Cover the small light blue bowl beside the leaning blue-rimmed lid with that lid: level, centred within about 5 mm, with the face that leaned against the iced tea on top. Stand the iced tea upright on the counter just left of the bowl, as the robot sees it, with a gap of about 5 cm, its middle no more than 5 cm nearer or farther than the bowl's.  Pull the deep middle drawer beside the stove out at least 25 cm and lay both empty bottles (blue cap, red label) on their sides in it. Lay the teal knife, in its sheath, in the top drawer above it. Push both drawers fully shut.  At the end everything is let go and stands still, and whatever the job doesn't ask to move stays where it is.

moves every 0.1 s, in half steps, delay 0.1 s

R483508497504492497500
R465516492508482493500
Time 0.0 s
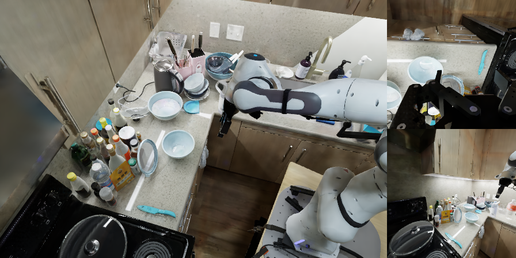C552 R529705405477596487483483403088e625612331

R441526490515470490495
R422534491519460486495
R412536494523456483494
R407538499524454481500
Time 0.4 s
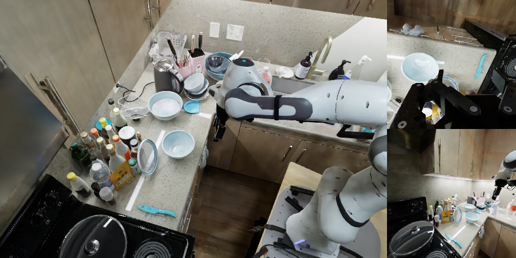C552 R522709402482598489496489401083e620612332

R405538502524452481500
R404538504524452481500
R406536505524452481494
R404536504524452481494
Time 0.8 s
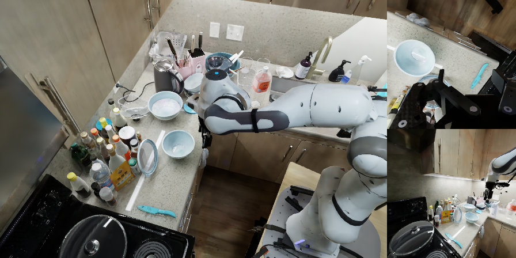C552 R509715399493600498518499402081e607613335

R404536504524452481493
R401534505523452483500
R401534505523452483500
R400534504523452483500
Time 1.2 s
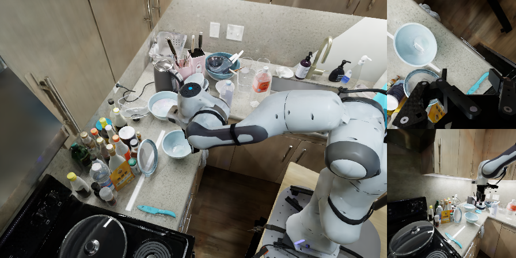C552 R497721396501600508540507409073e595616336

R400534504523452483495
R398534503523452483495
R398534503523452483494
R396534502523452483500
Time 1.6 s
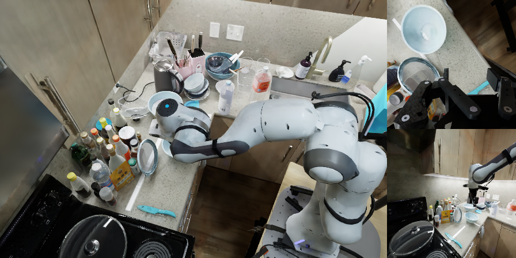C552 R484727394506598520561512422068e583621336

R397534500523452483495
R395532499523452483500
R395532499524452481494
R395532499524454481500
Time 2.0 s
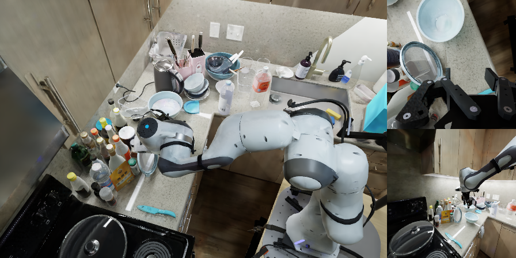C552 R471733392508594532579514440062e572628335

R395532499524454481500
R398532498524454481500
R398530498524454481495
R399530497522454480495
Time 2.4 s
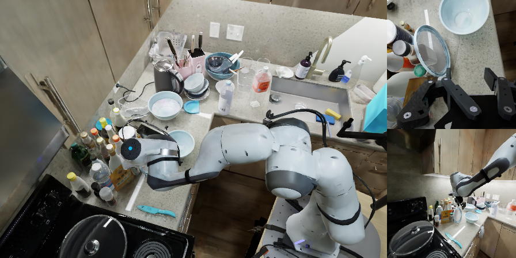C552 R457739390506589544591513461059e561637333

R397530496522454480494
R397530496524454481500
R404540508525456480500
R414544519524458481500
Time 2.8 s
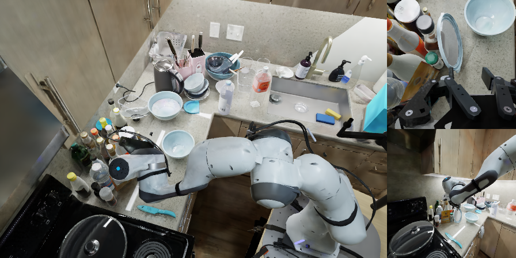C552 R444744388502584554599508485052e553647331

R435536523518468485500
R451532535515476490500
R463526539510480494500
R471520541509482496500
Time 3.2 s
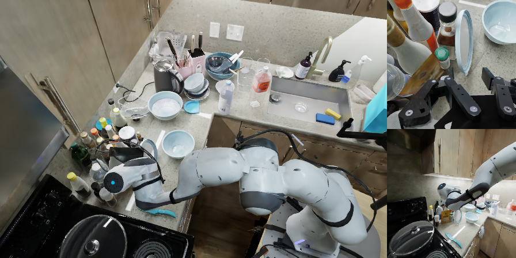C552 R437752390499579561600501500052e547656331

R476518539508484498500
R479514534506488497500
R482512529505490498500
R481508526505490498500
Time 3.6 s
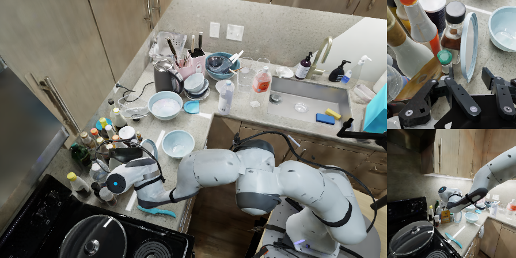C552 R435756394497577563600498506052e546660332

R482508524505490498500
R482508524505490498500
R482508524505490498500
R484502521504492500500
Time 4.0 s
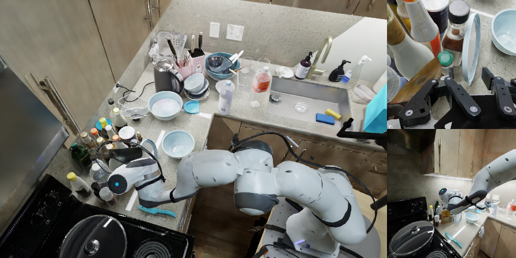C552 R435758396496576564600497509052e545661332

R484498516503494499500
R485494515
R486492513
R487494511
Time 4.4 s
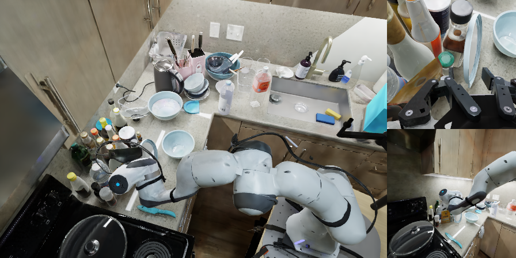C552 R434759397496576565599496511052e545662333

R489494512
R490496510
R493498508
R495500504
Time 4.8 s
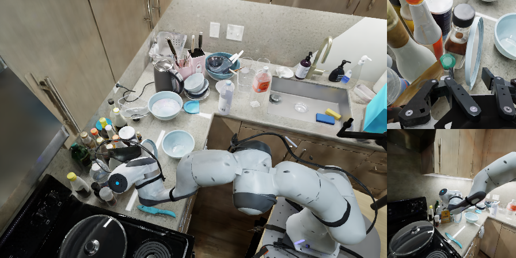C552 R433758398495576565599496512052e544663333

hold
hold
hold
hold
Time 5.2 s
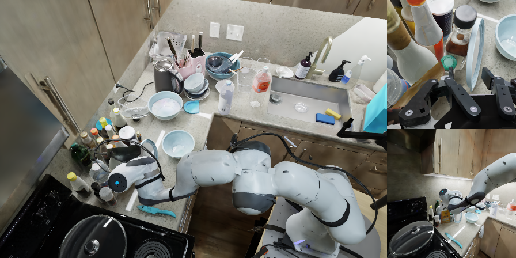C552 R433758398495575565599496512052e544664334

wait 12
R498508508
R495516518
R497524526
R499530531
R497526526
R498522524
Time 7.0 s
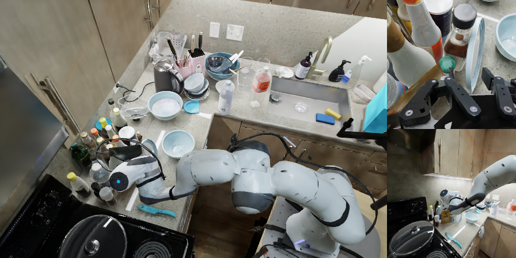C552 R434761401495576565599496512052e544665335

R497518521
R498516520
R497512517
R499512518
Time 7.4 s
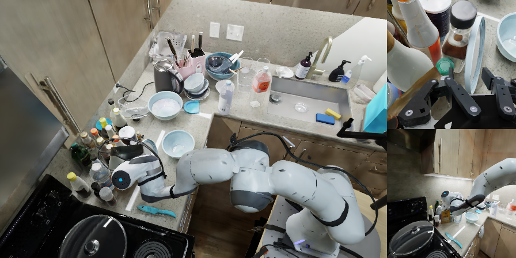C552 R434764403495576565599496512052e543666336

R499514518
R501514519
R503516520
R502512517
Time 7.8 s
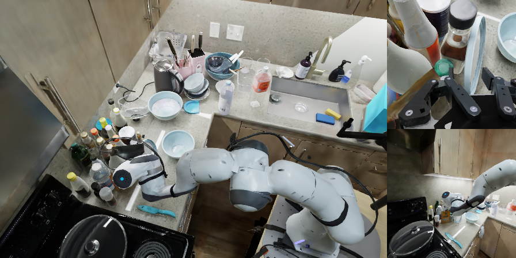C552 R435765404495576565599496512052e543667337

R499508513
R500504509
R498502508
R498500508
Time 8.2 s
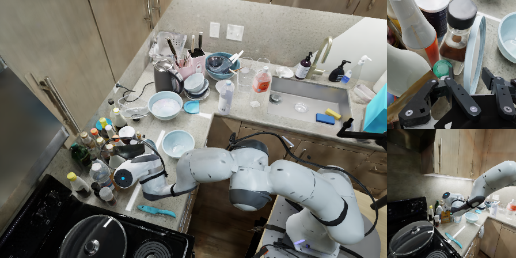C552 R435766405495576565599496512052e543667337

R498502508
R498502508502500501460
R499502506502500501460
R498500503502500501460
R498500499502502501461
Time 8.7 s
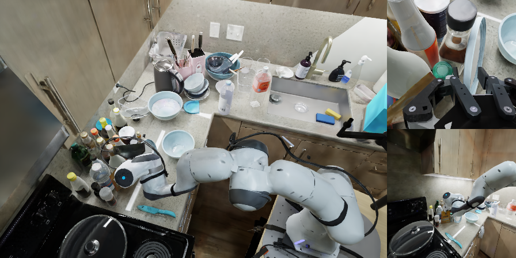C552 R435766406495576565599497512033e543667337

R498498499502502501472
R497498496502502501482
R499498497502502501487
R499498497502502501487
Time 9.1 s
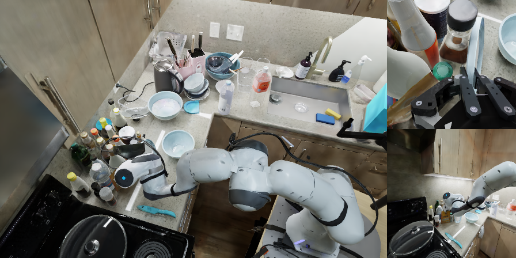C552 R435767406494576565599496513013e543668337

R500498500500502500487
hold
hold
hold
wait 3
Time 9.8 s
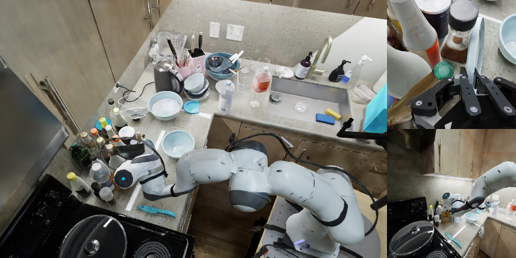C552 R434766406494575566599497512013e543668337

hold
hold
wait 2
R510496494501500507490
R517492491501500514490
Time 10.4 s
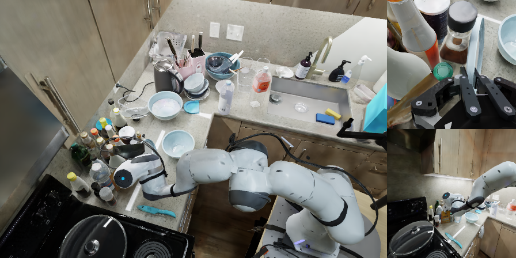C552 R435766407495575566599497512013e543668337

R526486487503500520490
R535480483504498521490
R538452469504498523490
R538426460503500524490
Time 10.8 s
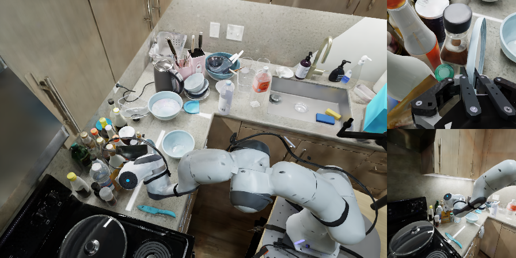C552 R435766407489573568599505511013e544664335

R541394452503502524490
R542372450503504527490
R564374471505508532490
R587386496506510538490
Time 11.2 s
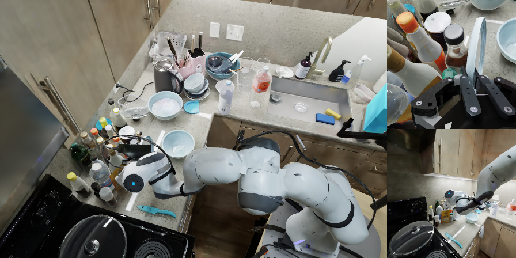C552 R435752403481568571598518509013e548654330

R605414517505510540490
R613440526502510538490
R606462522498508533490
R604470519498510533490
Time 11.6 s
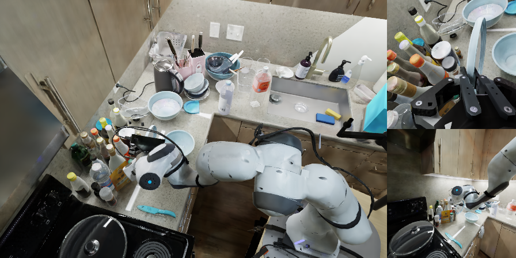C552 R444736408473557578593537505013e556642325

R599468519499510534490
R588474510499508531490
R588476510499508534490
R591480514501508539490
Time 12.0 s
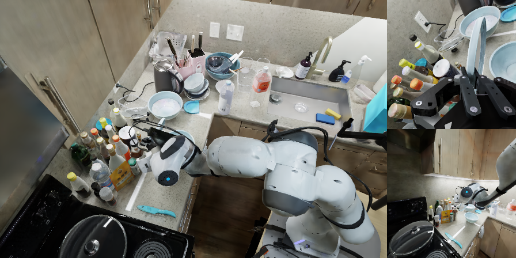C552 R455730415469548582585552502013e562636323

R590490515503510545490
R589502513502512547490
R580516508503512548490
R572524501505512549490
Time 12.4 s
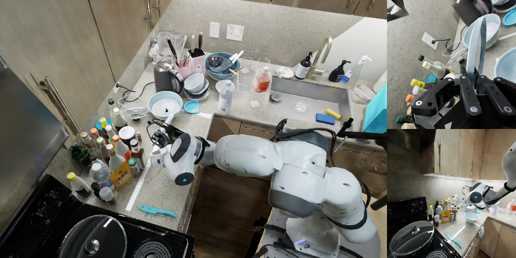C552 R464727421464536586571570500013e564633321

R564532496506512547490
R558540498508512548490
R555546501508512548490
R552550501511512547490
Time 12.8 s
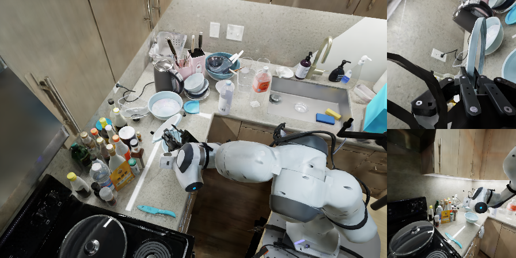C552 R471729424463521591550586500013e564634318

R551552503511510547490
R550552505511510545490
R549550507511510545490
R548550508511510545490
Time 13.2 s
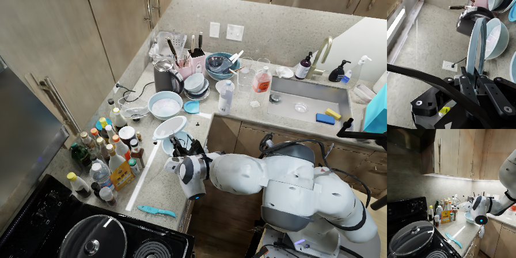C552 R476733425466506594527596504013e558641315

R551560510510512544490
R552572513510514544490
R541586513505512532490
R528590511503508520490
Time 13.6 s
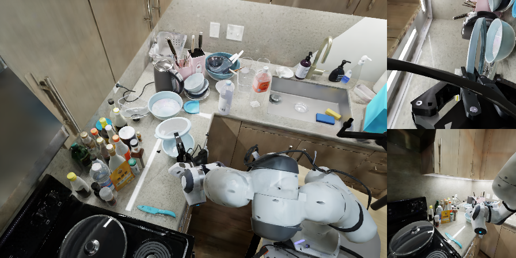C552 R481740426472492596504599510013e552650312

R519584511501504510490
R517562510500504504490
R516552509
R517544507
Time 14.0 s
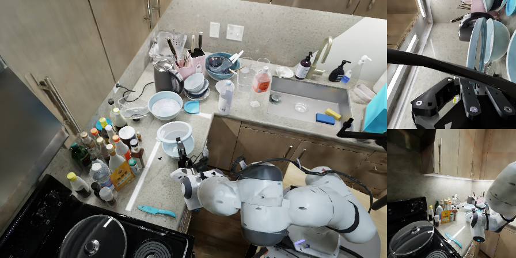C552 R482750427473488596498599512013e546660312

R517540507
R518538505
R519536506
R520534504
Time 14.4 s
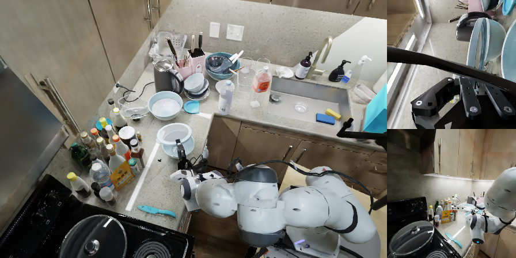C552 R482754427473488596497599512013e545664312

R520534504
R520534504
R520528504
R520522504
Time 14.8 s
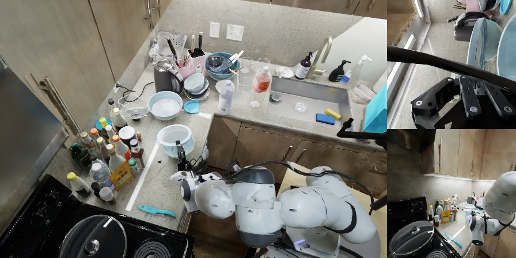C552 R482757427473488596497599512013e544666312

R520516504
R521512503
R519510503
R515506502
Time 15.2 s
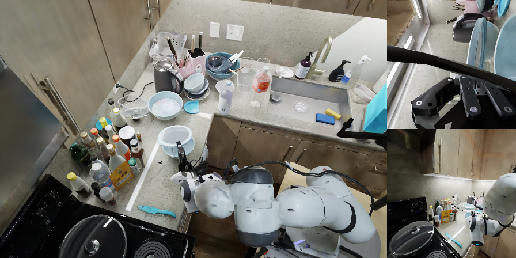C552 R483759428474488596497599511013e543667313

R512502500
R508498498
R505496496
R505496496
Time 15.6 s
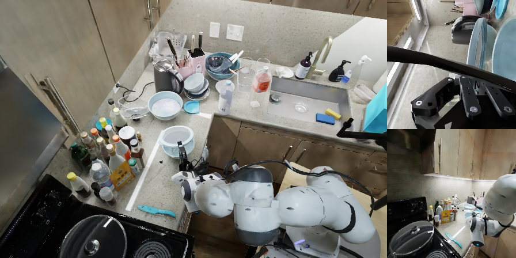C552 R484760428475489596498599511013e543667314

R502496497
R502496497
R500494496
R500494496
R499496497
hold
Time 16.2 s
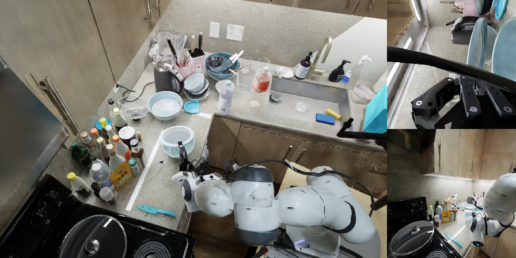C552 R484759428475489596497599510013e543666314

hold
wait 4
R501514503
R504528505
R502536505
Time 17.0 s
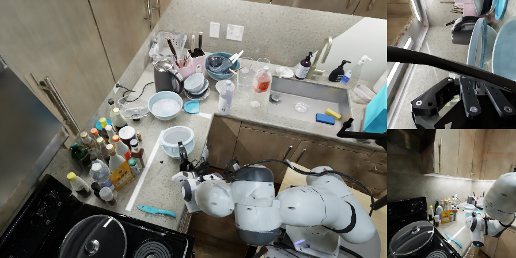C552 R485759427475490596497599510013e543666313

R501540507
R500534509
R498526512
R495518513
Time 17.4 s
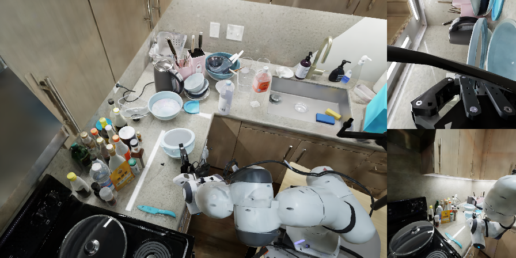C552 R486763427474490596499600510013e543668313

R492514514
R493512512
R493512512
R494512510502500505514
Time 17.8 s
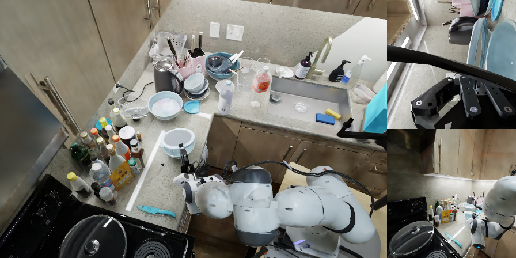C552 R485763427475490596499600510013e543668313

R495510509501500503511
R497508505501500503511
R497504501
hold
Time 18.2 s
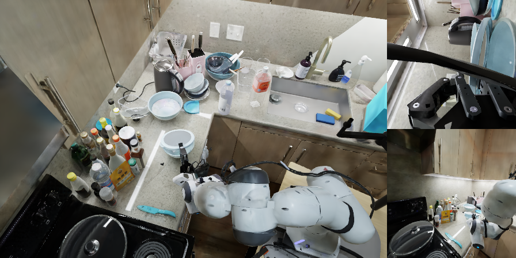C552 R485765429475489596497599511024e542671314

hold
R501496498
R503496499
R503496499
R503496499
R503496499
R503504495
R506510490
R506516485
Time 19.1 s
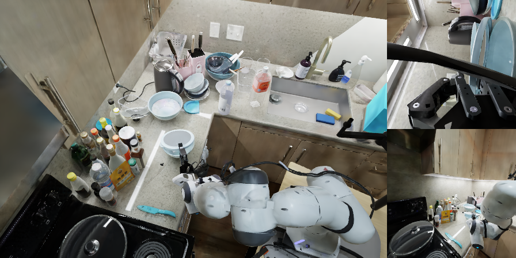C552 R485765428475489596497599511024e542671314

R507522483
R507524483
R509526484
R507528483
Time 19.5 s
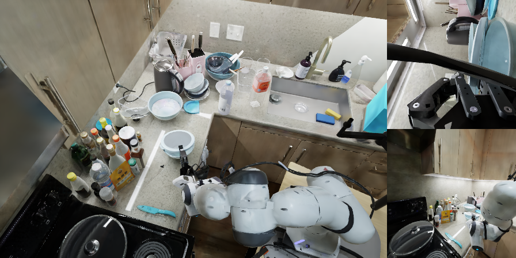C552 R485768426475490596497599510024e542672314

R506528485
R504528484
R502526485
R502522476
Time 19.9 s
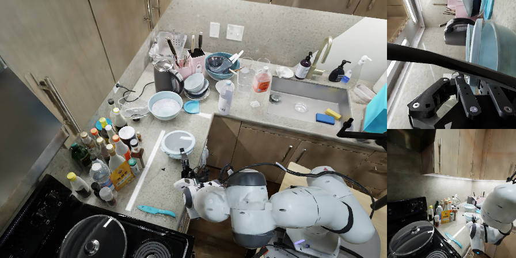C552 R487771424476490597497600509024e541674313

R503516470
R501512469
R503506470
R505502471
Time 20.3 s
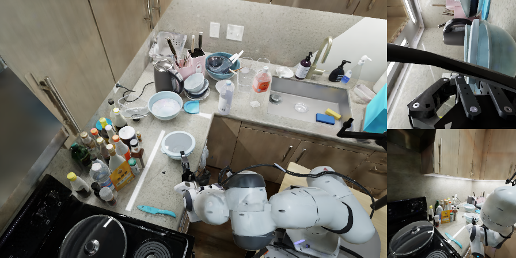C552 R487773421476490597497600509024e541675312

R508500473
R510498474
R510498474
R509496475
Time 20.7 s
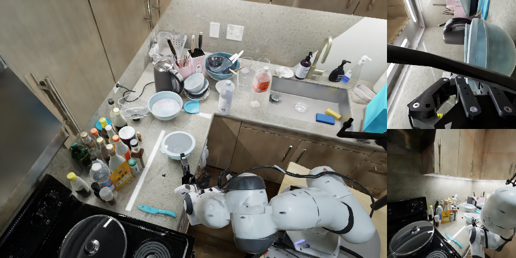C552 R487774418476490596497599510024e541675311

R509496480
R508496486
R508496490
R508494490
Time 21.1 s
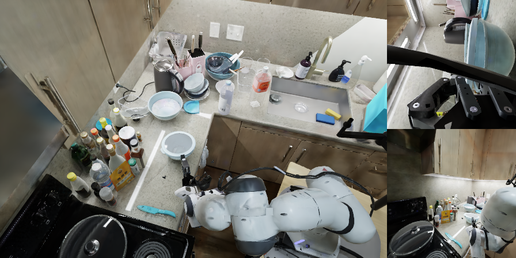C552 R488774416475489596497599510024e542675309

R507494492
R507494492
R505496491
R504496493
R502496497
R502496501
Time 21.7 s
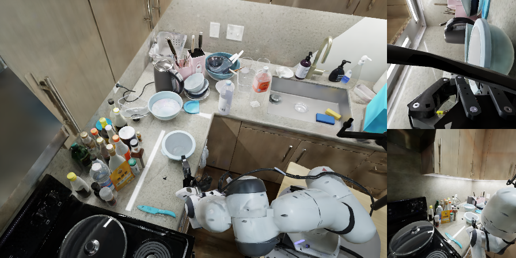C552 R488774415475489596497599511024e542675308

R501496503
R500498504
hold
R500502504
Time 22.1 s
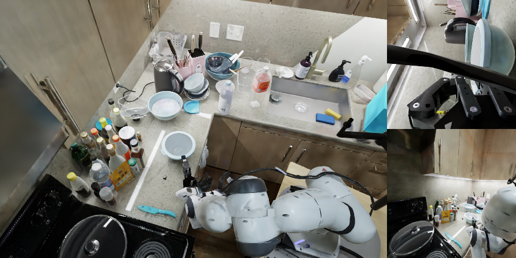C552 R489773415475489596497599510024e542674308

R500502504
R498502503
R499502502
R499504502
R497504501
R497504501
R497504501
R497504501
R497504501
R497504501
R497504501
R502510501498496499500
R504514500498492499500
R506518501500486500500
R506522501500484500500
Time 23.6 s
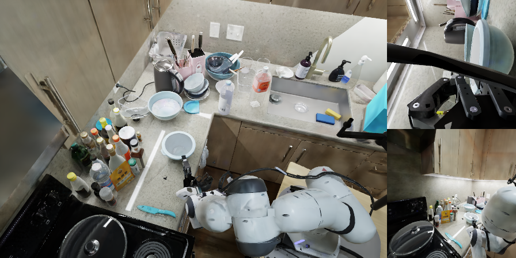C552 R489774415474490596497599510024e542674308

R504520505501484498500
R501516507503486499500
R497510510503490499500
R494508510502492501500
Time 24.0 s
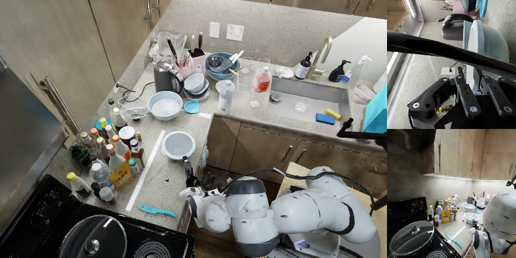C552 R490776416470490595496599510024e542675308

R491506511500494500500
R489506512
R488506514
R488506514
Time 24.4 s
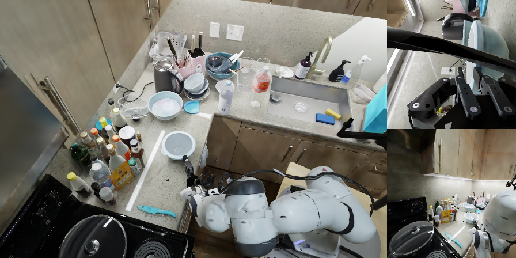C552 R491776417469490594497599510024e542676308

R487506511
R488506509
R487506507
R487508507
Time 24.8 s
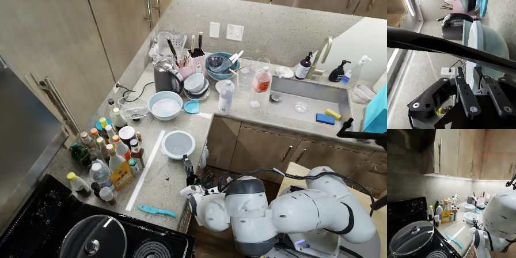C552 R490776418469490595496600509024e541676309

R488508505
R490506506
R495504504
R496502503
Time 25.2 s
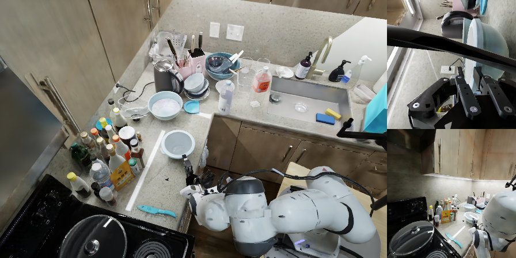C552 R489777418467490594496599510024e541677309

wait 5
R507498488
R510496478
R511494476
R513478468
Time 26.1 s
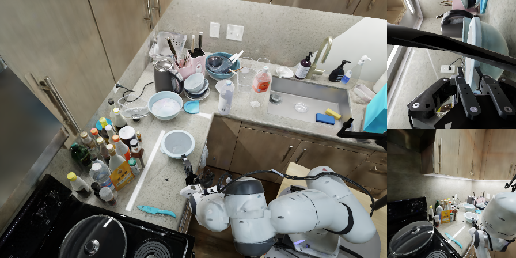C552 R489777418467490594496599510024e541678309

R517462461
R519462465
R520464472
R520470481
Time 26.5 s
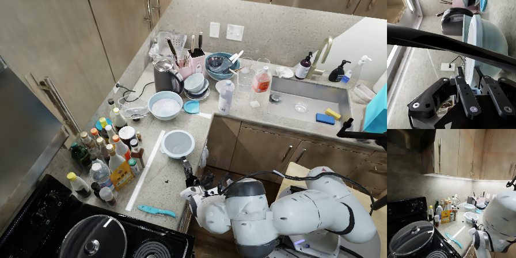C552 R488776415465490593496600509024e542676307

R518474487
R517478489
R513480489
R510484490
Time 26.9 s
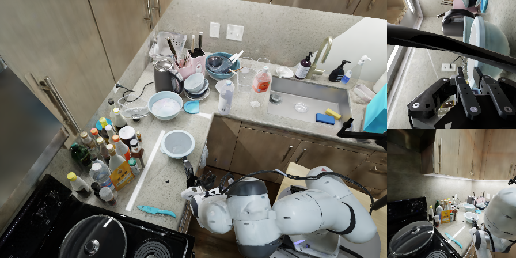C552 R490774414466491594496600509024e543673307

R507490492
R504496497
hold
hold
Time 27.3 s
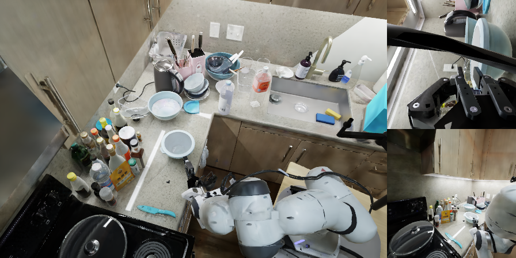C552 R491772413466490594496599509024e543672306

R499504502
R499504502
R497504501
R496504503
R496504503
R496504503
R496504503
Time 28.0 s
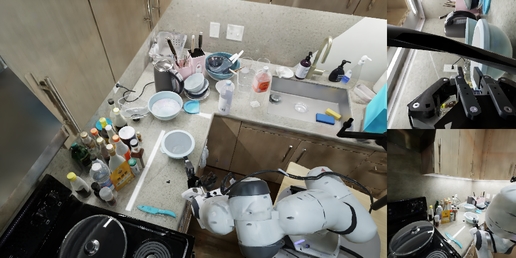C552 R491772413467490594496599509024e543672306

R496504503
R496504503
R499504502
R499504502
R499504502
R500504500
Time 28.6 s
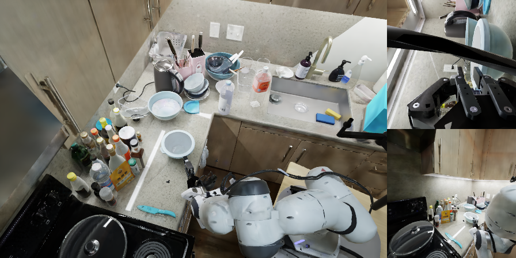C552 R491772413467490594496599510024e543672306

hold
hold
hold
hold
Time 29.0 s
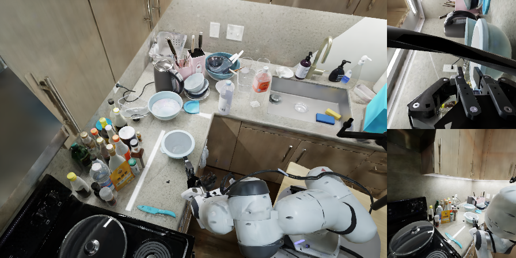C552 R491773413467490594496599510024e543672306

hold
R503498506493504505500
R508496511486510508500
R513496521473516515500
R518496526462522520500
R520492530453526522500
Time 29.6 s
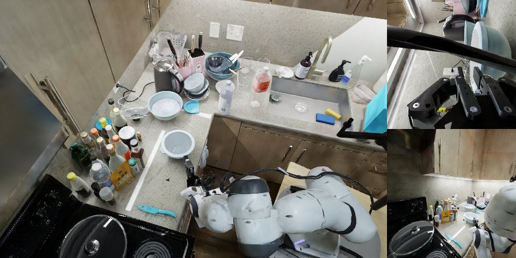C552 R492773415471492595494600506024e543670308

R521488528450528525500
R522486526449528526500
R524488523450528525500
R528492520450526525500
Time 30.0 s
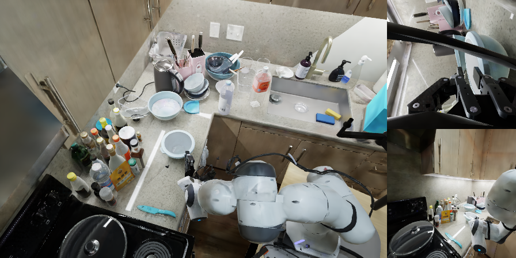C552 R494772421484509598482598488024e545661316

R530494516449526522500
R530494512450526520500
R531492510450526520500
R527492508452524521500
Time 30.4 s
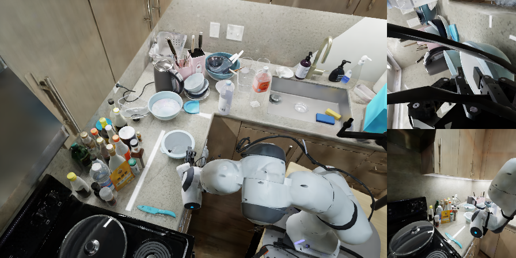C552 R496771426496529596467590472024e549652325

R527492508452524521500
R526492507452522521500
R526492507451522523500
R524492506451522523500
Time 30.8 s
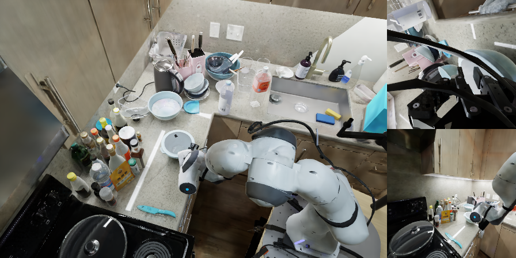C552 R500771430505548587453578460024e554645333

R522492505451522523500
R520492504453522522500
R518490505455522523500
R516494509455520523500
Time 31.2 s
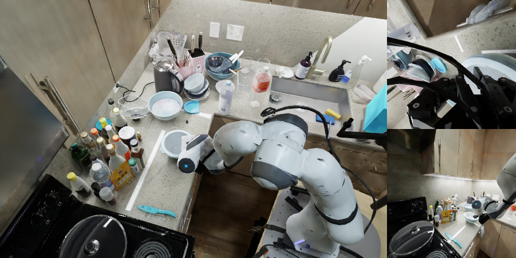C552 R503770434510567574439562452024e560640342

R514498512456520526500
R513504518456520526500
R511510525459520525500
R509514530459520525500
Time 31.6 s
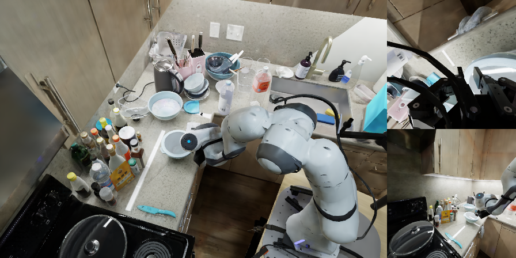C552 R507771438511583555425544450024e566638352

R505516532459520525500
R503518536460520526500
R503520540461520524500
R504526543462520523500
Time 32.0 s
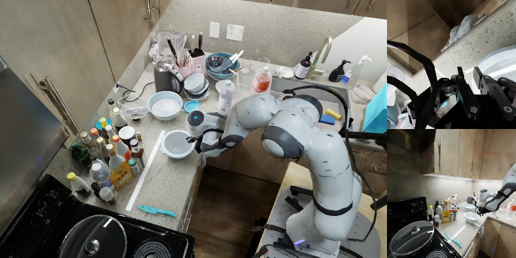C552 R509773444506594535415523453024e573638363

R504532543462522523500
R500530537467518518500
R497528530473514515500
R492520518484508507500
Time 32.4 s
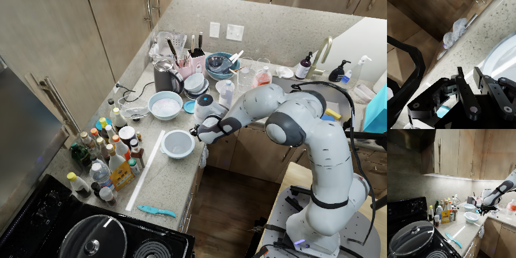C552 R512775451498599517408505461024e579641373

R488516505492504502500
R484524496
R483534490
R484540491
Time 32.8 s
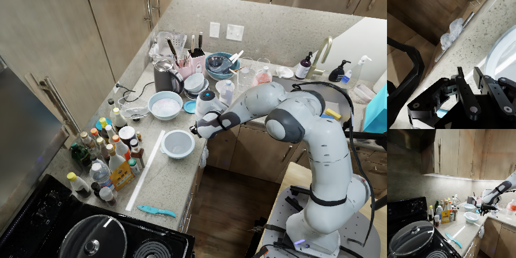C552 R511777453496599512407500463024e580644377

R485542494
R484538496
R481528497
R479520497
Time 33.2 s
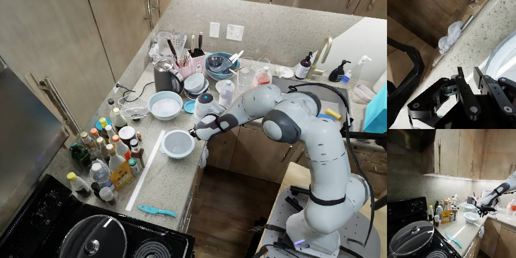C552 R510782451496599510407500462024e579647378

R476512498
R477508496
R477508496
R480508496
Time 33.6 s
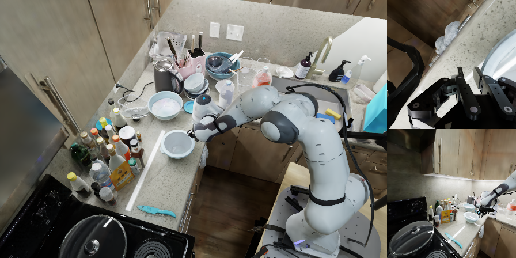C552 R508783451496599510408500461024e578648378

R484510496
R489510499
R494510499
R496510500
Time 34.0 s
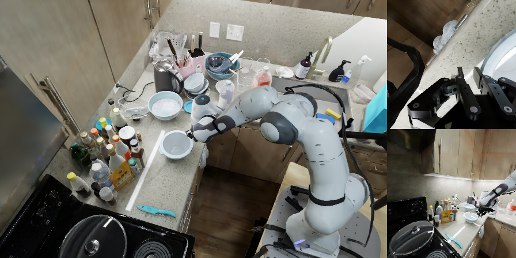C552 R506783450496599510408500461024e577648378

R496510500
R496510500
R496508500
R497504501
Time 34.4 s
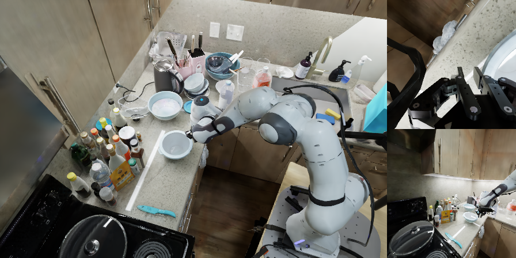C552 R506784450496599511407501463024e576649378

hold
R500498504
R502496505
R501498503
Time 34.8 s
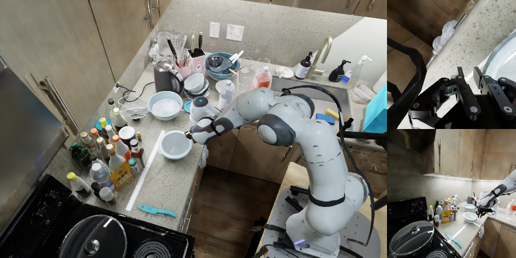C552 R505784450497599511407501463024e575649377

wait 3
R512480502
R524460506
R522418505
R518378501
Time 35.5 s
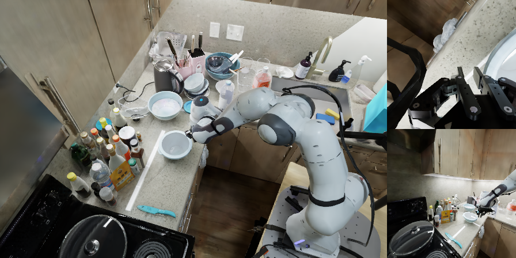C552 R506783452496599512407501464024e576648377

R494358478499490502506
R469352457500482500506
R451380441502478501513
R444412432502474501508
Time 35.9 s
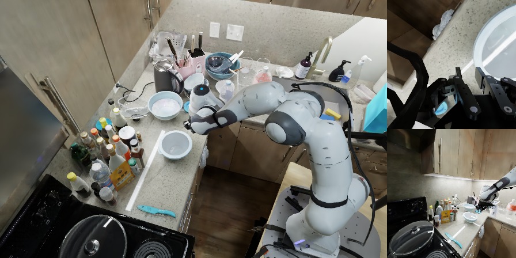C552 R501764453493599515408499462031e579641373

R441440433503474502506
R467466448500480500500
R467468457503480499508
R461464460504478500508
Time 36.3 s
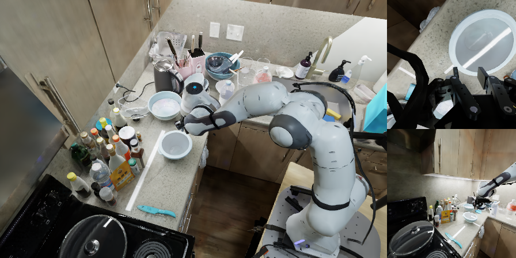C552 R490755446489598517412498453039e578637367

R446454457506474501507
R457460467506478501500
R449460467506478501507
R445460467508478502507
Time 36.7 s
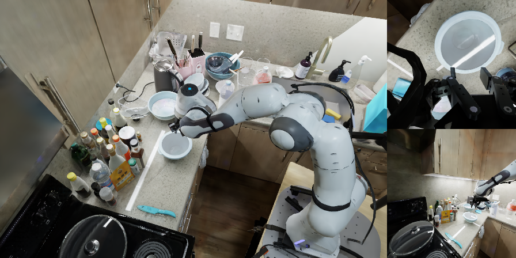C552 R482751441485597517416497446048e577636365

R433458465510476503505
R451468473508480502500
R445472472509478500506
R439474473511478501506
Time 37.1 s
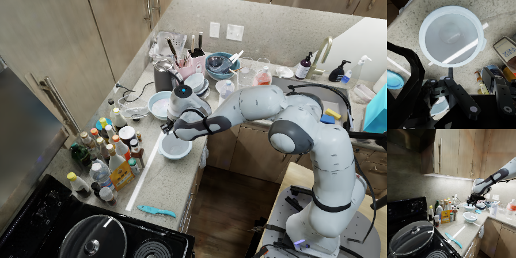C552 R473746435481596519421496439055e575636363

R428474469511476501505
R442482477508480502500
R436488476508480502500
R430492477508478502500
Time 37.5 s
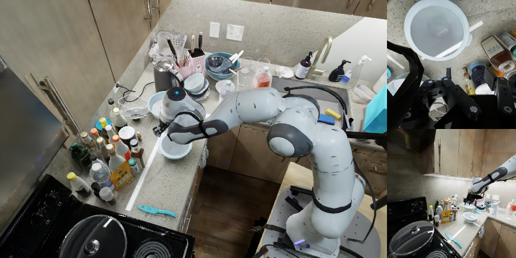C552 R464743430477595520426497433060e573637361

R416492474510476503500
R433496481508480502500
R429498479511480501507
R425500479511480501507
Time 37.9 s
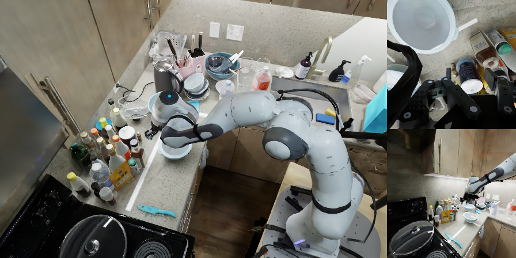C552 R454741425474594521431497428061e569640360

R420500476510480503505
R433500481508482502500
R439502487508484502500
R446502491509484500500
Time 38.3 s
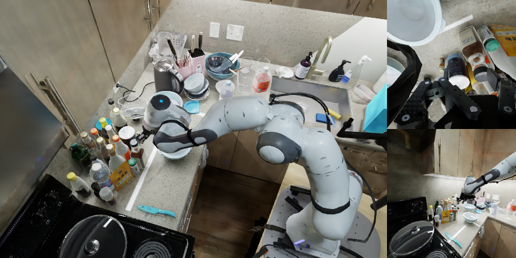C552 R444741421471593521436497423067e565643360

R451500493509486500500
R456500494507486499500
R462500495507488499500
R469500499507488499500
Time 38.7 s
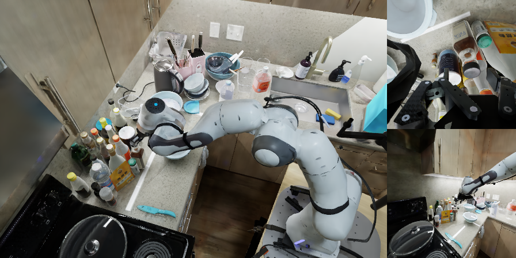C552 R437741418468592522440498420067e562647359

R475500500505490498500
R478500499505490498500
R478500499505490498500
R479500497505490498500
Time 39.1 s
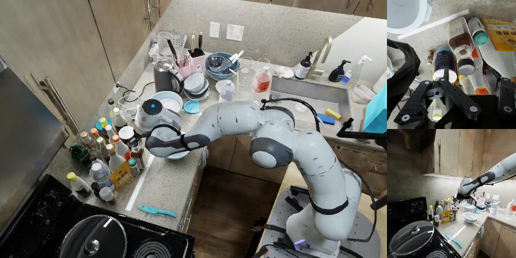C552 R434741417467592522441498419067e561649359

R484500500505492498500
R490500501505492496500
R494498503505494496500
R497498505505494496500
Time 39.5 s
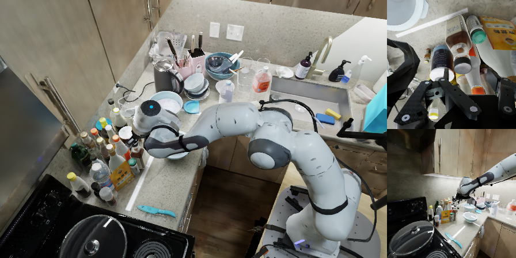C552 R432741416466591522443498418067e560650359

R498498503505494496500
R500500504505494496500
R501500503502496497500
hold
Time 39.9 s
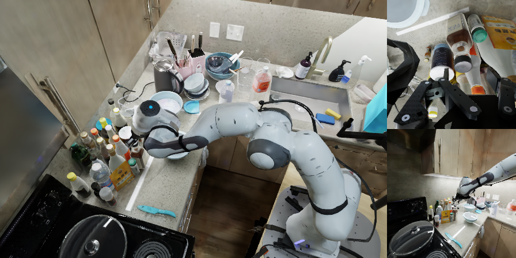C552 R432741417466591523444500417067e559650359

hold
hold
hold
hold
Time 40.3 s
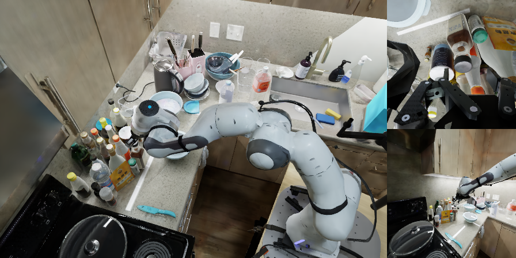C552 R431741417467591523445501417067e559651360

hold
R497518505
R490534510
R488532509
R484536512
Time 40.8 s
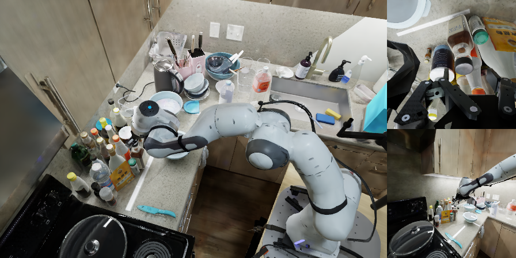C552 R431743417467592522444500417067e559652360

R483534511
R482530513
R483526511
R483518509
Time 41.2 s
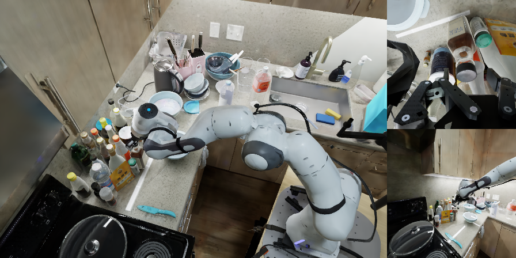C552 R430749419468592522444500417067e557656361

R484514507
R484512507
R485512506
R485514506
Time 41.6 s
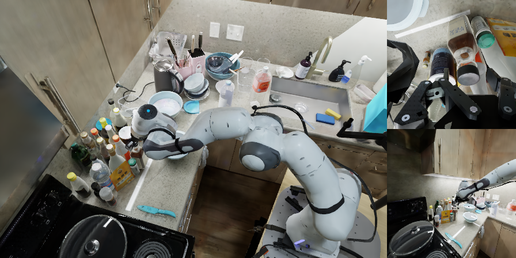C552 R429752420468592522444500417067e556659362

R485514506
R486510504
R489506503
R490500501
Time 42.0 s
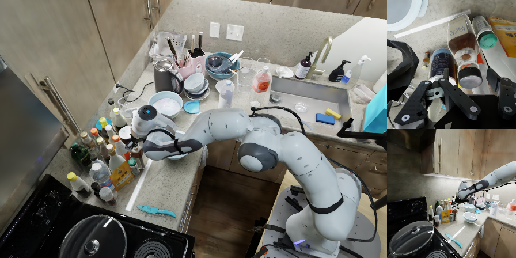C552 R429754420468592521444500417067e555661363

R491498500
R492498498503500502460
R492498498503500502460
R494498499503500502460
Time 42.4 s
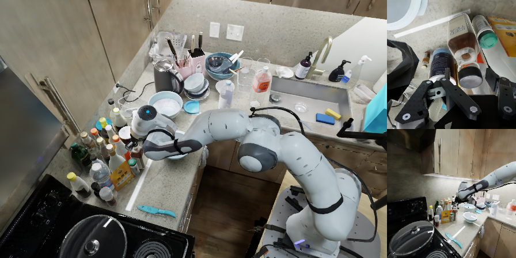C552 R428754420467592521444500417059e555662363

R496500503503500502460
R498500503502500501460
R498500503502500501461
R499500502502500501461
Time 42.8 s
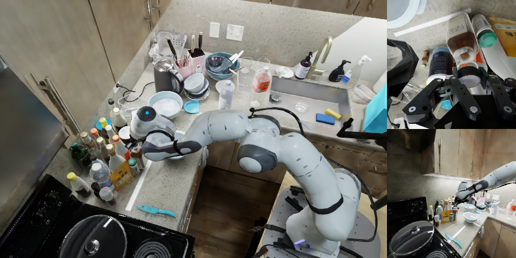C552 R428754420467592522445501417040e554662362

R499500502502500501461
hold
hold
hold
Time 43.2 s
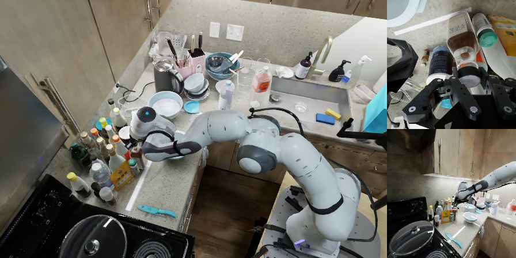C552 R427754420467591523445501416040e554662362

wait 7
R518480501
R533460502
R563452498
R588446489
R585444483
R585444458
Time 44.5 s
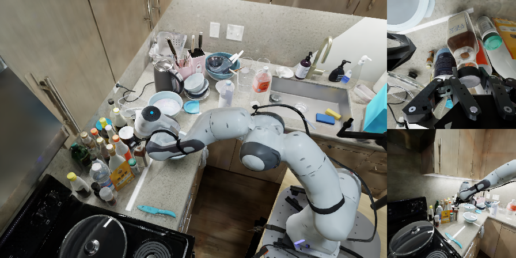C552 R433753422467591524444502417040e557657362

R583446434
R579450411
R579454402
R562456422
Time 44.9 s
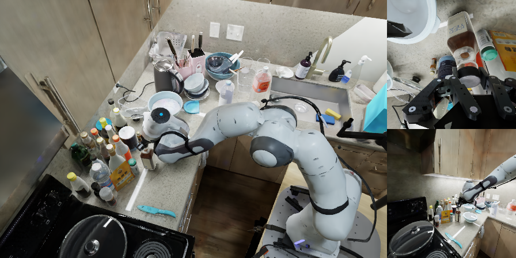C552 R442751416467592523445501416040e562647359

R558458429
R552458440
R546460446
R535468458
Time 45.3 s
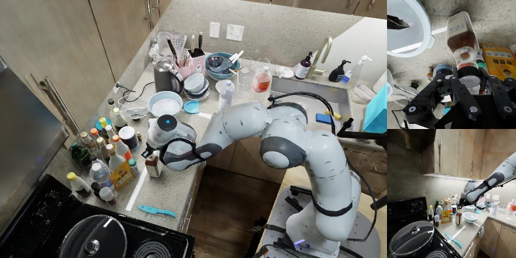C552 R449751406468592522445501416040e566640355

R524476470
R515482481
R507484488
R503484490
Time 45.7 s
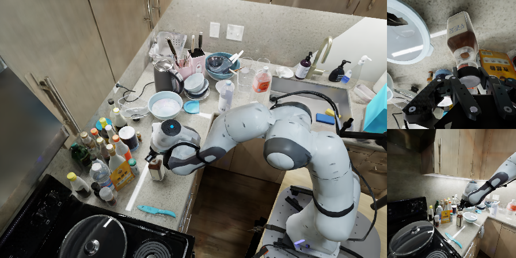C552 R452753403468592522445501416040e567637353

R500486491
R501488489
R501494489
R501500489
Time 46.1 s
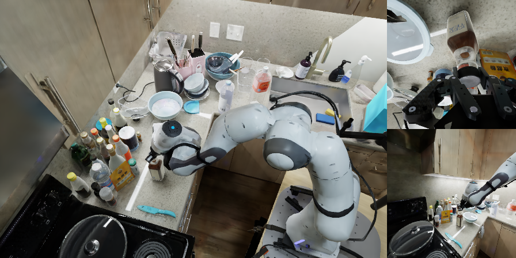C552 R452753403467592523445501417040e567637353

R503500490
R503500490
R504500489
R504500489
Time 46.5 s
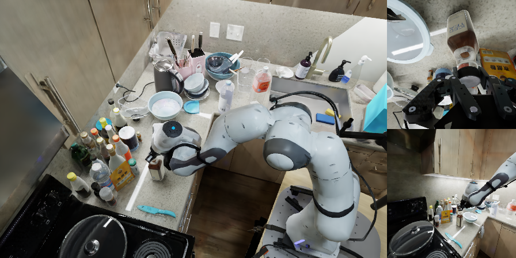C552 R452753403466591523445501417040e567637352

R504500489
R504500489498500499523
R503500490498502499523
R505500491498502499523
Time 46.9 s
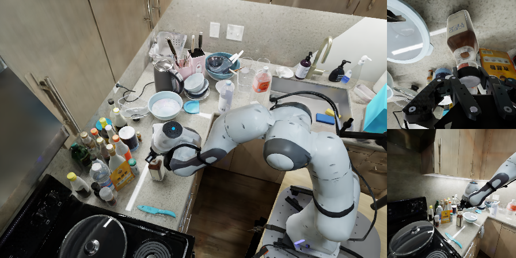C552 R452754403466591523445501417043e567637352

R502498492498500499515
R501494498500500500505
R501492503
R501494503
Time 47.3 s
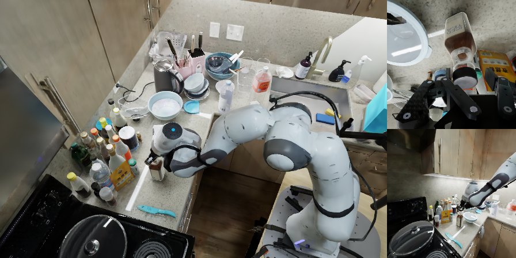C552 R452754402467591523445501417062e567637352

R502496501
hold
hold
hold
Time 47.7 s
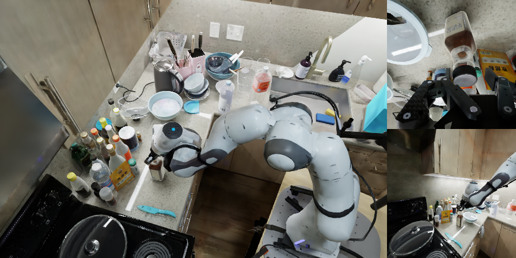C552 R452753402467591523445501417062e568636352

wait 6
R512472495
R523444488
R557422468489502496500
R588410448480504491500
R605424439472504489491
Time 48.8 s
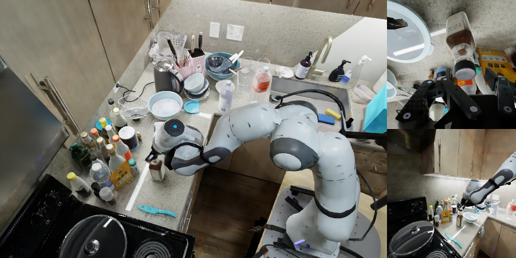C552 R456747401467592522443499418062e572633350

R609442439470502488491
R606460440470500488493
R578480454477498492500
R573482456477498492494
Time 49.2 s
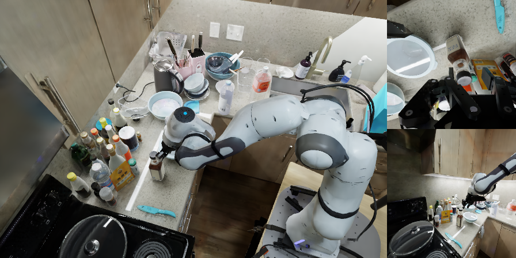C552 R470738393473596510439492421052e584623346

R574482454474498493494
R581478449472500493500
R561478461478498495500
R564478458477500496495
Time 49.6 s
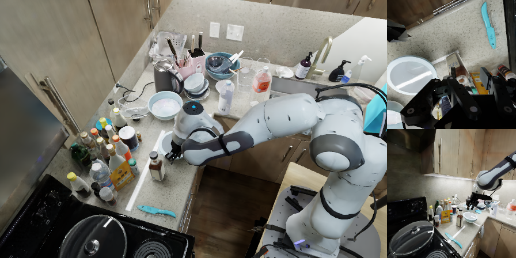C552 R481736388478598499437485424046e590619342

R567480453472500496495
R574484449467500498500
R578490450462502499500
R581498449458502502500
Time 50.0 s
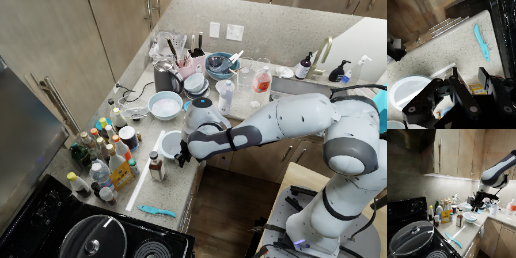C552 R492735382482597486434477428041e596616338

R561500461466502504500
R554516464463502509494
R548528463458504513494
R538550464453504519495
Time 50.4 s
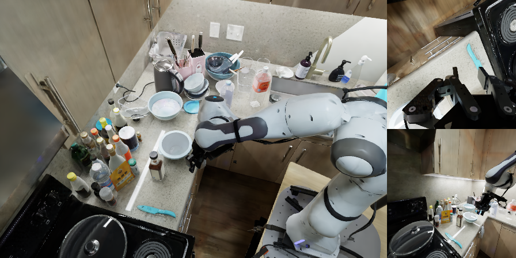C552 R504736375482593468432465436037e600615337

R529566473452504524500
R512580482452504528500
R497592489454506529500
R488574498466504525500
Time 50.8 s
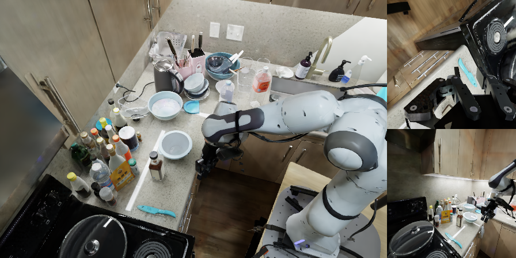C552 R511745369472581448434445449035e598616342

R481578501466504525500
R477580501464506528500
R472562505470504525500
R475574509469506526500
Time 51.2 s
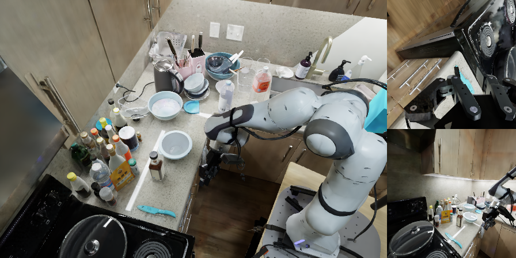C552 R513756366464568436438431462035e592622352

R474580511466508529500
R474566511470506525500
R476578514469508526500
R474588513467510530500
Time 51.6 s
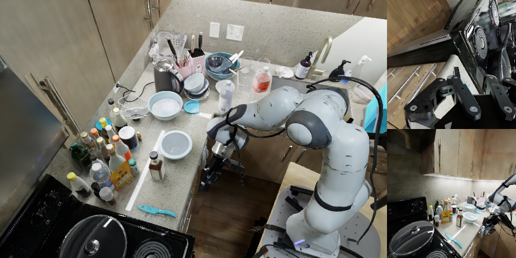C552 R513765364457554428444421474035e587630365

R473578515471510527500
R474590518475512529500
R472596521477514533500
R470600522479516534500
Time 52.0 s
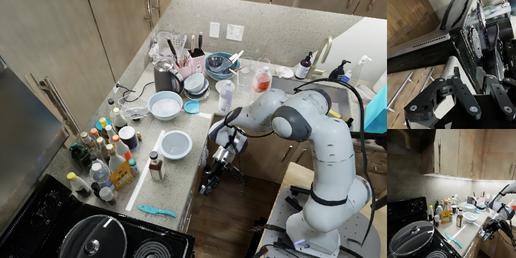C552 R513776363450539423451414488035e584642377

R469606526484518537500
R467612530489520537500
R466614532491522536500
R468588528495518529500
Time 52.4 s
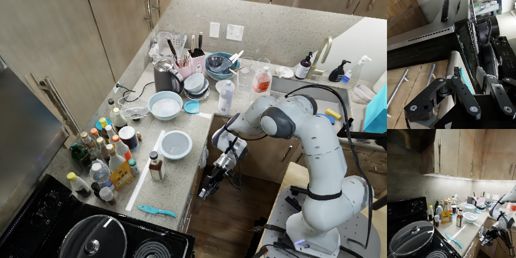C552 R512789364440526424463407497035e582658388

R466588529497520530500
R463590530500522532500
R461598533503526536500
R464608532505528537500
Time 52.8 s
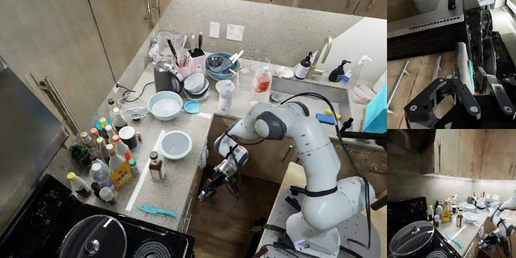C552 R510800367432518428474403500035e583674395

R465614533504528539500
R468616533505530537500
R451602530504526534500
R440586526502524529500
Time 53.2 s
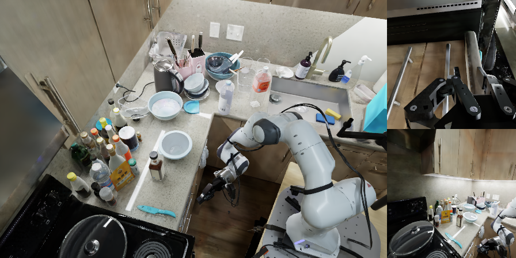C552 R508813369424509436488401500035e585691399

R437566522504518523500
R436548517503514515500
R442532514503510511500
R448524512502508508500
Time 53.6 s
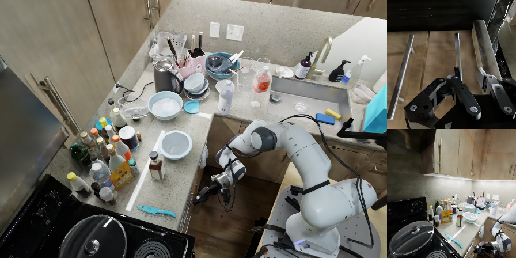C552 R501820370419502441497400501035e586704398

R458522509502508505500
R465524506503506504500e476528482
R470524504502506501500e474526481
R471524502
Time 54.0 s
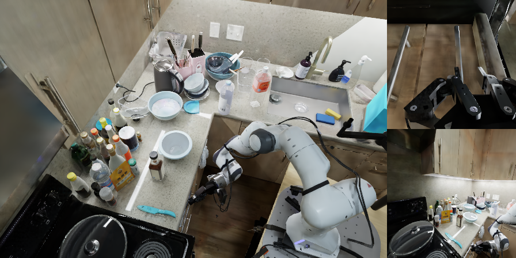C552 R496820371419500442499400500035e585706397

R474524502
R476524503
R479522504
R483522506
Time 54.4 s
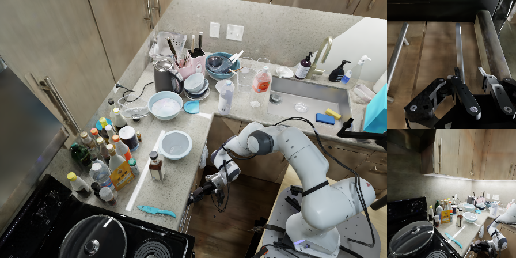C552 R493820370419501442499400499035e582706396

R487522507
R490522506
R490522506
R490522506
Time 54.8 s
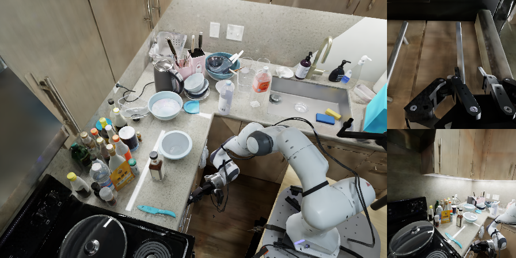C552 R492820371419501442500400499035e582707396

R494520503
R497516501
R500510500
R501504503500500500465
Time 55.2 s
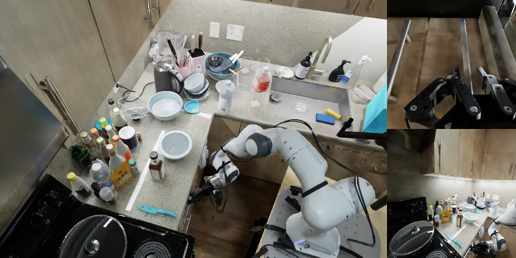C552 R491823371418501443499400500035e581709395

R501498503500500500465
R501496503500500500469
R502496501500500500479
R502502501501500498487
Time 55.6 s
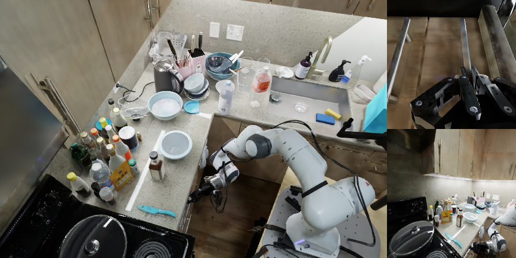C552 R491823371417500444500400500013e581710395

R502502501501500498487
R502502501501500498487
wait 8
R530502491499500493490
R557502484497500489490
R584502476494498478490
R609502469491496470490
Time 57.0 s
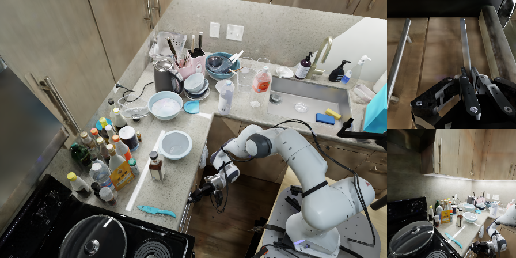C552 R493823371417501444499400501013e581708395

R606502470491496470490
R611502468492496466490
R614502467491498463490
R599502470492498466490
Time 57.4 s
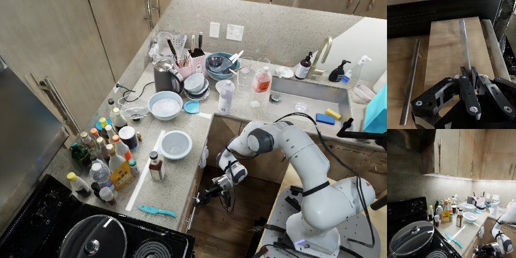C552 R504823367419508442486401505013e582701397

R603500470493498464490
R607500468491496463490
R595500473491496467490
R602500469492496466490
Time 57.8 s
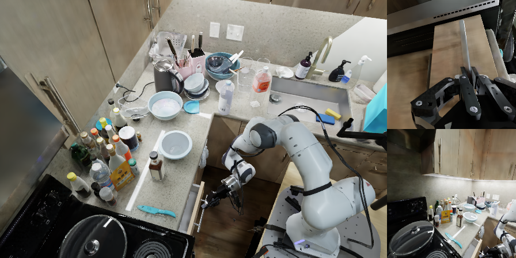C552 R516823364421518441471405509013e583693398

R607500468491496463490
R596500471492494468490
R596500471492494468490
R588500473491492470490
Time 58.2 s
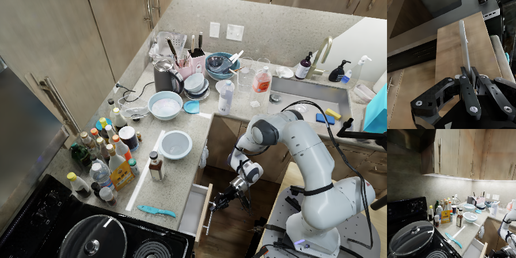C552 R527823361424527440458410514013e584687398

R583500475493492471490
R574500477494492474490
R559500480496492479490
R553500483495494484490
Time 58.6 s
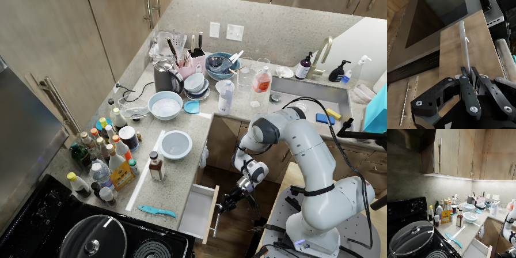C552 R536824358428533439448416516013e583683397

R547500485496494486490
R544500486496494486490
R544500486496494486490
R544500486498492487490
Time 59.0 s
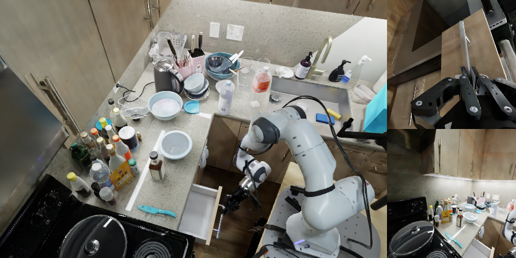C552 R539824357430535438444419518013e583681397

R544500486498492487490
R542500487497492489490
R535500487499494490490
R529500489498494492490
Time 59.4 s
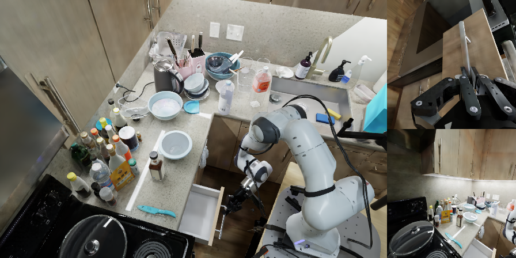C552 R542824357432537437441422518013e583680396

R526500489498494495490
R524500490498494495490
R523500492498494495514
R523500492498494495514
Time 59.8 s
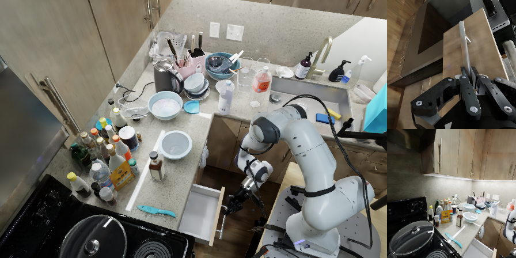C552 R543824356432538437440422518013e583679396

R523500492500494496514
R516494488498494499506
R508492486
R505492487
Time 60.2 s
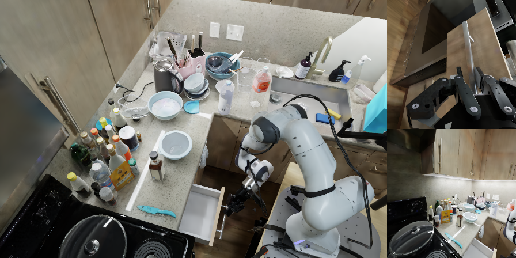C552 R545824357434540437438424517027e583679396

R504494489
R500496491
R499496493
R499498493
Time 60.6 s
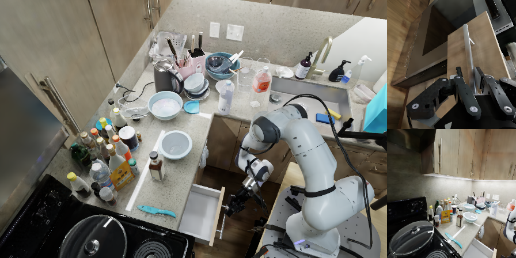C552 R546824356435540435437424517027e583678396

R498498495
R498498495
R498498495
R498498495
R498498495
R497500496
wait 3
R507484508499502493500
R516470520499504486500
R520442530501506473500
R520418538503508465500
R502384538508510456500
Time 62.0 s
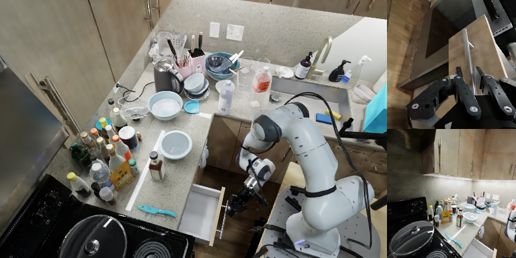C552 R549821356436542436433429519027e583673394

R486358529513510452500
R459352516522504453500
R438354505528498454500
R419382494534488464500
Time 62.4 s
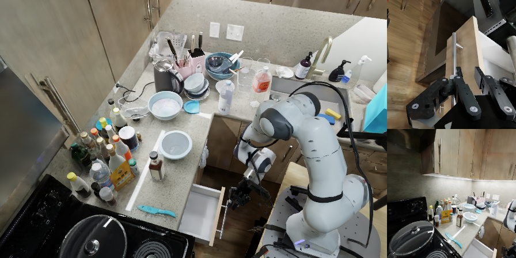C552 R548806360447558439419444518027e581652383

R406410484535482474500
R425442486527484485500
R427460487525482489506
R427472492525478489506
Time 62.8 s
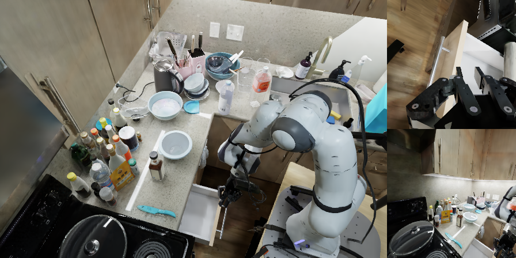C552 R536794357462574444411454501028e578634363

R439480498518482492500
R421476498521478491500
R409474495525474491500
R419478498520480493500
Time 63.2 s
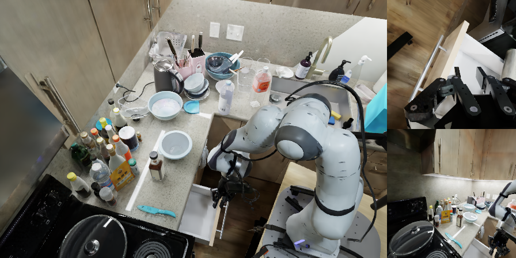C552 R530792355474581448409460485033e576631355

R409474491522478494505
R404474488524476493505
R421476495519482495500
R410474489521478496500
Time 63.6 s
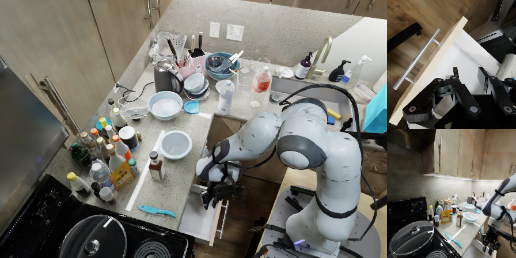C552 R520790353485588454411468468039e574630349

R406474489522476494500
R421478495519480495500
R411476492521478496500
R407476490523476492500
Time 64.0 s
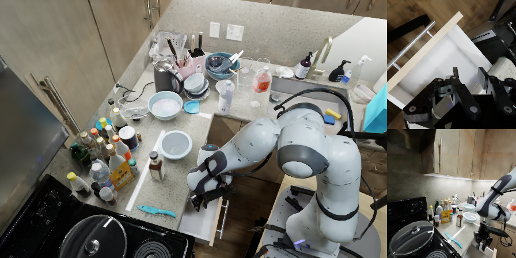C552 R510787350494592462415475453039e571630344

R421482495519482495500
R413482488520478493506
R408486485521474491506
R422492491516480493505
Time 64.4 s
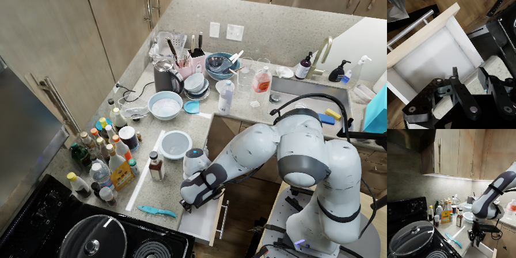C552 R500783349501596473422484440042e569631338

R412496490516476493500
R406500492518470492500
R396506497519462495500
R388512500520458497500
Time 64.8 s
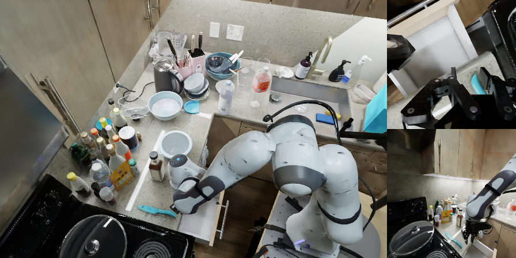C552 R491782347507598483432493427045e565634334

R390522505515456502500
R393532512513456505500
R421528511507468504500
R428530515506468506500
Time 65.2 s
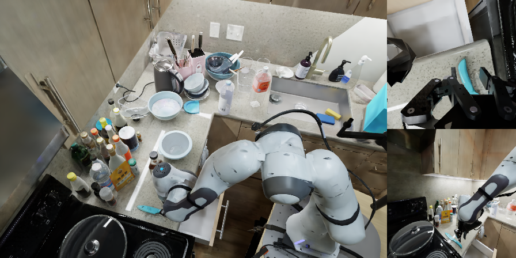C552 R478784348508599494448498414045e559639331

R432526515505466507500
R430524514504466509500
R441518508503476506500
R443516507503478506500
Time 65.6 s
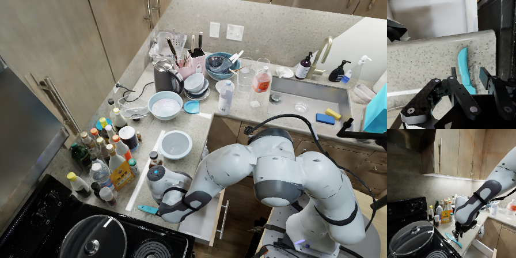C552 R472788350506600497461500408045e555644332

R446514507502480508500
R449514506502480508500
R452514503501482507500
R455512503501484507500
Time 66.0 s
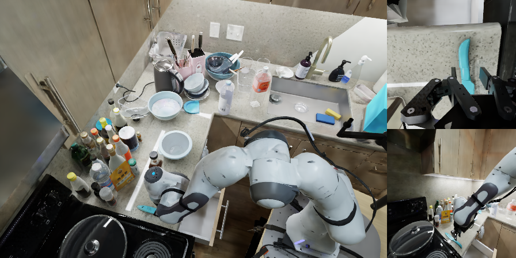C552 R468790351504600499469501405045e553647332

R455512503501484507500
R455510503501484507500
R458510502502486505500
R462506499500490504500
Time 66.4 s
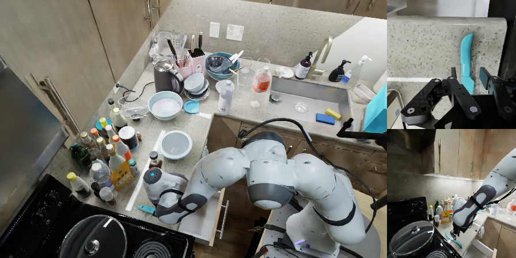C552 R466791352502600501475501403045e551649332

R467504498500492504500
R471502495498494503500
R472502496498496503500
R473500494
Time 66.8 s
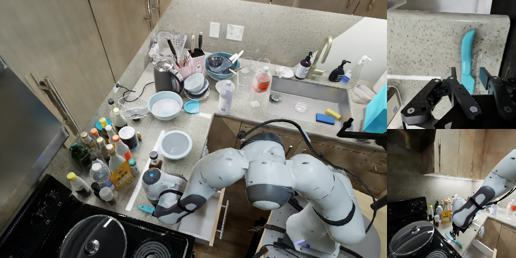C552 R464792353502600501477502403045e551650332

R473500494
R478502495
R485502494
R491504495
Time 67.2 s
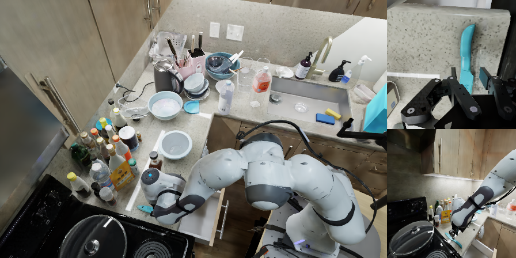C552 R462792352501600501478501402045e550651332

R497502496
hold
R504498497
R504496497
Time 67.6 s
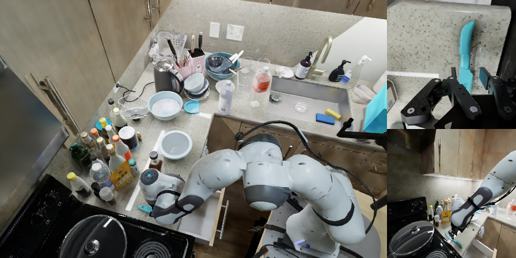C552 R461792352500600501479501402045e549652332

R504496497
R504496497
R504496497
R504496497
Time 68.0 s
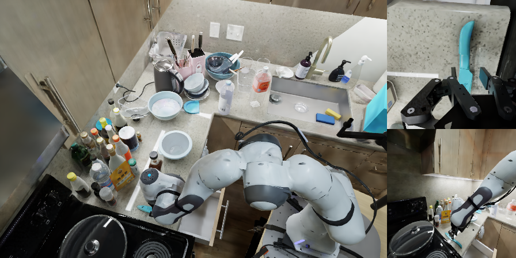C552 R461792352500600500478500402045e549652332

R504496497
R503496499
R503496499
R503496499
R503496499
R503496499
R503496499
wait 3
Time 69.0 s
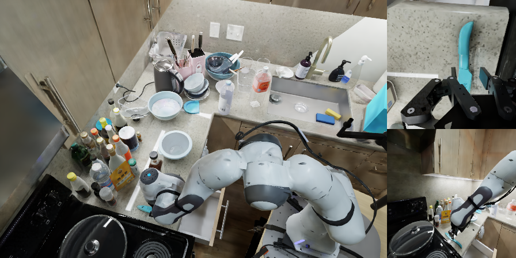C552 R461792352500600500478500402045e550652332

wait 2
R502516501
R502528501
R502536501
R496540503
R494542503
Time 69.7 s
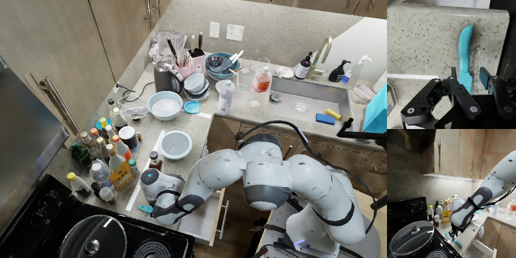C552 R462793352502600500478500402045e549652332

R489540503
R484538505
R481538505502498505500
R479538504502498505500
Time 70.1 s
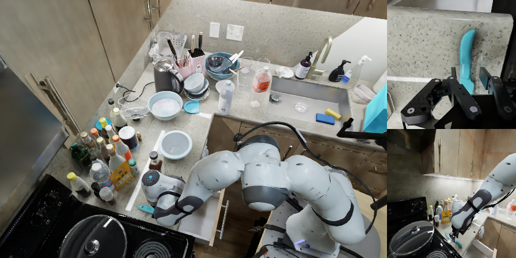C552 R464797352503600500478500402045e549654332

R476532505502500505500
R475526504502500505500
R475522504501500507500
R475520504501500507500
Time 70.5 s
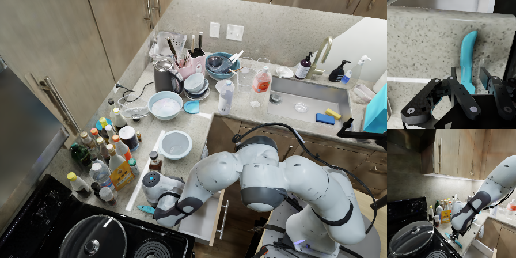C552 R464799352503600500478500402045e548655332

R476518505502500505500
R476518505502500505460
R481518505502500505460
R486514504501500503460
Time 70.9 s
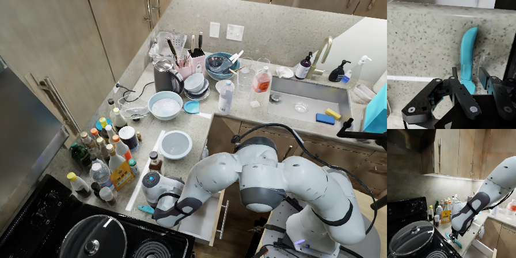C552 R463800352502600500479500402037e547656332

R492508502501500503469
R496502500500500500479
R500502500500500500479
R503502499500500500479
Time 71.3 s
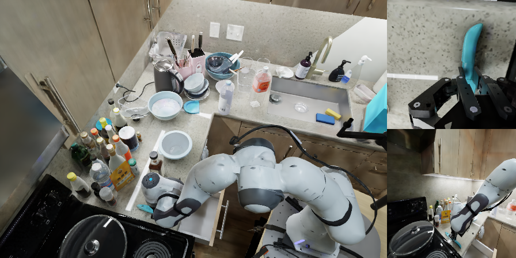C552 R461801352500600500479501402021e547657332

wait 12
R507470499500502500490
R511440501500504500490
R539432503500520500490
R568426506500536500490
R595436509501548498490
R612450509501554498490
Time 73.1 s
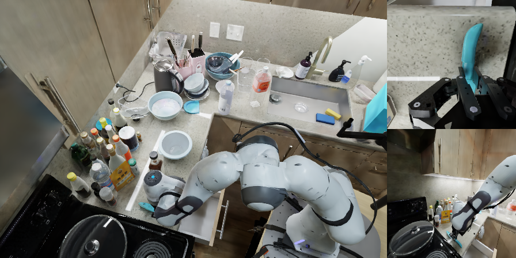C552 R464797353500600499470499405021e549654332

R618460506503558499490
R617464503503558499490
R617466503503558499490
R614464504503558499490
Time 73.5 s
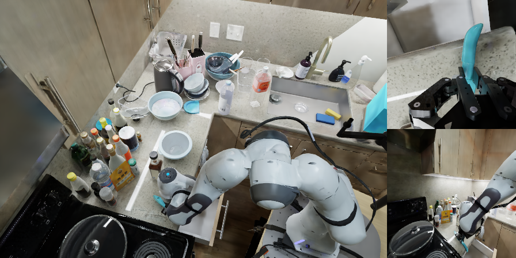C552 R479797354500600499446500416021e553646331

R613464503503560499490
R610464504503560499490
R609464501500560500490
R606464502500558500490
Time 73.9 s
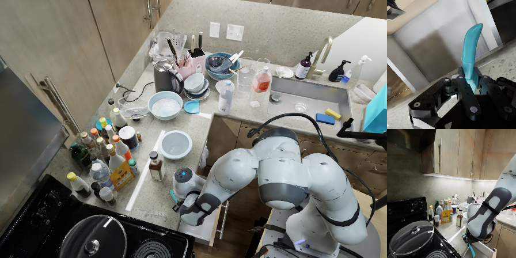C552 R494797356501600500425501434021e557641329

R606472502499558502490
R606478502501558503490
R576478499501542503490
R549506495500528500490
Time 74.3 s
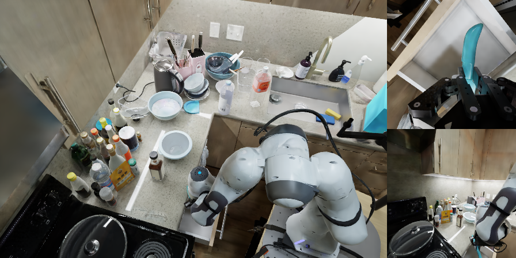C552 R509798358501600500410501456021e561637329

R521532491499518502490
R508558490498514503490
R502554497499510502490
R499568502
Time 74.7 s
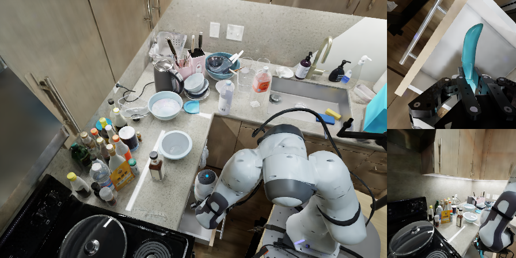C552 R514802356501600501406501465021e559639330

R490576506
R484586505
R483570506
R482574508
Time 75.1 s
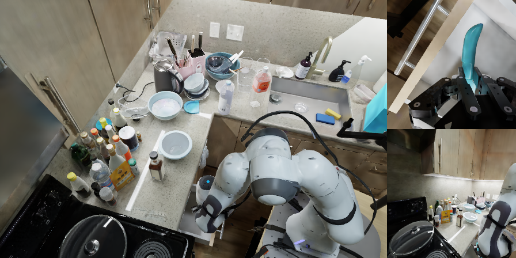C552 R516814356502600501406502466021e553647334

R480570507
R478566506
R481560505
R480548507
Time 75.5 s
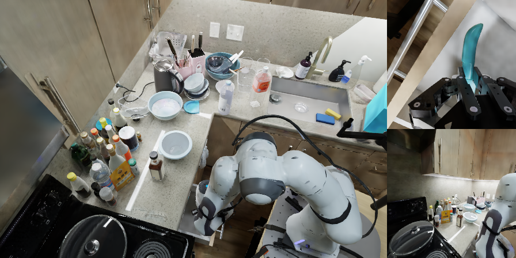C552 R516824356502600501406502466021e548657338

R480538507
R480528507
R481522505
R481518505
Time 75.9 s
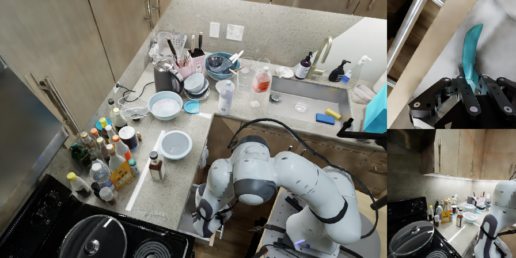C552 R516831356502600500406502466021e545664340

R483514506
R483514506
R484514507
R484508507
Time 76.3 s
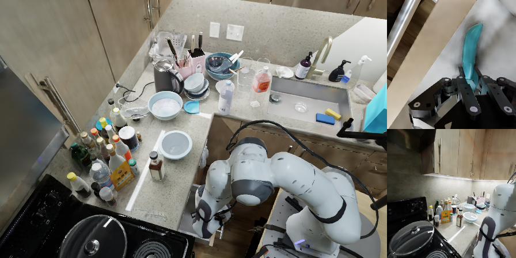C552 R516835356502600500406502467021e544667341

R484502507
R484496507
R485496506
R485496506
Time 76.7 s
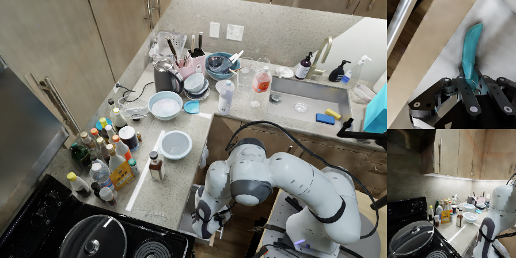C552 R515836356501600500406502467021e544668341

R488496505
R492496502
R497496501498500499514
R501498498498500499512
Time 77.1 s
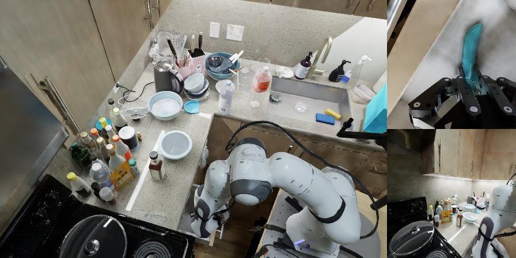C552 R513835357500600501406500467021e544668341

R502498497498500499513e502496508
R504498497498500499505
R504498497
R506498497
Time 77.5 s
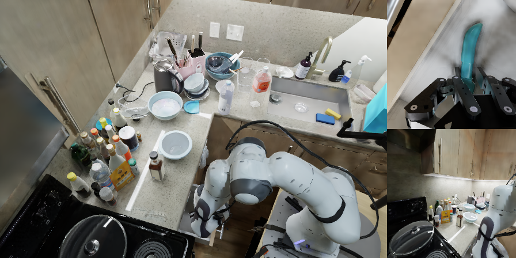C552 R513835357500600500406500466033e544668342

R506498497
R506498494
R503498495
R501496498
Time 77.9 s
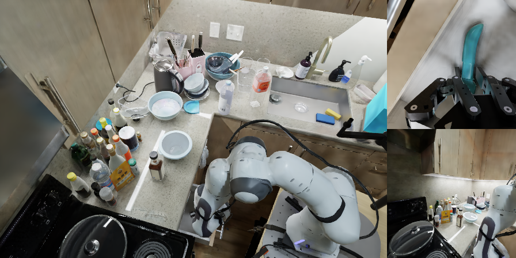C552 R514836357500600500406500466033e544668343

R500496500
R500496500
R499496502
R499496502
R499496502
R499496502
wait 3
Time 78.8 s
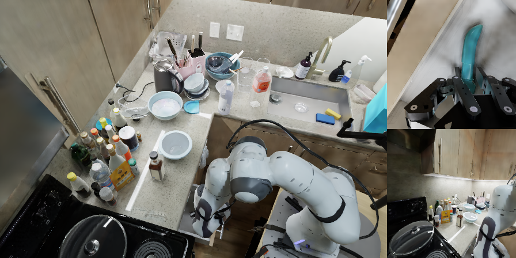C552 R513835357500600500406500467033e544668342

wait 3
R502468501498500495500
R502436501497500489500
R500390500496500482500
R497354496496500477500
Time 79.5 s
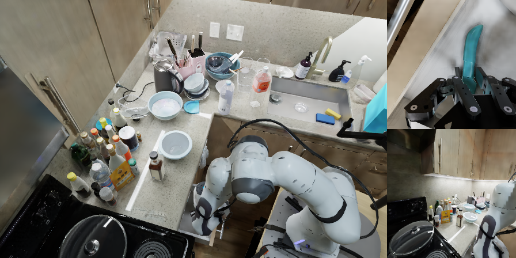C552 R514832358504600498406503467033e545664340

R515338490489500475500
R534336484481502476500
R568364485468506480505
R592392491459510484505
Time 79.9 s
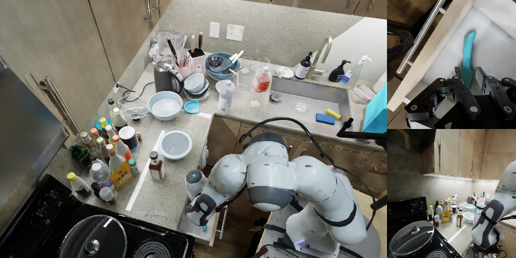C552 R516811356517598491407513466034e553647332

R600420496456510489506
R596436501455508495500
R568454497463506500500
R552470488462510511500
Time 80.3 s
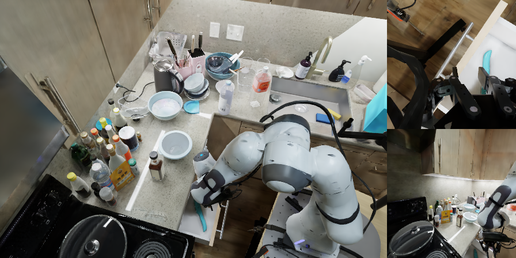C552 R532798357525592469406515469040e563636339

R545484481460514519500
R536506481463520530500
R528524490466524536500
R518538496472526542500
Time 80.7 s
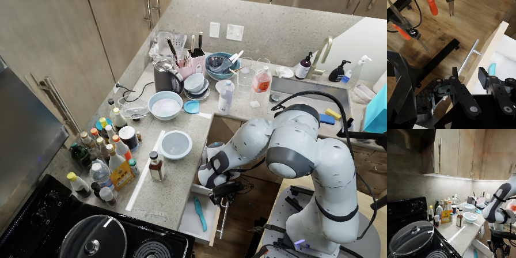C552 R542795355515585450403503475040e568634347

R513548501474526543500
R511558501476526544500
R510564503478528545500
R509568505478528545500
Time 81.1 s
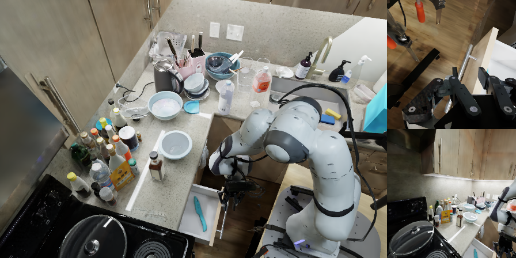C552 R546799353491578438402481490040e572637359

R510572506478528543500
R509574509478528543500
R507576513478530543500
R496582516483528543500
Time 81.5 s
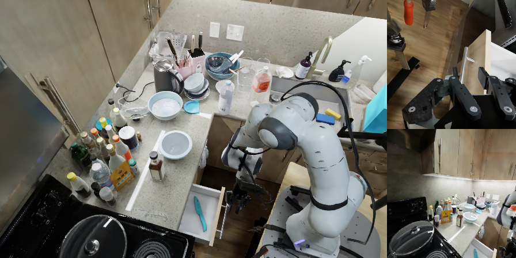C552 R551804352467565431408461507040e575646373

R487588516487524543500e521634603
R472590514497518539500e510626581
R459590512504512534500
R451588510510506528500
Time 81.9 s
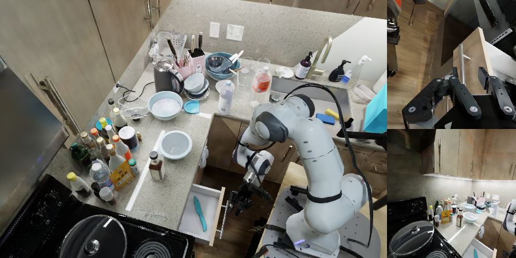C552 R551811353448550431419445521040e579659387

R448582508512504527500
R439570514516506529500
R434562520516510534500
R425550527518514537500
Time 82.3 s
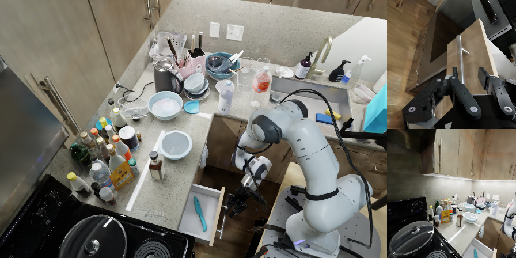C552 R544818353441545433428433519040e579669391

R421542532520518543500
R408534538522522547500
R397528541521524548500
R391524545523524549500
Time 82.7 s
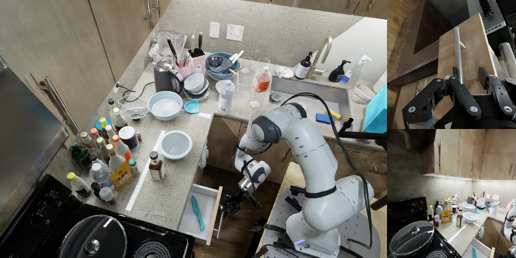C552 R536820355430538439443420517040e581676395

R386522544522524551500
R387520543522524551495
R389520544520524550495
R390518542520526550495
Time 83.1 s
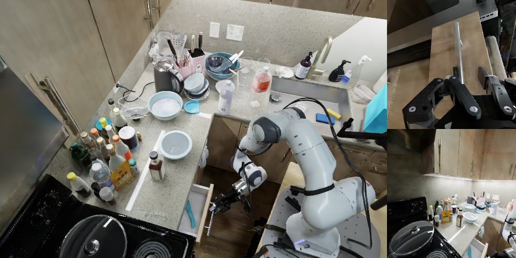C552 R524820358419525448463408512038e584685398

R390516542520526550500
R393516541520526550500
R393514541519526552500
R393514541518526549500
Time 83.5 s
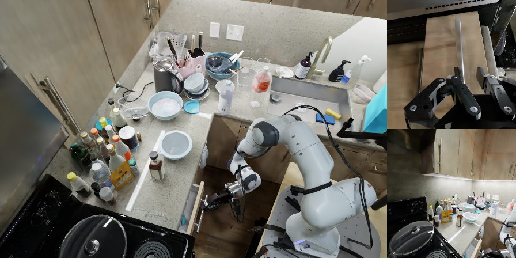C552 R512820362411510455486401505035e586695399

R393514541518526546500
R414514535513522535500
R421514532508518523500e484568480
R432516528504514514500e475548479
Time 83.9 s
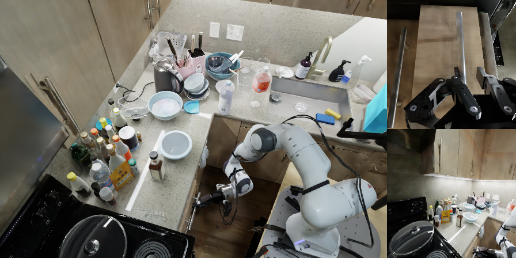C552 R500820366408496462505400499035e587706398

R438518525503512506500
R441520520504508505500
R442520518503508504500
R446520518501508503500
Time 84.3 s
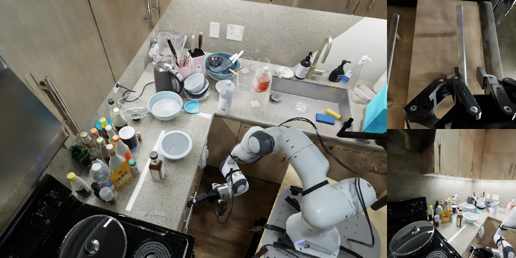C552 R494820368407493463509400497035e585709397

R455520516499508502500
R457520515498508499500e470524479
R460520514498508499500e470522479
R460520514498508499500
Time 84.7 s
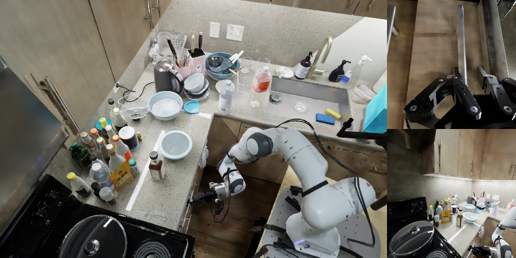C552 R490820369407492464510401496035e583709396

R463520514498506499500
R471520511498506499500
R476520510498506499500
R482520508498506499500
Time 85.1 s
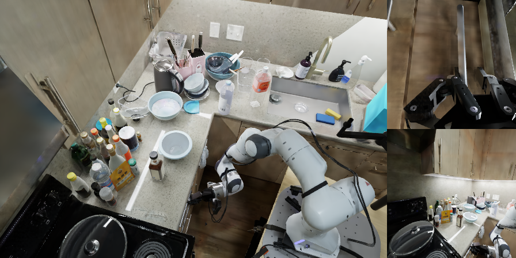C552 R487820370407492464510401496035e581710395

R483520506498506499500
R484520507498506499500
R484520507498506499500
R483520506
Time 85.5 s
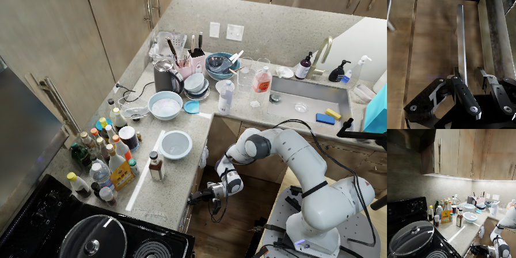C552 R487820370407492464510401497035e580710394

R483520506
R483520506
R511520504499504497500
R538522501498504495500
R569522499499504490500
R595524493498502487500
R606520490497502485500
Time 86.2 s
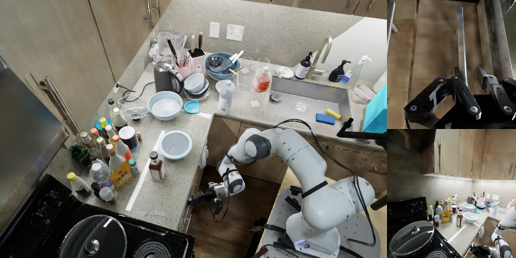C552 R491821370407492465509400498035e581710395

R586530493496500475500
R565540495493498464500e489454503
R536552497491496454500e470450492
R516564500491496447500
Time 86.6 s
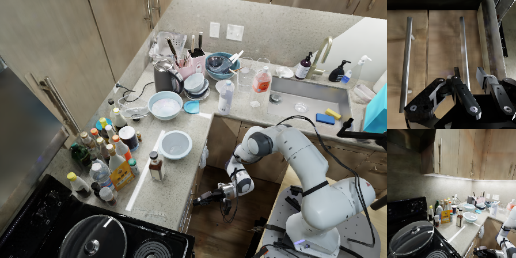C552 R502824372406500466500400503035e583707397

R503570499491494442500
R501574498489494441500
R503576499487494440500
R507580504487496440500
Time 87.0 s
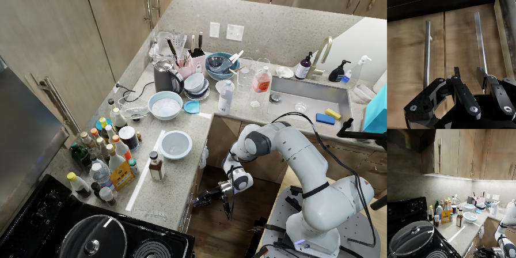C552 R501832373409519464476403509035e578702395

R509582509489498441500
R509584512489498441500
R501586507491500447500
R493584501492500452500
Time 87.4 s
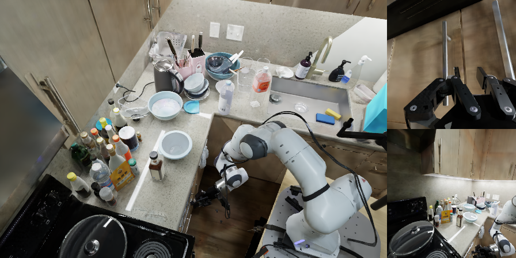C552 R500841374417538460453413515035e571699390

R495570497497500464500
R491564491500500475500
R494560490503500483500
R496560491502502488500
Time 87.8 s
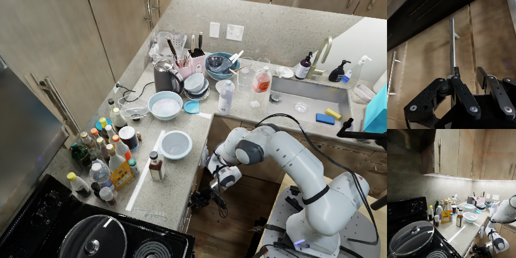C552 R496845373423547457441421517035e566699386

R499558493501504489500
R501556494503504490500
R501554494503504490500
R498550492503504490500
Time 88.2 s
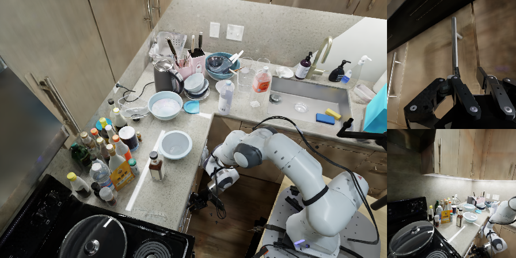C552 R494848372424548456441421517035e564701384

R496550491503504490500
R494548490503504490500
R493548492505504491500
R493546496505504491500
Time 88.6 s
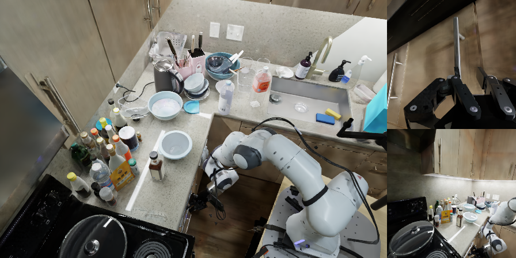C552 R494850371424548456440422517035e564703384

R500500500500500500500
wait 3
R509502505
R517502507501502498500
R524510511503502495500
R532520513505504491500
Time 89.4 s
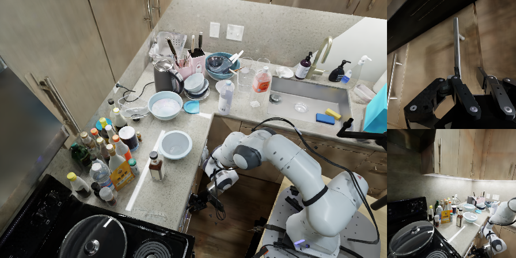C552 R494849371424548456440422518035e564703384

R531520510505504491500
R528520507504502493500
R517524498504502493500
R508528493504502493500
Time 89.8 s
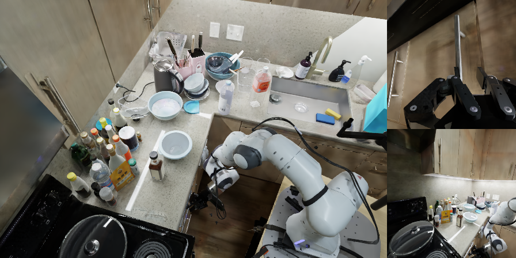C552 R495850372424549457440422517035e564703384

R503530490504502493500
R501532489504502493500
R500536488504502493500
R500540488504502493500
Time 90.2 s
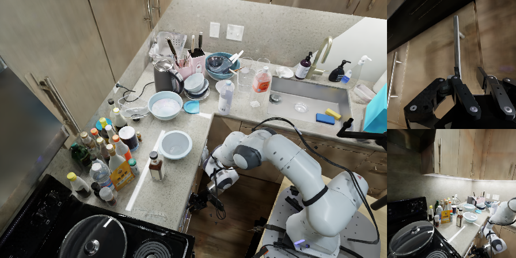C552 R494850372424548457440422517035e564703384

R495542488504504493500
R492544486504504493500
R489544487504504493500
R491542491504502493500
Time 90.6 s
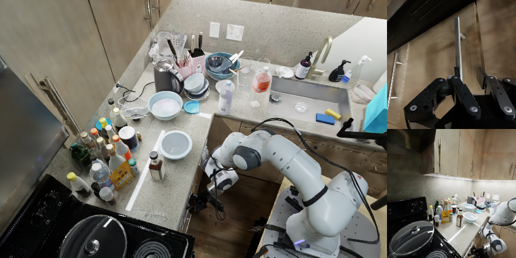C552 R493850371424549457440422518035e563703383

R494538494504502493500
R497534498504504493500
R500532500504504493500
R502530501504504493500
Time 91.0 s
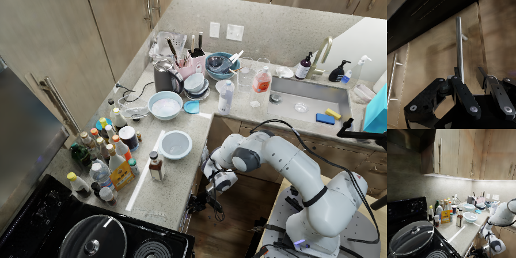C552 R492852370425549456440422517035e563705382

R503528499503504495500
R506522497502502497465
R508516498501500498465
R507508499501500498468
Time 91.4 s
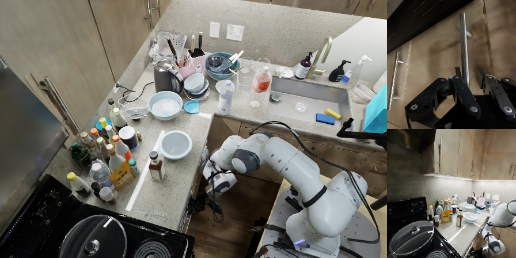C552 R492855370425551458438423517026e562707381

R503502502500500500479
R503500502501500498487
R503500502501500498487e494496494
R503500502501500498487
R503500502
R503500502
R503500502
R503500502
R503500502
R503500502
R503500502
R503500502
R503500502
R503500502
R503500502
R503500502
R533500493499498497490
R562500484497498494490
R562500484497498494490
R591498477494496490490
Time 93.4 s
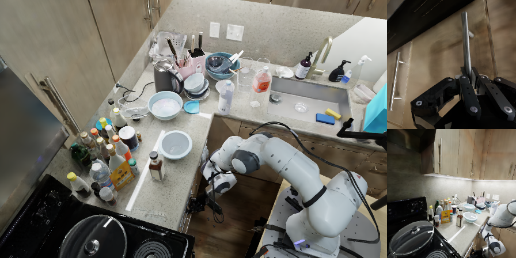C552 R492855369425551458438423518013e563707381

R616498468489492487490
R632498464486492483490
R649498459484490480490
R657498457483488477490
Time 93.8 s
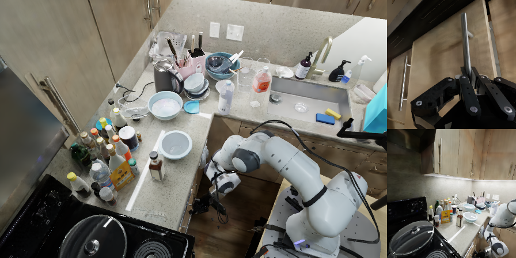C552 R499855367426552456436426520013e563705382

R657498457483488477490
R657500457481488476490
R655500456481488476490
R650500457481488476490
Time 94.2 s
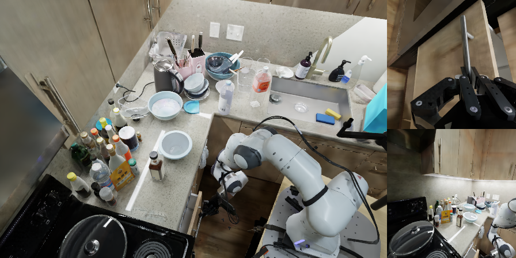C552 R514855363432553450431431522013e565703384

R650500457482490474490
R650500457482490474490
R647500458482490474490
R647500458482490474490
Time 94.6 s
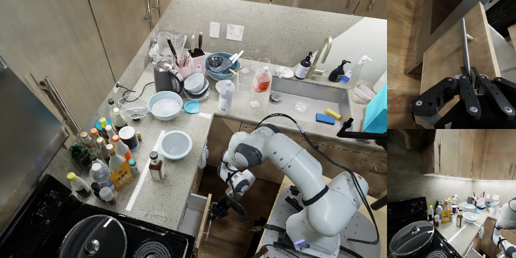C552 R528855359438555444425438523013e566701386

R647500458481490476490
R644500459483490477490
R641500459483490477490
R633500462483490477490
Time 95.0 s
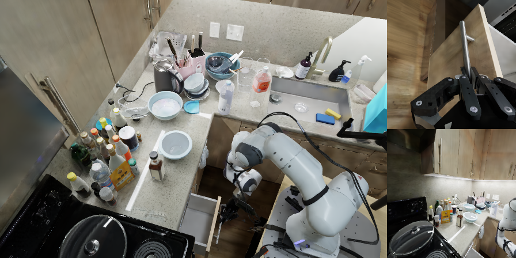C552 R543855354444556439420446524013e567700387

R622502465484490480490
R607502468486492481490
R590502474488494484490
R579502477489496487490
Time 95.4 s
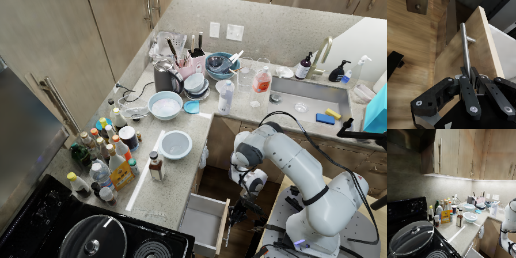C552 R555855351450556434415453524013e568701387

R569502479491496488490
R564502480490496490490
R563502482490496490490
R563502482490496490490
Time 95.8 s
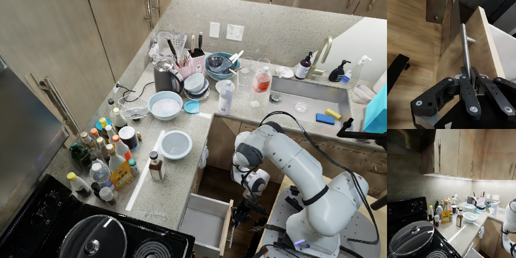C552 R559855350452556433414455524013e568701388

R564502480491496491490
R565502481491496491490
R560502483491496491490
R555502483493496492490
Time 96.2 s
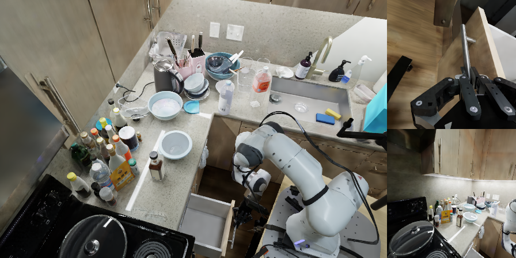C552 R561854349453556432413457525013e568701388

R550502484493496492490
R546502487493496492490
R544502488493496492514
R544502488495496493509e511508509
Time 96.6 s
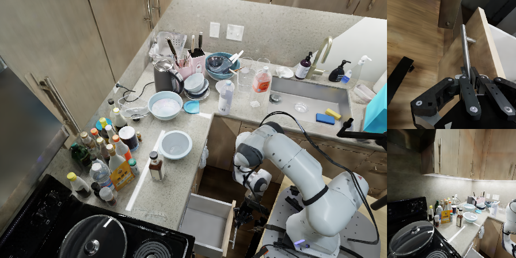C552 R562854349453556431413457525013e568702388

R544502488495496493509e511508509
R536500488494498494500
R533498491496498495500
R530498491496498495500
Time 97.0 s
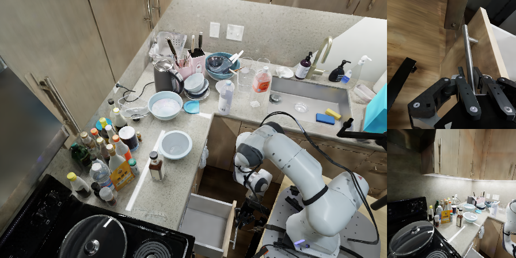C552 R564855348454556431412459525022e569702388

R527500492
R527500492
R527500492
R527500492
R527500492
R527500492
R527500492
R527500492
R527500492
R527500492
R527500492
R527500492
R530484499493498487500
R535470503491498479500
R534454512489498466500
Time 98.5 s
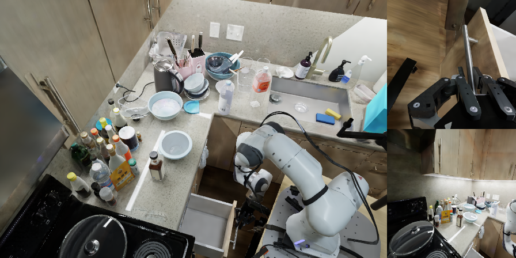C552 R565855348455556430412460525022e569702388

R532440520487496458500
R523430529487494449500
R510422531486494447500
R493414528490486451500
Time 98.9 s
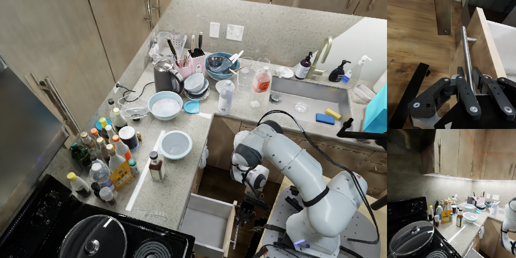C552 R567851351466559427406479527022e565697385

R478408527493480459500
R470404525498468474508
R471402523502458485508
R472402521503454495511
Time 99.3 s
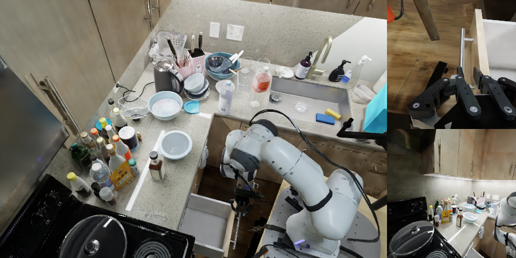C552 R565844358487563423401498515027e557688377

R475404520504452497505
R478404520503452499509
R479404518502450501505
R479404518502450501509
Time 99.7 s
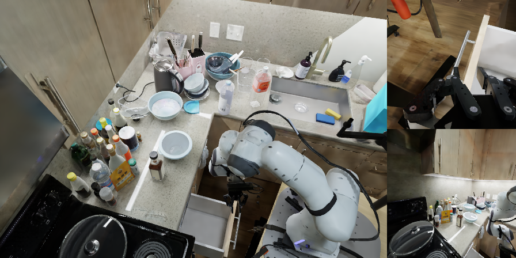C552 R561835363508567426401500489038e552679368

R477404517500450500505
R477404517500450500510
R476406519500450500505
R478406520500452500509
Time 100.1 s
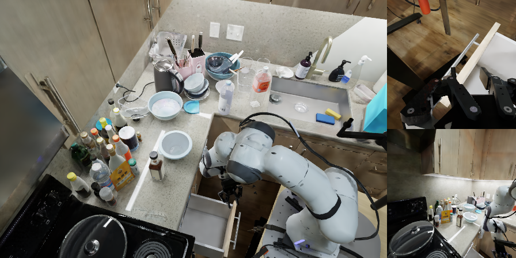C552 R557826369527570434407500462048e549672359

R478408520500452500505
R479408521500450500509
R479408521500450500505
R480408519500448500509
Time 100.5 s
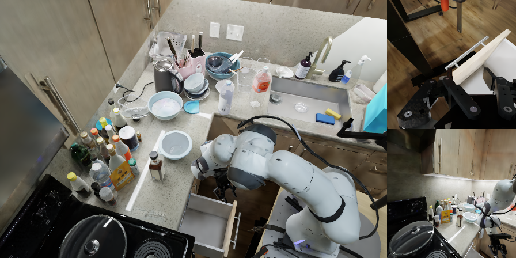C552 R553817374542573447420502440058e548666351

R482408520500448500505
R484408521499446502509e518436455
R485408519499446502500e521436459
R486410522499448502510
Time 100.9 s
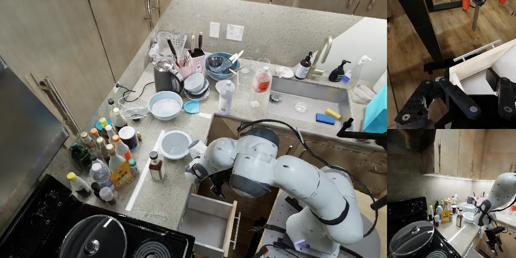C552 R548808380554576464439506421068e548660344

R487410523500448500505
R494410531500448500509
R498410536499446497500
R510408549500446496507
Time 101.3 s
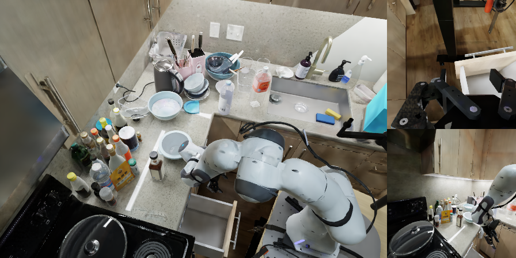C552 R544798386562576482462509408078e549654338

R515408559500446491500
R526404576500448488506
R535404590500450484500
R540412589498458483505
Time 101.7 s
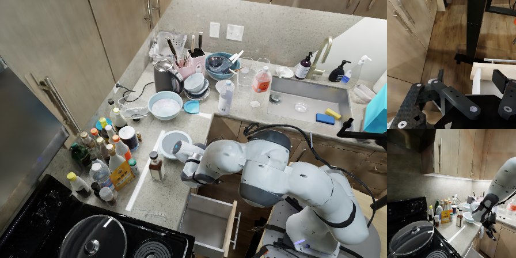C552 R543787398568573503489515402085e551650334

R545422580498466483500
R544432573498472483500
R537448545496480486500
R537452545496484486500
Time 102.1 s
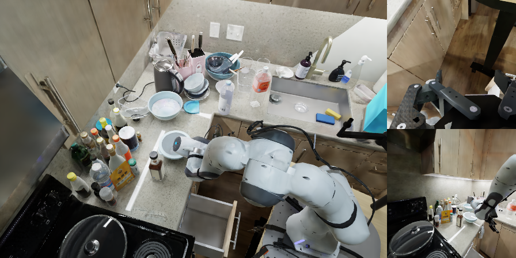C552 R547777413572567518507518402088e552649333

R537450553497484485500
R541446566496482482500
R535456552496486486500
R535458556497488485500
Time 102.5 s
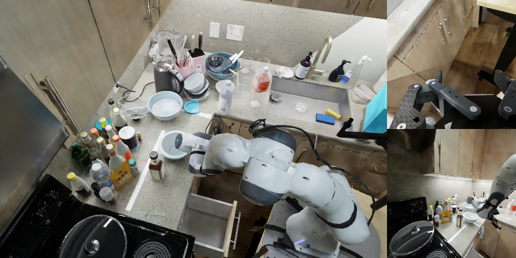C552 R551772422574563524516519403088e552648334

R539460563498486483500
R542456576497486480500
R535466561498488483500
R535468565498488483500
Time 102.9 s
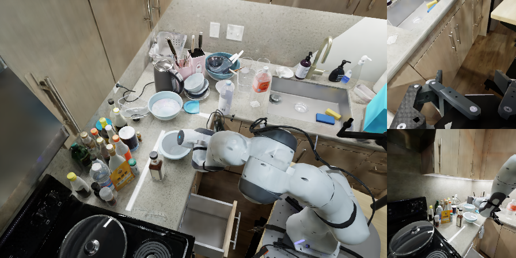C552 R556766431576557530523519405088e552649335

R536464570498488483500
R540460580499486481500
R535468565498490483500
R537466566498490483500
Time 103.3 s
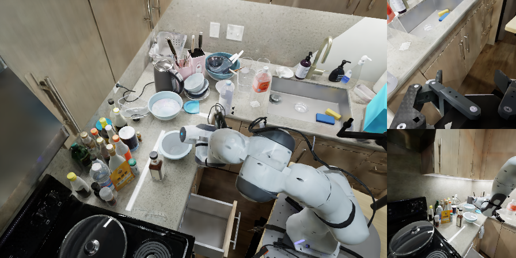C552 R560761441578551536530519407088e551651337

R536464570499488481500e501508528
R539460581500486479500
R535468565497490485500
R537466566497490485500
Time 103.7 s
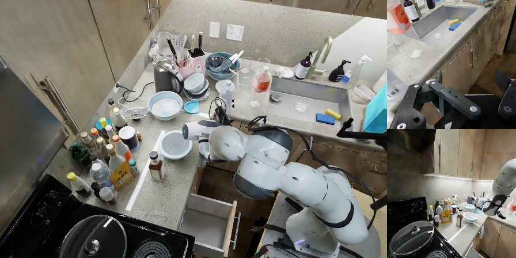C552 R563757452579544542538519409088e550653339

R538462571498490483500
R540458580500488479500
R536468563498490483500
R537468566498490483500
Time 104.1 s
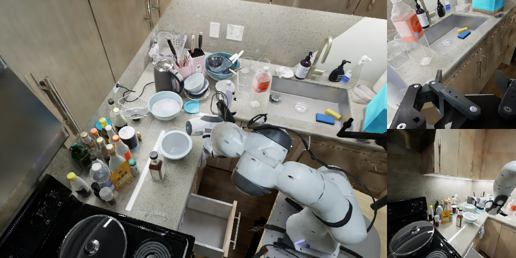C552 R568752462579538547544518412088e550654342

R538464571499490481500
R541458582500488479500
R537466566498492483500
R537466569498490483500
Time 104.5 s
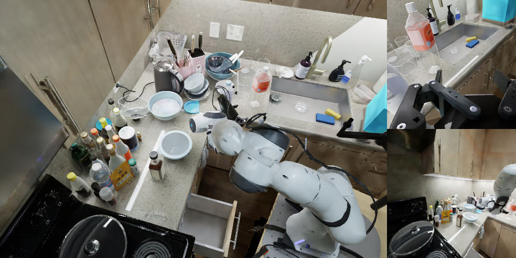C552 R571747472579531553551516415088e549657345

R537464573499490481500
R541458582500488479500
R537466566498492483500
R537466569498492483500
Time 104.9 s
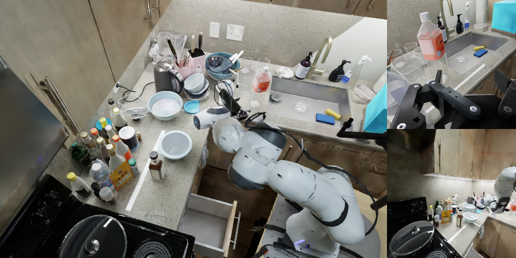C552 R575743482577524558557514419088e549660348

R539464574499490481500
R541458582502488480500
R537466566500492484500
R539466570500492484500
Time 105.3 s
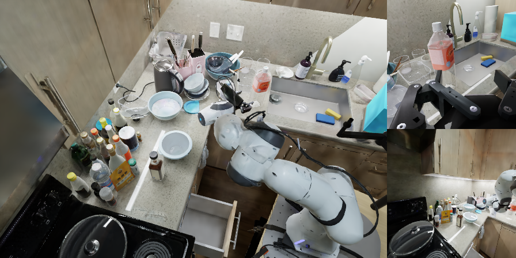C552 R579738492575518563562511423088e549663352

R539464574501490482500
R543458583502488480500
R540466568501492482500
R545470571501494482500
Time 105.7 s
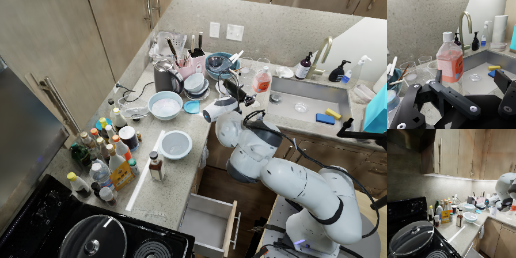C552 R583734502572512568568508427088e549667357

R548472575503492483500
R551470581503492483500
R547476567501494487500
R548480561501496489500
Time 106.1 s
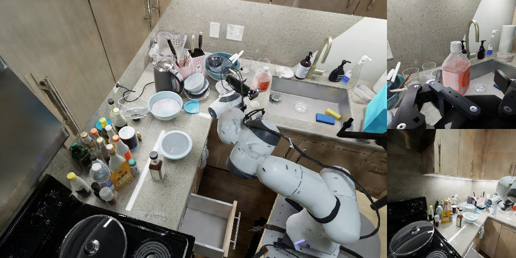C552 R588731512569506572572504430088e550671362

R544484552502496492500
R540486547502498492500
R538486542504498493500
R535488536503498495500
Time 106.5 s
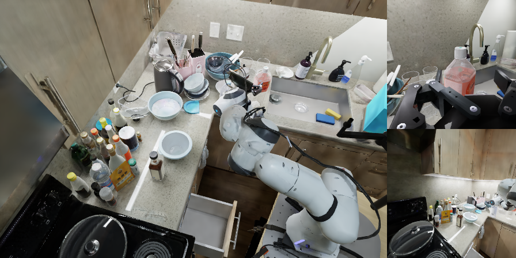C552 R593730519568503574574501432088e552675367

R533488532
R531488526
R529486525504500497500
R530486524
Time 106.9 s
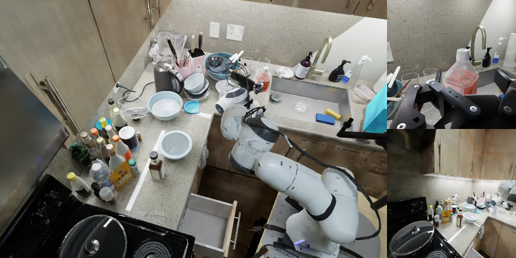C552 R595730523567502575575499433088e553677369

R532486525
R528488520
R525488516
R521488512
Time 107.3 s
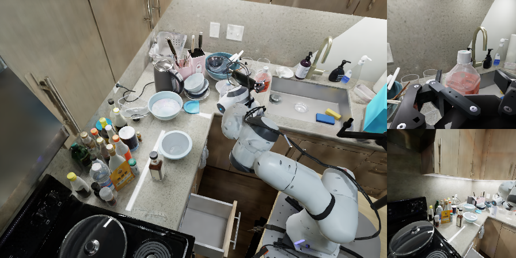C552 R596729525566501575575499434088e554678371

R520486509
R518486508
R519488506
R513492505
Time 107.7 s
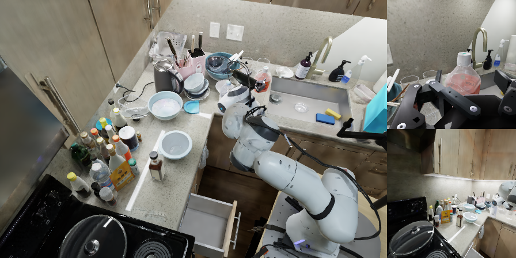C552 R598729526566500575575499434088e554678372

R506496501
hold
R497500496
R497500496
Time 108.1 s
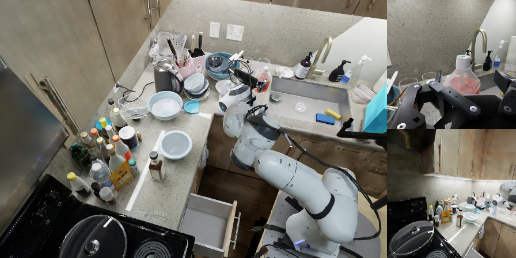C552 R599728527566500575575500434088e555678372

R498500495
R500500496
R500502496
R500500496
R500500496
R500500496
R500502496
R500502496
R503502495
R503500495
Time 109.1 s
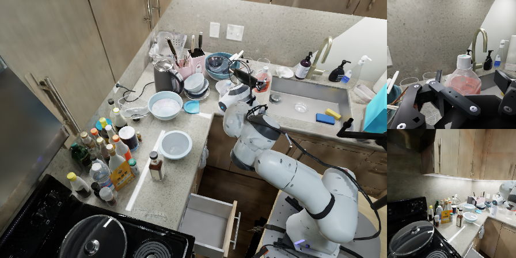C552 R599728526566501575575500434088e555678372

R505500496
R502500497
R502498497
hold
hold
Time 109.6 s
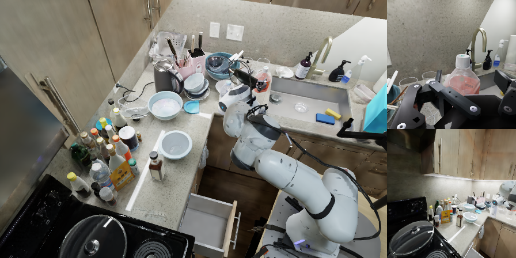C552 R599728526567501574574500433088e555677373

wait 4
R515498518
R529498534
R540498547
R541498557
R535502561
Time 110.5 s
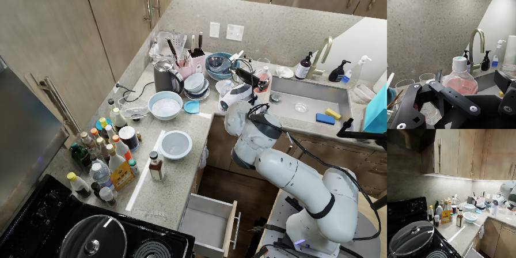C552 R603727527568500573573501432088e557677374

R524508557497494496500
R511514550497492496500
R505516544497492496500
R500518541497492496500
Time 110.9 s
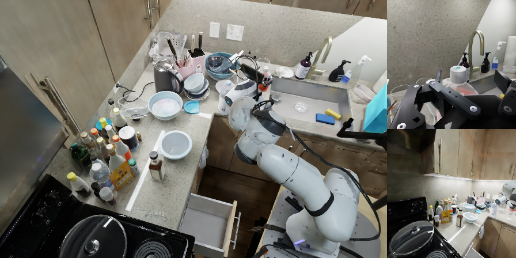C552 R609725532569500573573501431088e560678378

R501518539497494496500
R503518540497494496500
R505520540497494496500
R503520536495494497500
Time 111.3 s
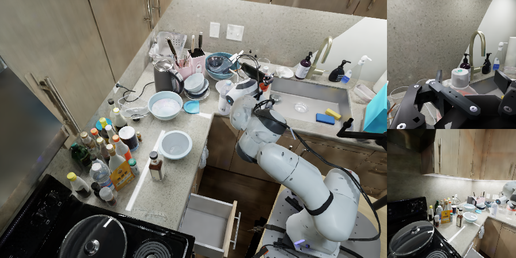C552 R610725534568499573573502432088e562679380

R499522531495494497500
R493522528495494497500
R491520525497494498500
R491520525497494498500
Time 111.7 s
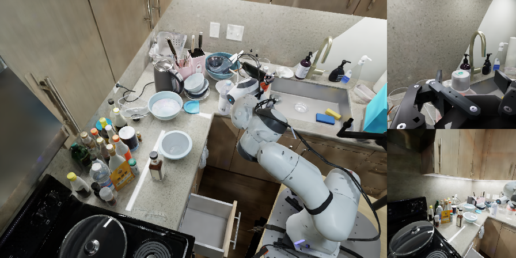C552 R611725536568499573573501432088e563679382

R492520523497494498460
R496520520497494498460
R498514515498496499460
R500506509498498499460
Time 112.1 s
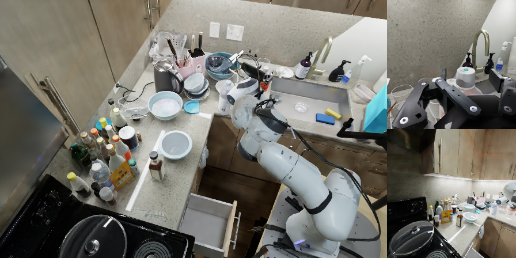C552 R610727538567500575575500433069e564681383

R498498503501500498460
R498494499500500500460
R499492497502500501460
R500494496502502501467
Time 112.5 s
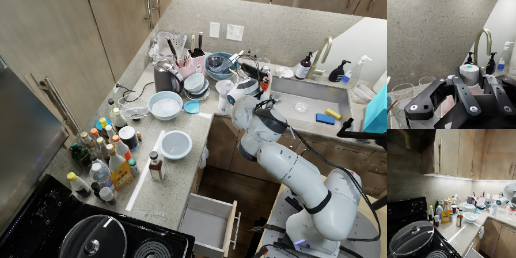C552 R610728539566500575575499434033e564682384

R501494494501502498468
R501496494501502498468
R500496496
R501498494
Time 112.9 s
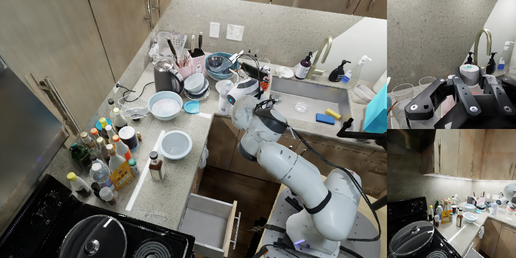C552 R610728539566500575575499434032e564682384

R501498494
R503498495
R503498495
R503498495
R503498495
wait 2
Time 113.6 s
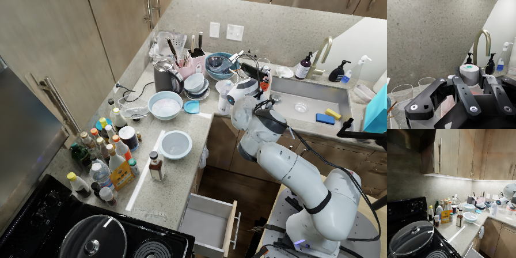C552 R610728539567500575575499433032e564682383

hold
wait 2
R498472492
R496444482
R489448453499502506490
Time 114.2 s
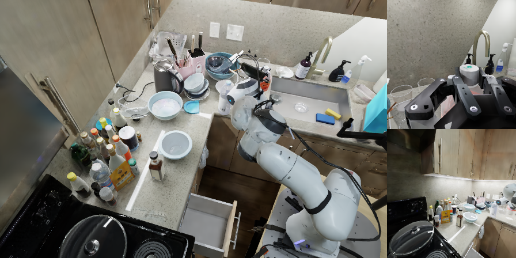C552 R610726538567499574574499433032e563682382

R483464427497502510490
R480486404493502512490
R485500421493502512490
R486508414493502512490
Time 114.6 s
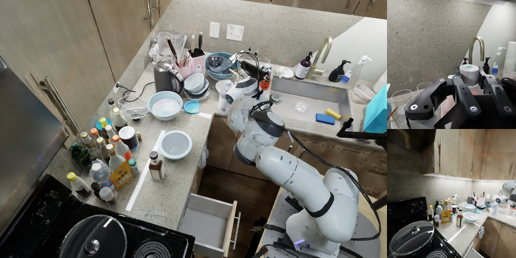C552 R608719530568498573573500432032e558677376

R488512414495502513490
R489510405497502514490
R491506422498500512490
R488506418498500512490
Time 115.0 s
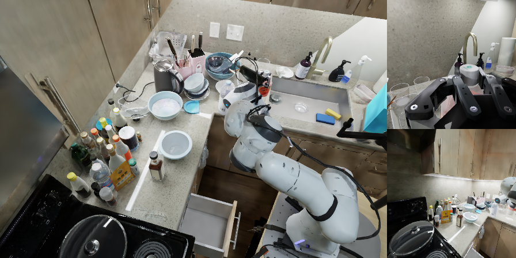C552 R606720519570501572572501430032e553672366

R487504413498502512490
R484506404497502514490
R488502423498502512490
R486504419498502512490
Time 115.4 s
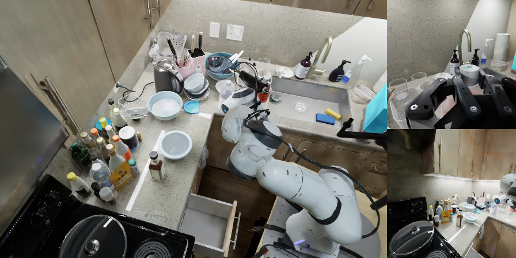C552 R603721507571504571571503429032e550667357

R486504414498502512490
R484506404497502514490
R488504423498502512490
R486508419497502514490
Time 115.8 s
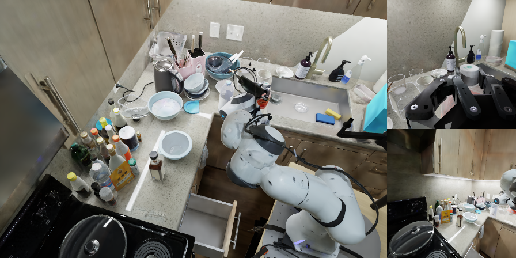C552 R601721496571507570570504428032e548662348

R485512416498504515490
R482516408497504517490
R484514425498504515490
R482518421498504515490
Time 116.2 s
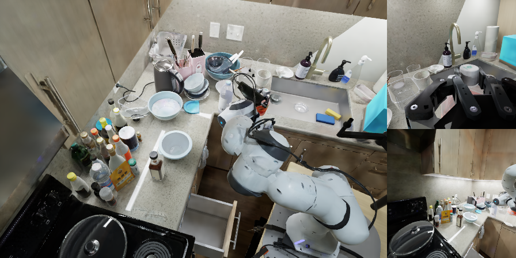C552 R598723484572509569568505427032e548657339

R481520419497506517490
R479524410497506519490e535434453
R481520428497506517490
R480524425497506517490
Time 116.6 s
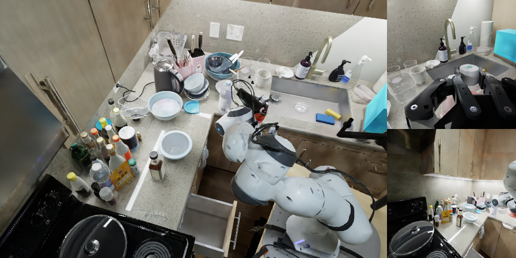C552 R596725473573512567567507426032e549652332

R479530422498506520490
R474538415497506521490
R477532430497506517490
R474536428497506517490
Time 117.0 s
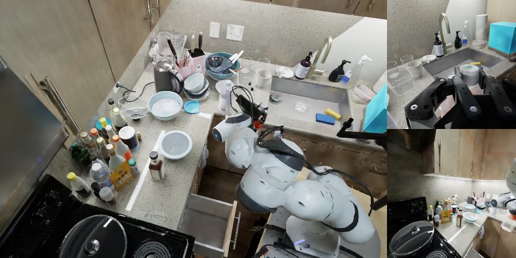C552 R593729462574517565564510424032e552648325

R472542427498506520490
R469548419497508521490
R474538435499506518490
R471542433498506520490
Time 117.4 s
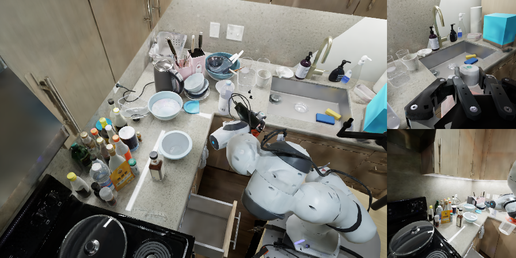C552 R590734452575521563561512422032e554645321

R469546432498506520490
R467554424497508521490
R472542439497506517490
R469544440499506518490
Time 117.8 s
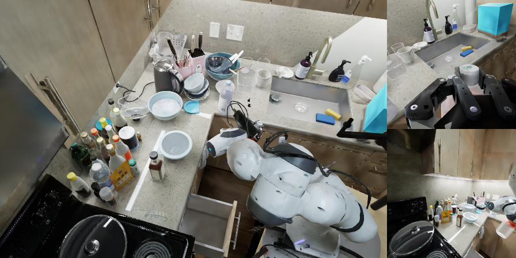C552 R587741442575527560559515420032e556643317

R467548436498508520490
R465556428497510521490
R468544441499508518490
R467544440499506518490
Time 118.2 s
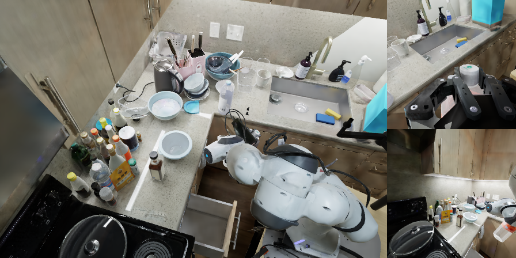C552 R583748433575532557555517418032e557642316

R466546438501508519490
R464554430500508521490
R469542444499506518490e519476511
R468542441499506518490e518478512
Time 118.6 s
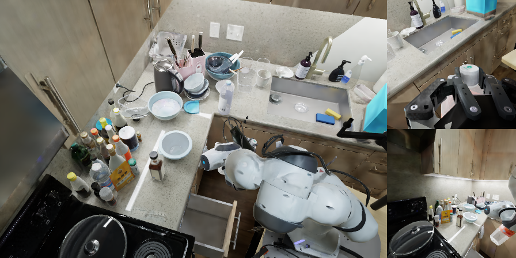C552 R580755425575537555552520417032e557642314

R467546436498508520490
R463552427497510521490
R468540441499510518490
R468540441499510518490
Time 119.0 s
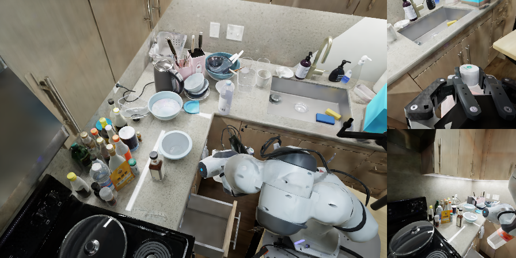C552 R576763416574542553548522415032e558641313

R465544439499510518490
R461552430498510520490
R466540447499508518490
R464542446499508518490
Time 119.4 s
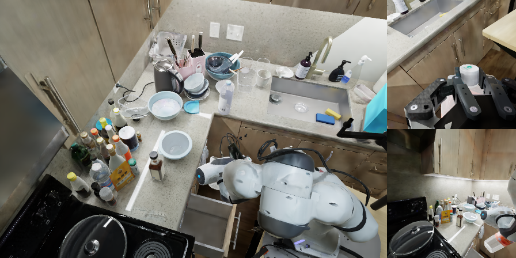C552 R573770406573547549544523413032e557642312

R460546444500508521490
R454556435499508522490
R457546449500506521490
R455548450500506521490
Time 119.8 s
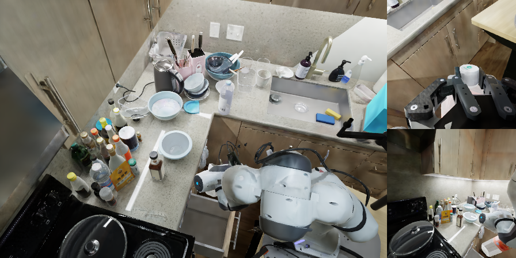C552 R570776397572551547540524412032e557643311

R455552450499508522490
R451562441499510522490
R458550456501508519490
R458558461501508519490
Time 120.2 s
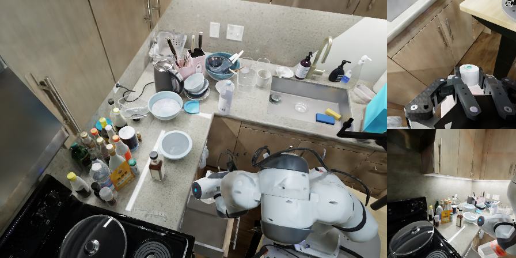C552 R567783388570557543535525410032e557644309

R457566462500508521490
R454578456499510522490
R460564469502508517490
R460570473502508517490
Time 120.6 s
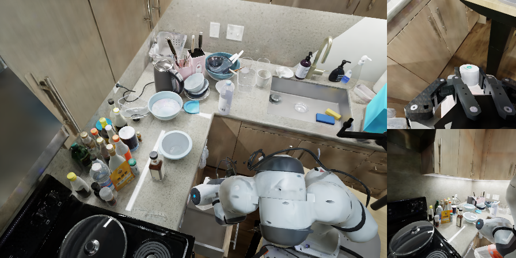C552 R563791380567563540530526408032e555646309

R458578472501510519490
R455590466500510521490
R461574476499508518490
R462578479499510518490
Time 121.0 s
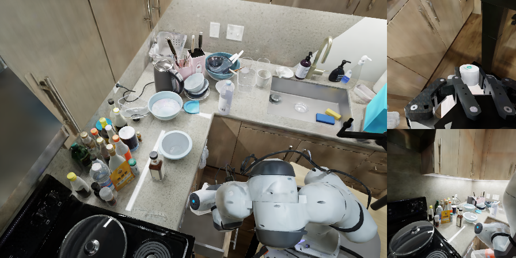C552 R560800374564567537525527407032e552650309

R459584479499512518490
R455594475500512521490
R461578483499510518490
R462584486499510518490
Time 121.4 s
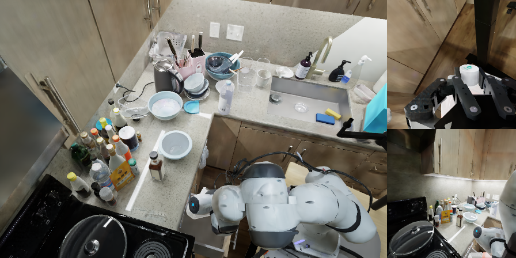C552 R557810370561572533520527406032e548656310

R460590485499512518490
R458600481498514520490
R462584486499512518490
R462588486499512518490
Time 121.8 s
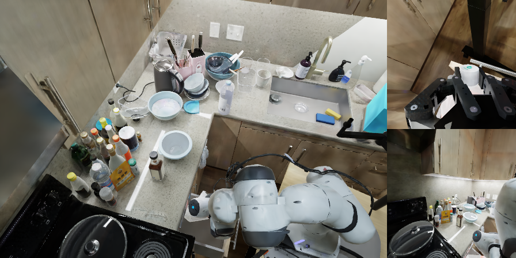C552 R554821366558576530514527405032e545663312

R460592485498512520490
R456602480497514521490
R461584488497512519490
R460588489497512519490
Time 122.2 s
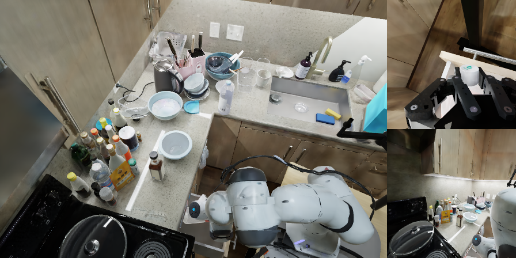C552 R551832363554580526508526404032e542671314

R456592489497514521490
R450602486495516525490
R458586488497514521490
R456590492497516521490
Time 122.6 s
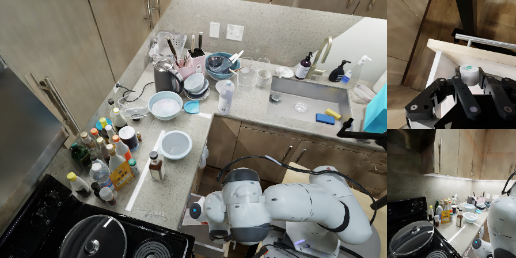C552 R548844361549584522501524403032e540679318

R452594492495518525490
R446602491494518527490
R453584494495516522490
R451588498495518525490
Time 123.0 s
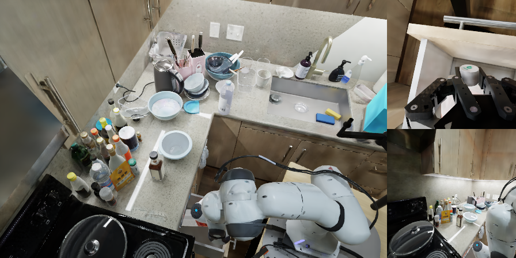C552 R544855360543588517494522403032e538688323

R445592499494520527490
R439600498494520531490
R450582500494518527490
R448586503494518527490
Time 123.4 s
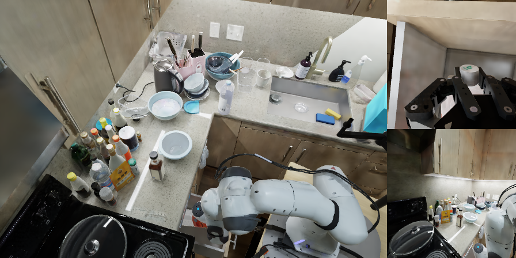C552 R540866360536593512485519403032e538697329

R443590503493520528490
R434598504491522532490
R443580503493518528490
R445580508493518528490
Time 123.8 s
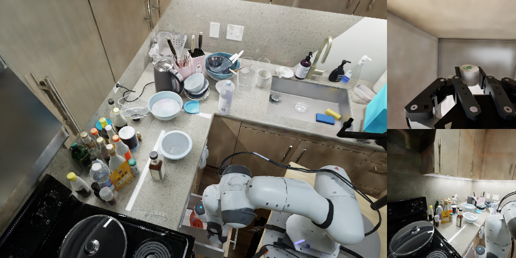C552 R536877360527596507476514404032e540707337

R445576508494518527490
R442574506494516527490
R444568506494516527490
R450558507496512523490
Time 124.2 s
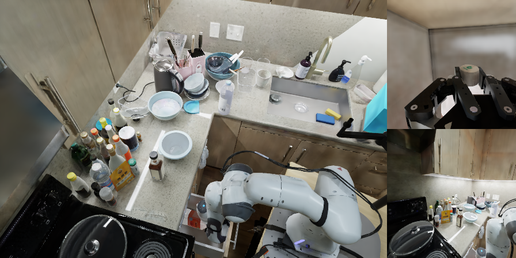C552 R532887360518598503467509406032e543716343

R455550507497510521490
R457542508497508519490
R458534506497506517490
R460528505497506517490
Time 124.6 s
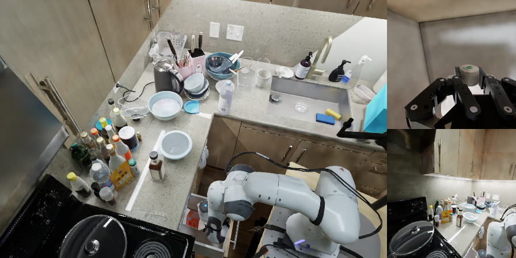C552 R529893361513599500462505408032e547723346

R462526506497504517490
R464524507497504517490
R466524508498504515490
R470518509498502512490
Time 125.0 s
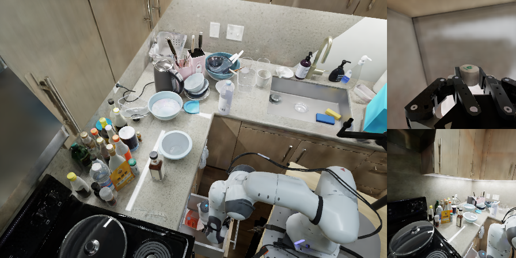C552 R527896361509600499460503409032e549726348

R471512507499502511490
R475508504499500511490
R475506504500500509490
R477504504500500509490
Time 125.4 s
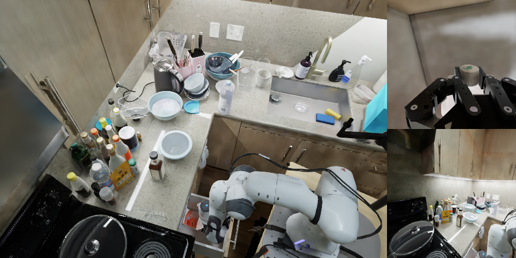C552 R526897361508600499459502409032e550728349

R477504504500500509490
R482504504500500509516
R488504505499498506516
R494502503499498502516
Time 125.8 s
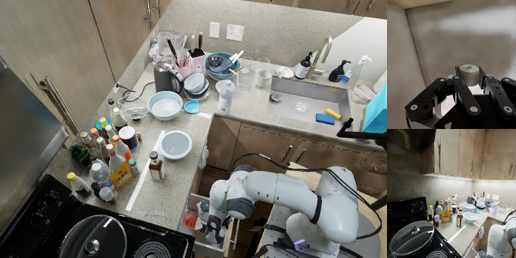C552 R524898361504600499458501409036e550729349

R500502500500500500509
R505502496
R507502492
R507502495
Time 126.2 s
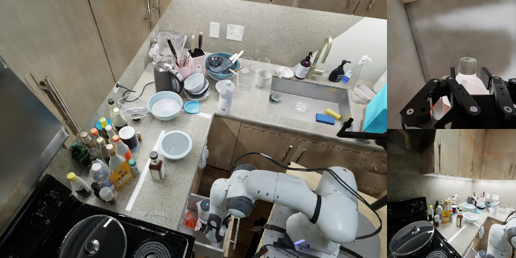C552 R522898362503600499458500409048e551729351

R506502497
R504500500
hold
hold
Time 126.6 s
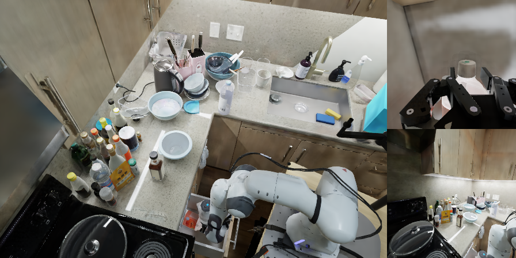C552 R523898361503600498459500409048e551729351

hold
R496496503
R498496503
R497496505
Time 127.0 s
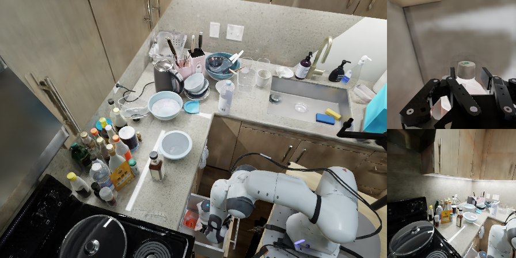C552 R524899361504600498459500409048e551730350

R497496505
R497496505
R498496503
R499496502
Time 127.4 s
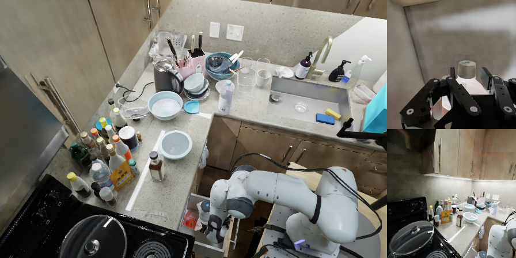C552 R524898361504600499458500409048e551730350

hold
hold
hold
hold
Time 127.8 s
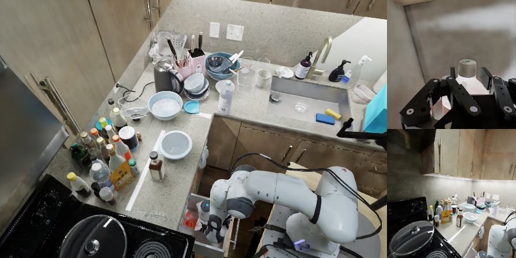C552 R523898362504600499458500409048e551729350

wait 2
R503468499
R503438499
R503394499
R504358497
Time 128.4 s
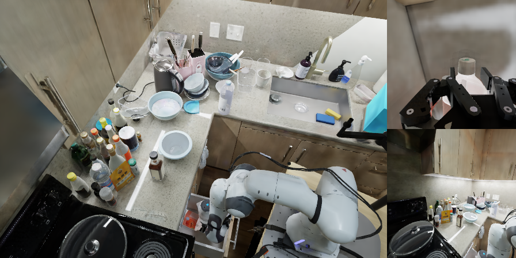C552 R523895362503600499458501409048e549725351

R507334495
R513322493
R517318491
R521318491
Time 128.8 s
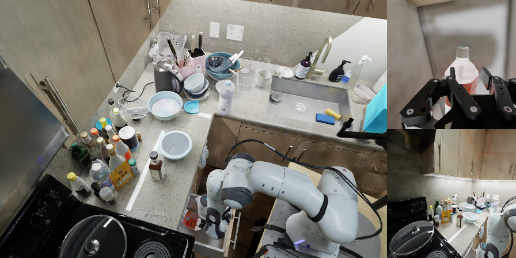C552 R521875363502600500459501409048e544706352

R524318495496498495500
R525320500497496494500
R528324516498492487506
R533328527497488480506
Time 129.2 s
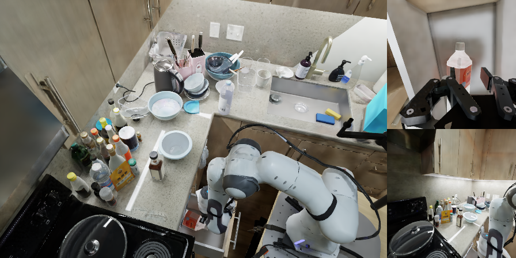C552 R521852363503600500459502409049e544683352

R536332543498482474510
R534336551500476470505
R533340555501472469510e546364438
R532344557501472466505e548380438
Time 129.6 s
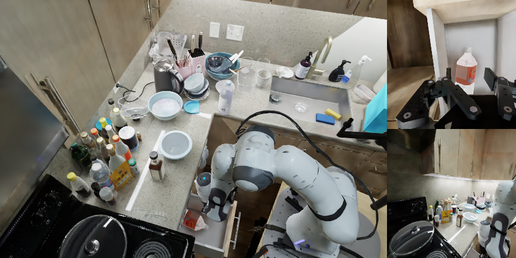C552 R526829371515599502466507406060e549661348

R530348558501470466512
R527352558500470468507
R525356566500468468511
R525360571501468466505
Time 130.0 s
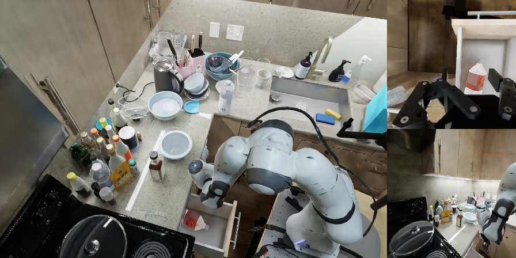C552 R531807381532594508479515403072e555645340

R522366581502468464509
R515372588502466463500
R506380600502464463506
R504388608503464461500
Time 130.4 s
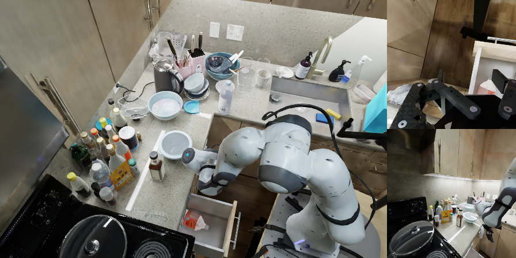C552 R536788394547587516496521402082e562637338

R500398615506464460505
R498406620507462458500
R493424612507464463500
R489440606506468464500
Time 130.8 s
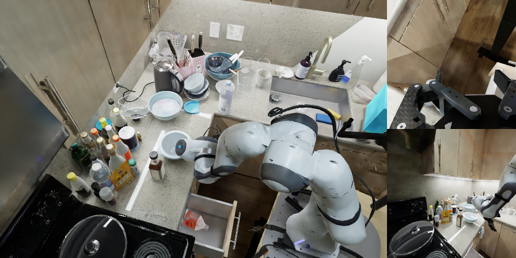C552 R540772411559576529516525404087e563636337

R488456596505472466500
R486466595507472467500
R482470598507472467500
R482474595507472467500
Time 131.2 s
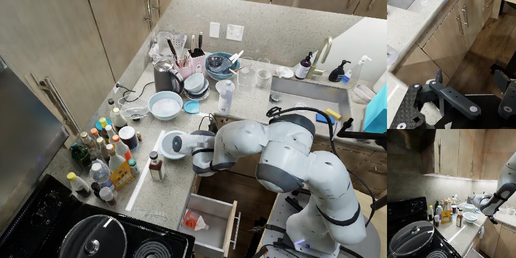C552 R541763425564565541531527409087e561638338

R481474597507472467500
R481472599507472467500
R481474597507474467500
R482472598507474467500
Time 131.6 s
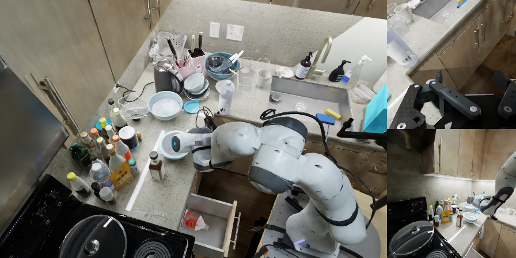C552 R542758439566554552545527415087e558642339

R481472599507474467500
R482474595507476467500
R481476597507474467500
R479478600507474467500
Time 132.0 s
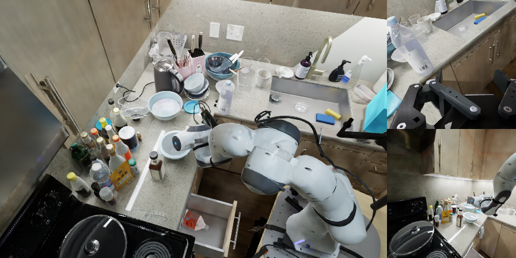C552 R543753452566541562558525422087e554647340

R477482599506474469500
R476484601505474471500
R477486604505474471500
R477488604505474471500
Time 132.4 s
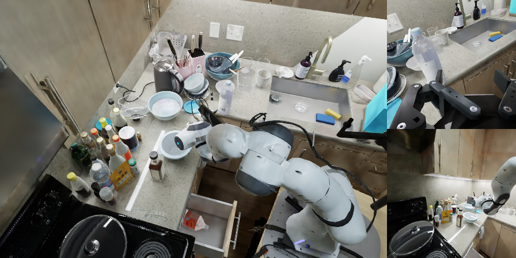C552 R543747465564528572569520431087e551652341

R479488605505474471500
R478488606506474469500
R479490605506474469500
R483494605505476471500
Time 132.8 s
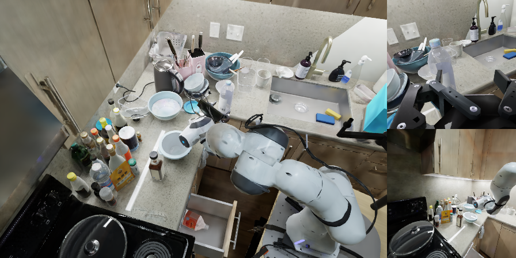C552 R544742478558516580579515440087e549657344

R486498607502478471500
R490500604503478474500
R486506586500482479500
R488512576500486484500
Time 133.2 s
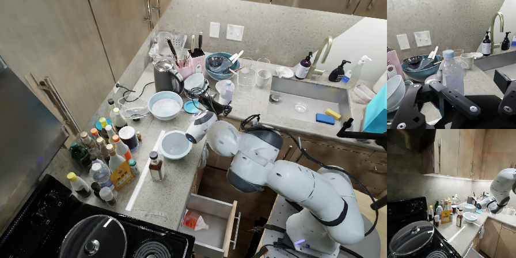C552 R546738492551506586585508449087e548662348

R487516564499488486500
R488518559500490488500
R489520553499492490500
R487522548498492492500
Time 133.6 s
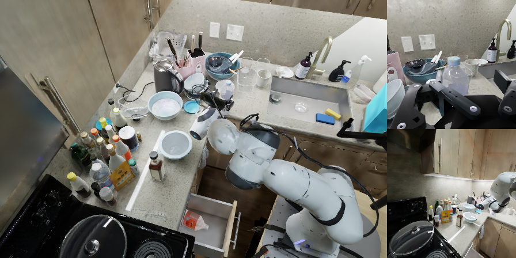C552 R548737499548502588588503452087e547666352

R486522542497492494500
R486522538498492495500
R485522535498494495500
R485522535498494495500
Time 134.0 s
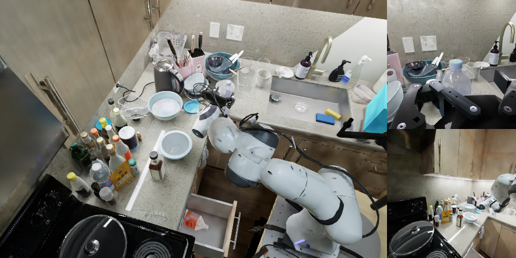C552 R549736503547500588588502453087e547668354

R485524535497494496500
R484524530497494496500
R482524524497494498500
R479524521497494498500
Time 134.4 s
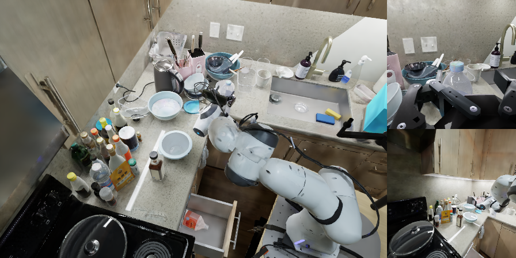C552 R550736506546499589589501454087e548670355

R479524518497494498500
R480524516
R480524516
R485522515
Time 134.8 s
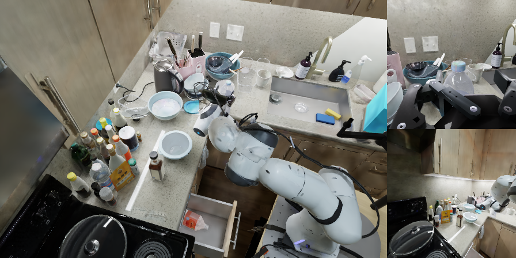C552 R549737507545499589589500455087e548671356

R490516510
R494510506
R497506501
hold
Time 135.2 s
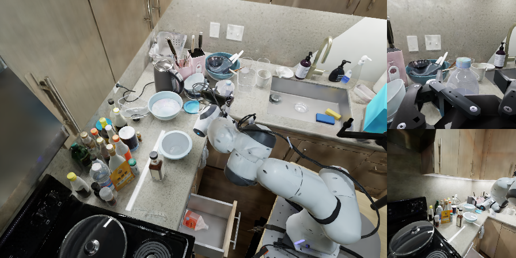C552 R548739509543499590590499457087e547673357

hold
R502498497
R502498497
R502498497
R502498497
R502496497
R502496497
R502496497
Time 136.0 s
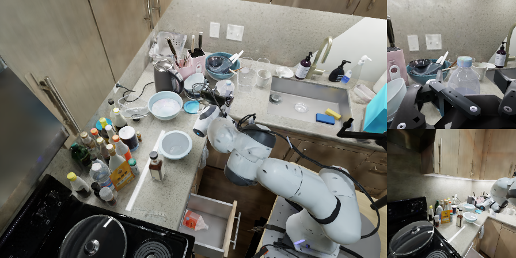C552 R547740509543499590590499457087e547673357

R504498497
R505498496
R505500496
R505500496
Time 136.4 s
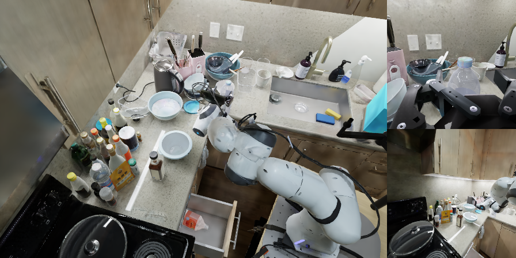C552 R547739509543500590590499457087e548673357

R505500496
R505500496
R504500497
hold
hold
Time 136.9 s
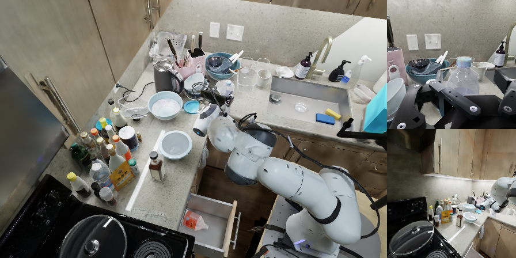C552 R548739509544500590590499456087e548673358

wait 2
R509498517
R519496536
R526496551
R526494560
R517498560
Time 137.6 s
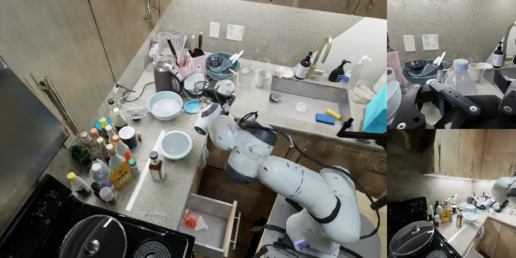C552 R551738511546500589589499454087e549673359

R506504556
R497508546501494498500
R491512541501492498500
R488514539499492497500
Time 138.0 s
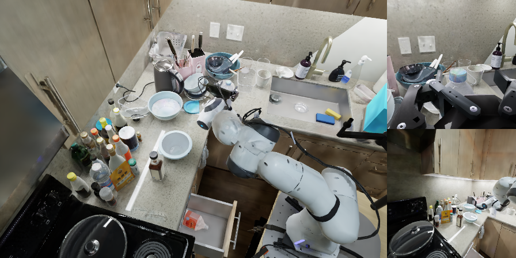C552 R556736516547500588588501453087e551673364

R489516537499492497500
R490516538499492497500
R492516539499492497500
R490518535499492497500
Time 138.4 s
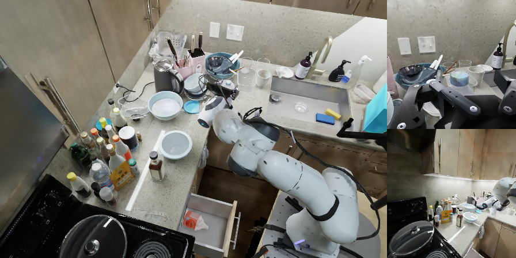C552 R557736519547500588588501453087e552673365

R486518529499492497500
R485518524499492497500
R482518520499492497500
R482516520499492497500
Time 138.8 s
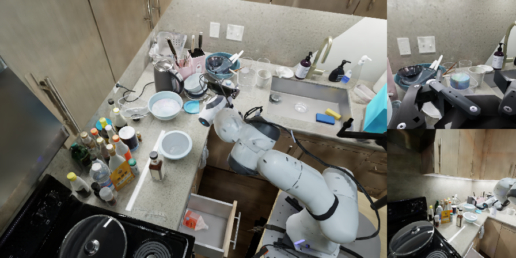C552 R557736520547501588588501453087e552674367

R482516520499492497460
R486514517502494497460
R492508514502496497460
R495502509502496497460
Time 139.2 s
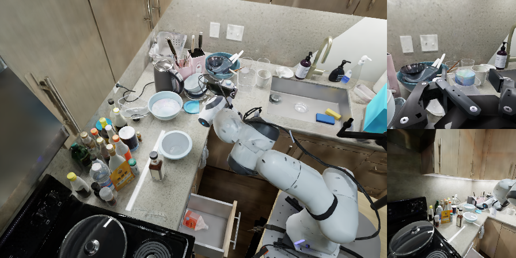C552 R555739522545501589589500455068e552676368

R497496505501498498460
R499494502502500501460
R501494498502500501460
R502496497501500503467
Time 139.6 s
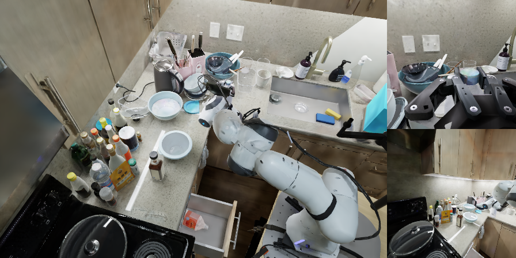C552 R555739523544500590590499456033e552678368

R502498497499500502467
R503498495499500502467
R503498495
R503498495
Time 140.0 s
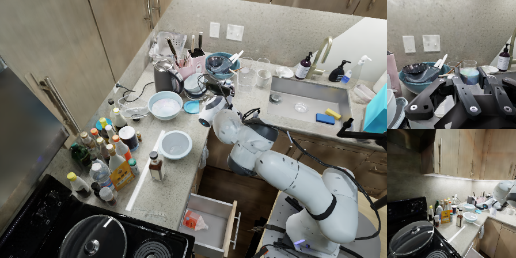C552 R555739523544500590590499456033e552678368

R503498495
R503498495
R503498495
R503498495
R501498494
R500498496
R500498496
hold
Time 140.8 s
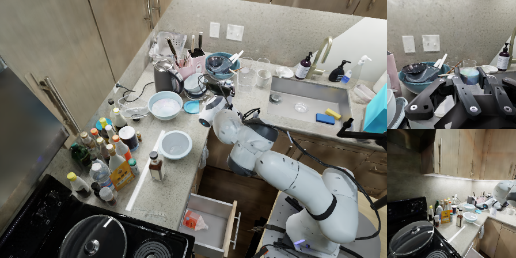C552 R555739523544500590590499456033e552678368

hold
hold
hold
hold
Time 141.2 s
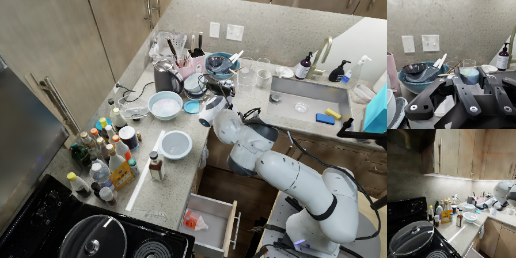C552 R555738523544501590590499456033e552677367

hold
R499472493
R503446483500502500490
R507448454500504504490
R514462425496506507490
R519482403493506508490
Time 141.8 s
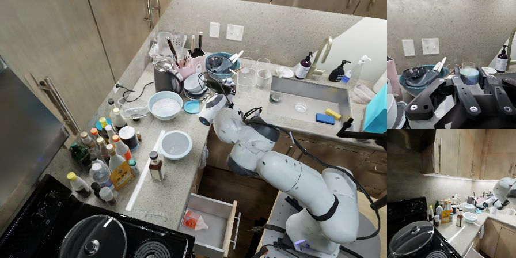C552 R555733520544500590590500456033e551673365

R517494420494506506490
R521498416496506507490
R526498416495508509490
R531496407495508509490
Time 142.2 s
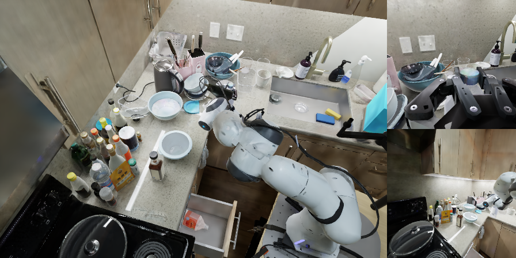C552 R556733508546505589589502454033e550665356

R526492425496508507490
R523492421498508508490
R525492418498510508490
R528492408500512509490
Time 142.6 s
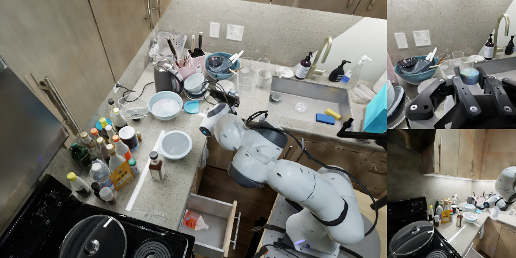C552 R559735497548510587588504452033e550659348

R523488426501510507490
R523492421501512507490
R522494419500512509490
R525498409499514511490
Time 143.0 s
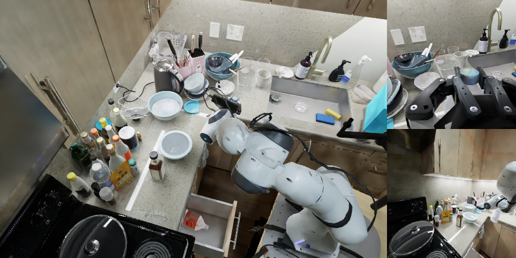C552 R560736485549513586586507450033e551653342

R522494428500514509490
R521498425500516509490
R520502422499516511490
R519508412499518511490e529454473
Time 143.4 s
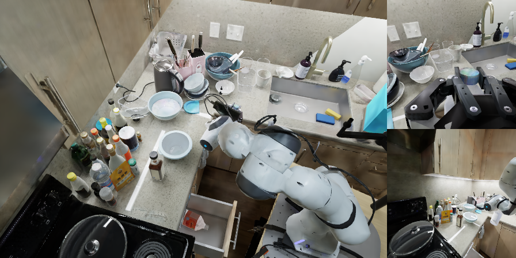C552 R561739473551517584584509447033e553648336

R515504431500516509490
R511508426499516511490
R509514425498516512490
R510520416496518511490
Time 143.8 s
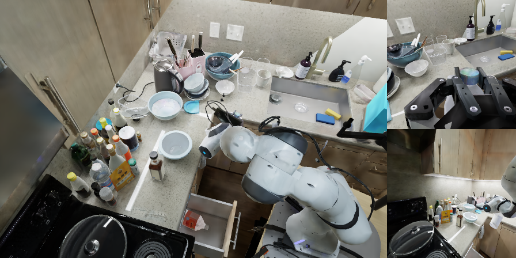C552 R562743462553522582582512444033e555644332

R510512432498516508490
R508514431498518508490
R507520430499518511490
R506528423498520512490
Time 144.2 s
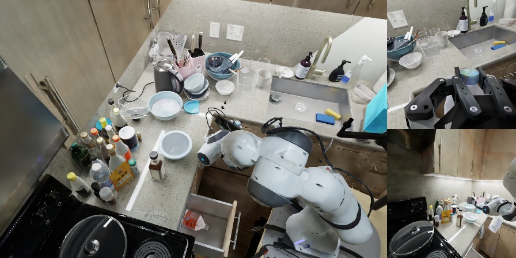C552 R562748451555527579579514440033e557641329

R506518439500516509490
R505518437500516509490
R506520432499518511490
R504526422498520512490
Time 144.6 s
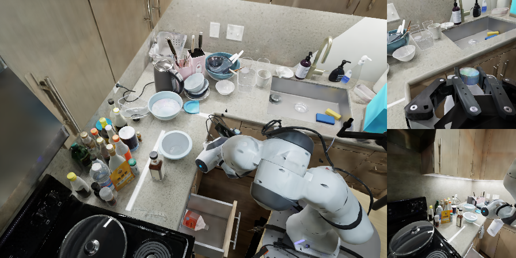C552 R561754441557532576575516436033e558640327

R504516438498518508490
R505518437498518508490
R506522432498518508490
R506530423497520510490
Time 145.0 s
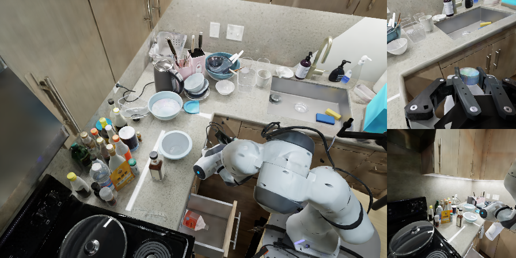C552 R560760431559537572571518432033e559639325

R506520439500518509490
R505520437500518509490
R504522431498518508490
R504528422497520510490
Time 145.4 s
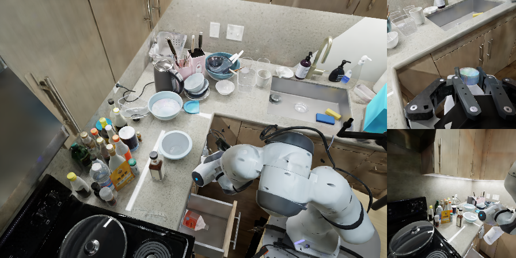C552 R559766421560543568567520429033e559639323

R504518438499516506490
R505520437499516506490
R506524432498518508490
R504532422497520510490
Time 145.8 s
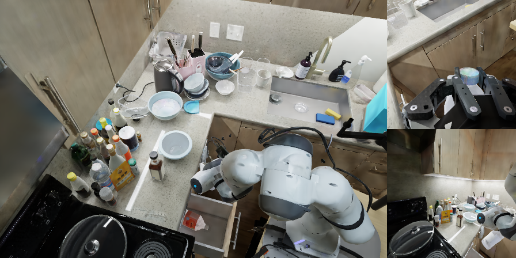C552 R558772410560547564563521425033e559639321

R503522440498518508490
R503524437498518508490
R502528435497518510490
R501536423496520511490
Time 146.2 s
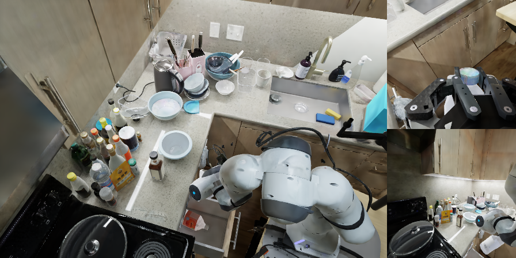C552 R558777400561551560558522422033e559639320

R502528439497516510490
R500534438495516509490
R499538436494516510490
R498548426493518512490
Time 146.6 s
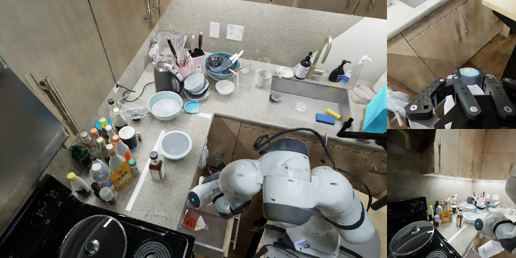C552 R557782390561556556554522419033e558640318

R500538443497516510490
R498544446497516510490
R495554447497518510490
R495566440496518511490
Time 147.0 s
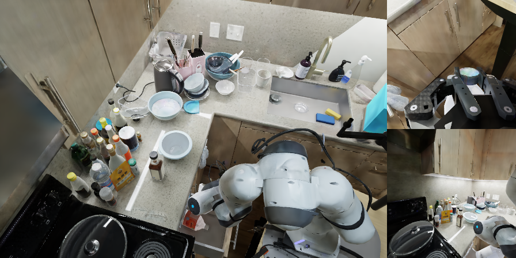C552 R556788379560561551549523416033e558640317

R496558457498516508490
R496566461498516508490
R493576464495518509490
R486588460494518510490
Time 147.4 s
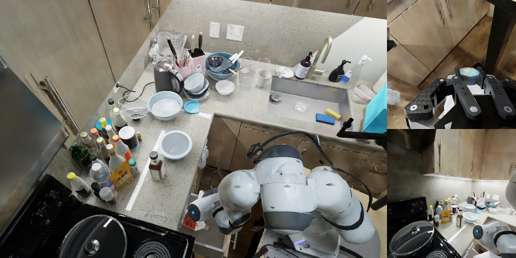C552 R555795370559566547543523413033e556643315

R488574473496516507490
R487580479498516508490
R484588480497518510490
R481600476496518511490
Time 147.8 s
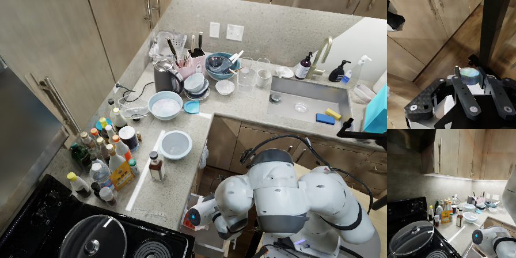C552 R553805364556571542538523410033e553648315

R485584485496516507490
R485590490496516507490
R483596490497516510490
R478606486496518511490
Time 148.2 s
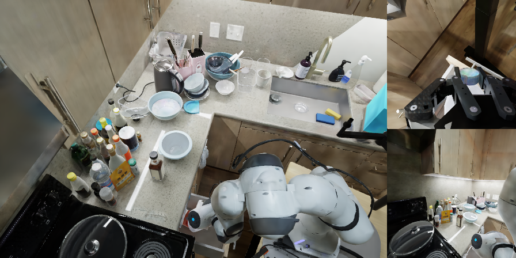C552 R550815359554576538533522408033e549654316

R486590492496516507490
R485594494496516507490
R483600493496516507490
R478610490496516511490
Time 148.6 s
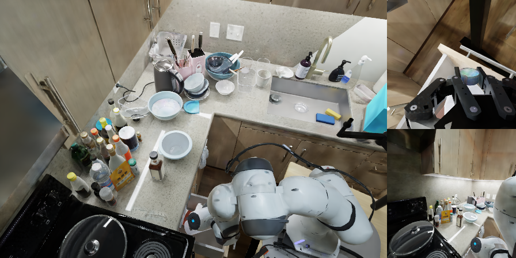C552 R547826356551580533528521406033e545662317

R485594494496514507490
R484598496495516509490
R482602495494518510490
R476612494495520513490
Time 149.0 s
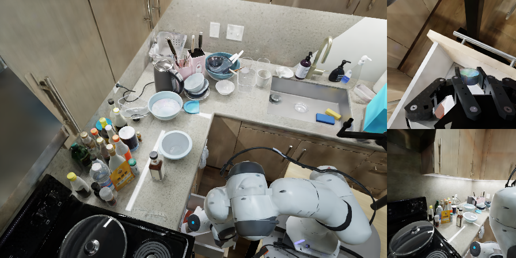C552 R544837353547583529523520405033e541671319

R485594498495516509490
R482600499494516510490
R479604500493518512490
R474614497493520517490
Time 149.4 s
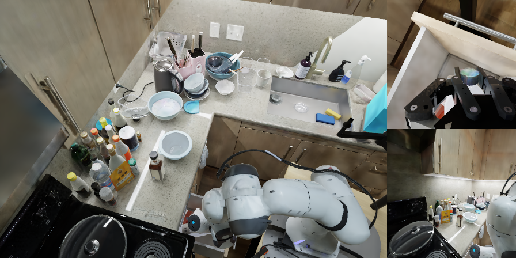C552 R540847351542587524517518403033e539679322

R483596502494518510490
R480602503493518512490
R476606503492518514490
R468614500492520518490
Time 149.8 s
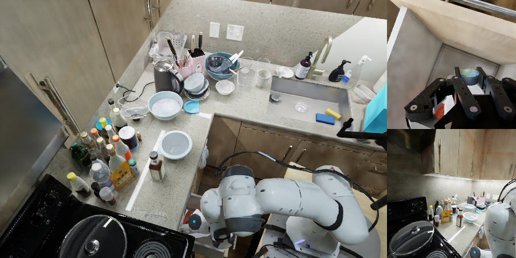C552 R536858349536591519510516402033e538689326

R477598504492516514490
R477602504491518516490
R475606504490518517490
R468614505488520521490
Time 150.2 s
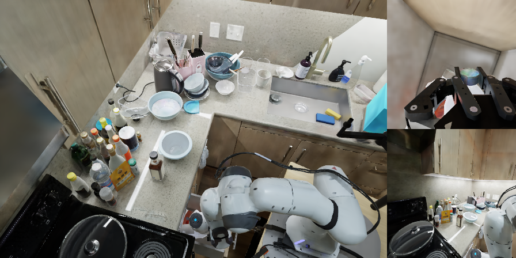C552 R531869348529595513503513401033e538698330

R478598506491518516490
R478602506491518516490
R478600506491518516490
R478596506491516516490
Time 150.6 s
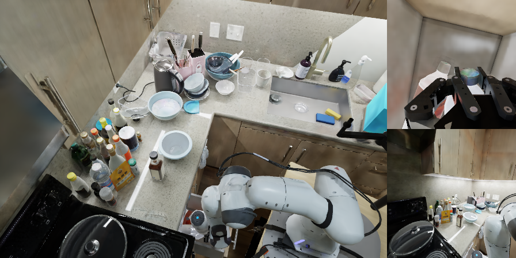C552 R526879347520598507495508400033e540708336

R483592509492516514490
R491582511494514510490
R493574512495512509490
R497564510496510507490
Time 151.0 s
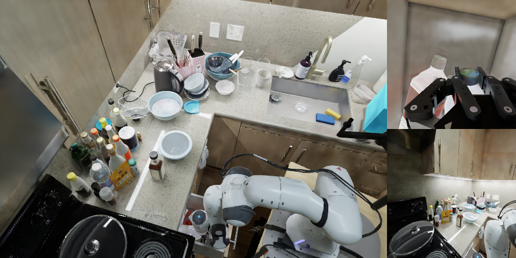C552 R521887347513599503489504401033e543717340

R501558510496508507490
R504552509497506505490
R508550511497506505490
R508550511496506503490
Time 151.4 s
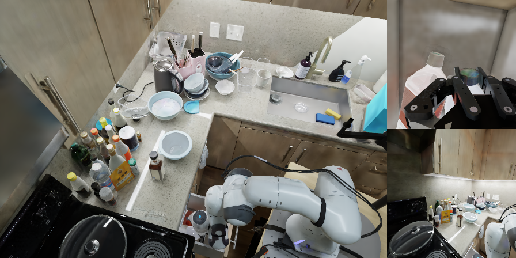C552 R519892347509600501487502401033e545722342

R508550511496506503490
R512544511496506503490
R517538511
R519534511
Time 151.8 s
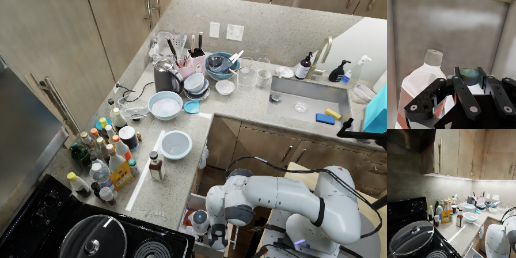C552 R517894347507600500485501401033e546725342

R519530511
R519528511
R520528509
R520526509499500497515
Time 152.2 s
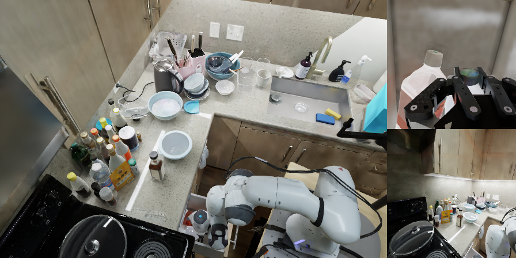C552 R517895347507600499484501401033e547726343

R515518506498500499515
R505510503500500500515
R502502501500500500508
hold
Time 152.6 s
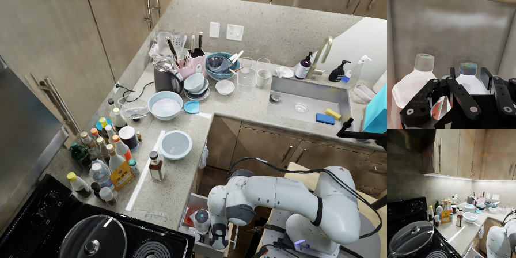C552 R519898348507600499483500401048e549729344

R504498497
R504498497
hold
hold
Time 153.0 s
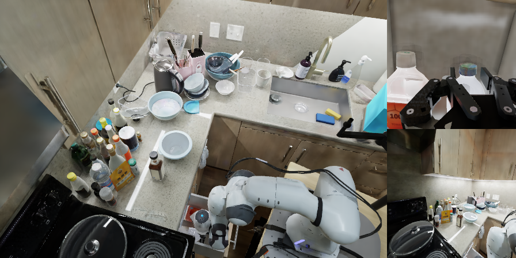C552 R520899348507600499483500401048e549729344

R500496500
R500496500
R500496500
R500496500
R500496500
R500496500
R500496500
R499496502
R499496502
R501496503
R501496503
R503498502
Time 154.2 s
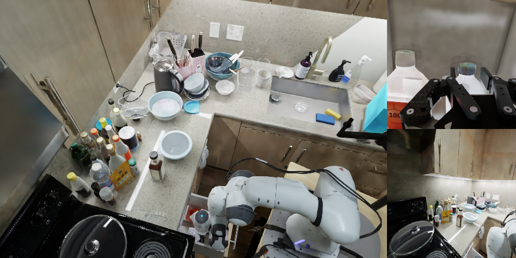C552 R519898348507600499484500401048e549729344

R503498502
hold
hold
hold
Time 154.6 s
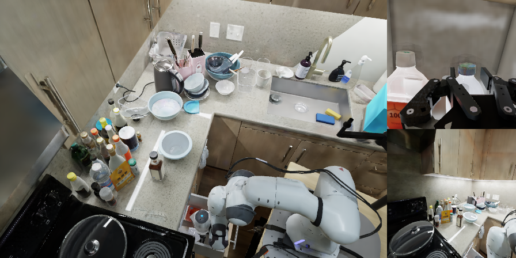C552 R519898348507600499484500401048e548729344

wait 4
R499470502
R501440503
R502394505
R503360506
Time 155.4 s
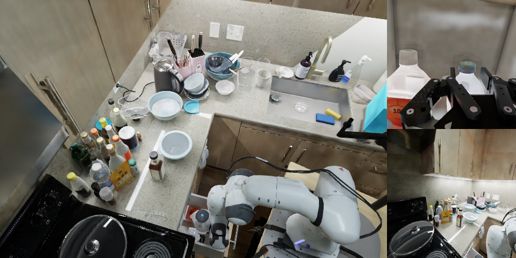C552 R519895348506600499484500401048e547725344

R508336507
R514322503
R529318505495502493500
R541320504493502492500
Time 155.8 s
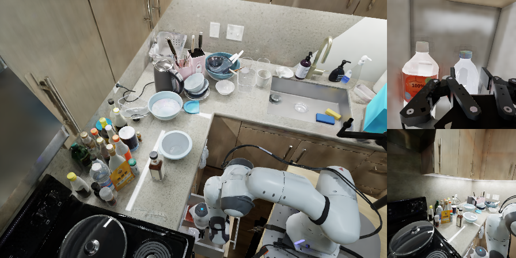C552 R517875350506600500484501401048e542706346

R570334509484506487485
R594348516477510480485
R608380516469512478474
R602404518466510479484
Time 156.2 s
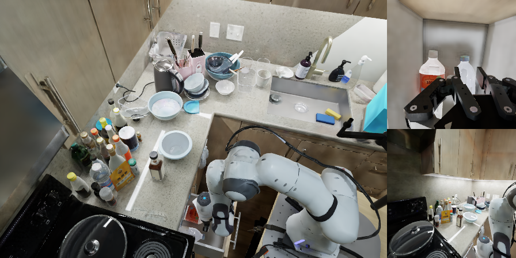C552 R526854353512599495478498402033e544684352

R593424517467508482486e583426619
R561448509475504488495e561452580
R555456503476504489487
R557458500476504489486
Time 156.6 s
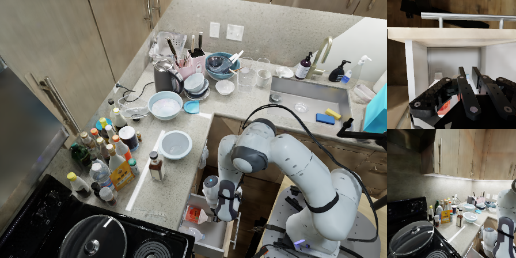C552 R541843357521596481471488405017e554672368

R565456502474506485489
R547462506478504490500
R551470508481504494495
R559480505484502496495
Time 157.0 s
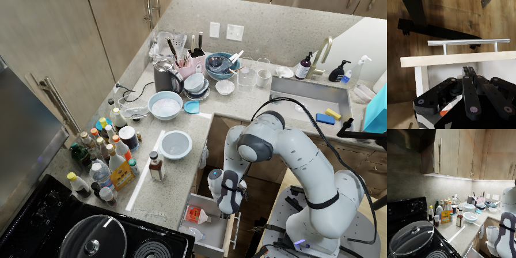C552 R552839358527592472466482408004e560669375

R573484500485502494500
R556488499489500496500
R559498501490498497500
R563506503493496496500
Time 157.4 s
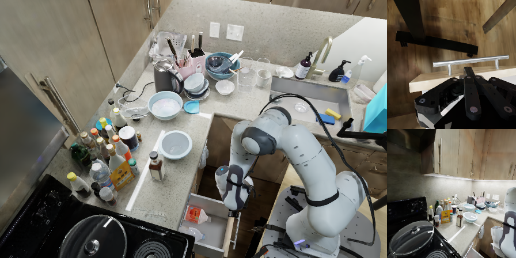C552 R563838357530589466463478410000e565668380

R573512504495496497500
R553514504
R534544505496496503500
R519572503497496505500
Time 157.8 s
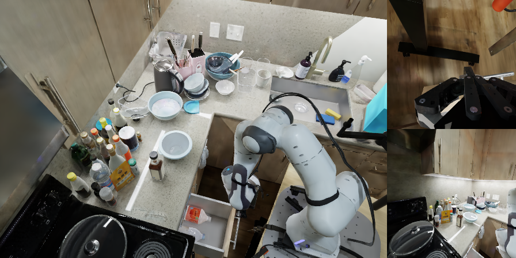C552 R575838357534587465462479410000e566669381

R514598503496496507500
R506590506496496507500
R482596513499494513500
R457600520501494519500
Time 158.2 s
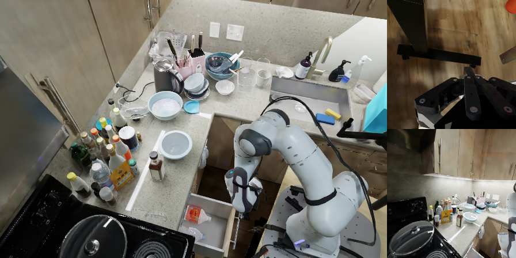C552 R579845356534587464461478410000e565676383

R450588520501494519500
R431572526503496524500
R409554527504496530500
R403538526503496531500
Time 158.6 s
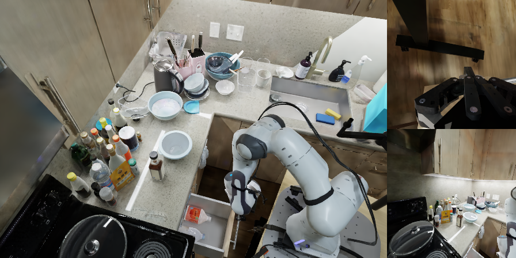C552 R574854358529590467463478409000e564684384

R389530527505496537500
R366530535506498542500
R362530535506498542500
R353530538507498545500
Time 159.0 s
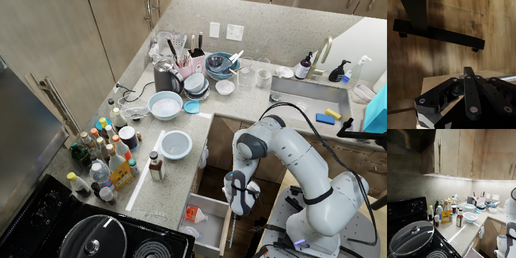C552 R566856360520593470467477408000e566686386

R351532538509498546500
R363530536508498543500
R363530536508498543500
R365528537507498545500
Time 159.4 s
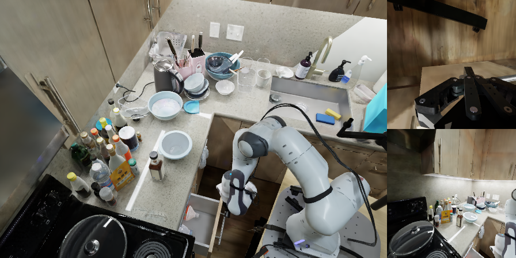C552 R552857364505596474471476407000e568688387

R381526533505498540500
R376526534508500543500
R372524537509500546500
R391522531507498541500
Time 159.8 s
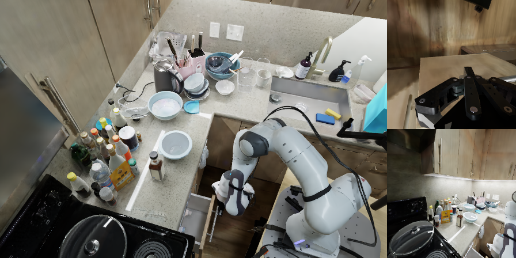C552 R539858367490597478475476406000e570693390

R385520534508498543500
R377518537511498547500
R368516541512500552500
R357514544515500556500
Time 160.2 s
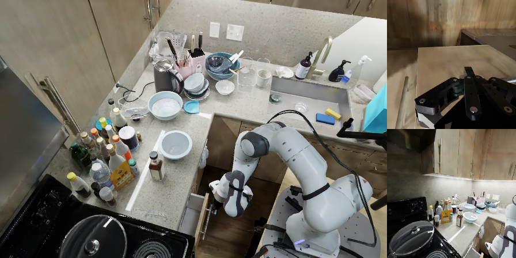C552 R529860370475595481479476405000e574700392

R352514548515500556500
R355512548512502552500e567614512
R377508544511502543500
R392506543509502533500
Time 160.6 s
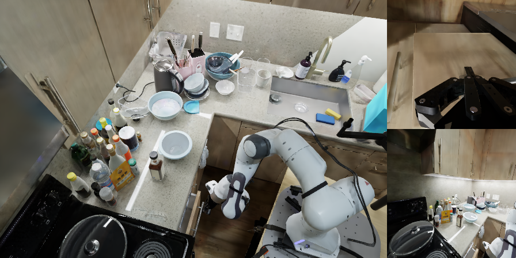C552 R515861373457589485485476404000e579710394

R406504542508502523500
R417502539506502517500
R425500536507500513500
R432500536505500512500
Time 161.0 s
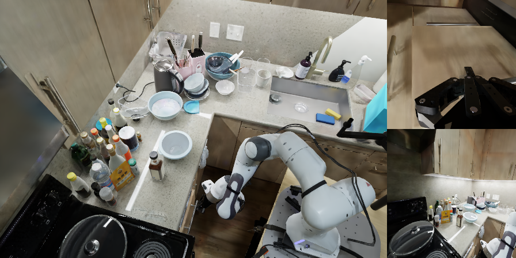C552 R506862375450586487485477404000e581716393

R439500532504500509500
R447500530504500509500
R450500529505500507500
R450500529505500507500
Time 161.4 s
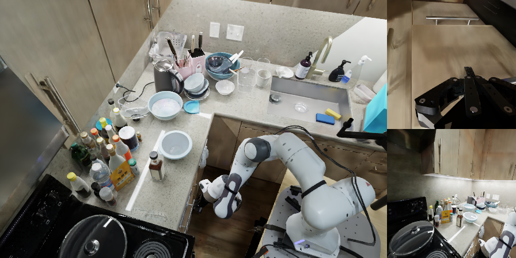C552 R502862376450585487486477404000e580717392

R447500530503500506500
R447500530503500506500
R452500528502502508500
R458500527502502508500
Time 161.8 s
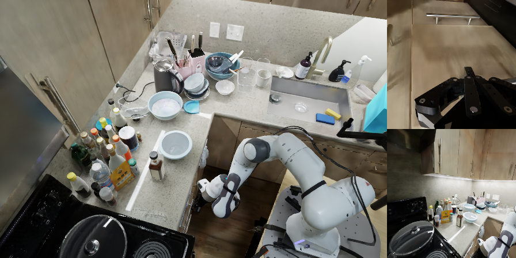C552 R499862377450585487487477404000e580717392

R463500525502502508500
R466500525503502506500
R467500523503502506500
R470498522503502506500
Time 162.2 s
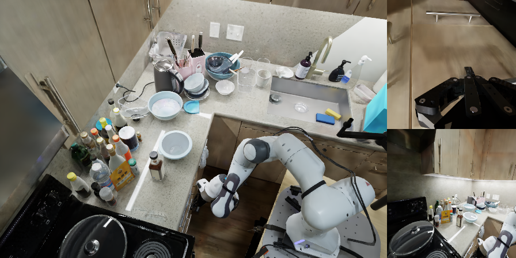C552 R498862377449585487486477404000e580718392

R475496520503500506500
R480494519503500506500
R482490515
R482490515
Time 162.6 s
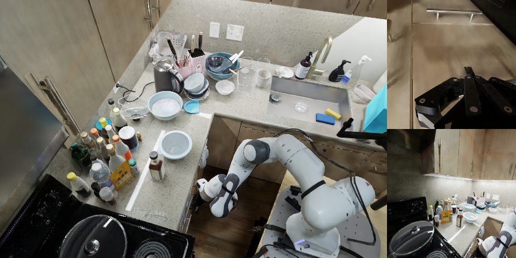C552 R497863378448585487486477404000e580719391

R482490515
R482490515
R482490515
R499474511501500498523
R515456506500500496523
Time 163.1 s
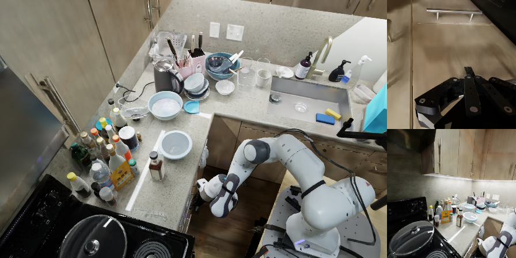C552 R497863378448585487486477404001e580719392

R543430501498500487540
R570406498497502480540
R565412495498502483537
R556428494499502486527
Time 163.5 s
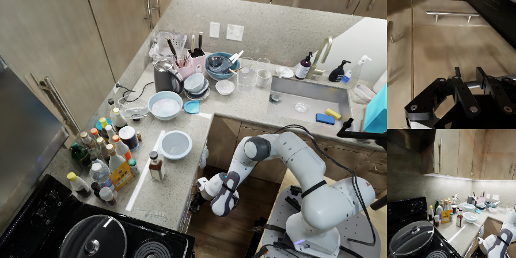C552 R499859378451586486486476404037e580714393

R544450495500502488517
R538468498500502491508
R540484495499502490500
R542492494499504490500
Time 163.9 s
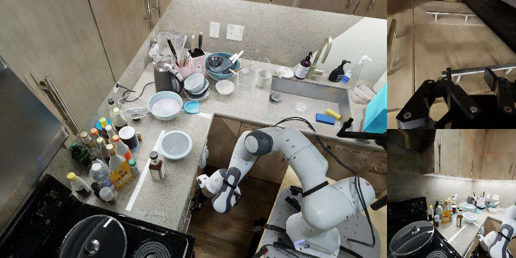C552 R500852378452587485486476404060e578705394

R539496492500502491500
R528496490499502493500
R517496491
R506496494
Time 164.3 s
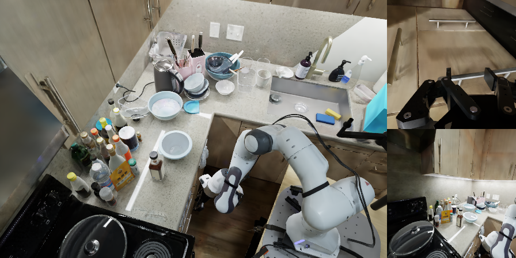C552 R505851378455588486484477404060e577702394

hold
hold
R497504501
R497506501
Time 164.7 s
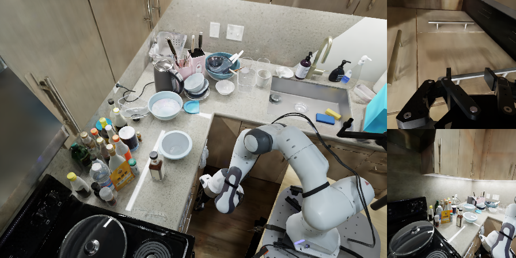C552 R506850377456589486484477404060e577700394

R497504501
R497504501
R497504501
R497504501
R497504501
R497504501
R497504501
R497504501
R498506499
R498504499
R498504499
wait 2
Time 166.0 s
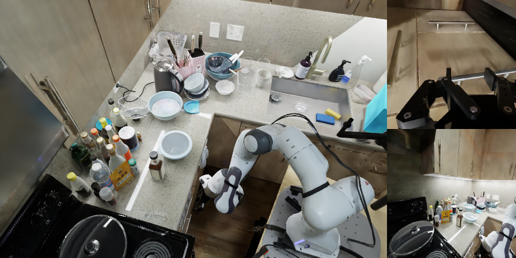C552 R506851377456589486483477404060e577701394

hold
hold
R499498497
R499498497
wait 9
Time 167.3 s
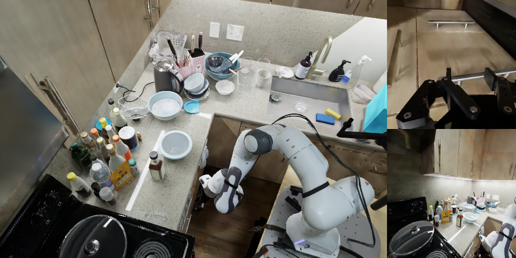C552 R505851377456589486484477404060e577701394

done
